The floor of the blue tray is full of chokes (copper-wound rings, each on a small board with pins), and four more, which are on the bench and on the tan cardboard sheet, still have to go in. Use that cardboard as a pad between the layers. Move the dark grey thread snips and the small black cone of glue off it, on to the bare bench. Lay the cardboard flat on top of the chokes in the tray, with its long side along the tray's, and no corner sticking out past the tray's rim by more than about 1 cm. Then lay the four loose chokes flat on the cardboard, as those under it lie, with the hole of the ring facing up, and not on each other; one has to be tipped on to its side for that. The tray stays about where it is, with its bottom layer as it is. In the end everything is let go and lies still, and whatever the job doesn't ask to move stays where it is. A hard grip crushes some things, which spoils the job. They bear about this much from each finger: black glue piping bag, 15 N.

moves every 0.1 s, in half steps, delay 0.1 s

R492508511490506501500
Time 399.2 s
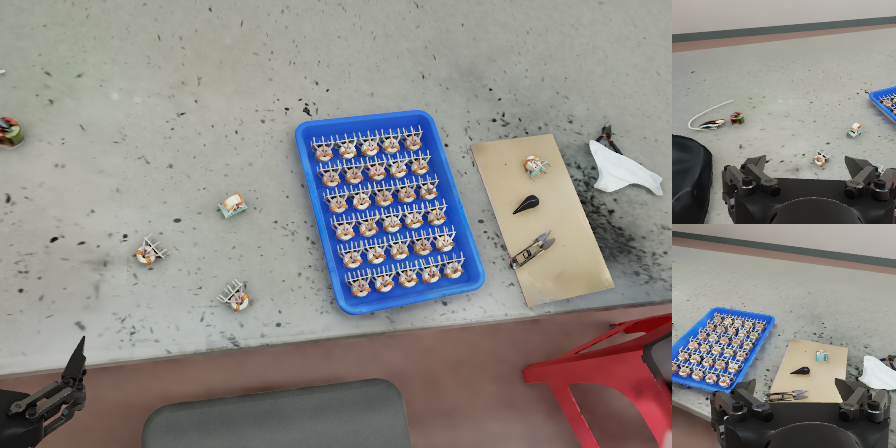C565 R653657309457558569585501552090e640637182 L461658282511558581599499488089e479616139

R487518522480510501500
R480512525480506501500e561466500
R482510524484506500500e642354449
R486518510482504497500e669296449
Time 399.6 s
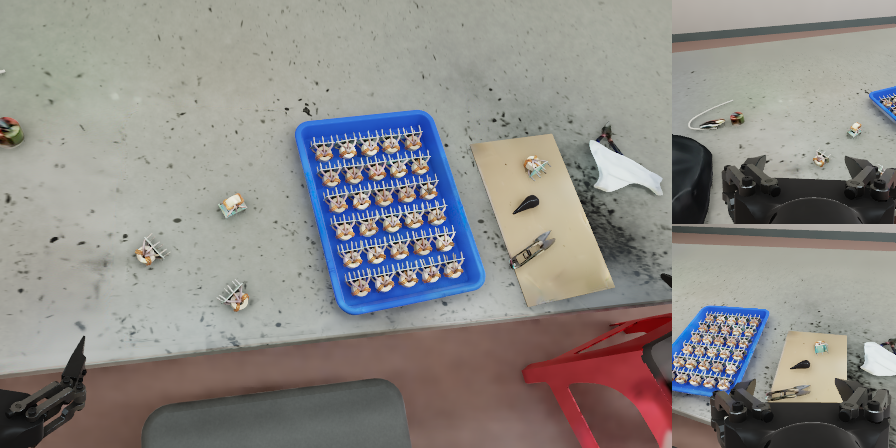C565 R651658316462564567590508543090e652627182 L461658282511558581599499488089e479616139

R484534496474502496500e649310487
R480538497472502496500e619344529
R479528505476502499500
R478526511476504501500
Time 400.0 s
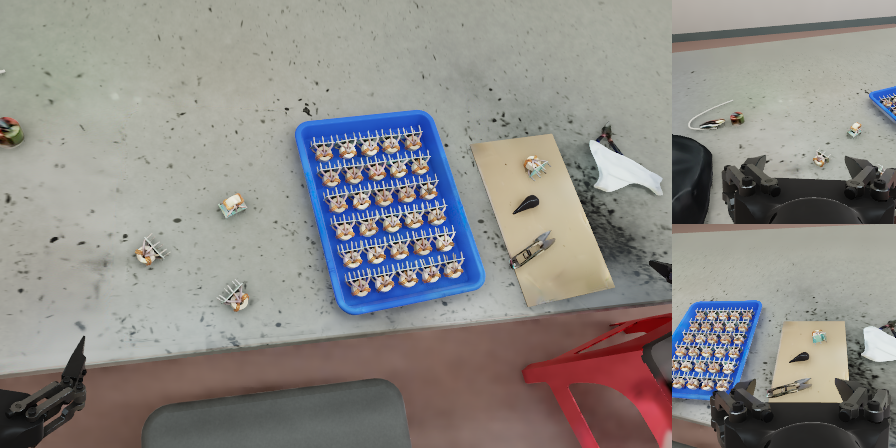C565 R649662317464572560592514537090e674599181 L461658282511558581599499488089e479616139

R481526518474506500500e576384592
R481528520472506498500e569386611
R479530523472508498500
R474530527470510500494
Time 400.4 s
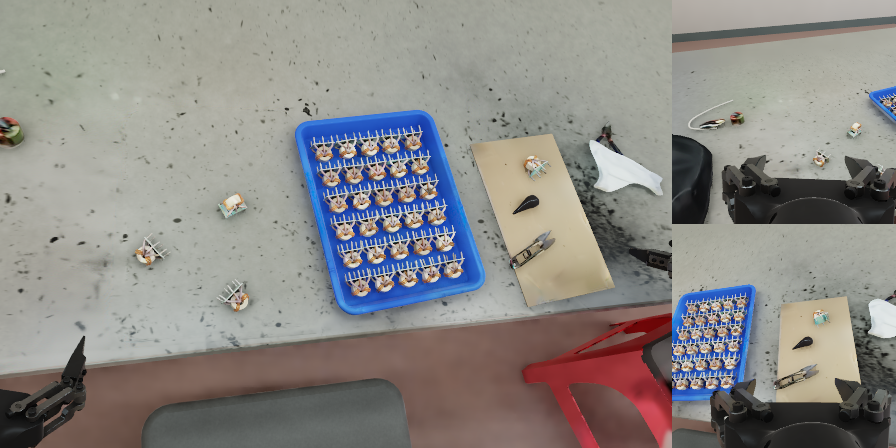C565 R645666321467581548594522526090e688578198 L461658282511558581599499488089e479616139

R473530531468510499494e529428637
R473536533476520497489
R471544530485530494492
R464548527487536494485
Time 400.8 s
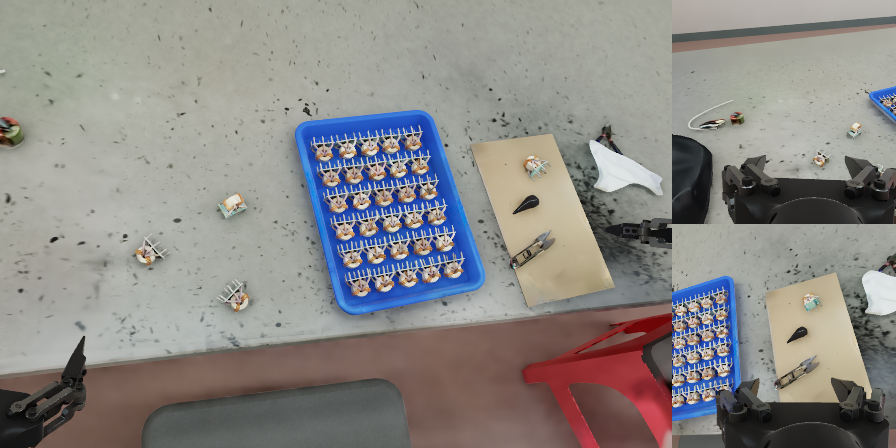C565 R642672328475589538597525506080e693569222 L461658282511558581599499488089e479616139

R459552531485542494488
R458568528481548493480
R460580527481554491486
R466592513479556491481
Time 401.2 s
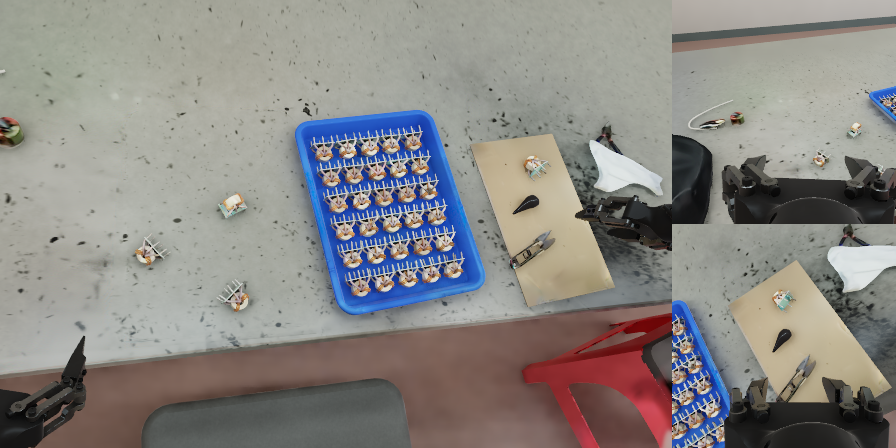C565 R637686336497594533590517461056e690572246 L461658282511558581599499488089e479616139

R470596500479556491487
R478592495481554491493
R479586491481550491500
R487566494487538494500
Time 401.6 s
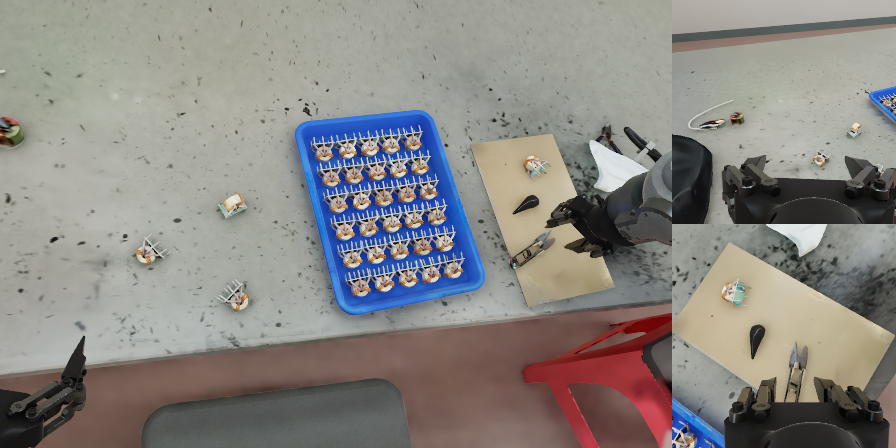C565 R635702335512597520569506428044e682578267 L461658282511558581599499488089e479616139

R486548500490526497500e469548536
R494524501494512497500e484534512
R492512499
R496502497
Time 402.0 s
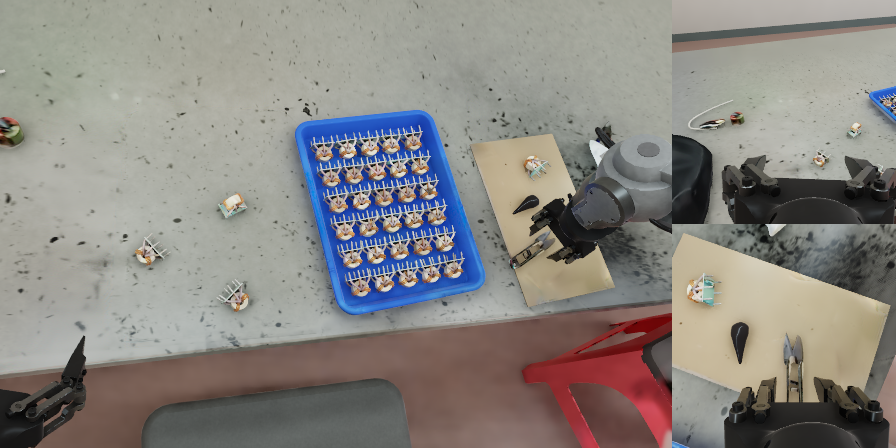C565 R633710335517598511557500418044e676585275 L461658282511558581599499488089e479616139

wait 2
R502504502
R502510502
R502512502
R500508500e504522488
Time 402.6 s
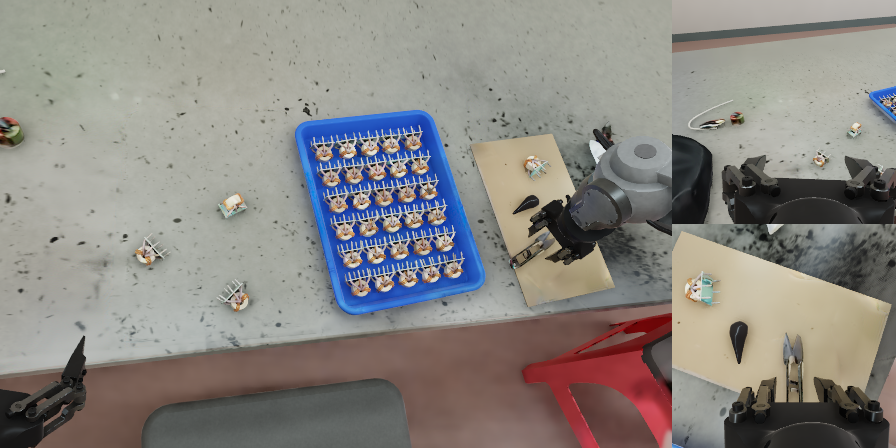C565 R633711335517598512557500418044e676586275 L461658282511558581599499488089e479616139

R502508500e504528484
R501514496
R505514495
R502508498
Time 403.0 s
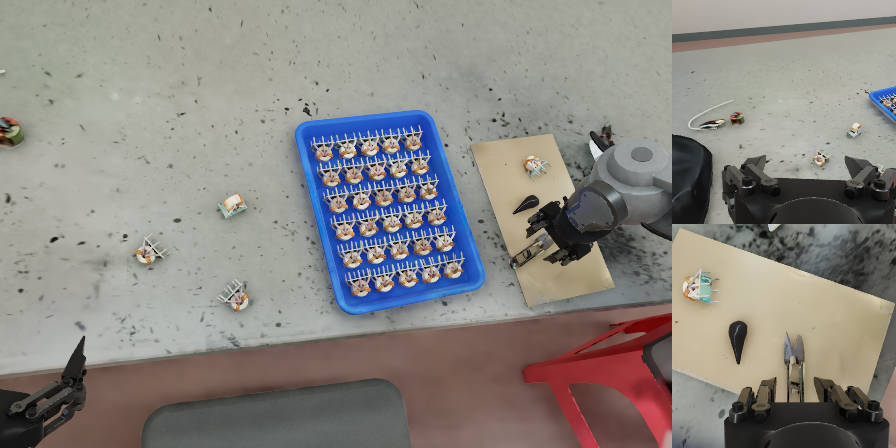C565 R634713335517598511557499418044e676590273 L461658282511558581599499488089e479616139

R502508502
R502510502e502522488
R502512502e500526486
R499512496
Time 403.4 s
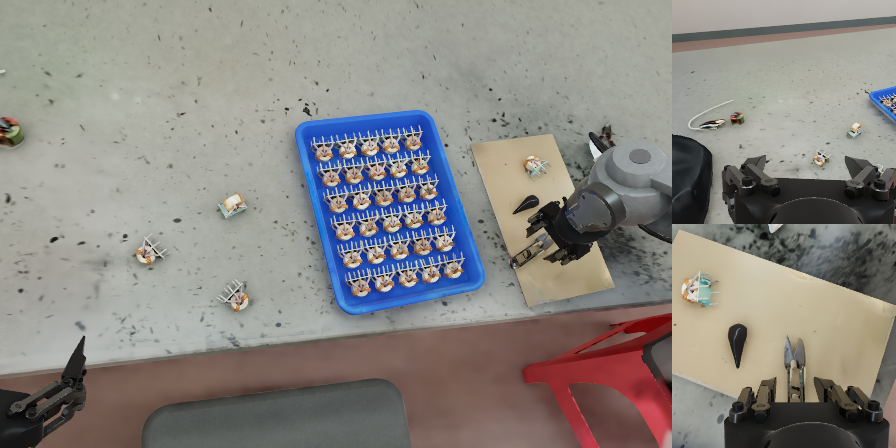C565 R634714336517598512557500418044e676592273 L461658282511558581599499488089e479616139

R501510496
R500508500
R498508500
R498508500e499518490
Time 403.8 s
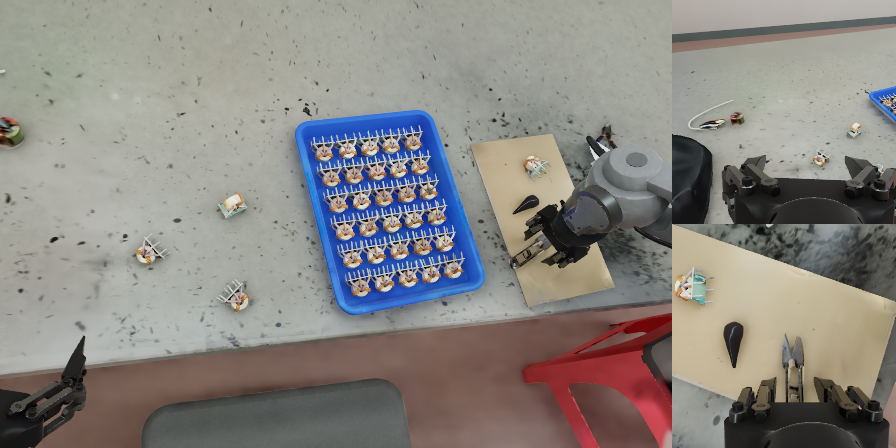C565 R634716335517598511557500418044e675594272 L461658282511558581599499488089e479616139

R500508500e500522488
R499510496
R499510496
R500500500
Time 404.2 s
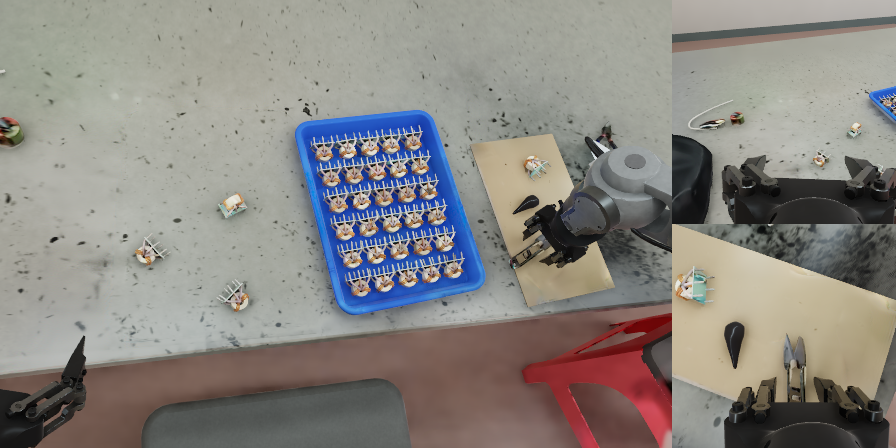C565 R634717336517598512557500418044e675596271 L461658282511558581599499488089e479616139

hold
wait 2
R500500500500500500460
R500498500500500500460
R500498498500500500468
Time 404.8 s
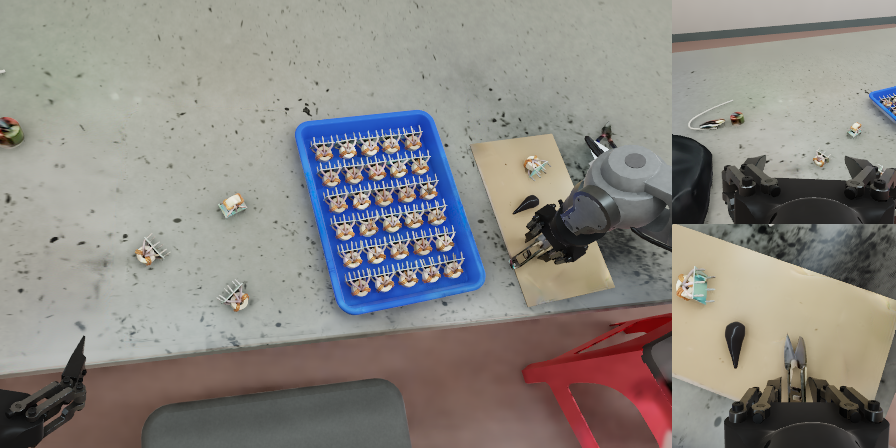C565 R634716336517598512557500418020e675596271 L461658282511558581599499488089e479616139

R500498498500500500481
R500500500500500500481
R500500500500500500481
hold
R500478500
R500456500
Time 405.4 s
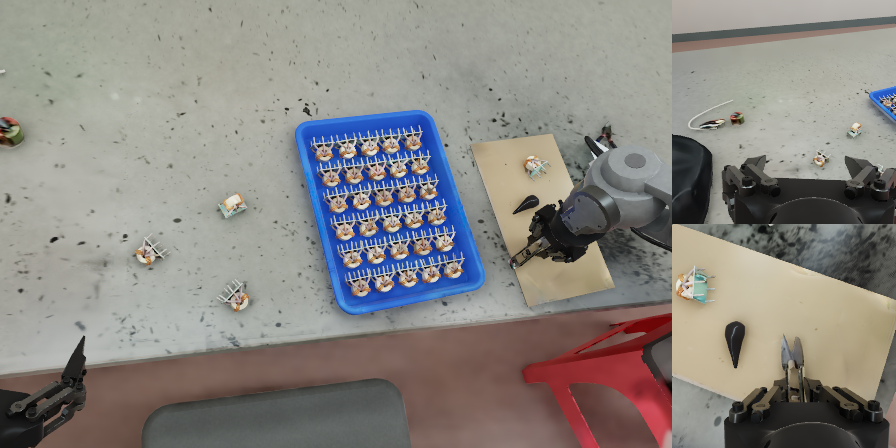C565 R634715335517598511557499418020e676595270 L461658282511558581599499488089e479616139

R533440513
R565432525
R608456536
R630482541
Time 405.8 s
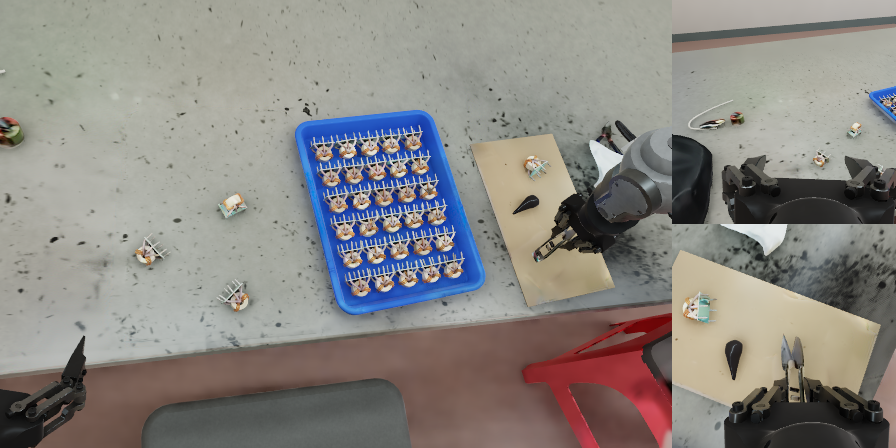C565 R644705339516598511559500419020e680590266 L461658282511558581599499488089e479616139

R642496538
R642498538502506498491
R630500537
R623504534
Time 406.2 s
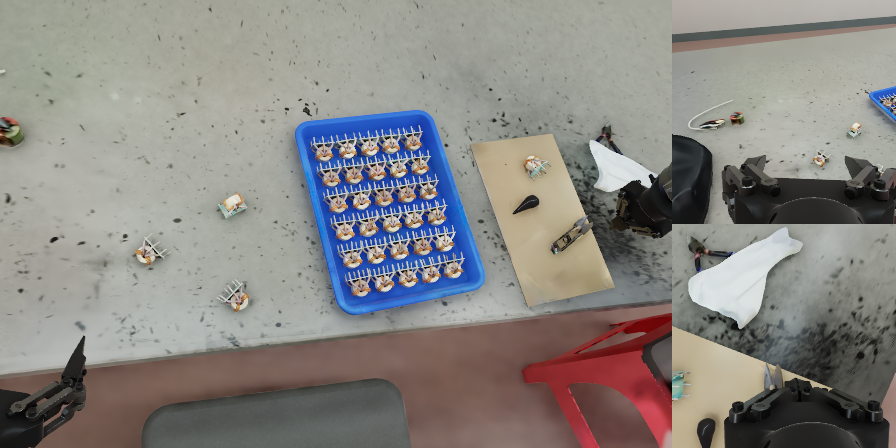C565 R668705345516598511558500419000e683587262 L461658282511558581599499488089e479616139

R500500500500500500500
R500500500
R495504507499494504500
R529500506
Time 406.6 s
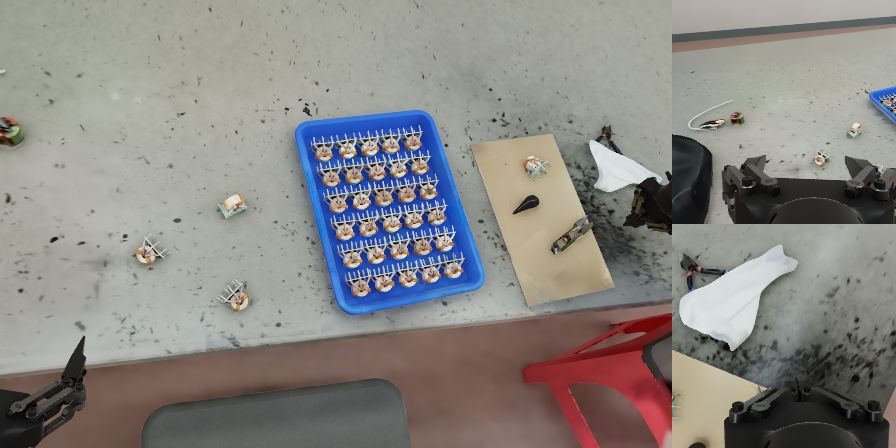C565 R675706347516598511559500419000e683586262 L461658282511558581599499488089e479616139

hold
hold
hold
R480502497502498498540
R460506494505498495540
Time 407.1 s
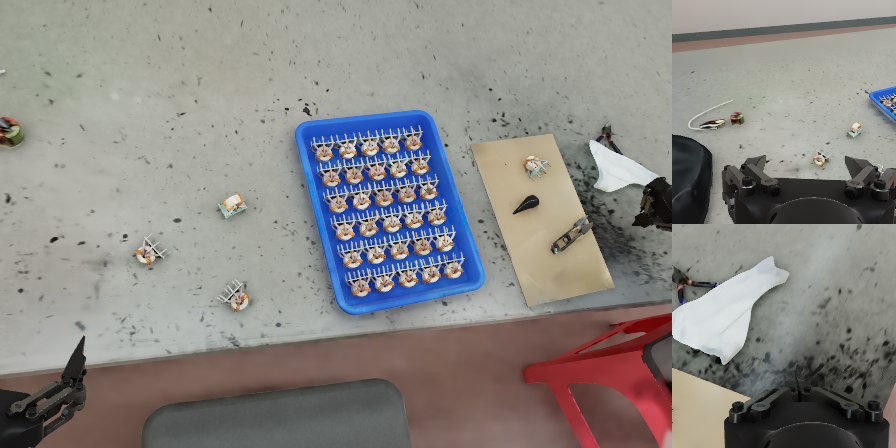C565 R677706347517598512558500418004e683586262 L461658282511558581599499488089e479616139

R429512486507496491534
R412516479510494487514
R404518476508492489505
R414518478505494491500
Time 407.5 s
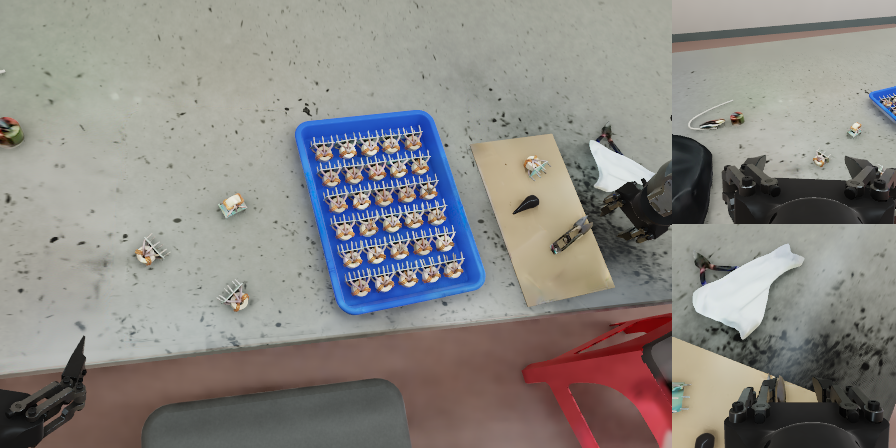C565 R664707346525595519559501419042e682588263 L461658282511558581599499488089e479616139

R437514485505496493500
R449512487503496496500
R475506492
R490504497
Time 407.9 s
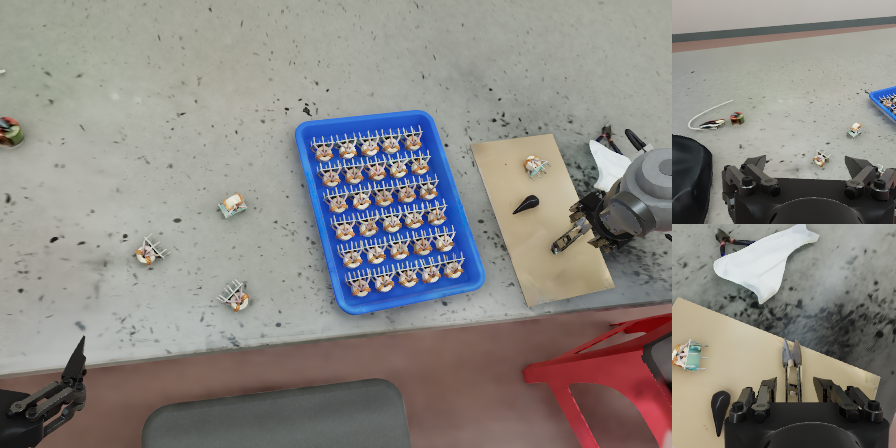C565 R653709343529593523561501420043e680591266 L461658282511558581599499488089e479616139

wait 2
R502506498
R504510501
R506512501
R504508501
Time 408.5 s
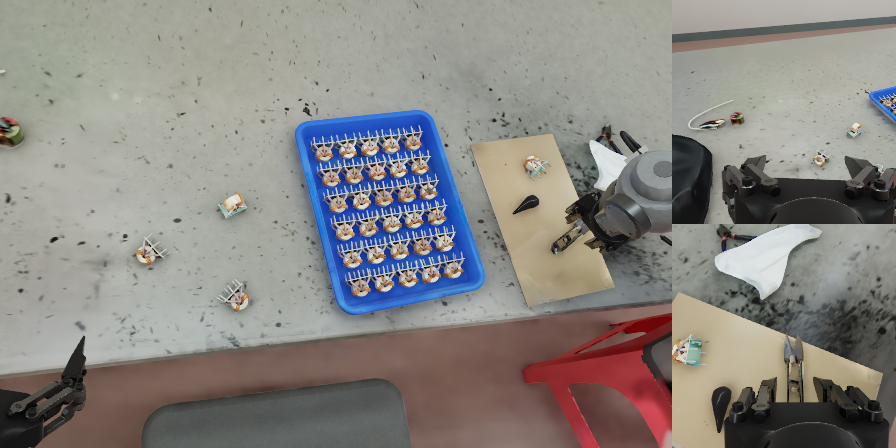C565 R653711343529593523561501421043e679592266 L461658282511558581599499488089e479616139

R504508501
R504510503
R504514501
R502510500
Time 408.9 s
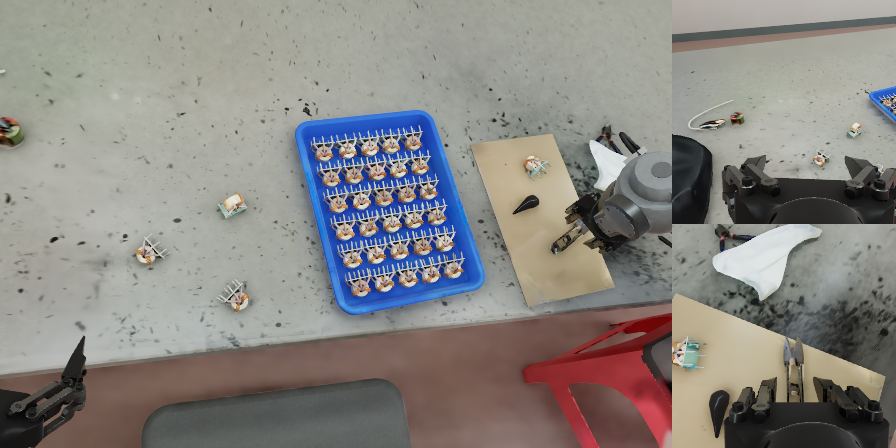C565 R654712344529593523561501421043e679592267 L461658282511558581599499488089e479616139

R502510500
R504510503
R504512501
R502510500
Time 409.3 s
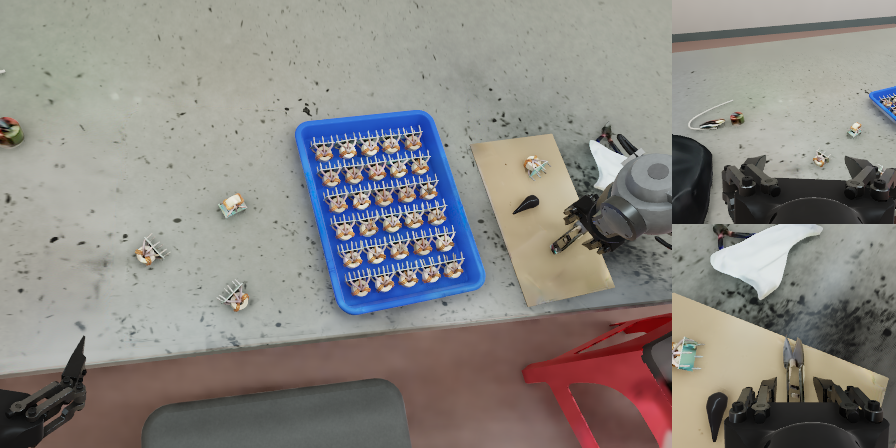C565 R654714344529593523561501421043e679593267 L461658282511558581599499488089e479616139

R500510498
R500508498
R502510498
R502510500
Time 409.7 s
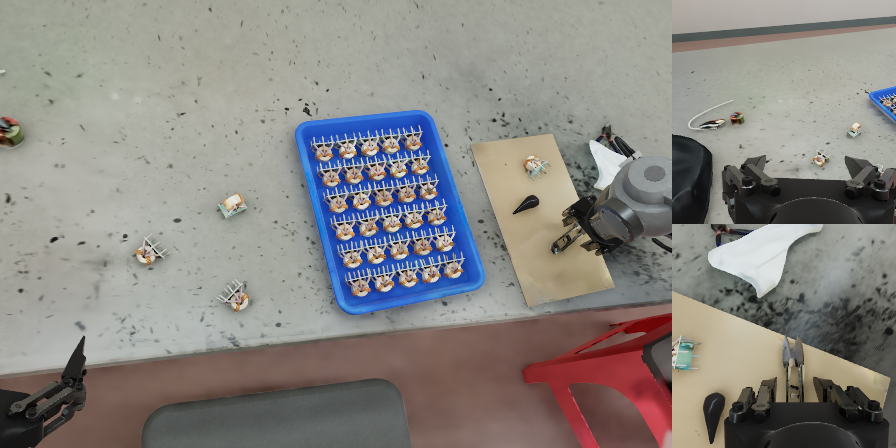C565 R654715344529593523561501421043e678594267 L461658282511558581599499488089e479616139

R500510500
R498508500
R500508500
R500500500
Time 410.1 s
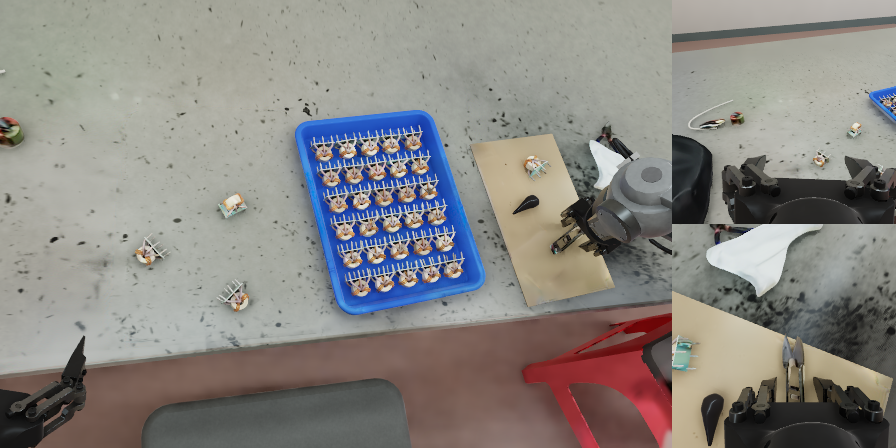C565 R655716344529593523561500421043e678594268 L461658282511558581599499488089e479616139

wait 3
R500498500500500500460
R500496500500500500460
R500496500500500500469
R500498500500500500481
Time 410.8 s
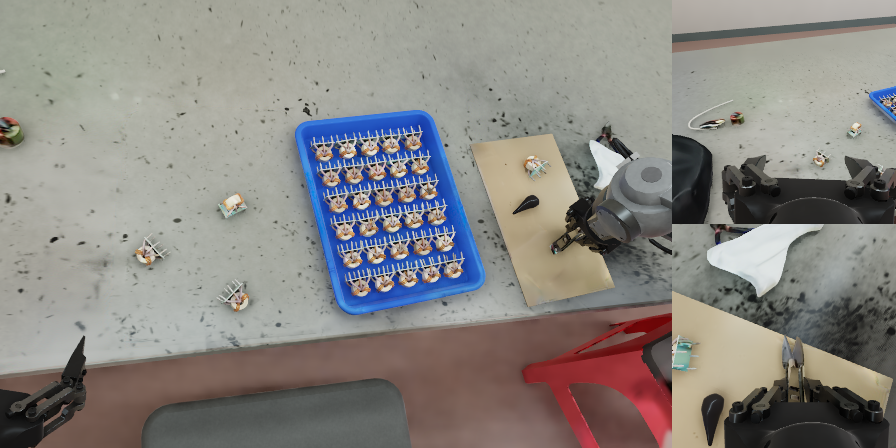C565 R654716344529593523561500421020e678594267 L461658282511558581599499488089e479616139

R500498500500500500481
R502498500500500500481
R502478500
R500460500
R523442511
R548434519
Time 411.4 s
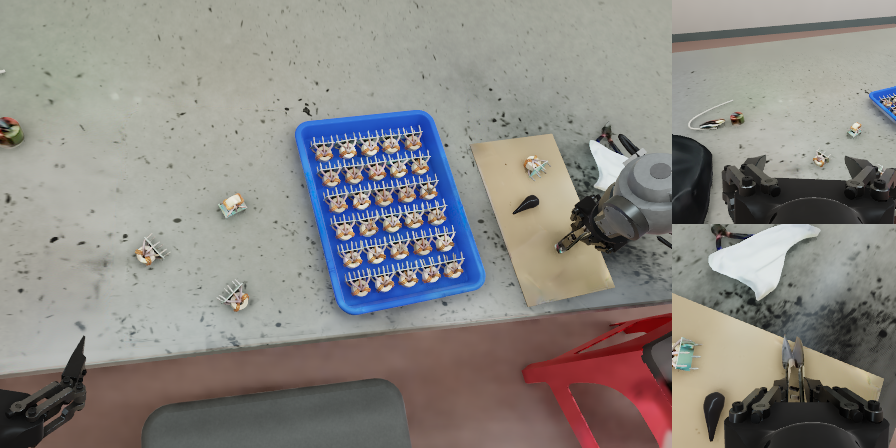C565 R655710343529593522562500421020e680591266 L461658282511558581599499488089e479616139

R591454529
R614480534
R619500529
R609506528
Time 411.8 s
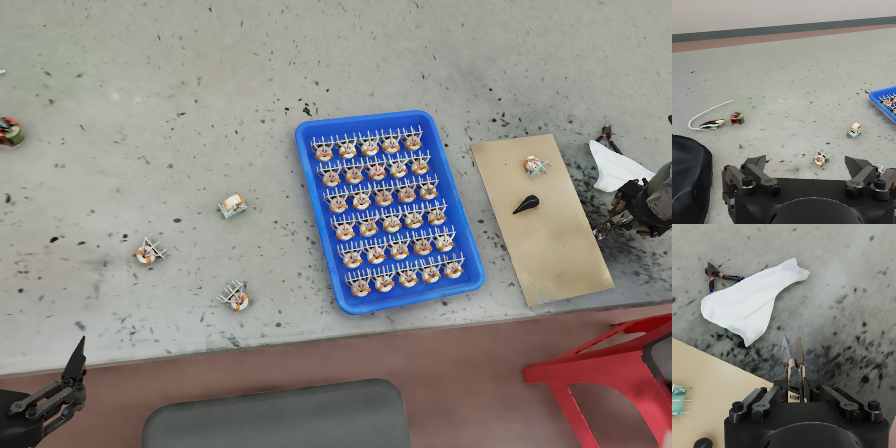C565 R671705349528593522562500422020e683587262 L461658282511558581599499488089e479616139

R580522521
R563536515
R530546504
R508548497
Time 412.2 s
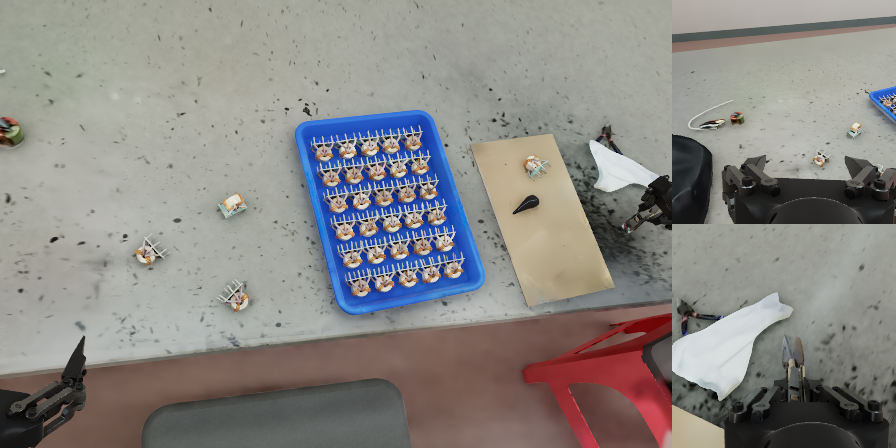C565 R687709353529593523561501421020e683588262 L461658282511558581599499488089e479616139

R496538497
R498526498
R500512500500498498521
R500506498500498498521
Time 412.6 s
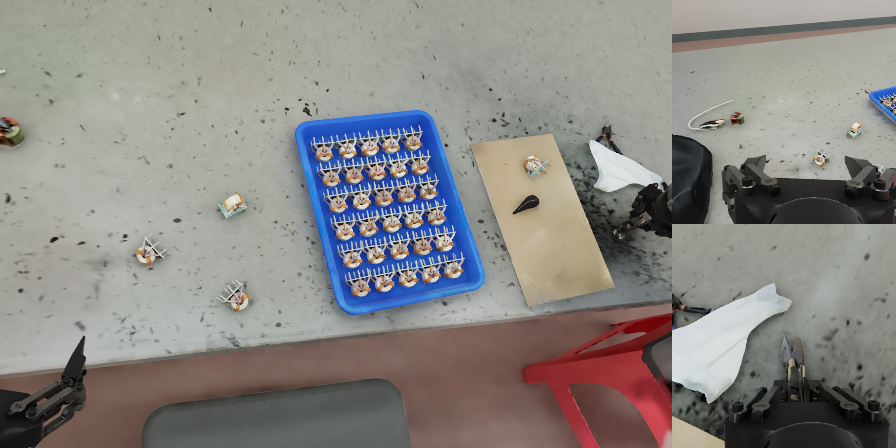C565 R687715353529593523561500421021e681590264 L461658282511558581599499488089e479616139

R500504498500500500517
R498504498500500500505
R498502500
hold
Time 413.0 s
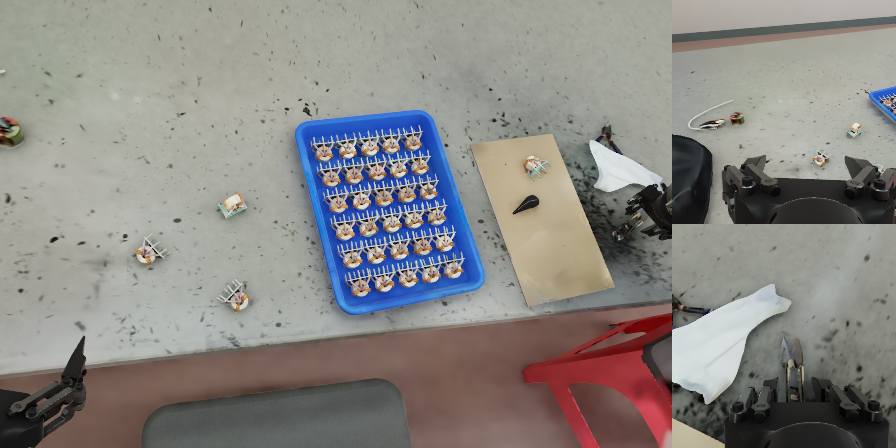C565 R687716353530593523561500421040e681590264 L461658282511558581599499488089e479616139

R498482500
R500460500
R477436505502502498500
R454422510
R405448513507504497500
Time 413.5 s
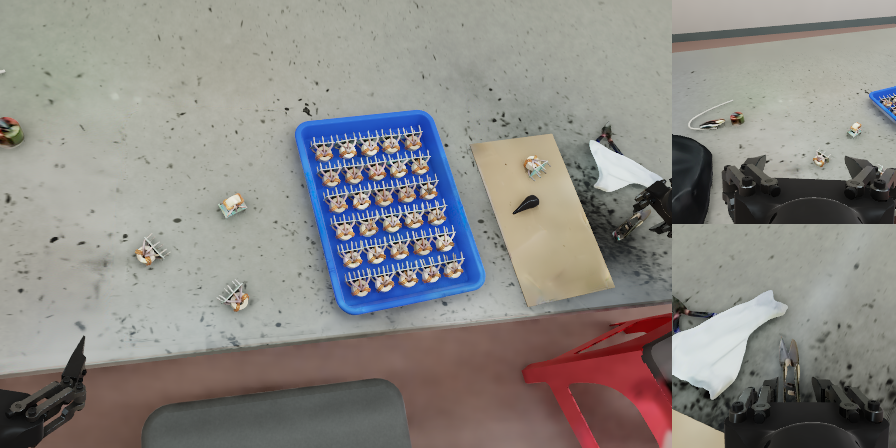C565 R683706352531592522561498421040e682589264 L461658282511558581599499488089e479616139

R381474515509508493500
R353498511507506493500
R353502513507506493500
R359506510505504495500
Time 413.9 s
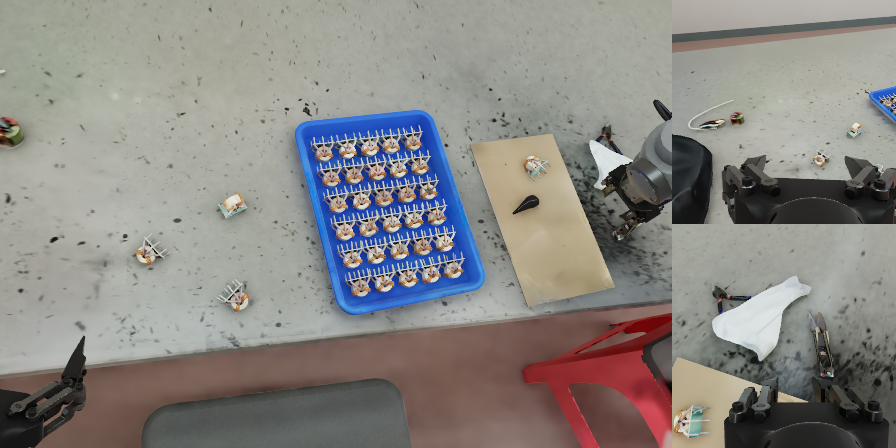C565 R664703354539589524554499416040e678591269 L461658282511558581599499488089e479616139

R367504511505504495500
R387502510505504495500e440518564
R402502510505502497500e443508559
R434498509
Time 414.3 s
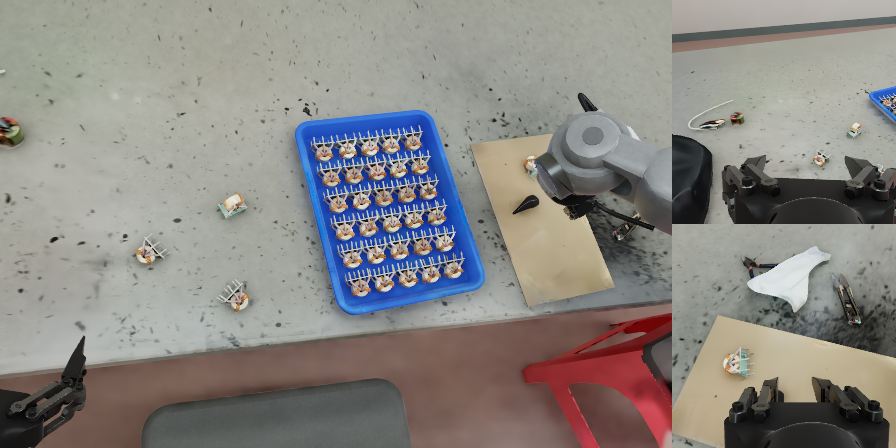C565 R640704354544586525550500413040e667598281 L461658282511558581599499488089e479616139

R452498509503500496500
R479498505
R489500505
hold
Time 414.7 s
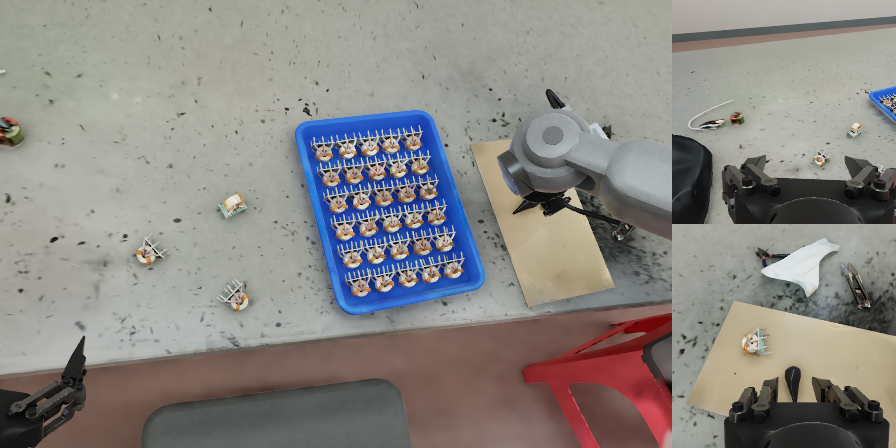C565 R632704355546585526550500413040e661599286 L461658282511558581599499488089e479616139

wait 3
R509518505
R517538508
R522550505
R520550503
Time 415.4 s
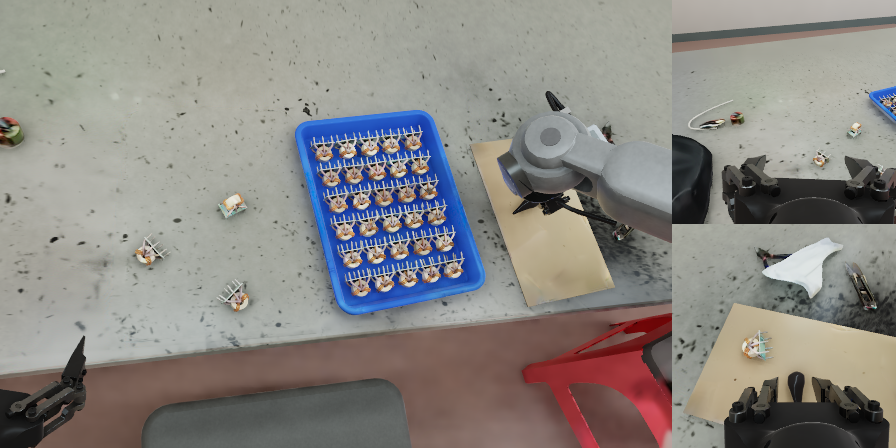C565 R635708358546584527549501413040e660600286 L461658282511558581599499488089e479616139

R514538502498500502494
R510528501498500502494
R504514501500502500482
R498506498500502500485
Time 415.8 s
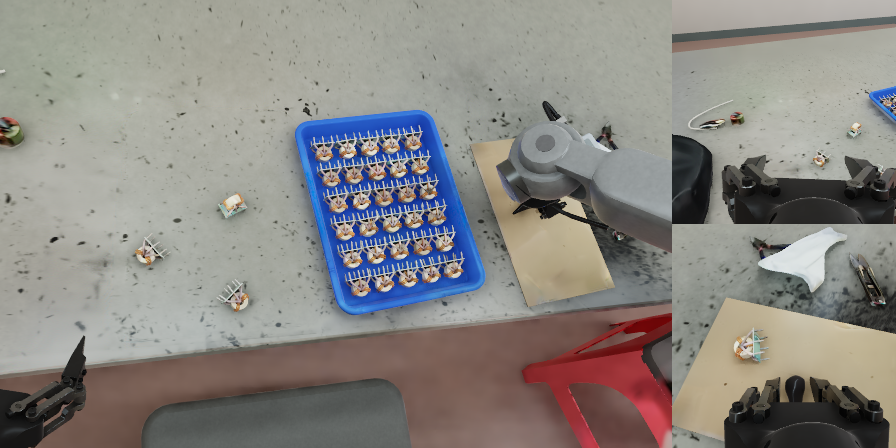C565 R638715359546585526549500413030e659603286 L461658282511558581599499488089e479616139

R496502497500500500485
R500502498500500500492
R500502498498500500495
hold
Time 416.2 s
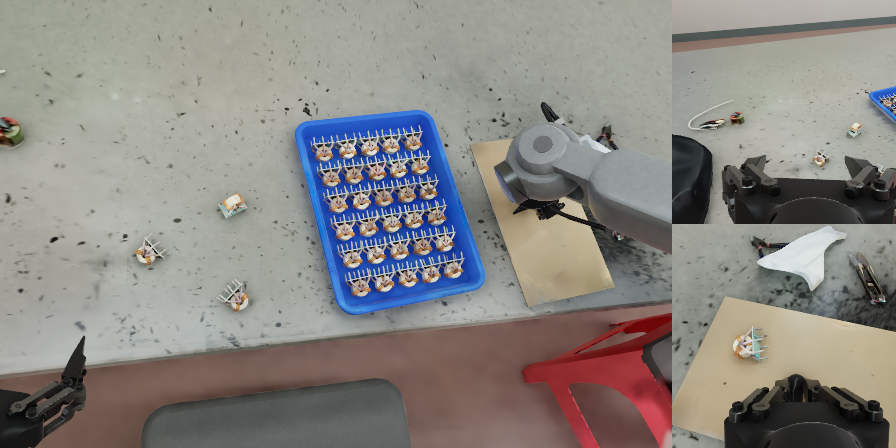C565 R638715358546585526549500413017e658603286 L461658282511558581599499488089e479616139

hold
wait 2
R498480500
R500460500
R500424516502492502500
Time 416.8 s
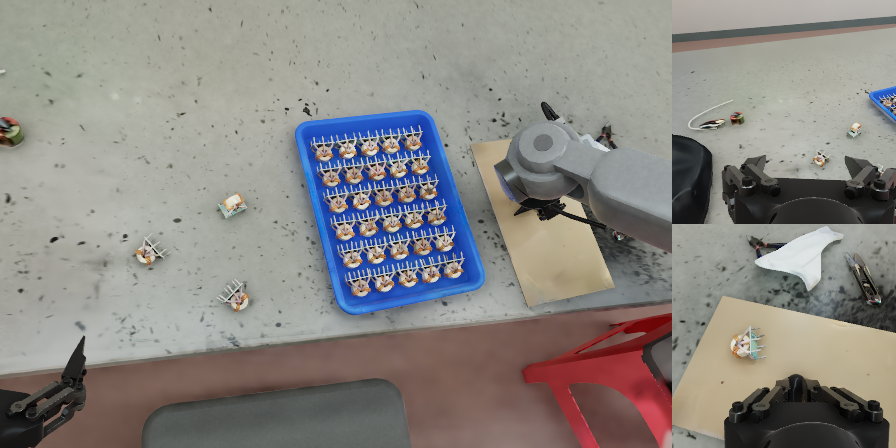C565 R637713357547585525549499413016e659602286 L461658282511558581599499488089e479616139

R502400531502484500500
R505418579504470501500
R504450618504458501500
R512478631504458499500e487472522
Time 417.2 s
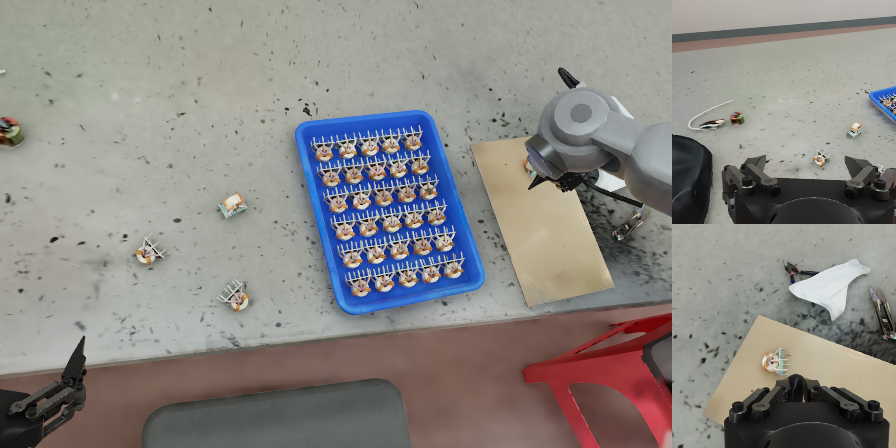C565 R636698371539586535567500426016e662595287 L461658282511558581599499488089e479616139

R509492633502458498500e478478529
R508496632502456498500
R505496634502456500500
R510514617502462498500
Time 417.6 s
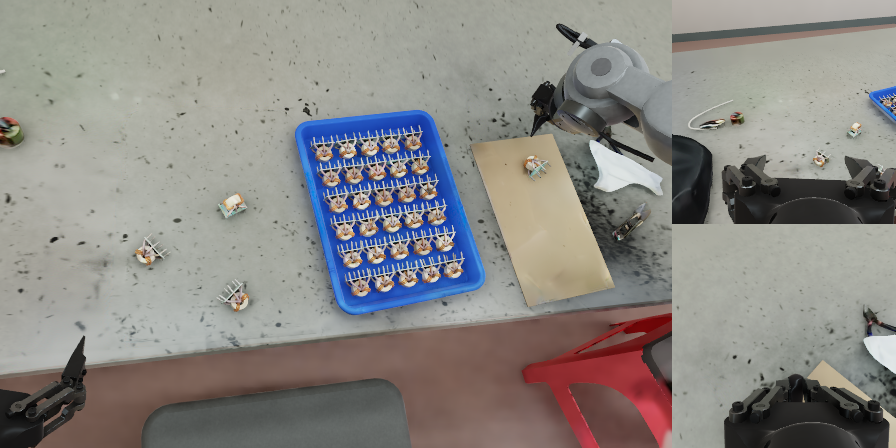C565 R636698398524586546589501453016e657593292 L461658282511558581599499488089e479616139

R509526604502466498500
R503552561500474498500
R506564531500484498500
R502568502498490498500
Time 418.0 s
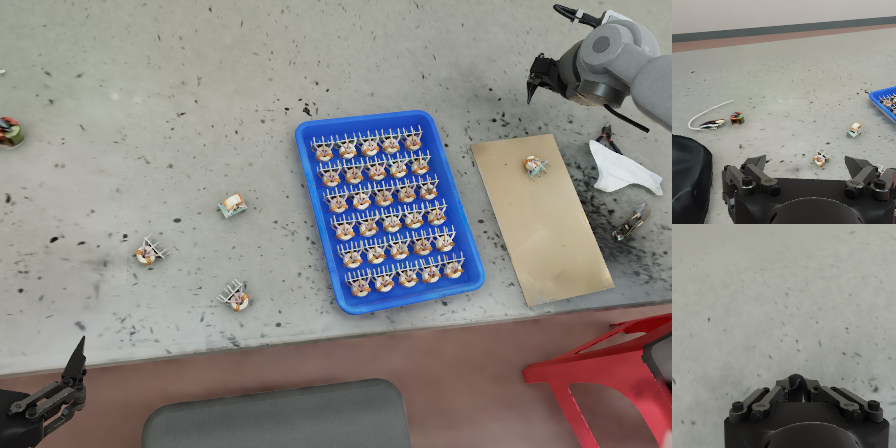C565 R637704413514585551596502470016e649595297 L461658282511558581599499488089e479616139

R503556496
R500536498
R498524500
R500510502500500498524
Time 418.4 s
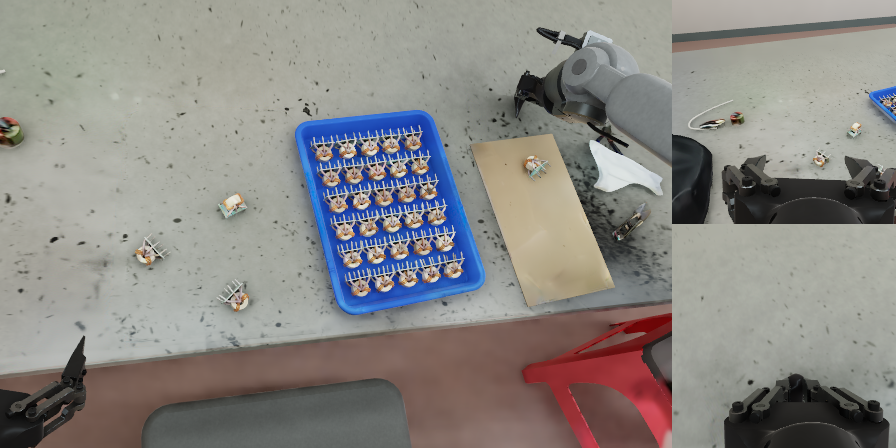C565 R637715412514585551596501473016e644600298 L461658282511558581599499488089e479616139

R500504500500500498524
R502502500500500500517
hold
hold
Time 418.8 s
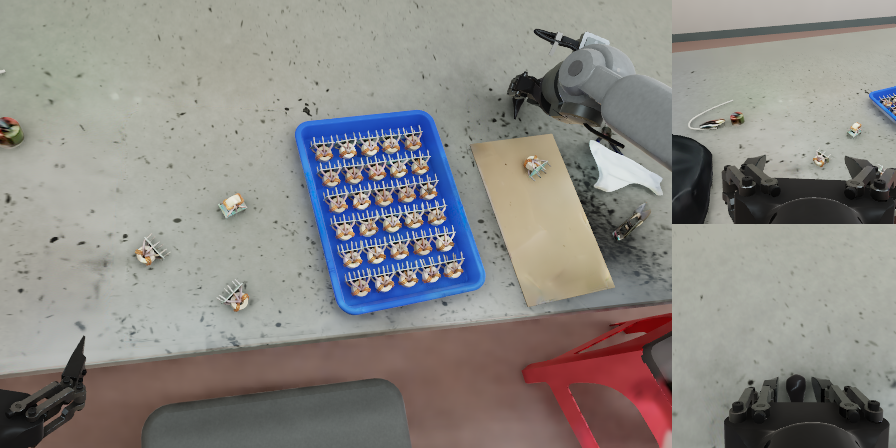C565 R637715413514585551596501473040e643601298 L461658282511558581599499488089e479616139

hold
hold
R498480500
R500458500
R505434482502488500500
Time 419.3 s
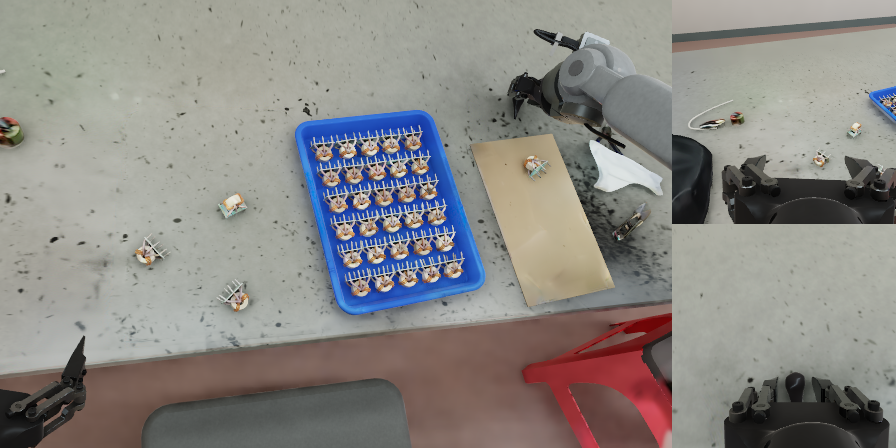C565 R636714412514585550596500473040e645599297 L461658282511558581599499488089e479616139

R512424459502478500500
R528452419500458500508
R533480396500440500508
R544502377498438498513
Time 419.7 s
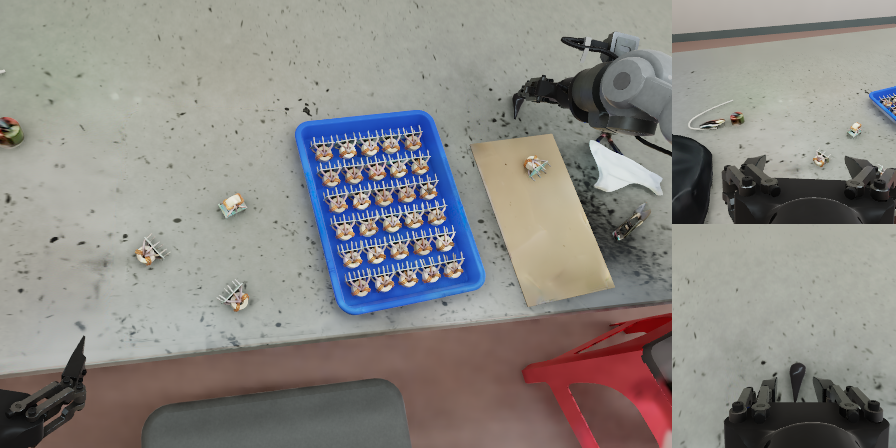C565 R635703402500585553600501499044e662589289 L461658282511558581599499488089e479616139

R543504379500440498509
R534504400500450500506
R532504416498460500500
R520498442500470500500
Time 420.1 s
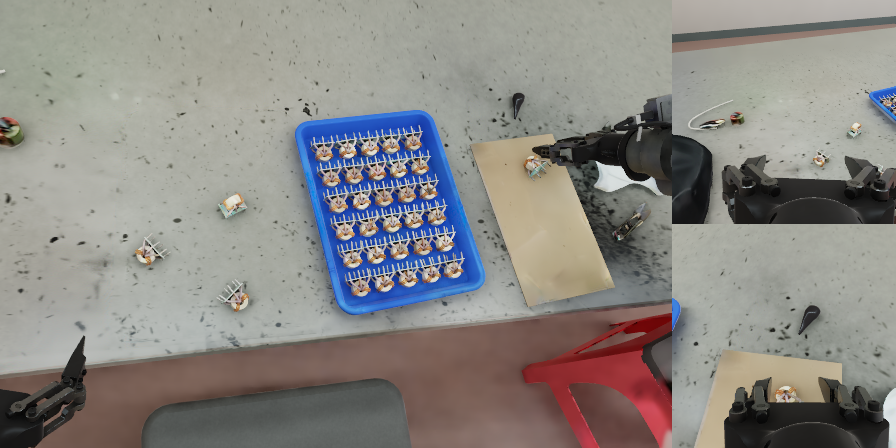C565 R640705377476585547589500545055e678581273 L461658282511558581599499488089e479616139

R514498460500478500500
R509498481502490500500
R507496497
hold
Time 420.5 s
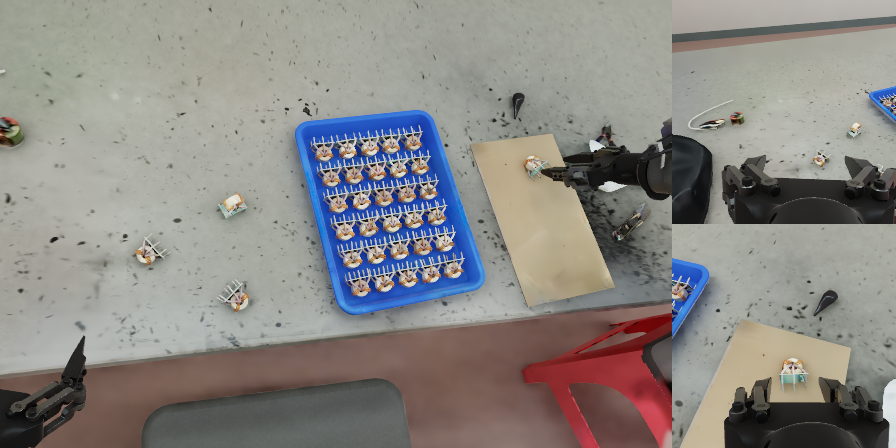C565 R642705371472585544585500553055e680579269 L461658282511558581599499488089e479616139

hold
hold
R497516510
R492532515
R488544512
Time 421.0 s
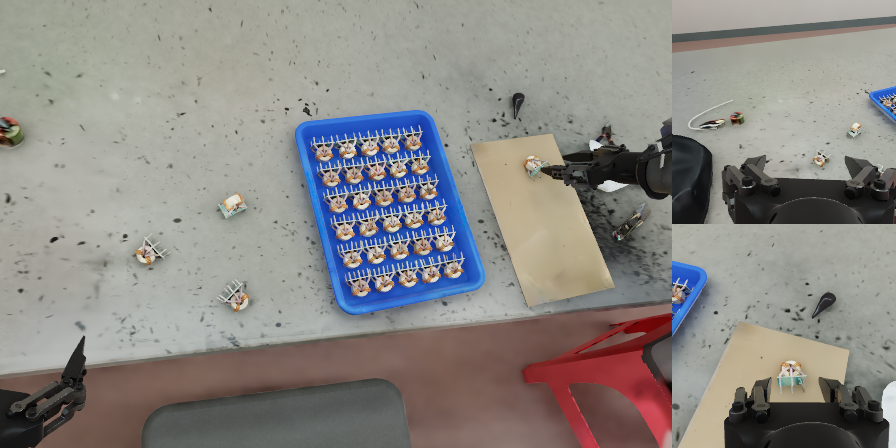C565 R642706373472584546585500553055e680580270 L461658282511558581599499488089e479616139

R488544512
R491534509
R491526505
R496516501498500500460
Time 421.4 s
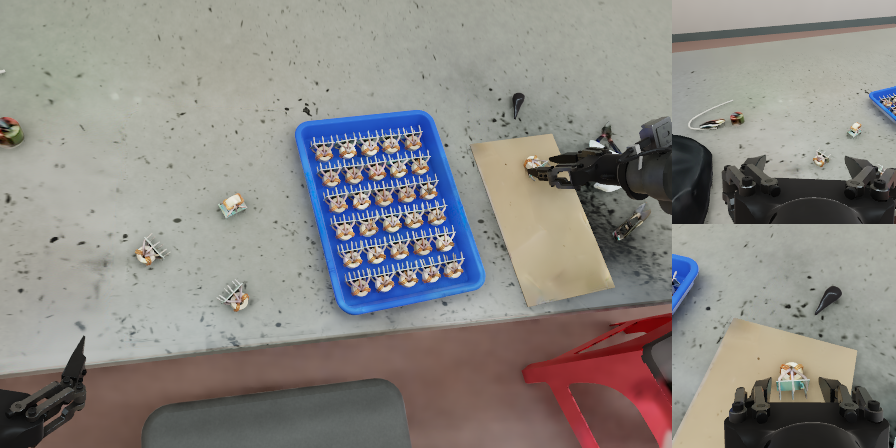C565 R640713375472585545585500553055e676584275 L461658282511558581599499488089e479616139

R498508500498500500460
R498502500500500500460
R500502500500500500465
R500502498500500500465
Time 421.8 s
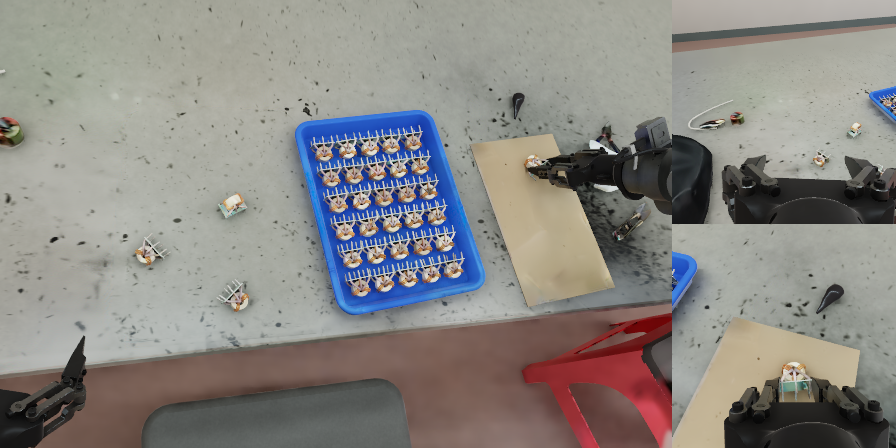C565 R640714376472585545585500553036e675584276 L461658282511558581599499488089e479616139

R500502498500500500465
R500482498
R500460498
R484440528500508500490
R470430558502516500490
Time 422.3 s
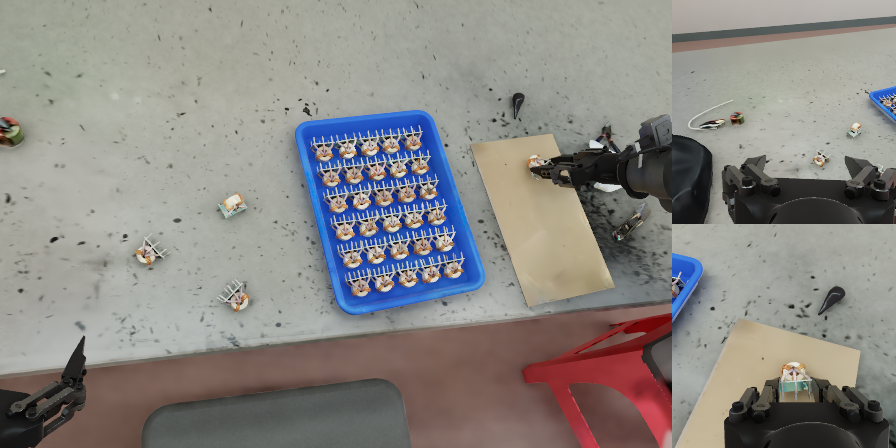C565 R641710375475586544586500550036e675583277 L461658282511558581599499488089e479616139

R436446592504522503490
R420474610504528503490
R414494607502526502490
R418506595502522502490
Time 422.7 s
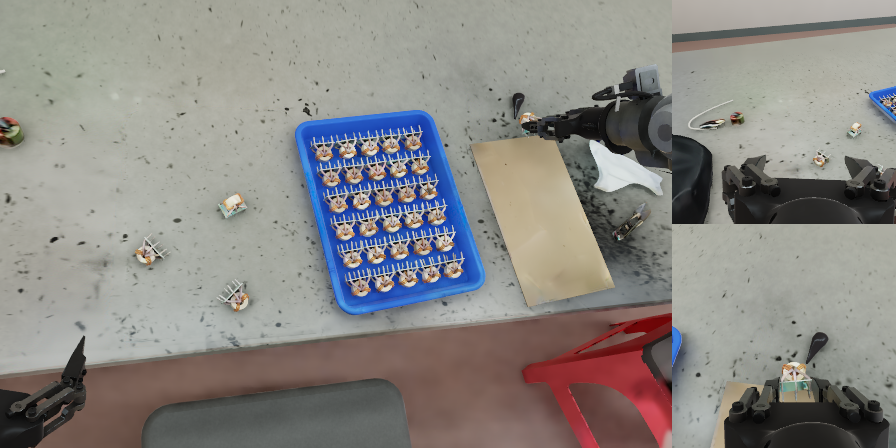C565 R631703392482585549594500534036e669584283 L461658282511558581599499488089e479616139

R437522576502518500490
R447536557500516500490
R470546528498510500490
R482548510
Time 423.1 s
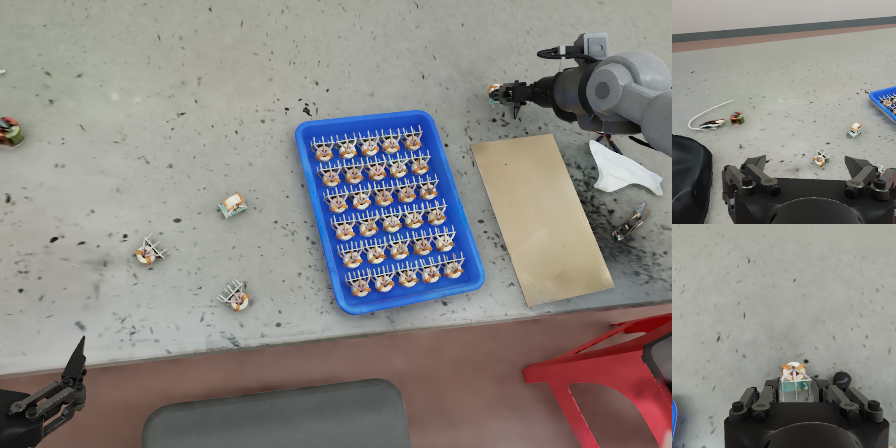C565 R620708406489585552598500521036e655591294 L461658282511558581599499488089e479616139

R496536501
R500522500
R498510502502500500517
R500504502502500500517
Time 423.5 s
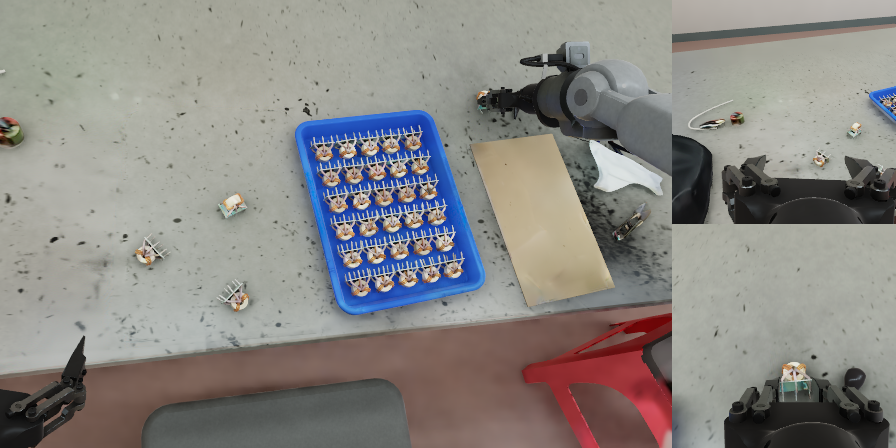C565 R619714407489585552598500520037e650595296 L461658282511558581599499488089e479616139

R500502500500500500514e495492505
Re495492505
R499494504
R497494506
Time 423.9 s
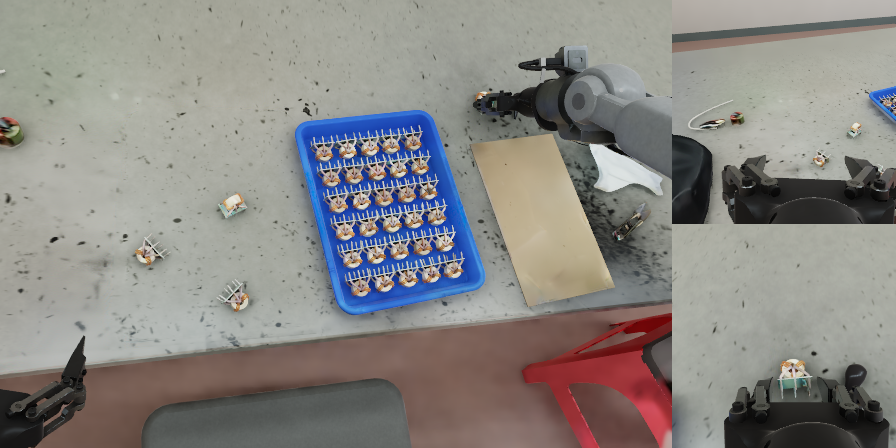C565 R620715406489585551598500520052e650595296 L461658282511558581599499488089e479616139

R500496502
hold
hold
hold
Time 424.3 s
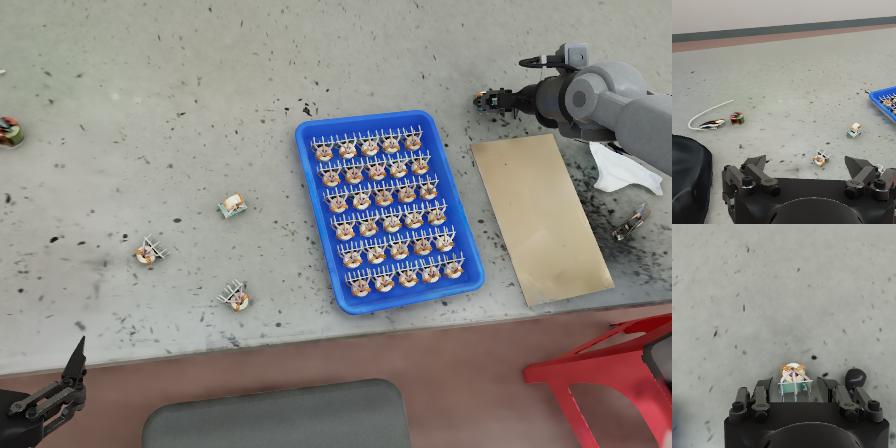C565 R619714407489585552598500520052e650595296 L461658282511558581599499488089e479616139

hold
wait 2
R503482490
R505464480
R507446450
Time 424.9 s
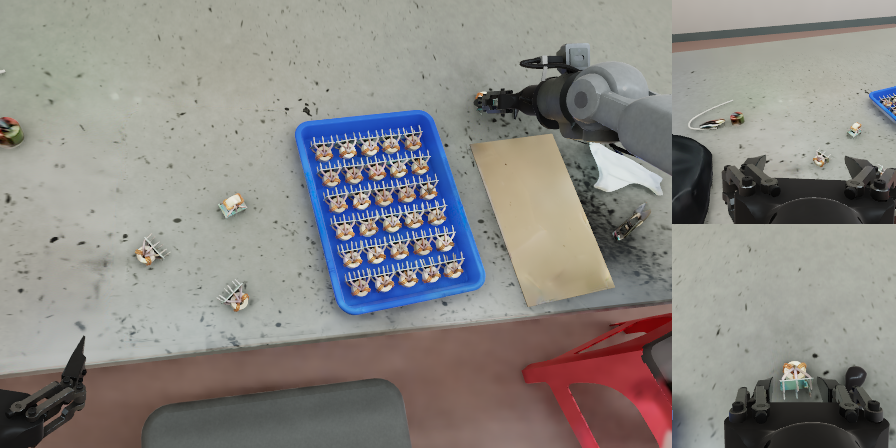C565 R619712405489585552598500521052e653593295 L461658282511558581599499488089e479616139

R509440422500500498500
R505458392499498496491
R502476375497498492491
R499492363495496489481
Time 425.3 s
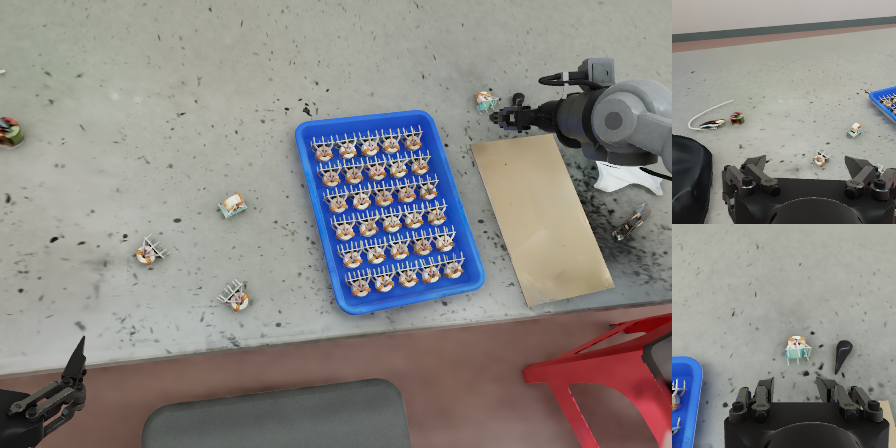C565 R620703385494586551598495521045e667585285 L461658282511558581599499488089e479616139

R497494362497496490486
R500500371498498488485
R498508374497496490492
R497524395497496492495
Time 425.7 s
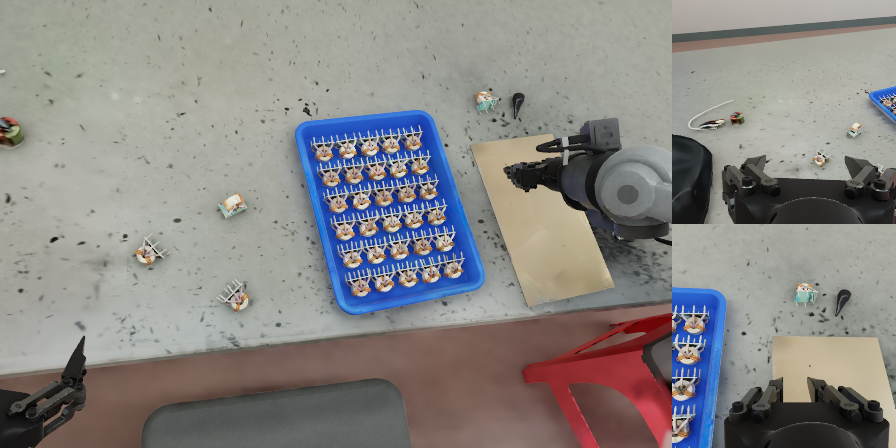C565 R620702363499586551597488522027e676582276 L461658282511558581599499488089e479616139

R500538413495498493500
R500536441497498493500
R500530458
R499518478
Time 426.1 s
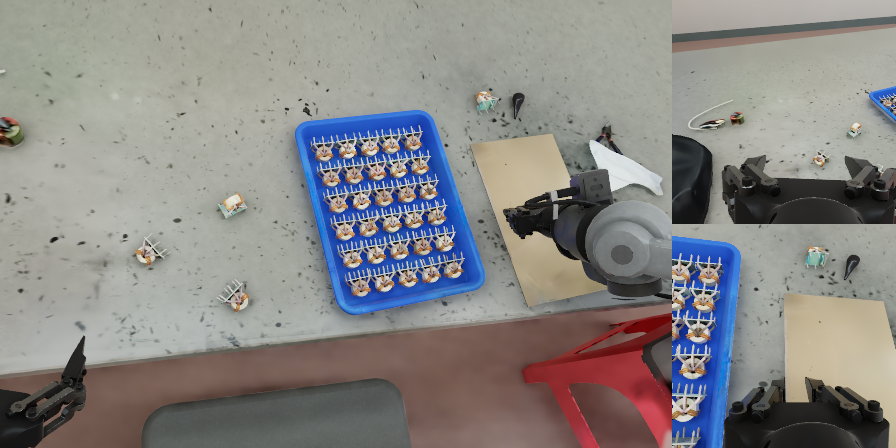C565 R620708348503587550596483524025e678583273 L461658282511558581599499488089e479616139

R497510490
hold
hold
hold
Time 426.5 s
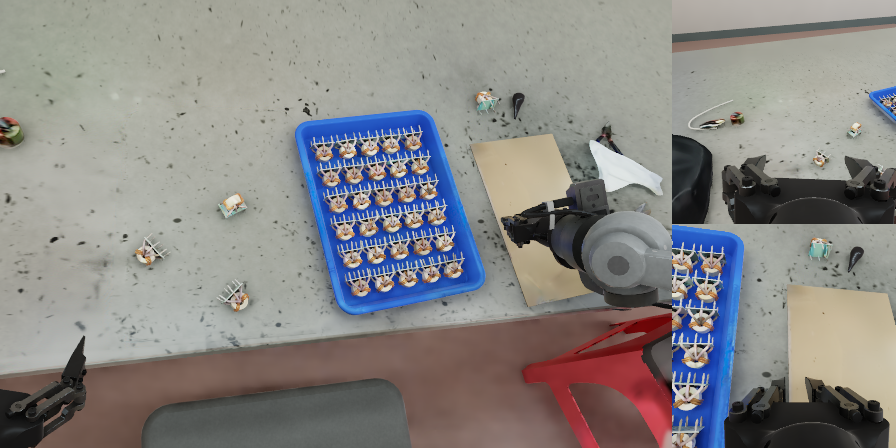C565 R620709346503587549596483524025e677584273 L461658282511558581599499488089e479616139

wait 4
R500504502
R501508504
R501510504
R500508502
R498508502
R500510502
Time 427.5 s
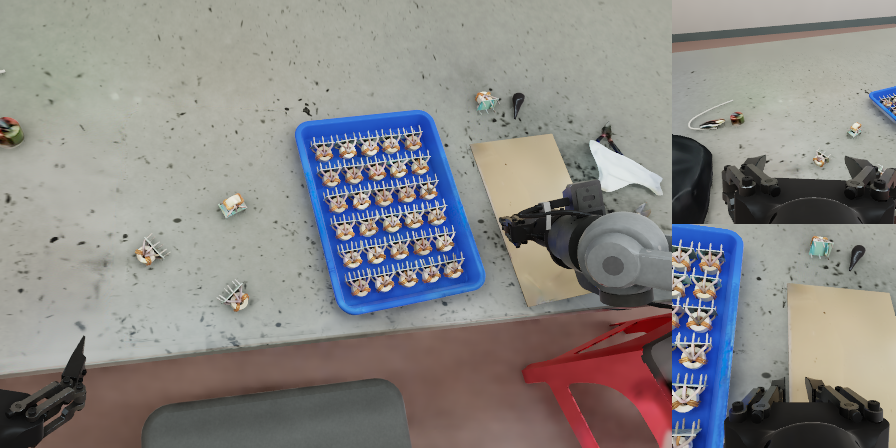C565 R620711347503587549596483524025e677585274 L461658282511558581599499488089e479616139

R500512502
R500510500
R500510502
R500512502
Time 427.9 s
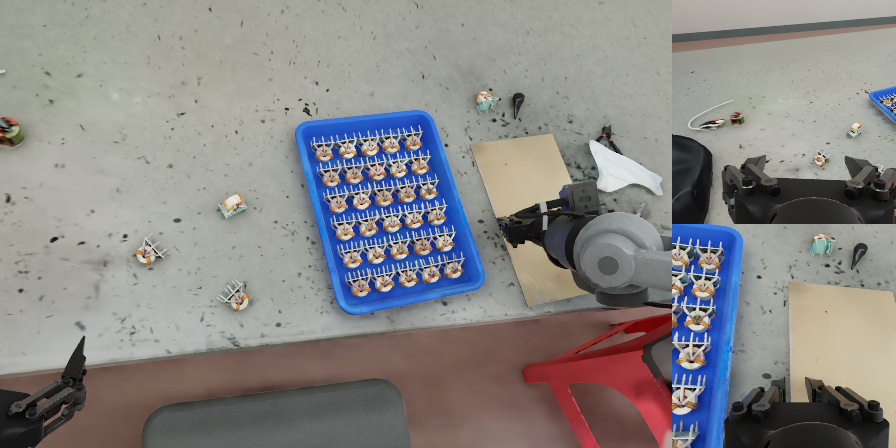C565 R620712348503587549596483524025e676585275 L461658282511558581599499488089e479616139

R500512502
R500510500
R500508500
R500508500
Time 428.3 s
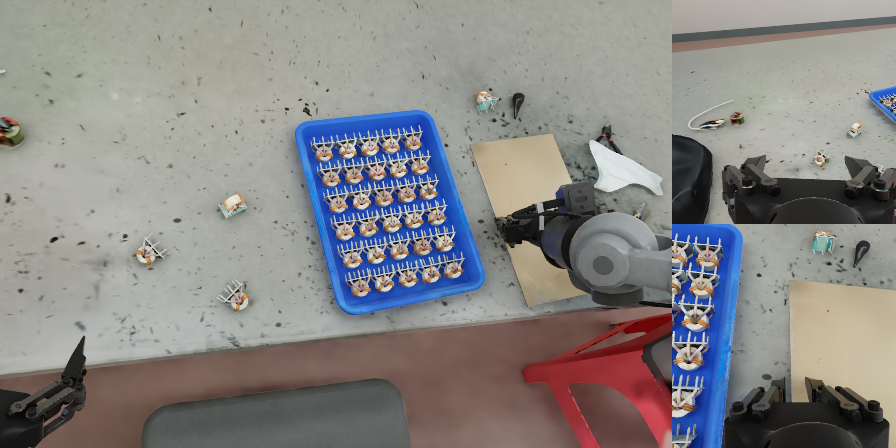C565 R620714348503587549596483524025e675586275 L461658282511558581599499488089e479616139

R500508498
R500508498
R500510498
R500510498
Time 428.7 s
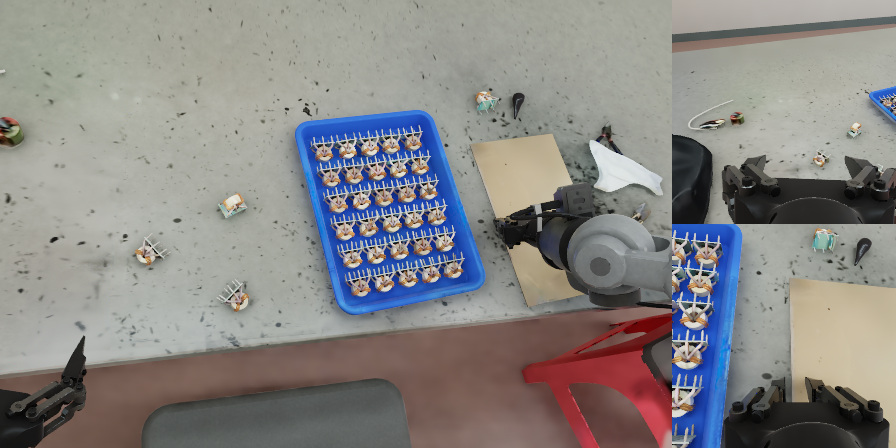C565 R620716348503587549596483524025e675587276 L461658282511558581599499488089e479616139

R500510498
R500510498
R500500500
R500500500
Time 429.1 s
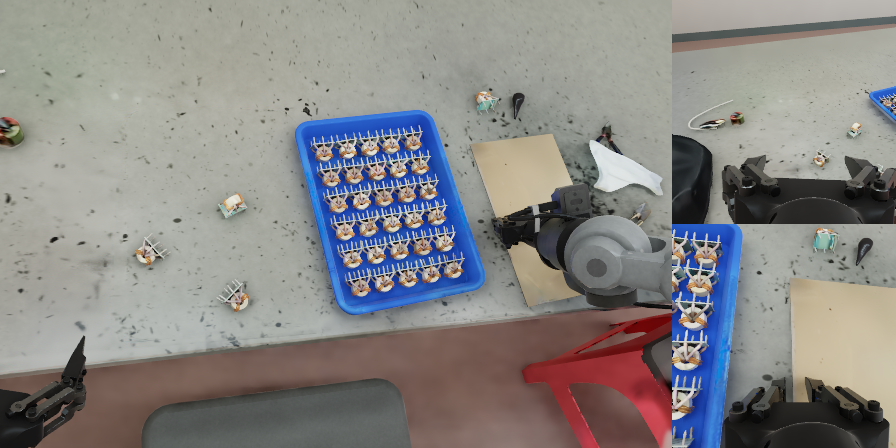C565 R620716349503587550596483524024e674587276 L461658282511558581599499488089e479616139

hold
hold
R500500500500500500476
R500500500500500500476
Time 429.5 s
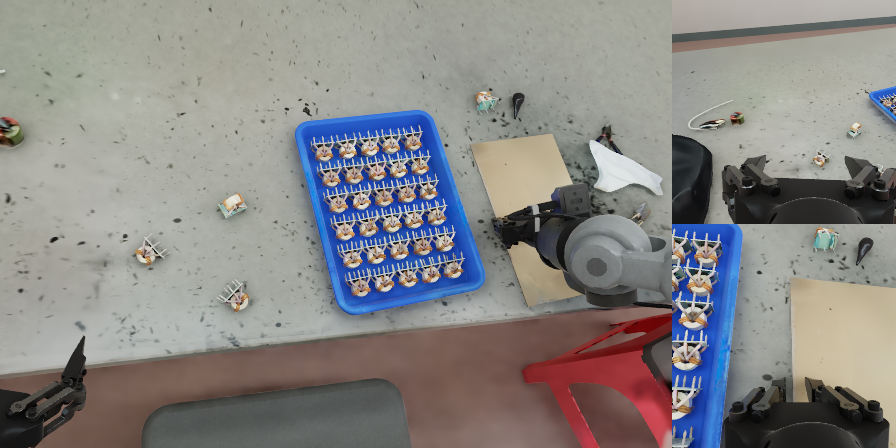C565 R620716349503587550596483524014e674587276 L461658282511558581599499488089e479616139

R500500500500500500487
R500500500500500500493
R500500500500500500493
R500500500500500500493
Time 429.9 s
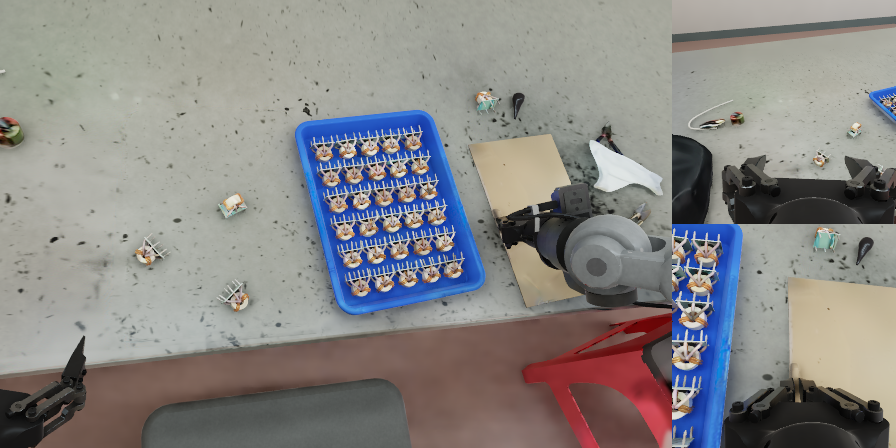C565 R620716349503587550596483524008e675587276 L461658282511558581599499488089e479616139

R500482500
R500464500
R496436501
R491418505
R475416507
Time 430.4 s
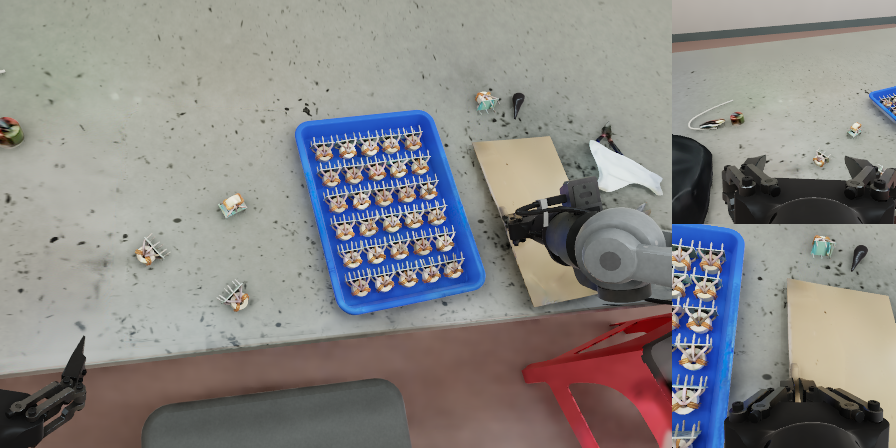C565 R619707347503587549595483525008e677584274 L461658282511558581599499488089e479616139

R465424505
R463442503
R469458506
R485478504
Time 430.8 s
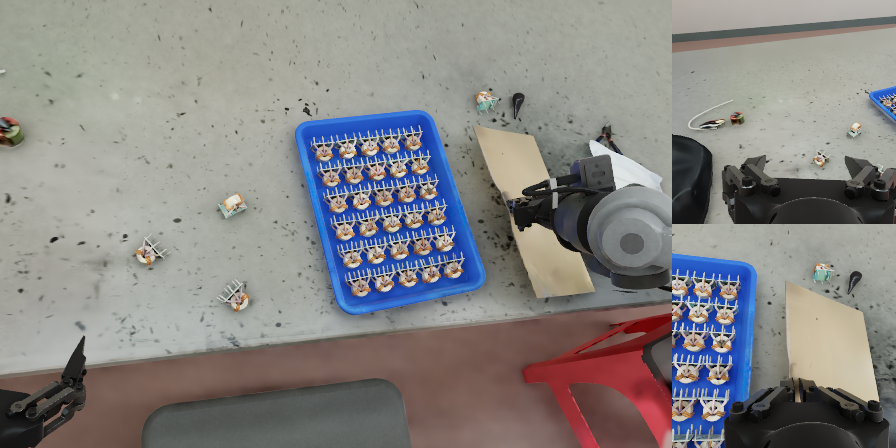C565 R614695348503587549596483524008e678580273 L461658282511558581599499488089e479616139

R492490503
R498496502
R498496502
R498496502
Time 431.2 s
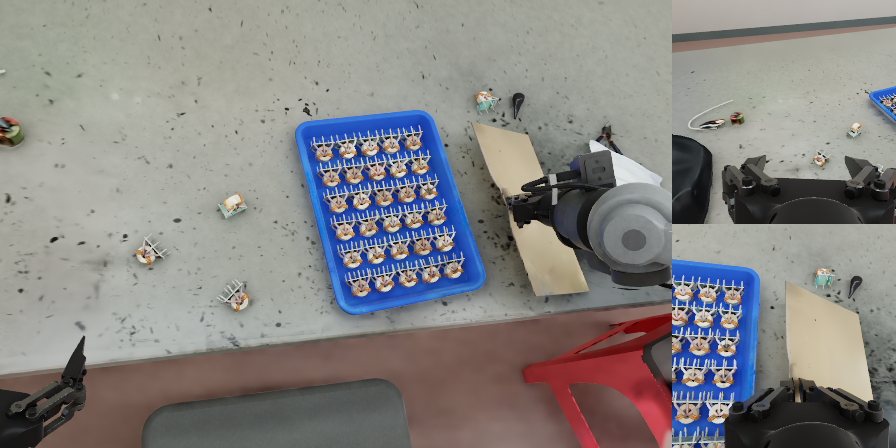C565 R613694348503587549596483524008e678580273 L461658282511558581599499488089e479616139

R498496502
R500496502
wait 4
R482500499
R464500497
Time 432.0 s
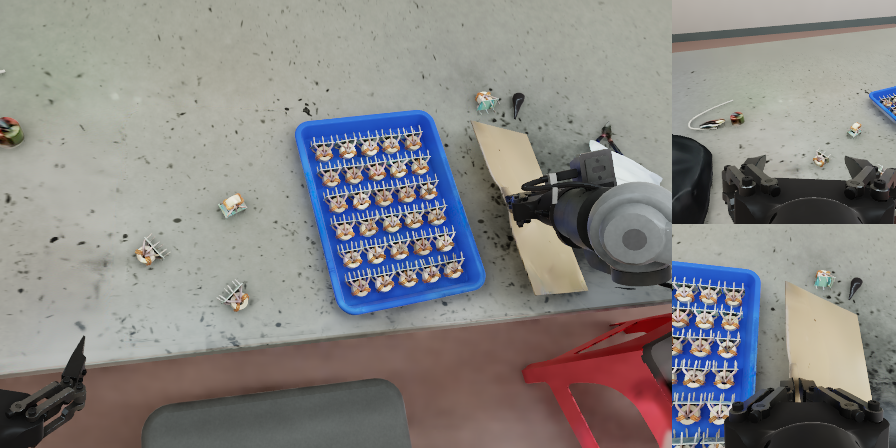C565 R612694348503587550596483524008e677580274 L461658282511558581599499488089e479616139

R430500496
R410500491
R390500491
R384502490
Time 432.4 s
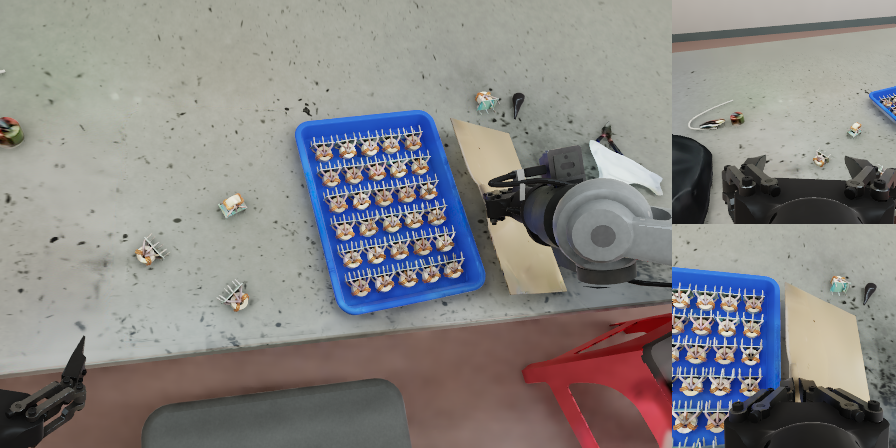C565 R600693348504587550596482523008e671583282 L461658282511558581599499488089e479616139

R380502491
R382502491
R382502491
R382506489
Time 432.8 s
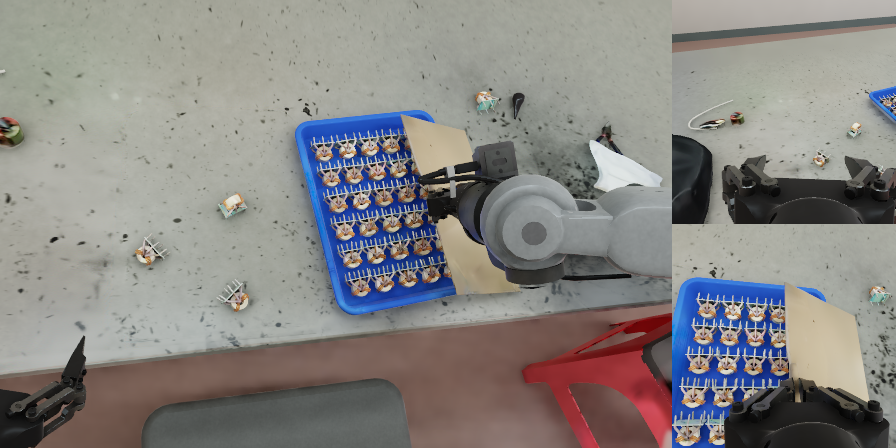C565 R579693346504587550596482523008e656589294 L461658282511558581599499488089e479616139

R386518490
R391528489
R413542490e411524532
R427550490e420520523
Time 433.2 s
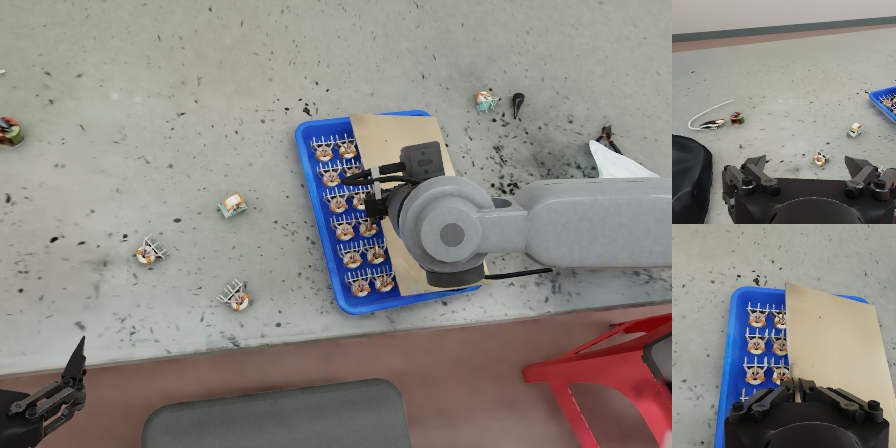C565 R558697345503587550596483524008e639595302 L461658282511558581599499488089e479616139

R454548494
R467546493
R482538495
R491528495
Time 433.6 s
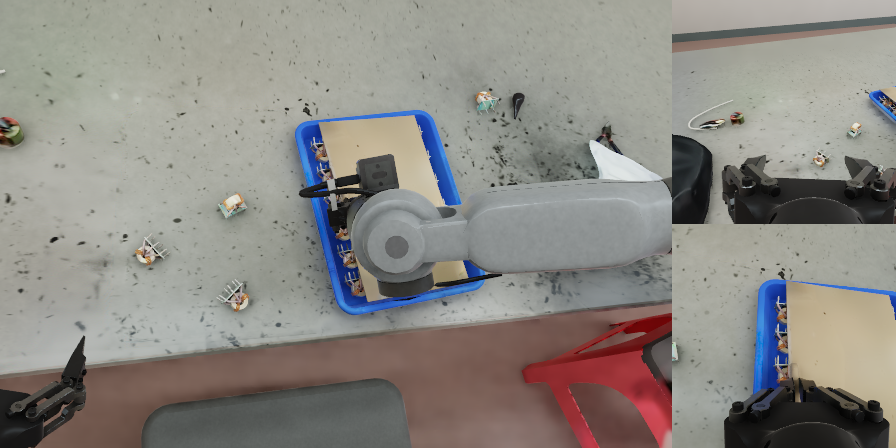C565 R549705344503587550596483524008e628599304 L461658282511558581599499488089e479616139

R496516497
R498508498
R500504498e493494503
R500504498
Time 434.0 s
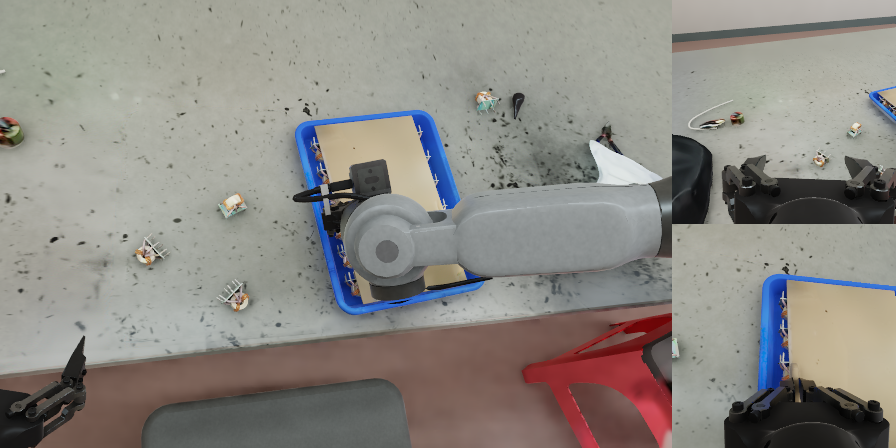C565 R548707344503587549596483524008e627600304 L461658282511558581599499488089e479616139

hold
hold
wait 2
R500502500500502500521
R500500500500502500521
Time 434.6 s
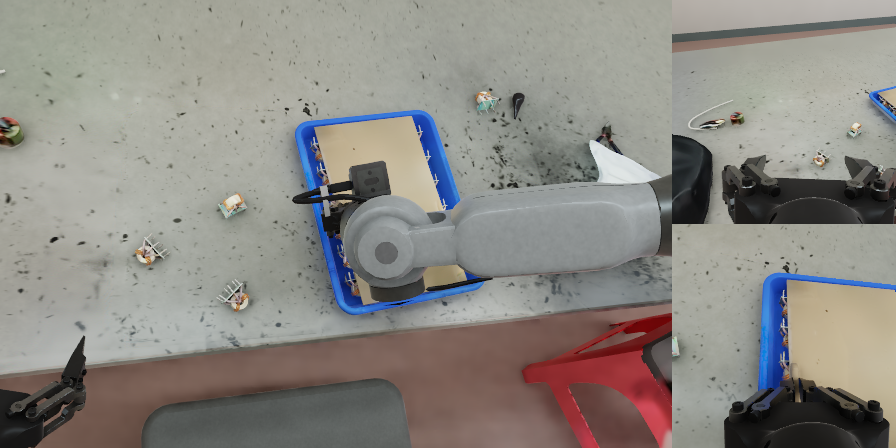C565 R548707344503587550596483524010e626600305 L461658282511558581599499488089e479616139

R500500498500500500516
hold
hold
hold
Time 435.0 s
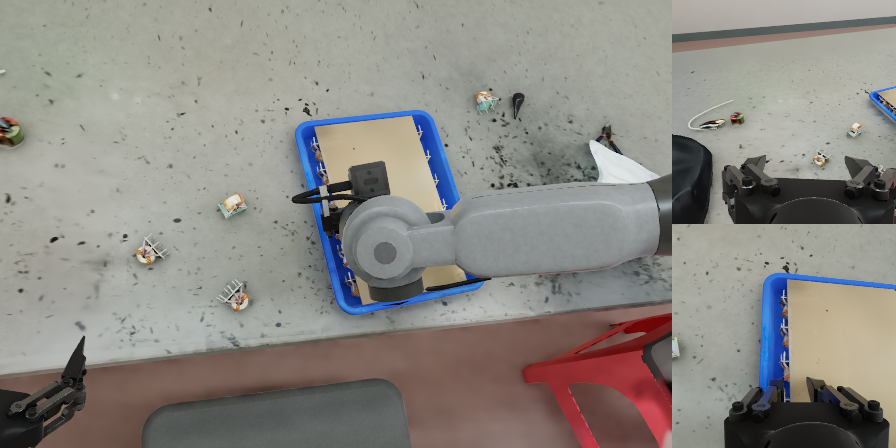C565 R548708344503587550596483524028e626600305 L461658282511558581599499488089e479616139

hold
R500496500
R500492500
R500474502
R502458502
R519440523
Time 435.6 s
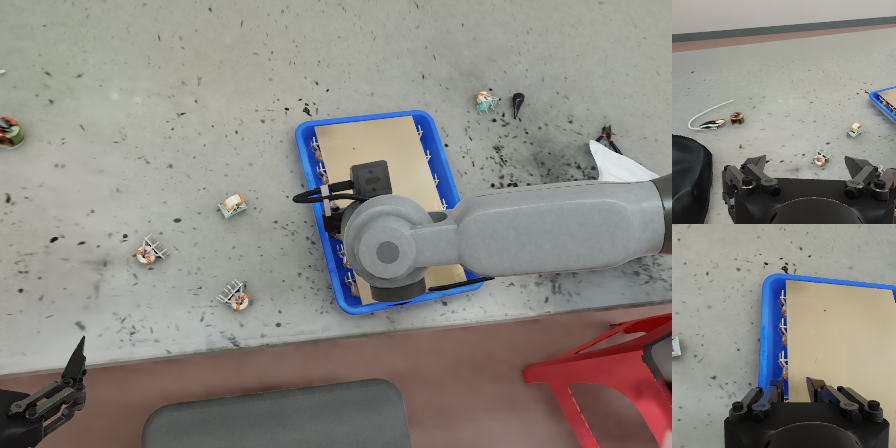C565 R549705343503587549596483524028e627598305 L461658282511558581599499488089e479616139

R541432538e546440504
R573454567503502505500e572442492
R595480584503502507500
R617500585501506504506
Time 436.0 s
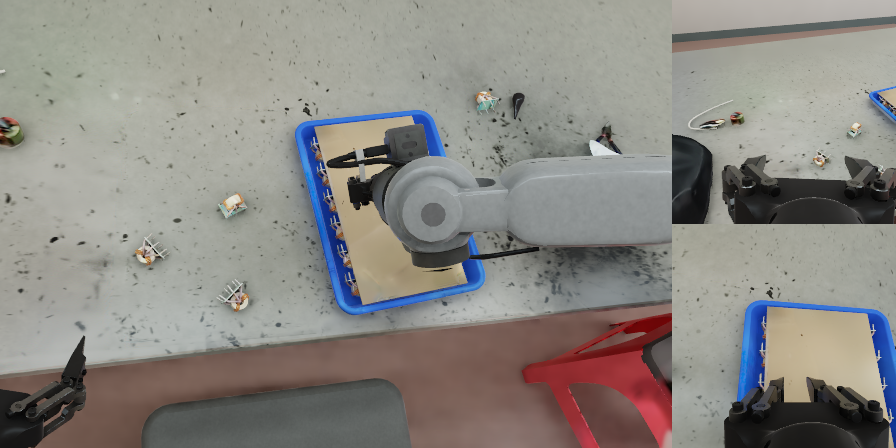C565 R559695353499587549596486525028e639589304 L461658282511558581599499488089e479616139

R619502590503506505506
R615504587503504507512
R617504587501506506509
R619504588501506504512
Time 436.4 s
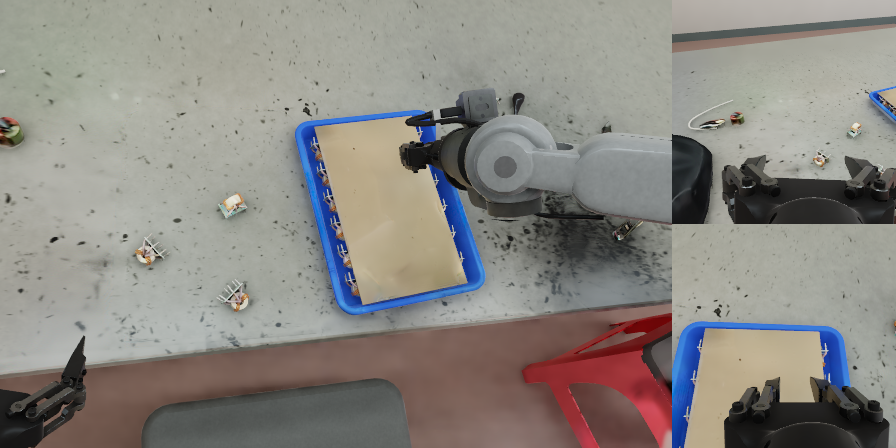C565 R579697370495586550597492524040e652584297 L461658282511558581599499488089e479616139

R617504587501504504508
R617506585501504504512
R617506587503506505509
R608514580501506504506
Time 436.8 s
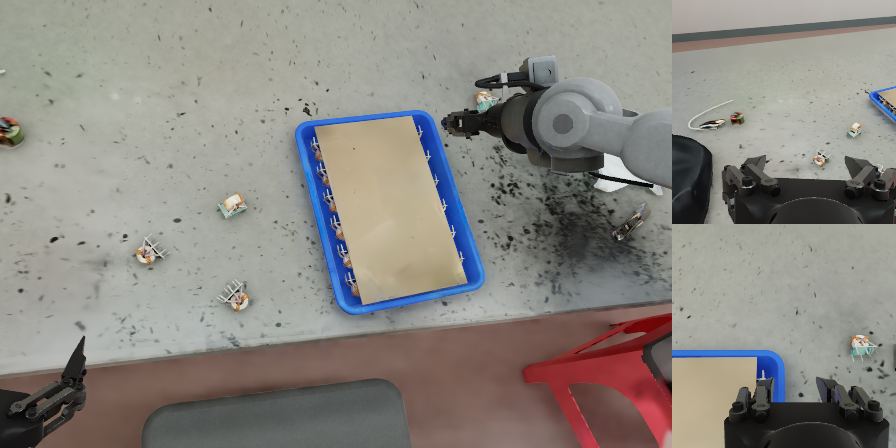C565 R600698387491586551597496523054e659582293 L461658282511558581599499488089e479616139

R601522571501504504500
R583530556501502504500
R569536542
R544530529500502500500
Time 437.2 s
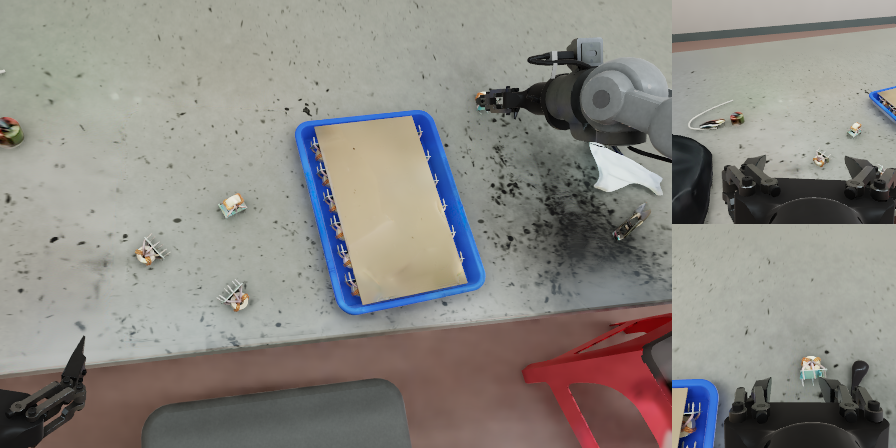C565 R617702400489585552598500521055e659584293 L461658282511558581599499488089e479616139

R527524520
R513514510
R504506503
hold
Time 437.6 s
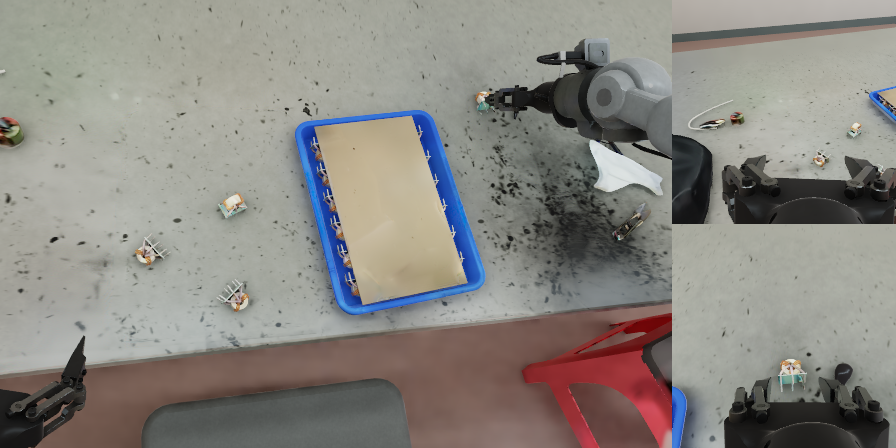C565 R621705402490585552598499520055e657586294 L461658282511558581599499488089e479616139

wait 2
R497518508
R496536516
R496544516
R494542513
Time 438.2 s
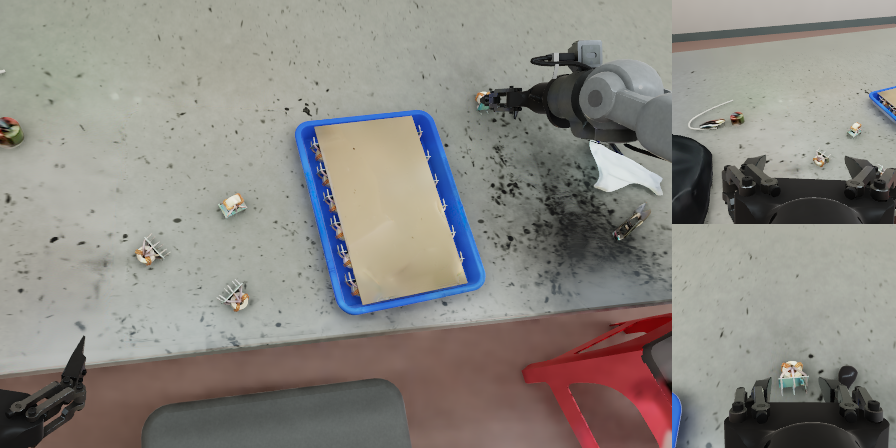C565 R620711405489585552598500521055e653589296 L461658282511558581599499488089e479616139

R496532512
R497524508
R499512504500500502460
R500506500498500502460
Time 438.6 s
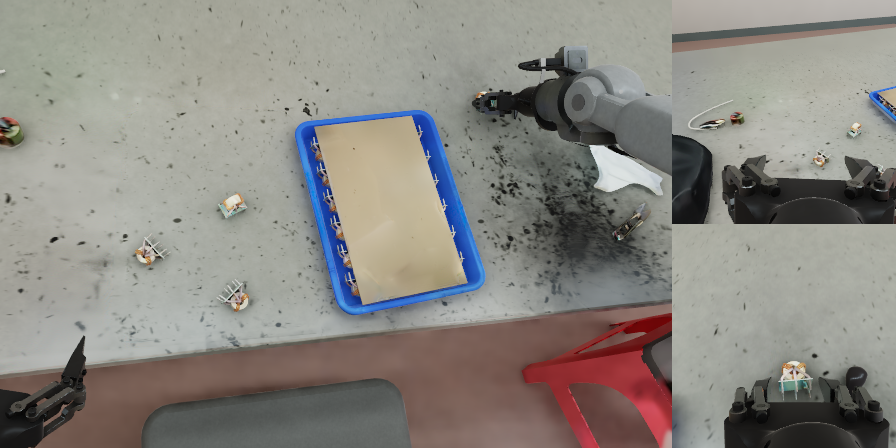C565 R619715406489585552598500521044e649593298 L461658282511558581599499488089e479616139

R502500500500500500460
R500500500500500500465
R500500500500500500465
R502500500500500500465
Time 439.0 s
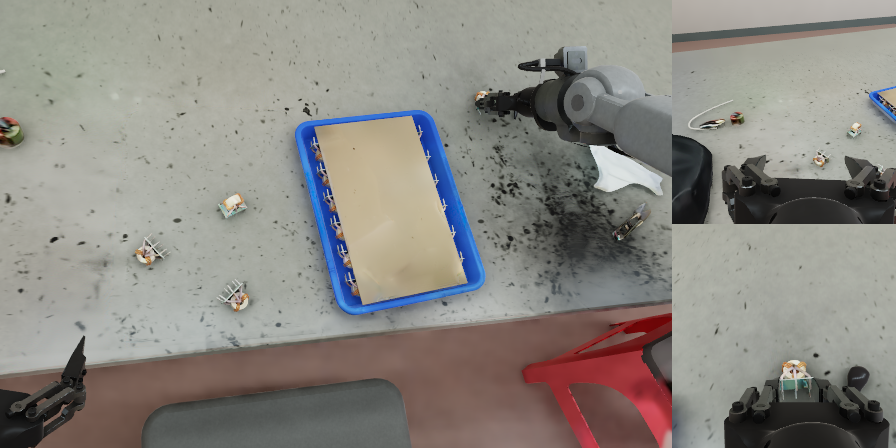C565 R619715407489585552598500521036e649593298 L461658282511558581599499488089e479616139

hold
R502480500
R500462500
R482436487 L504516513496504501500
R463422473 L511530524493510503500e430492520
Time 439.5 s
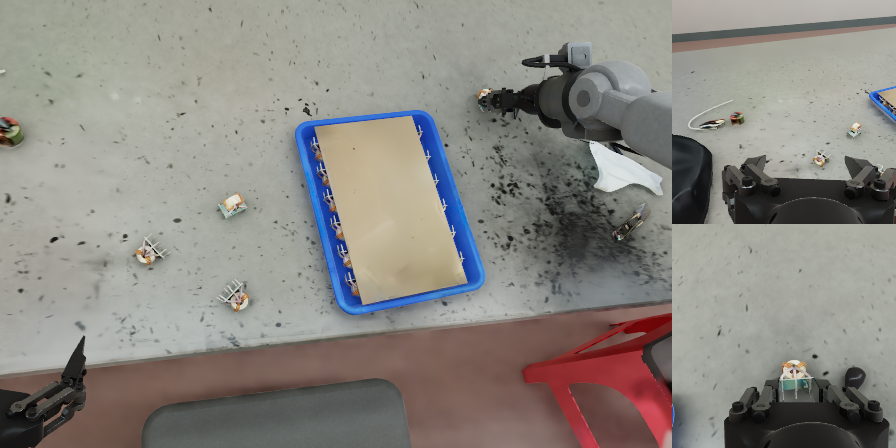C565 R619711405489585552598500521036e651590297 L461659282511558580599499487089e477616140

R429438447 L518556543489518505500e389496545
R409458431 L525578554483524508500
R397476417 L527590566479526507488
R393478416 L530596573479528509488
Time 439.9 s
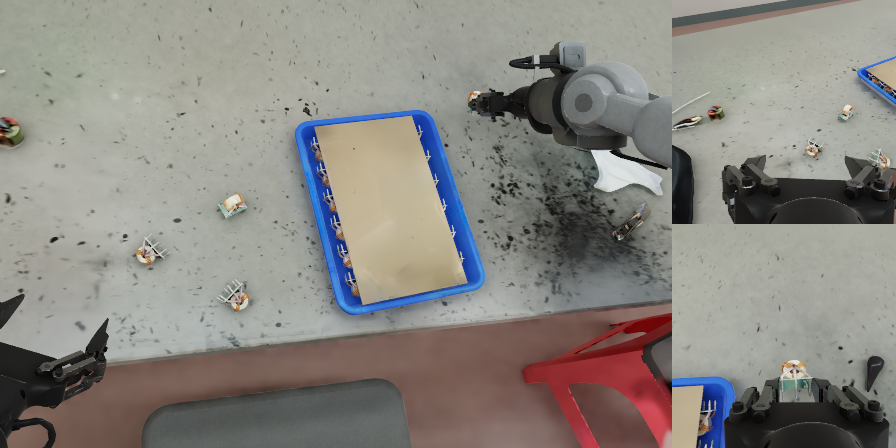C565 R603701392490585552598499520036e658584294 L467673294521568571596501471086e454617155

R397478417 L526594570480528509479e382500635
R397480417 L527592566480526509485e397492639
R404486424 L520586559480524509482
R407492428 L520578557483522508488
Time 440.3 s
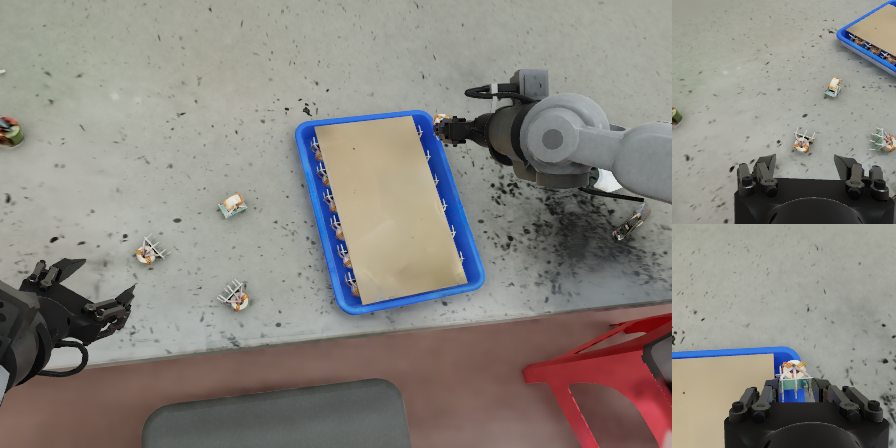C565 R587698378490585552598499520036e658584294 L472689306527577558589502455065e436619178

R428514441 L515568553485520508493
R442532455 L514562544487516506500
R471542474 L505546533489512505500
R488544488 L507534523492508503500
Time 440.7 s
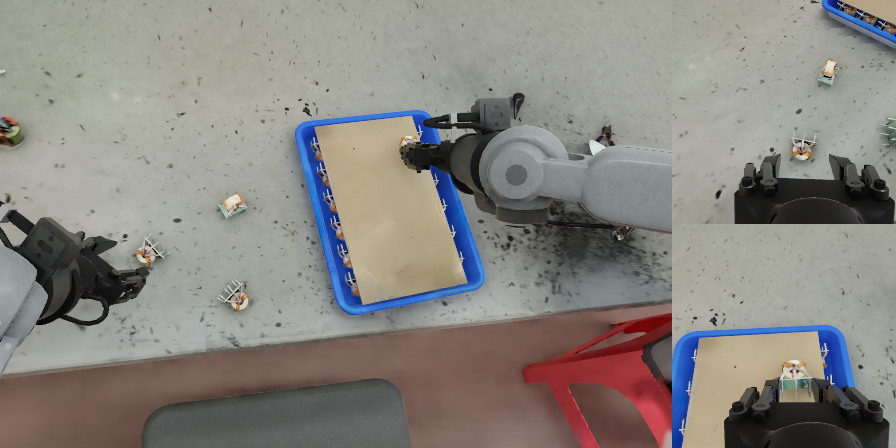C565 R574701368489585552598500521036e654588296 L476702316531583546582501443057e431622199

R500534498 L502518512
R500522500 L502508502
R498510500500500500517
R498502500500500500517
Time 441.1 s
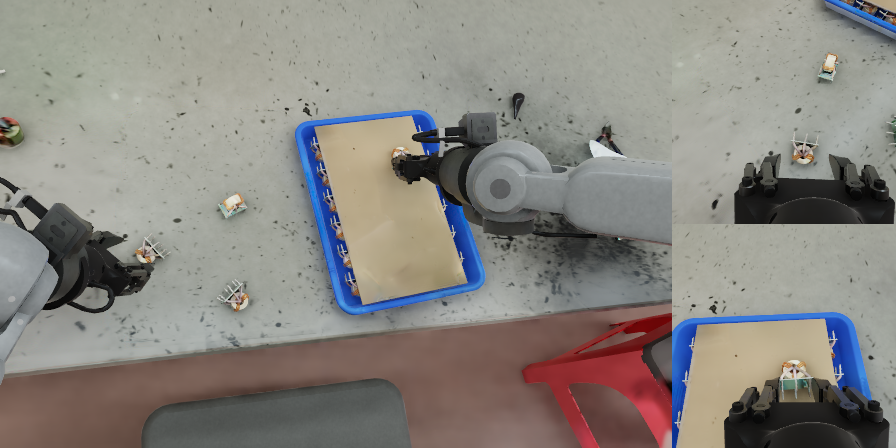C565 R574707367489585552598500521037e651591297 L476705318531585543580501440057e431622205

R498500500500500500514 Le489486507
Le489486507
L496500499
hold
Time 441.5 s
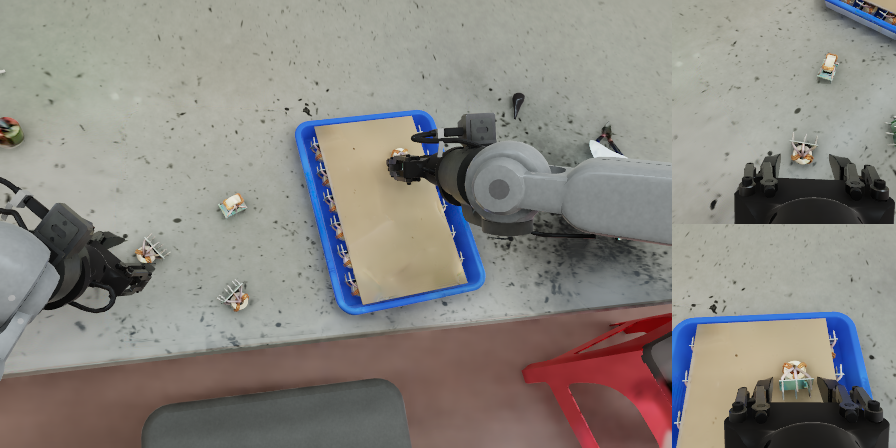C565 R574707367489585552598500521052e651591297 L476706318531585542580500441057e430621206

hold
hold
hold
hold
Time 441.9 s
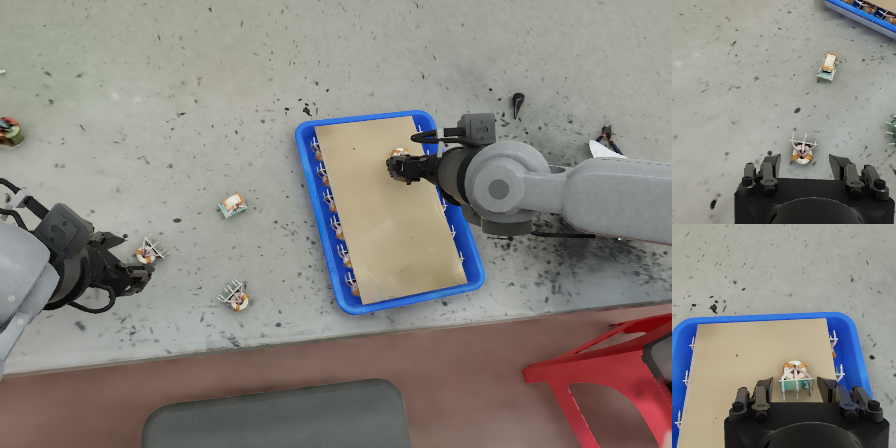C565 R574707367489585552598500521052e651591297 L477706318531585542580500441057e430621206

hold
hold
L505516507
L510534514
L512544512
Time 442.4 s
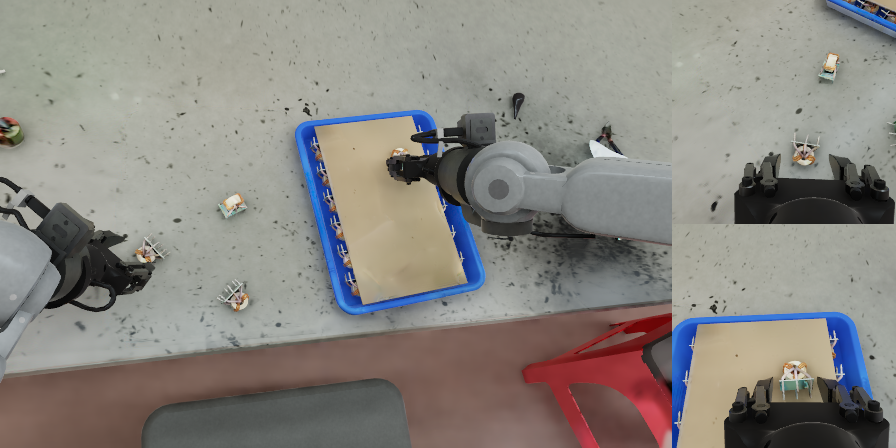C565 R574707367489585552598500521052e651591297 L477708319531585543580500440057e431622207

L510542512
L507530509e501502518
L505522507e495496518
L498512502500502500460
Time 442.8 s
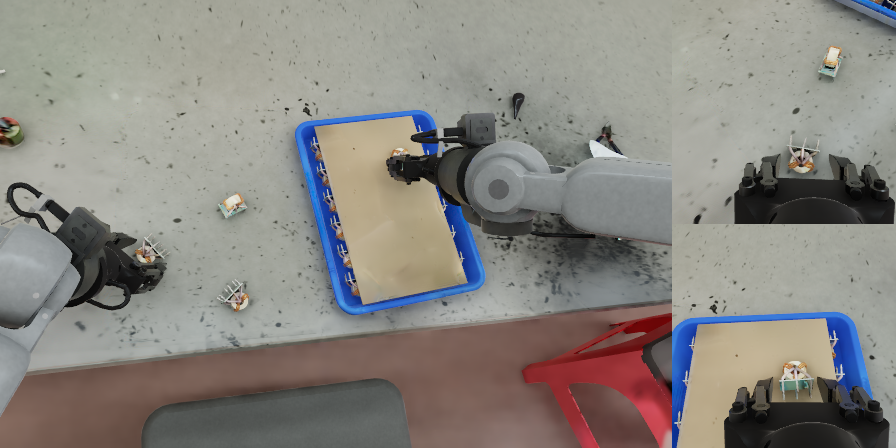C565 R574707367489585552598500521052e651591297 L479715321531585543580500440057e433624210

L498506500500500500460
L500502498500500500460
L500502498500500500473
L500502498498500500475
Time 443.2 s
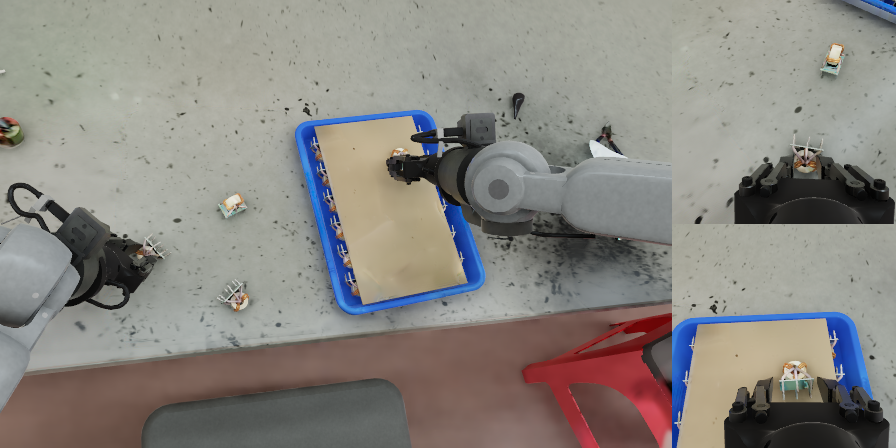C565 R574707367489585552598500521052e651591297 L479715322531585543580501440026e432624211

L500502498498500500475
R501480496 L500482498500500500475
R501458490 L500462498
R521428483 L517432506500504500490
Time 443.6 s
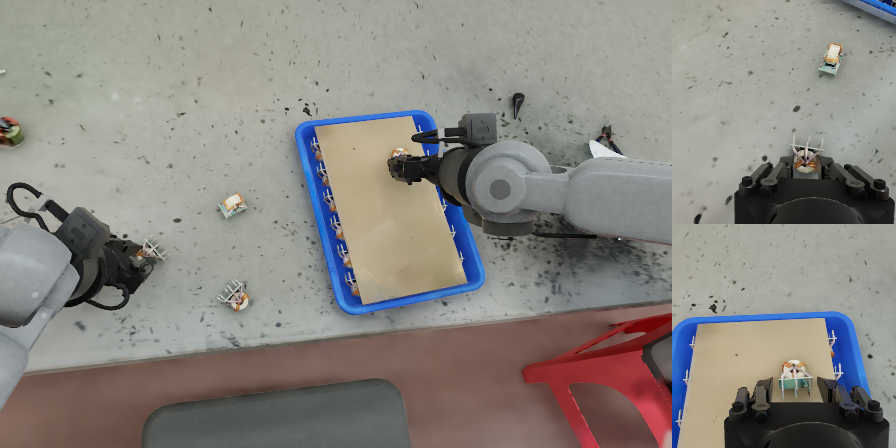C565 R574705366489585552598500521052e653589296 L479714321531585542580500440026e431622212

R539406479 L533414513500508500490
R581416481502502500511 L575428527502520498490
R612434481502502500511 L597458530502532502490
R636452481500502500522 L623478530500538500490
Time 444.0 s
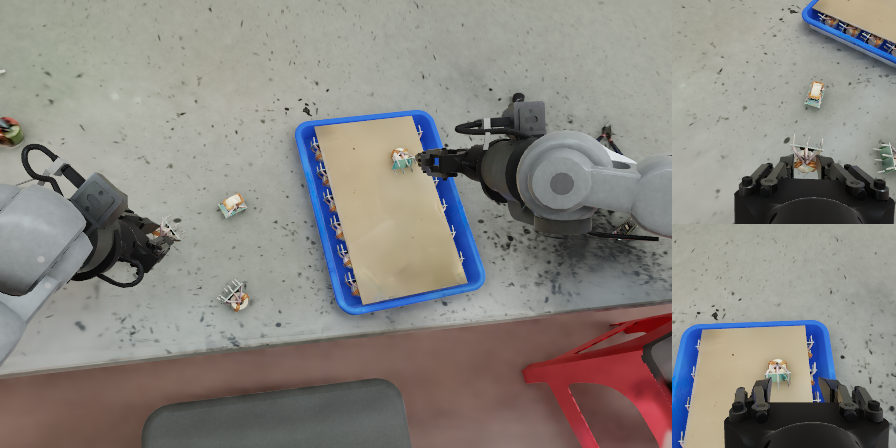C565 R584690361488585552598500522058e665581288 L489700324535585539574500433026e426614220

R640458479500502500516 L624484534502538500490
R638460481502504500522 L622488537502538500490
R632462480500504500515 L620488535500538500490e549504608
R614468482500504500509 L618486539500538502490e555496611
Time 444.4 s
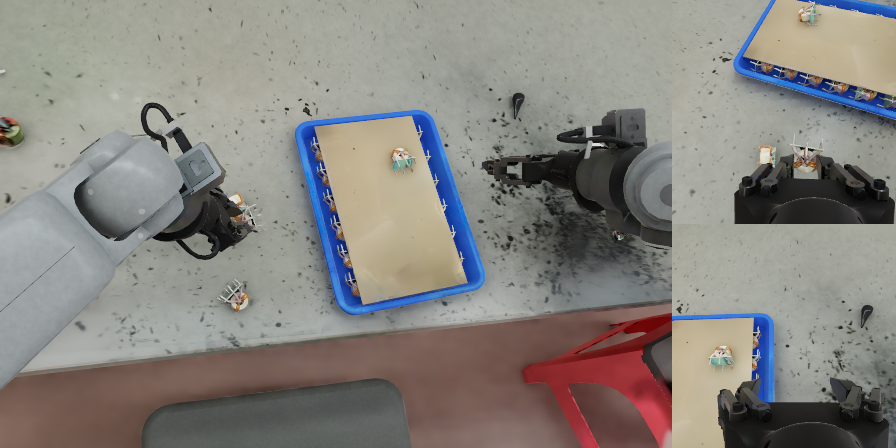C565 R609682357488585551597500522084e681574269 L515697330545585528552500415026e433615240

R597470487 L616488539500538502490
R570478488 L618488539500536500490
R555484494 L613490540502534502490
R527490498 L604500537502532502490
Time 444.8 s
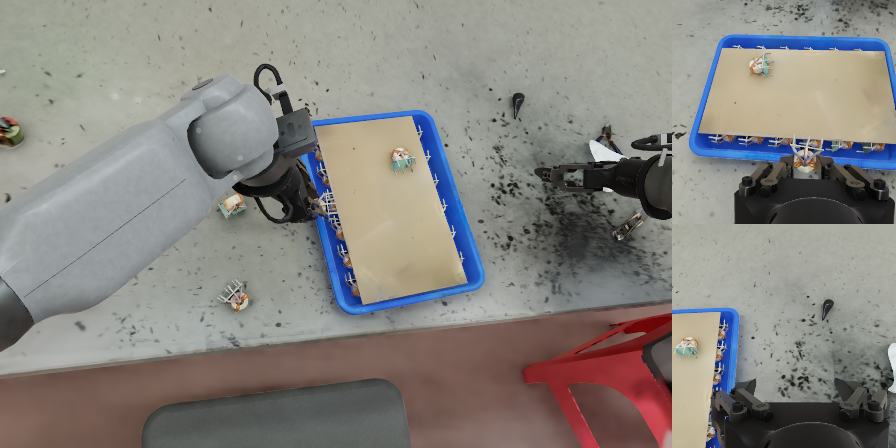C565 R626678354489585552598500521089e688572254 L540694337551585514527500404026e447614262

R510494499 L594510534500528500490
R502496500 L555536524500516502490
L526556516500508502490
L505558507
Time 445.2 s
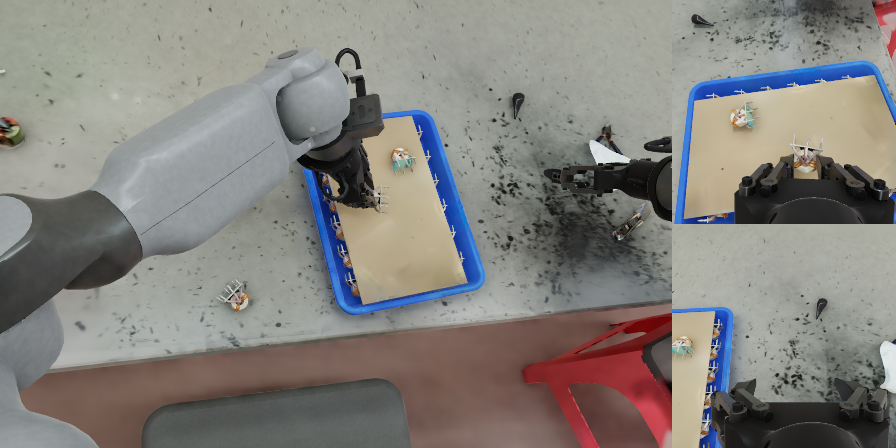C565 R629677354489585552598500520089e689572251 L558698343553584506509501400026e463614275

R498496502 L498550502
L498530502
L498518500
L502506500500500500527
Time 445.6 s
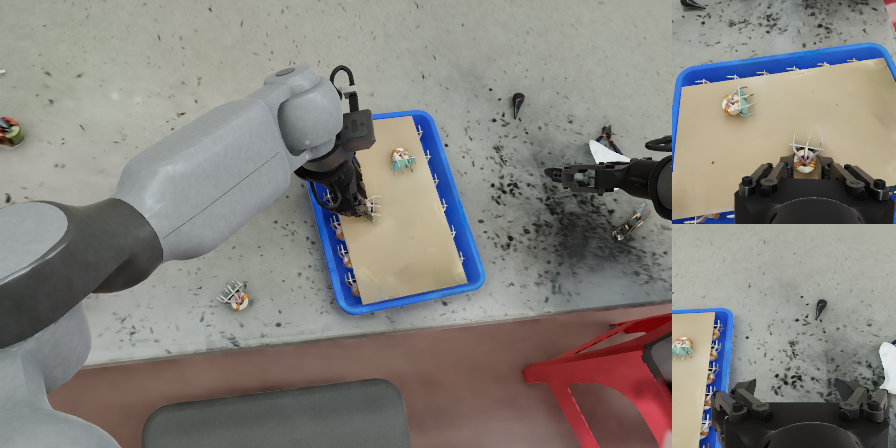C565 R629677354489585552598500520089e689572251 L558706343553585505509500400026e467617275

L502504500500500500527
L502502500502500500522
L502500500502500500507
hold
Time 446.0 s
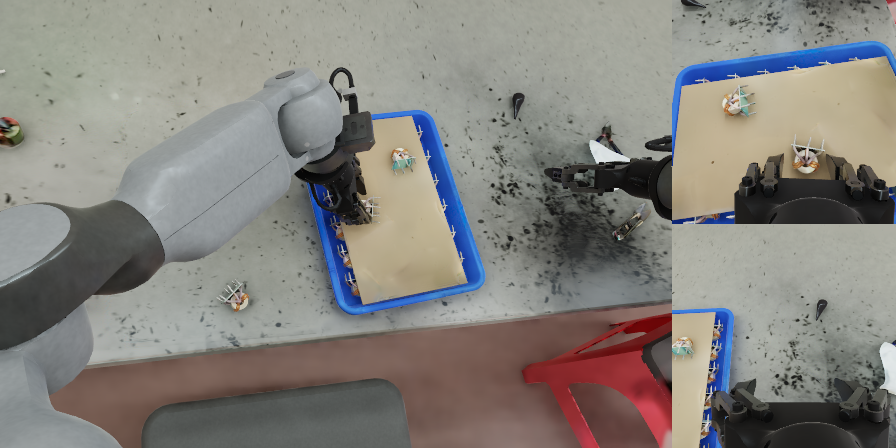C565 R629677354489585552598500520089e689572251 L558707343553585505509501400051e467617275

hold
hold
L500478502
L500456502
L474440484500510502500
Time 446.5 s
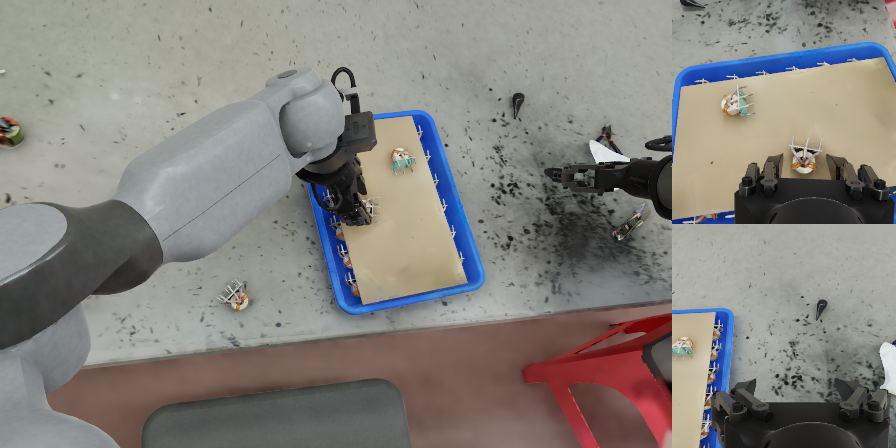C565 R629677354489585552598500520089e689572251 L558704343552585505509501400051e464615275

L446436464502518502500
L413472447503530507500
L401506429503544510500
L392524424502546512500
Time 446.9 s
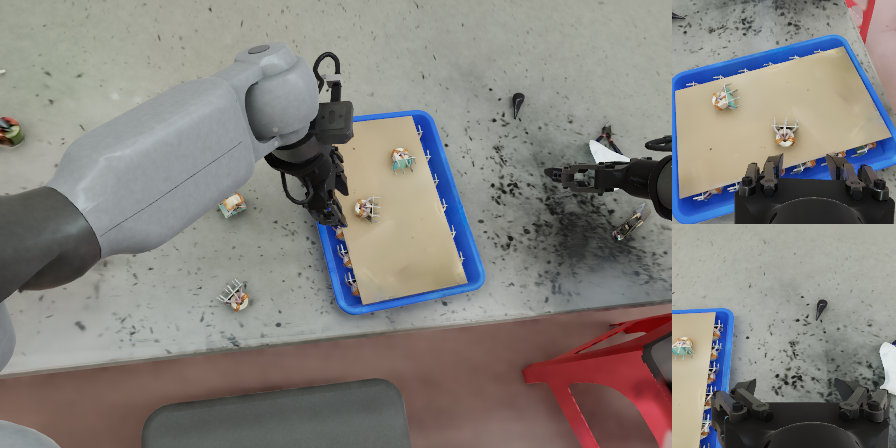C565 R629677354489585552598500520089e689572251 L544697335549587497491502400051e454609272

L391524426505546511500
L395524429503544510500e451488461
L401522431501542510500e457494462
L421518442501534506500
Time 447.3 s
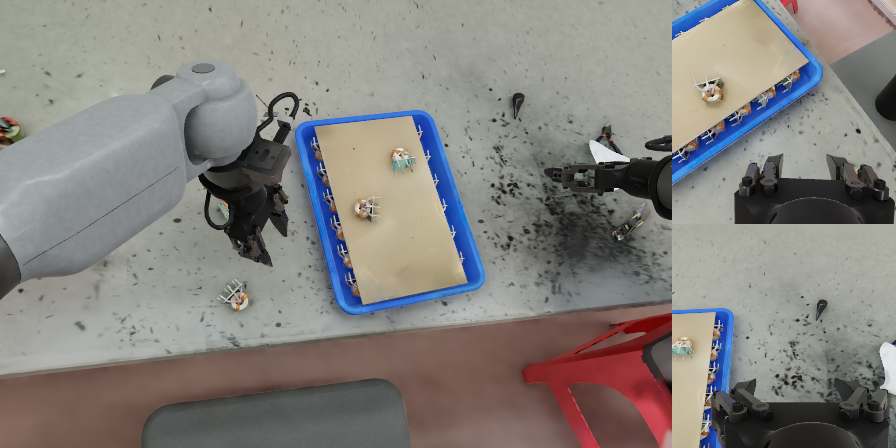C565 R629677354489585552598500520089e689572251 L518703318537591483455501411051e442604265

L430516452501528506500
L451510463501522504500
L465506475501516504500
L486502488500508502500
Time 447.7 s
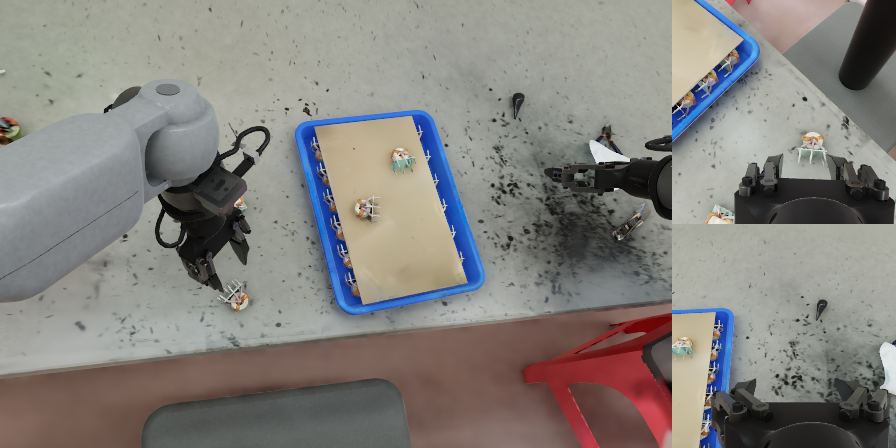C565 R629677354489585552598500520089e689572251 L507705311530593478441500419051e437602261

L497500495
hold
hold
L505516495
L510534489
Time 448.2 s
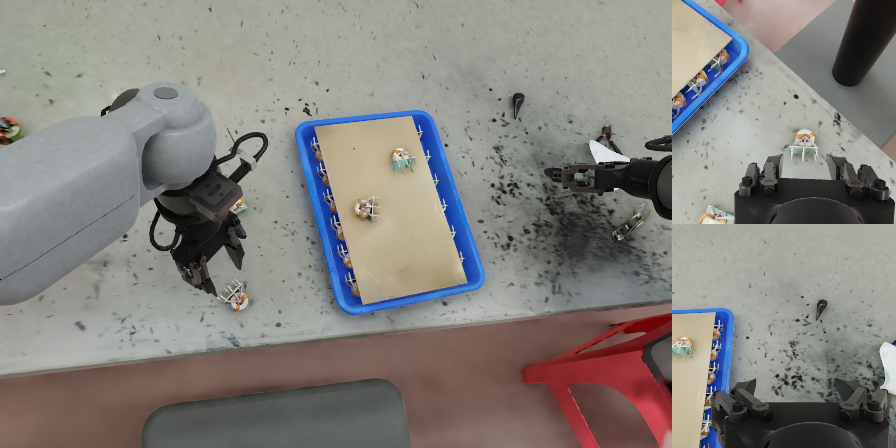C565 R629677354489585552598500520089e689572251 L506706310530593478441500419051e437603261

L512542486
L512540486
L509530491
L507522493
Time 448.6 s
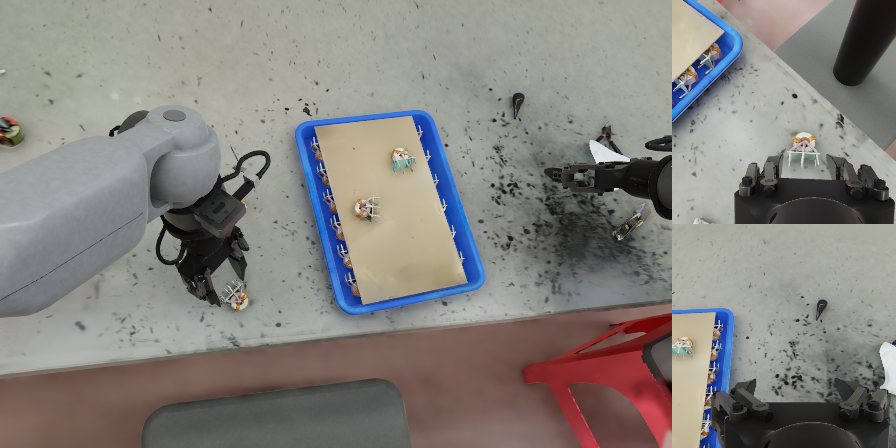C565 R629677354489585552598500520089e689572251 L508714308530593478441500420051e439605261

L505512497502500500460
L502504498500500500460
L504500499500502500460
L500502498500500500464
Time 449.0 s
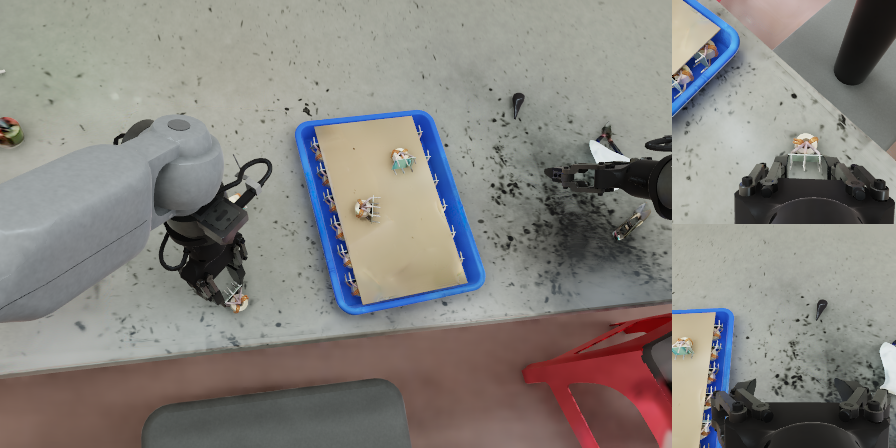C565 R629677354489585552598500520089e689572251 L509715308530593478441500420036e439606261

L502502498500500498464
L502500498500500500464
hold
hold
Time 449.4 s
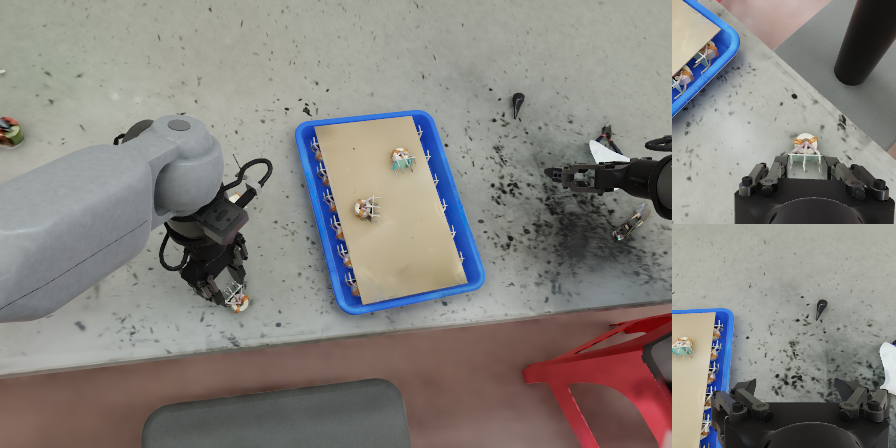C565 R629677354489585552598500520089e689572251 L509715308530593478441500420036e439606261

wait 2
L500478500
L500456500
L534434517502502498490
L567424530
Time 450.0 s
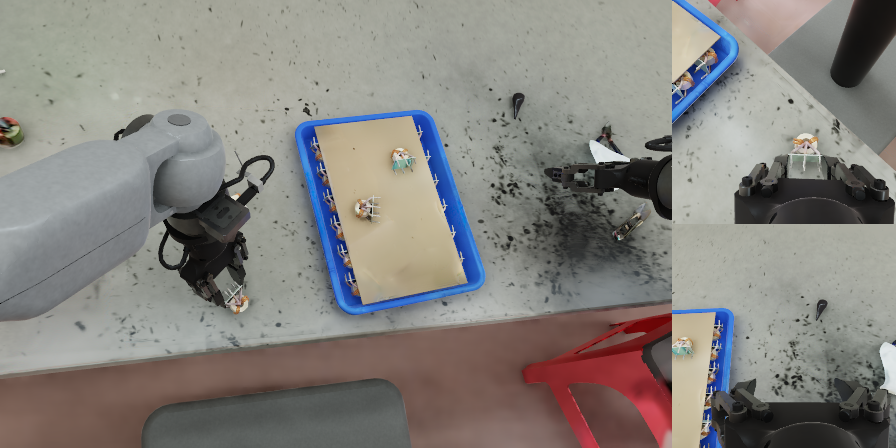C565 R629677354489585552598500520089e689572251 L510709307529593477441499419036e441604263

L608442539502504498490
L623466546500506498490
L629478547
L622480554502502500490
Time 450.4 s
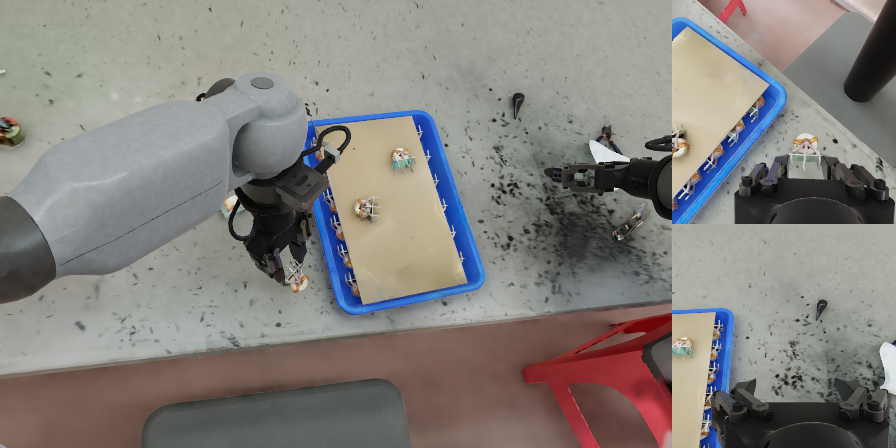C565 R629677354489585552598500520089e689572251 L531700314529593476438500422036e450604272

L616482549
L611484546500502500490
L587504541
L572520536500500500490
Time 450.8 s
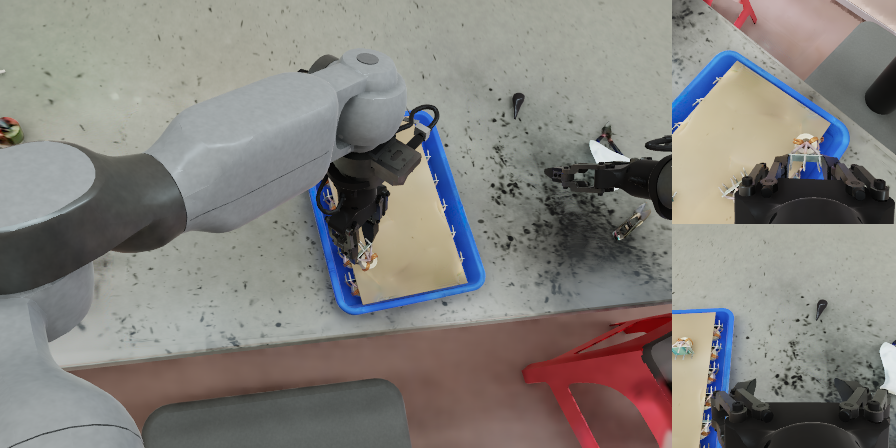C565 R629677354489585552598500520089e689572251 L555698322529593476436500423036e470606283

L535538521
L511548510
L495540503
L498524502
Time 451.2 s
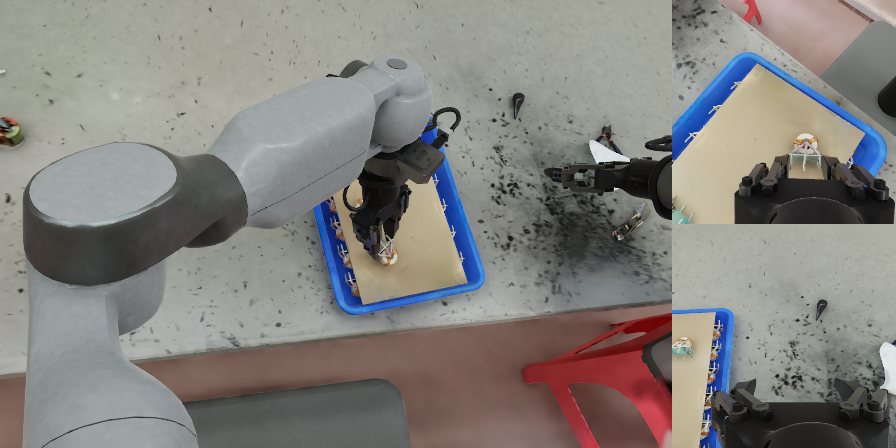C565 R629677354489585552598500520089e689572251 L562706326528593476436499423036e481608286

L502510502502500498516e503492505
L501504504502500498516e501488506
L499500504500502500514
L499498504500500500505
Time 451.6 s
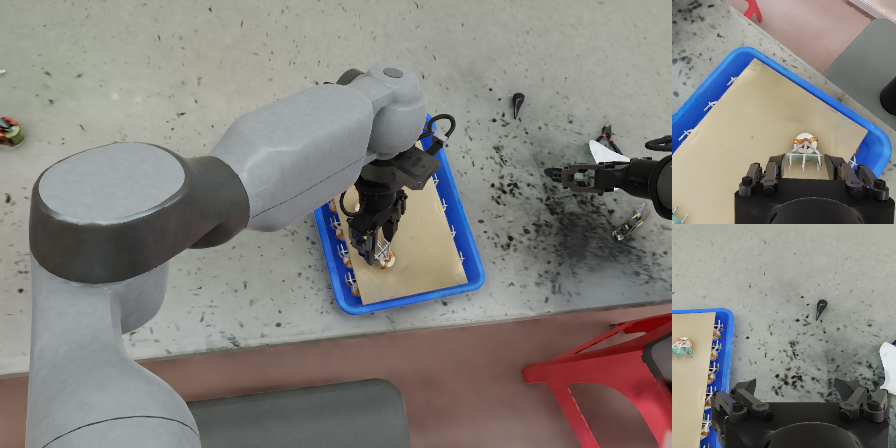C565 R629677354489585552598500520089e689572251 L562707326529593476436500424048e481608286

hold
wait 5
L500480500
L500460500
L477442507507504505500
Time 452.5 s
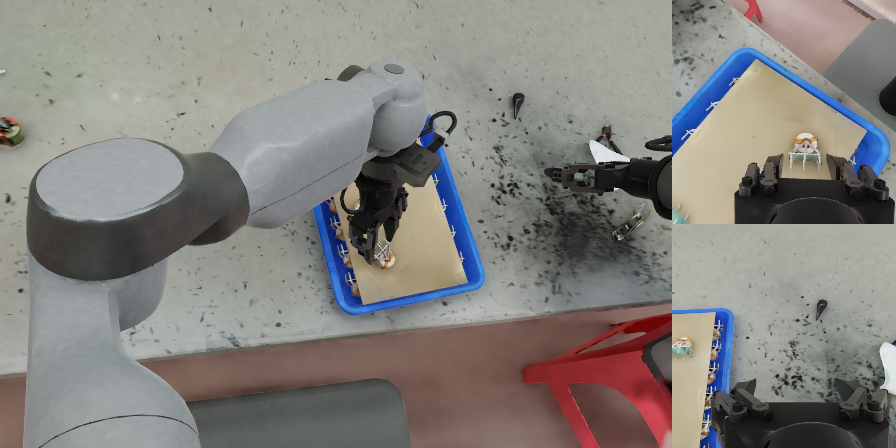C565 R629677354489585552598500520089e689572251 L562704326529593476436500423051e479605286

L454434512512506512500
L416464520527510526500
L391498525539516536500
L384516520543518540500
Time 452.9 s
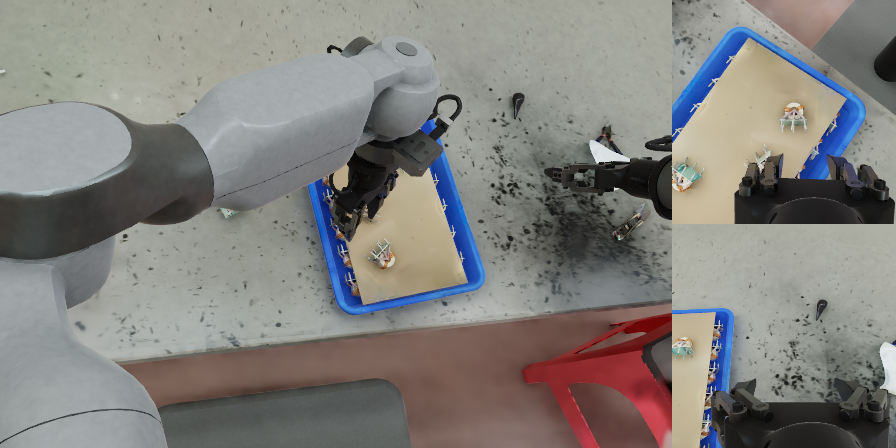C565 R629677354489585552598500520089e689572251 L548696331514598490433502426051e471598287

L386518520543518540500
L395518517539516538500
L397518516535514537500
L415516512530512531500
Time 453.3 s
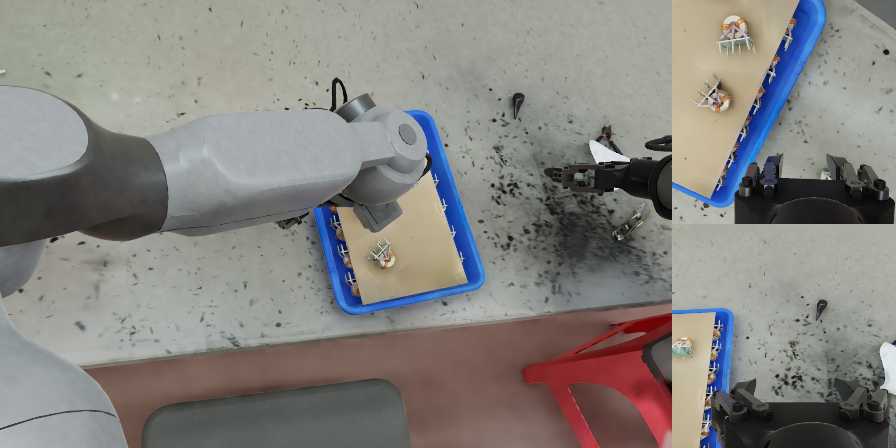C565 R629677354489585552598500520089e689572251 L524699337485597522424503435051e464592286

L430514510525512526500
L449510507518508519500
L463506505512506512500e489514490
L481502503505502507500e491514491
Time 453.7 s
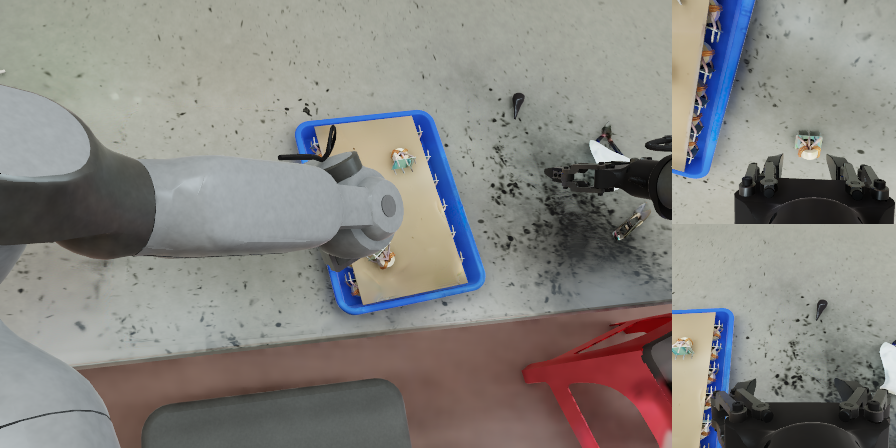C565 R629677354489585552598500520089e689572251 L510701341471587541419501441051e462591286

L495506493
L504500499
hold
hold
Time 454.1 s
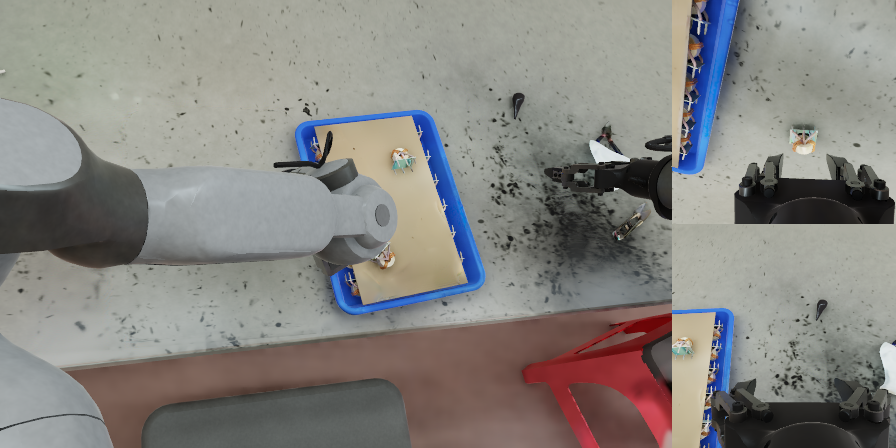C565 R629677354489585552598500520089e689572251 L509701340470586540419500441051e461592285

L495518505
L490536513
L484542516
L484538516e498536486
L486530512e496532485
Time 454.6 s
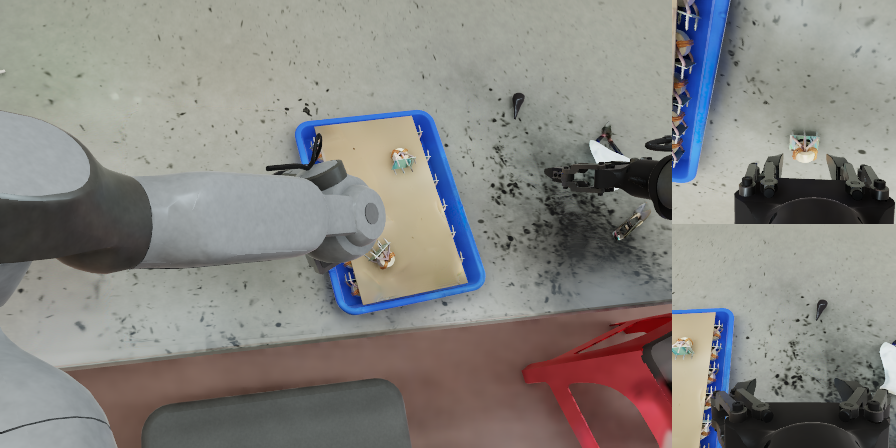C565 R629677354489585552598500520089e689572251 L507708343470587540419500441051e462596284

L489522507
L493510507502500500460
L497504504502500500460
L500502500500500500460
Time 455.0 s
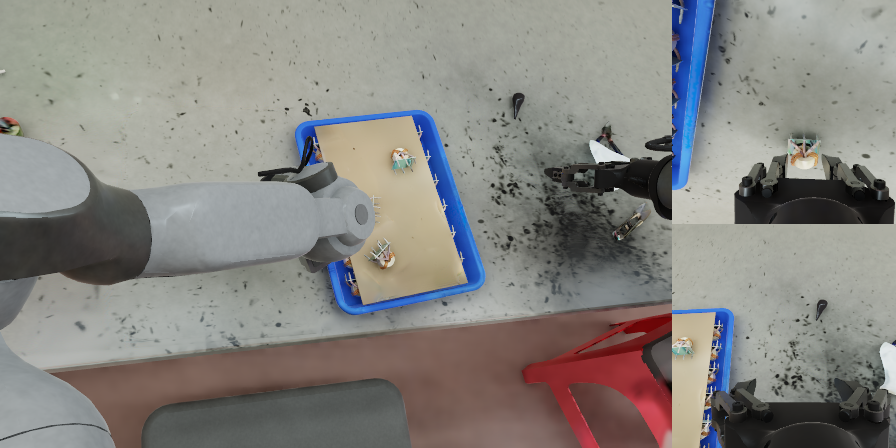C565 R629677354489585552598500520089e689572251 L506711344470586540419500441033e462600282

L500500500500500500474e495508493
L498500500500500500474e493508493
L498502500500500500474
hold
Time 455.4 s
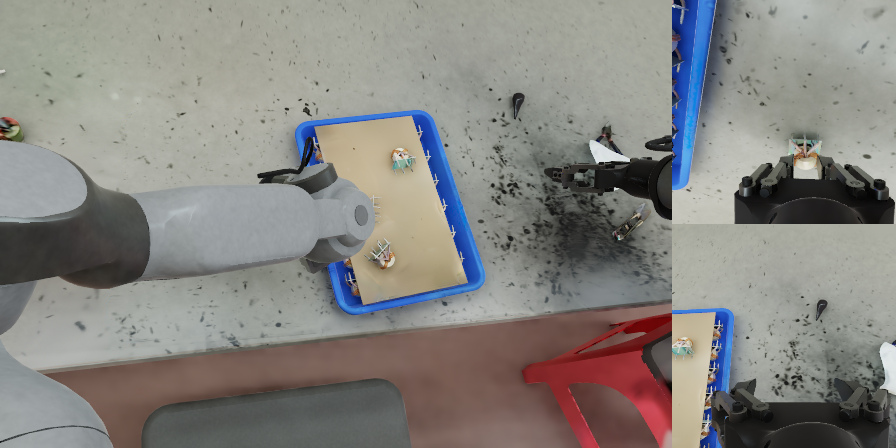C565 R629677354489585552598500520089e689572251 L506711344470586541419500441026e461600282

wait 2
L500478500
L498456498
L525438512494492483490
L548434519488482468490
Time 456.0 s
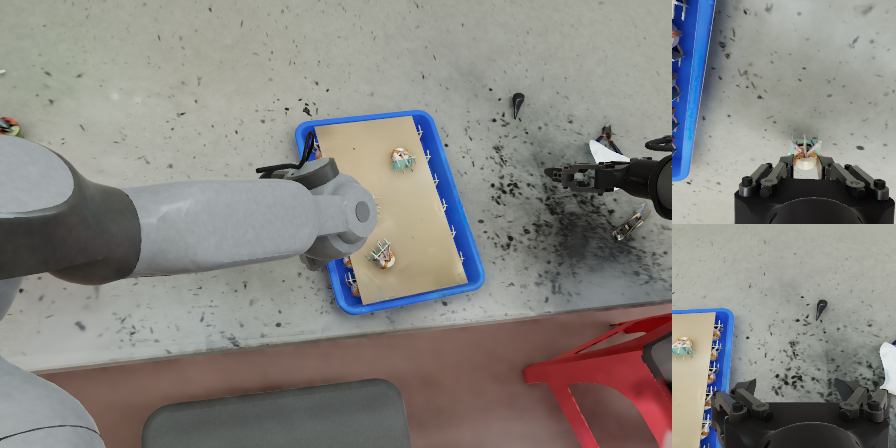C565 R629677354489585552598500520089e689572251 L506707343471588538420500440026e460598282

L560448533484472455490
L566470534479468447490
L559484537477464446490
L560490535477462446490
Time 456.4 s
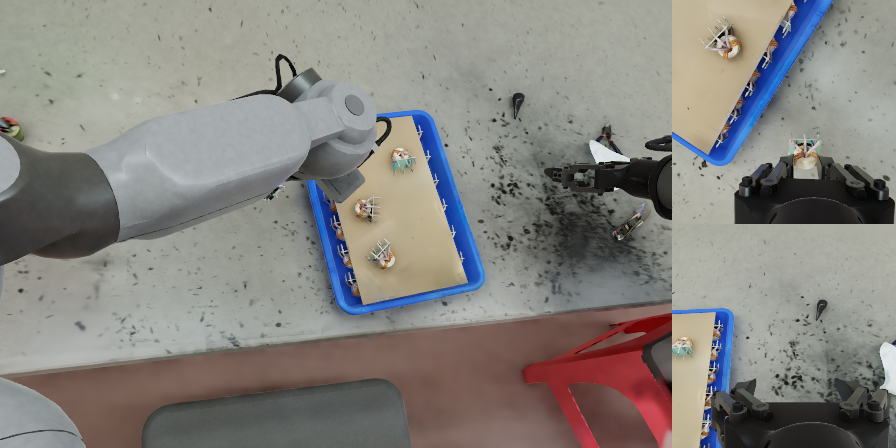C565 R629677354489585552598500520089e689572251 L521699348501598518439515422026e457599280

L562490535477464446490e514548486
L562492533476464444490e520552487
L562494533476462444490
L558494534475462446490
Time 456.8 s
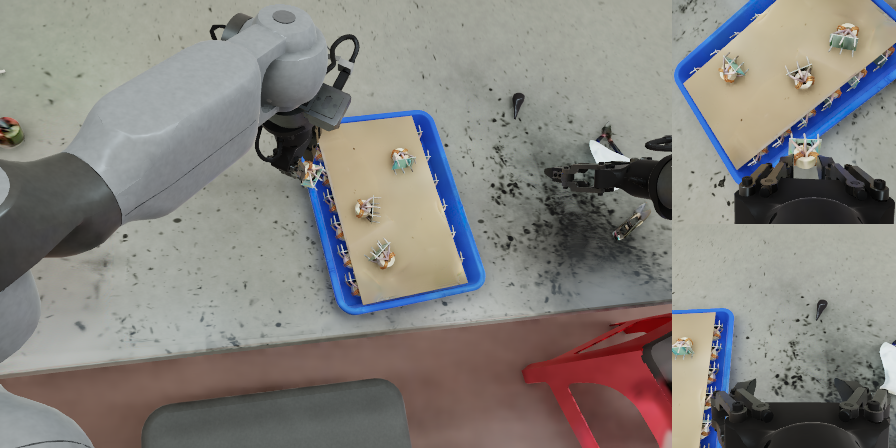C565 R629677354489585552598500520089e689572251 L533697353534594507466519408026e460607278

L560496533475464446490
L558500534475464446490
L556516530477466450490
L555528528478468454490
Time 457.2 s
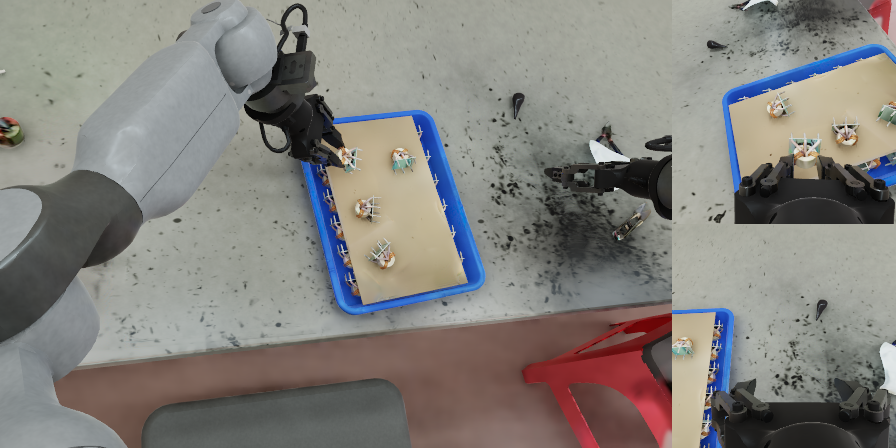C565 R629677354489585552598500520089e689572251 L549696359571571505499507400026e470616277

L530544516486480474490
L503554508493492491490
L493538505
L493524503
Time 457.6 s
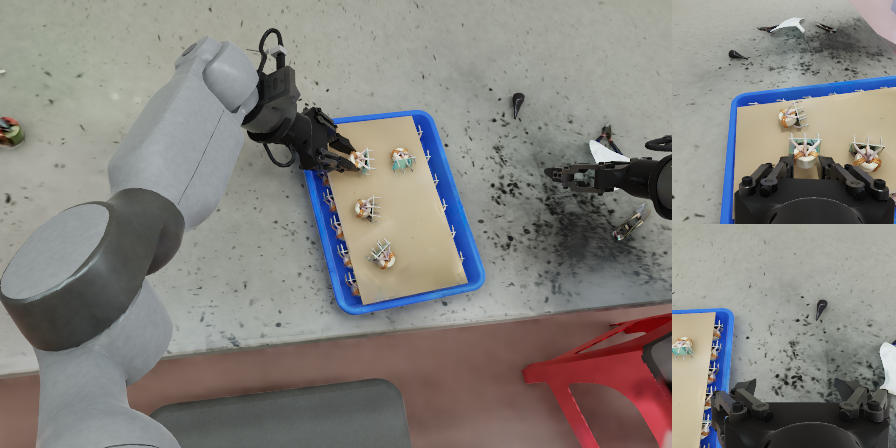C565 R629677354489585552598500520089e689572251 L554705361578562507508500400026e480621278

L498508502500498500526
L502500502500500500526
L502498500500500500522
L500498500500500500507
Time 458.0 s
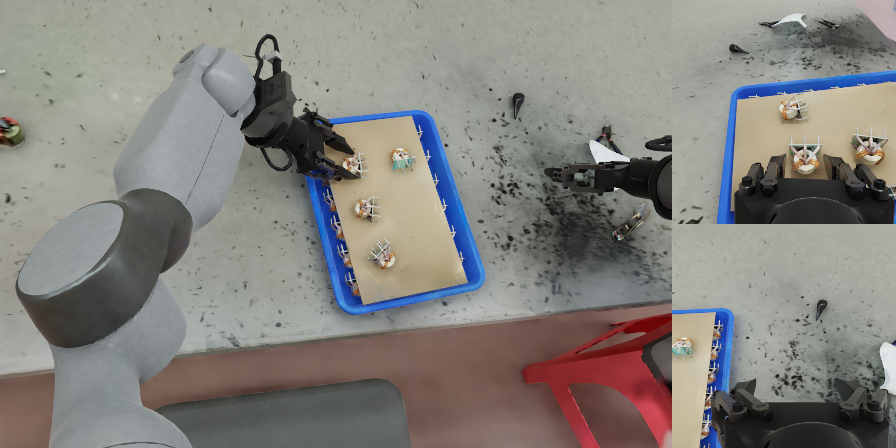C565 R629677354489585552598500520089e689572251 L553707361578562507509500400049e482621278

L502496502
hold
hold
hold
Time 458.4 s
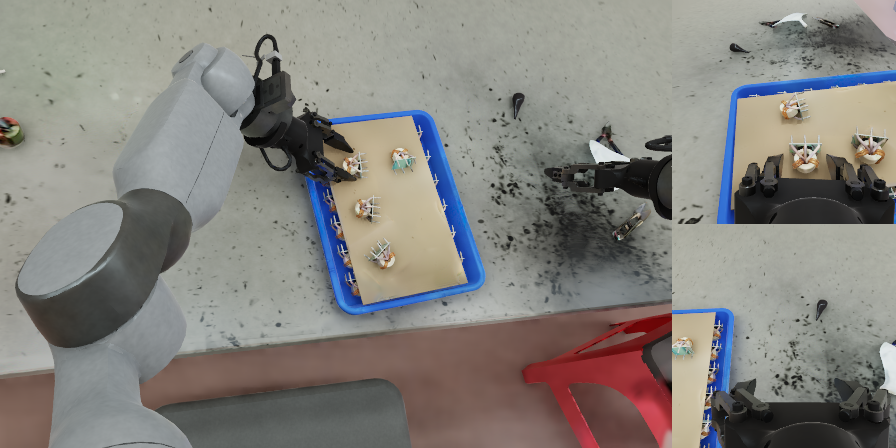C565 R629677354489585552598500520089e689572251 L553707361578562507509500400051e481621278

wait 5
L488482498
L476462497
L451436489500500500508
L436418481500500500508
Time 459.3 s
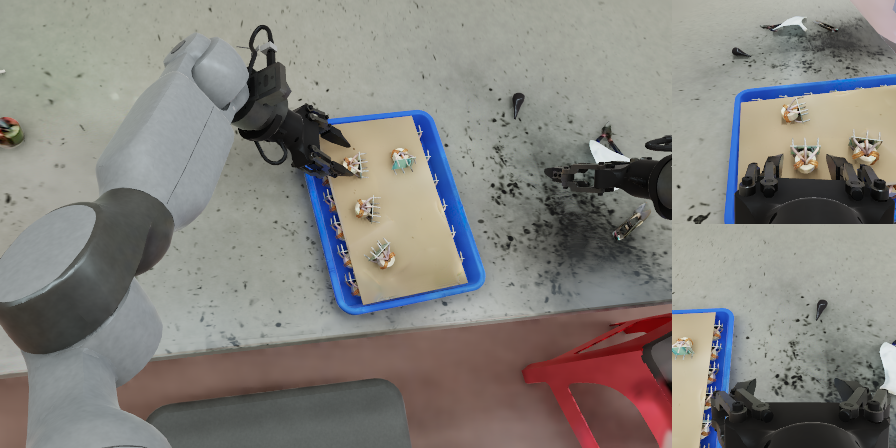C565 R629677354489585552598500520089e689572251 L549701361578562507509500400052e475620276

L420418466502500498528
L415424456502502498524
L422442455500502500523
L435452460500502500512
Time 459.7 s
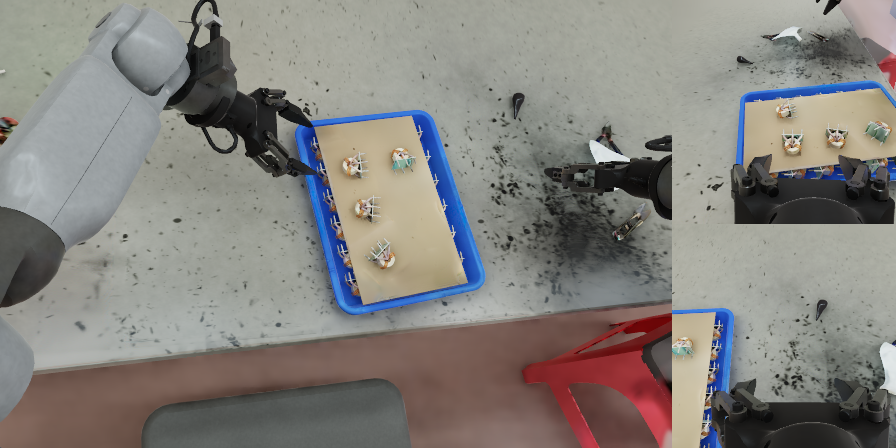C565 R629677354489585552598500520089e689572251 L531686354578562507509500400079e455617267

L454466469500502500507
L463476477
L484488486
L495498495
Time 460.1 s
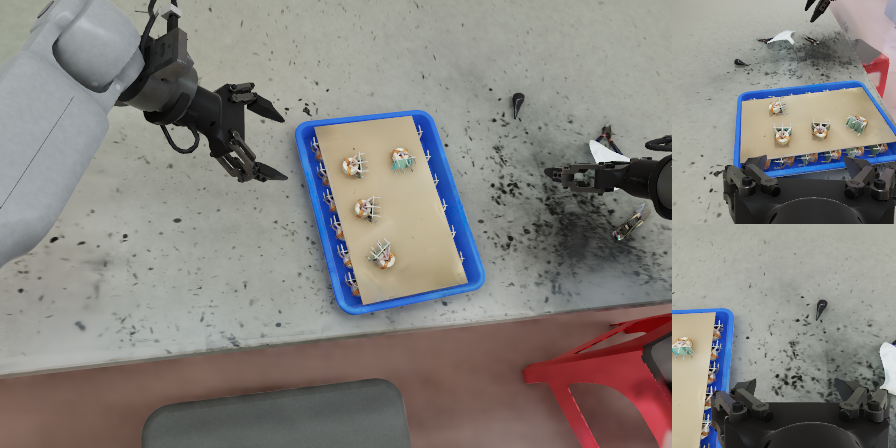C565 R629677354489585552598500520089e689572251 L522679349578562507508501400088e445615261

hold
hold
hold
hold
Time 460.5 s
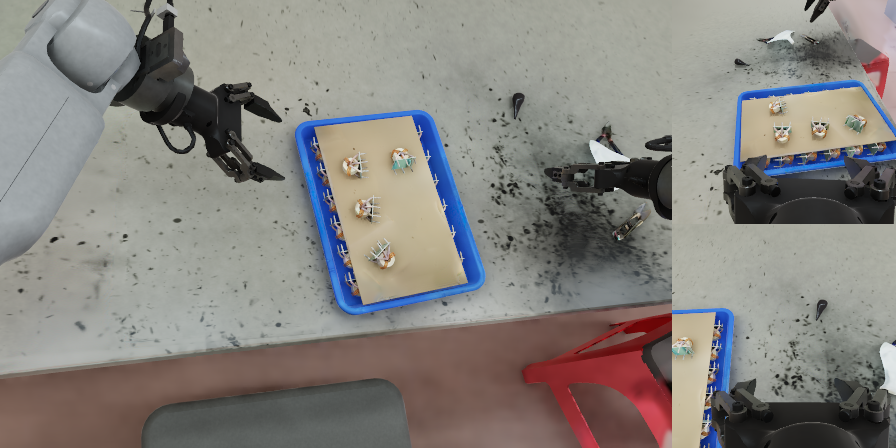C565 R629677354489585552598500520089e689572251 L522679349578562507508501400088e445614260

hold
hold
hold
hold
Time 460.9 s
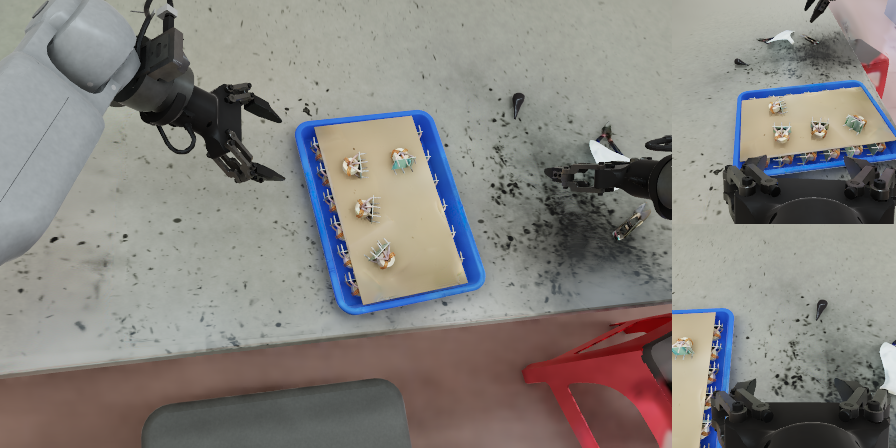C565 R629677354489585552598500520089e689572251 L522679349578562507508500400088e445614260

hold
hold
hold
hold
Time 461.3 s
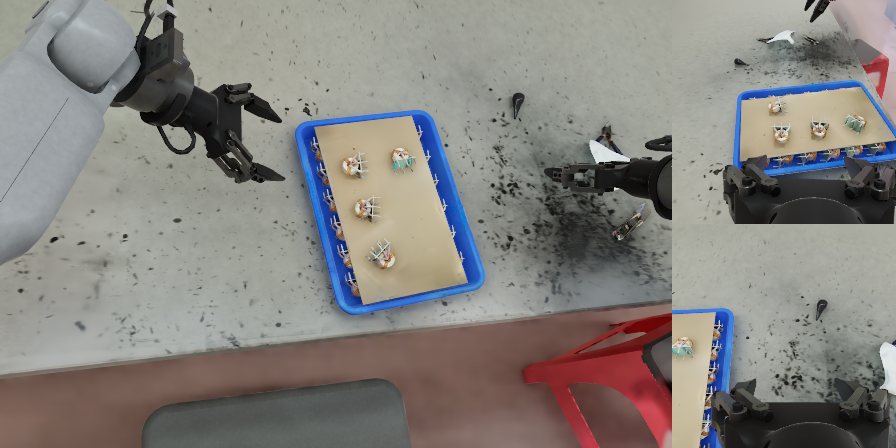C565 R629677354489585552598500520089e689572251 L522679349578562507508500400088e445614260

done
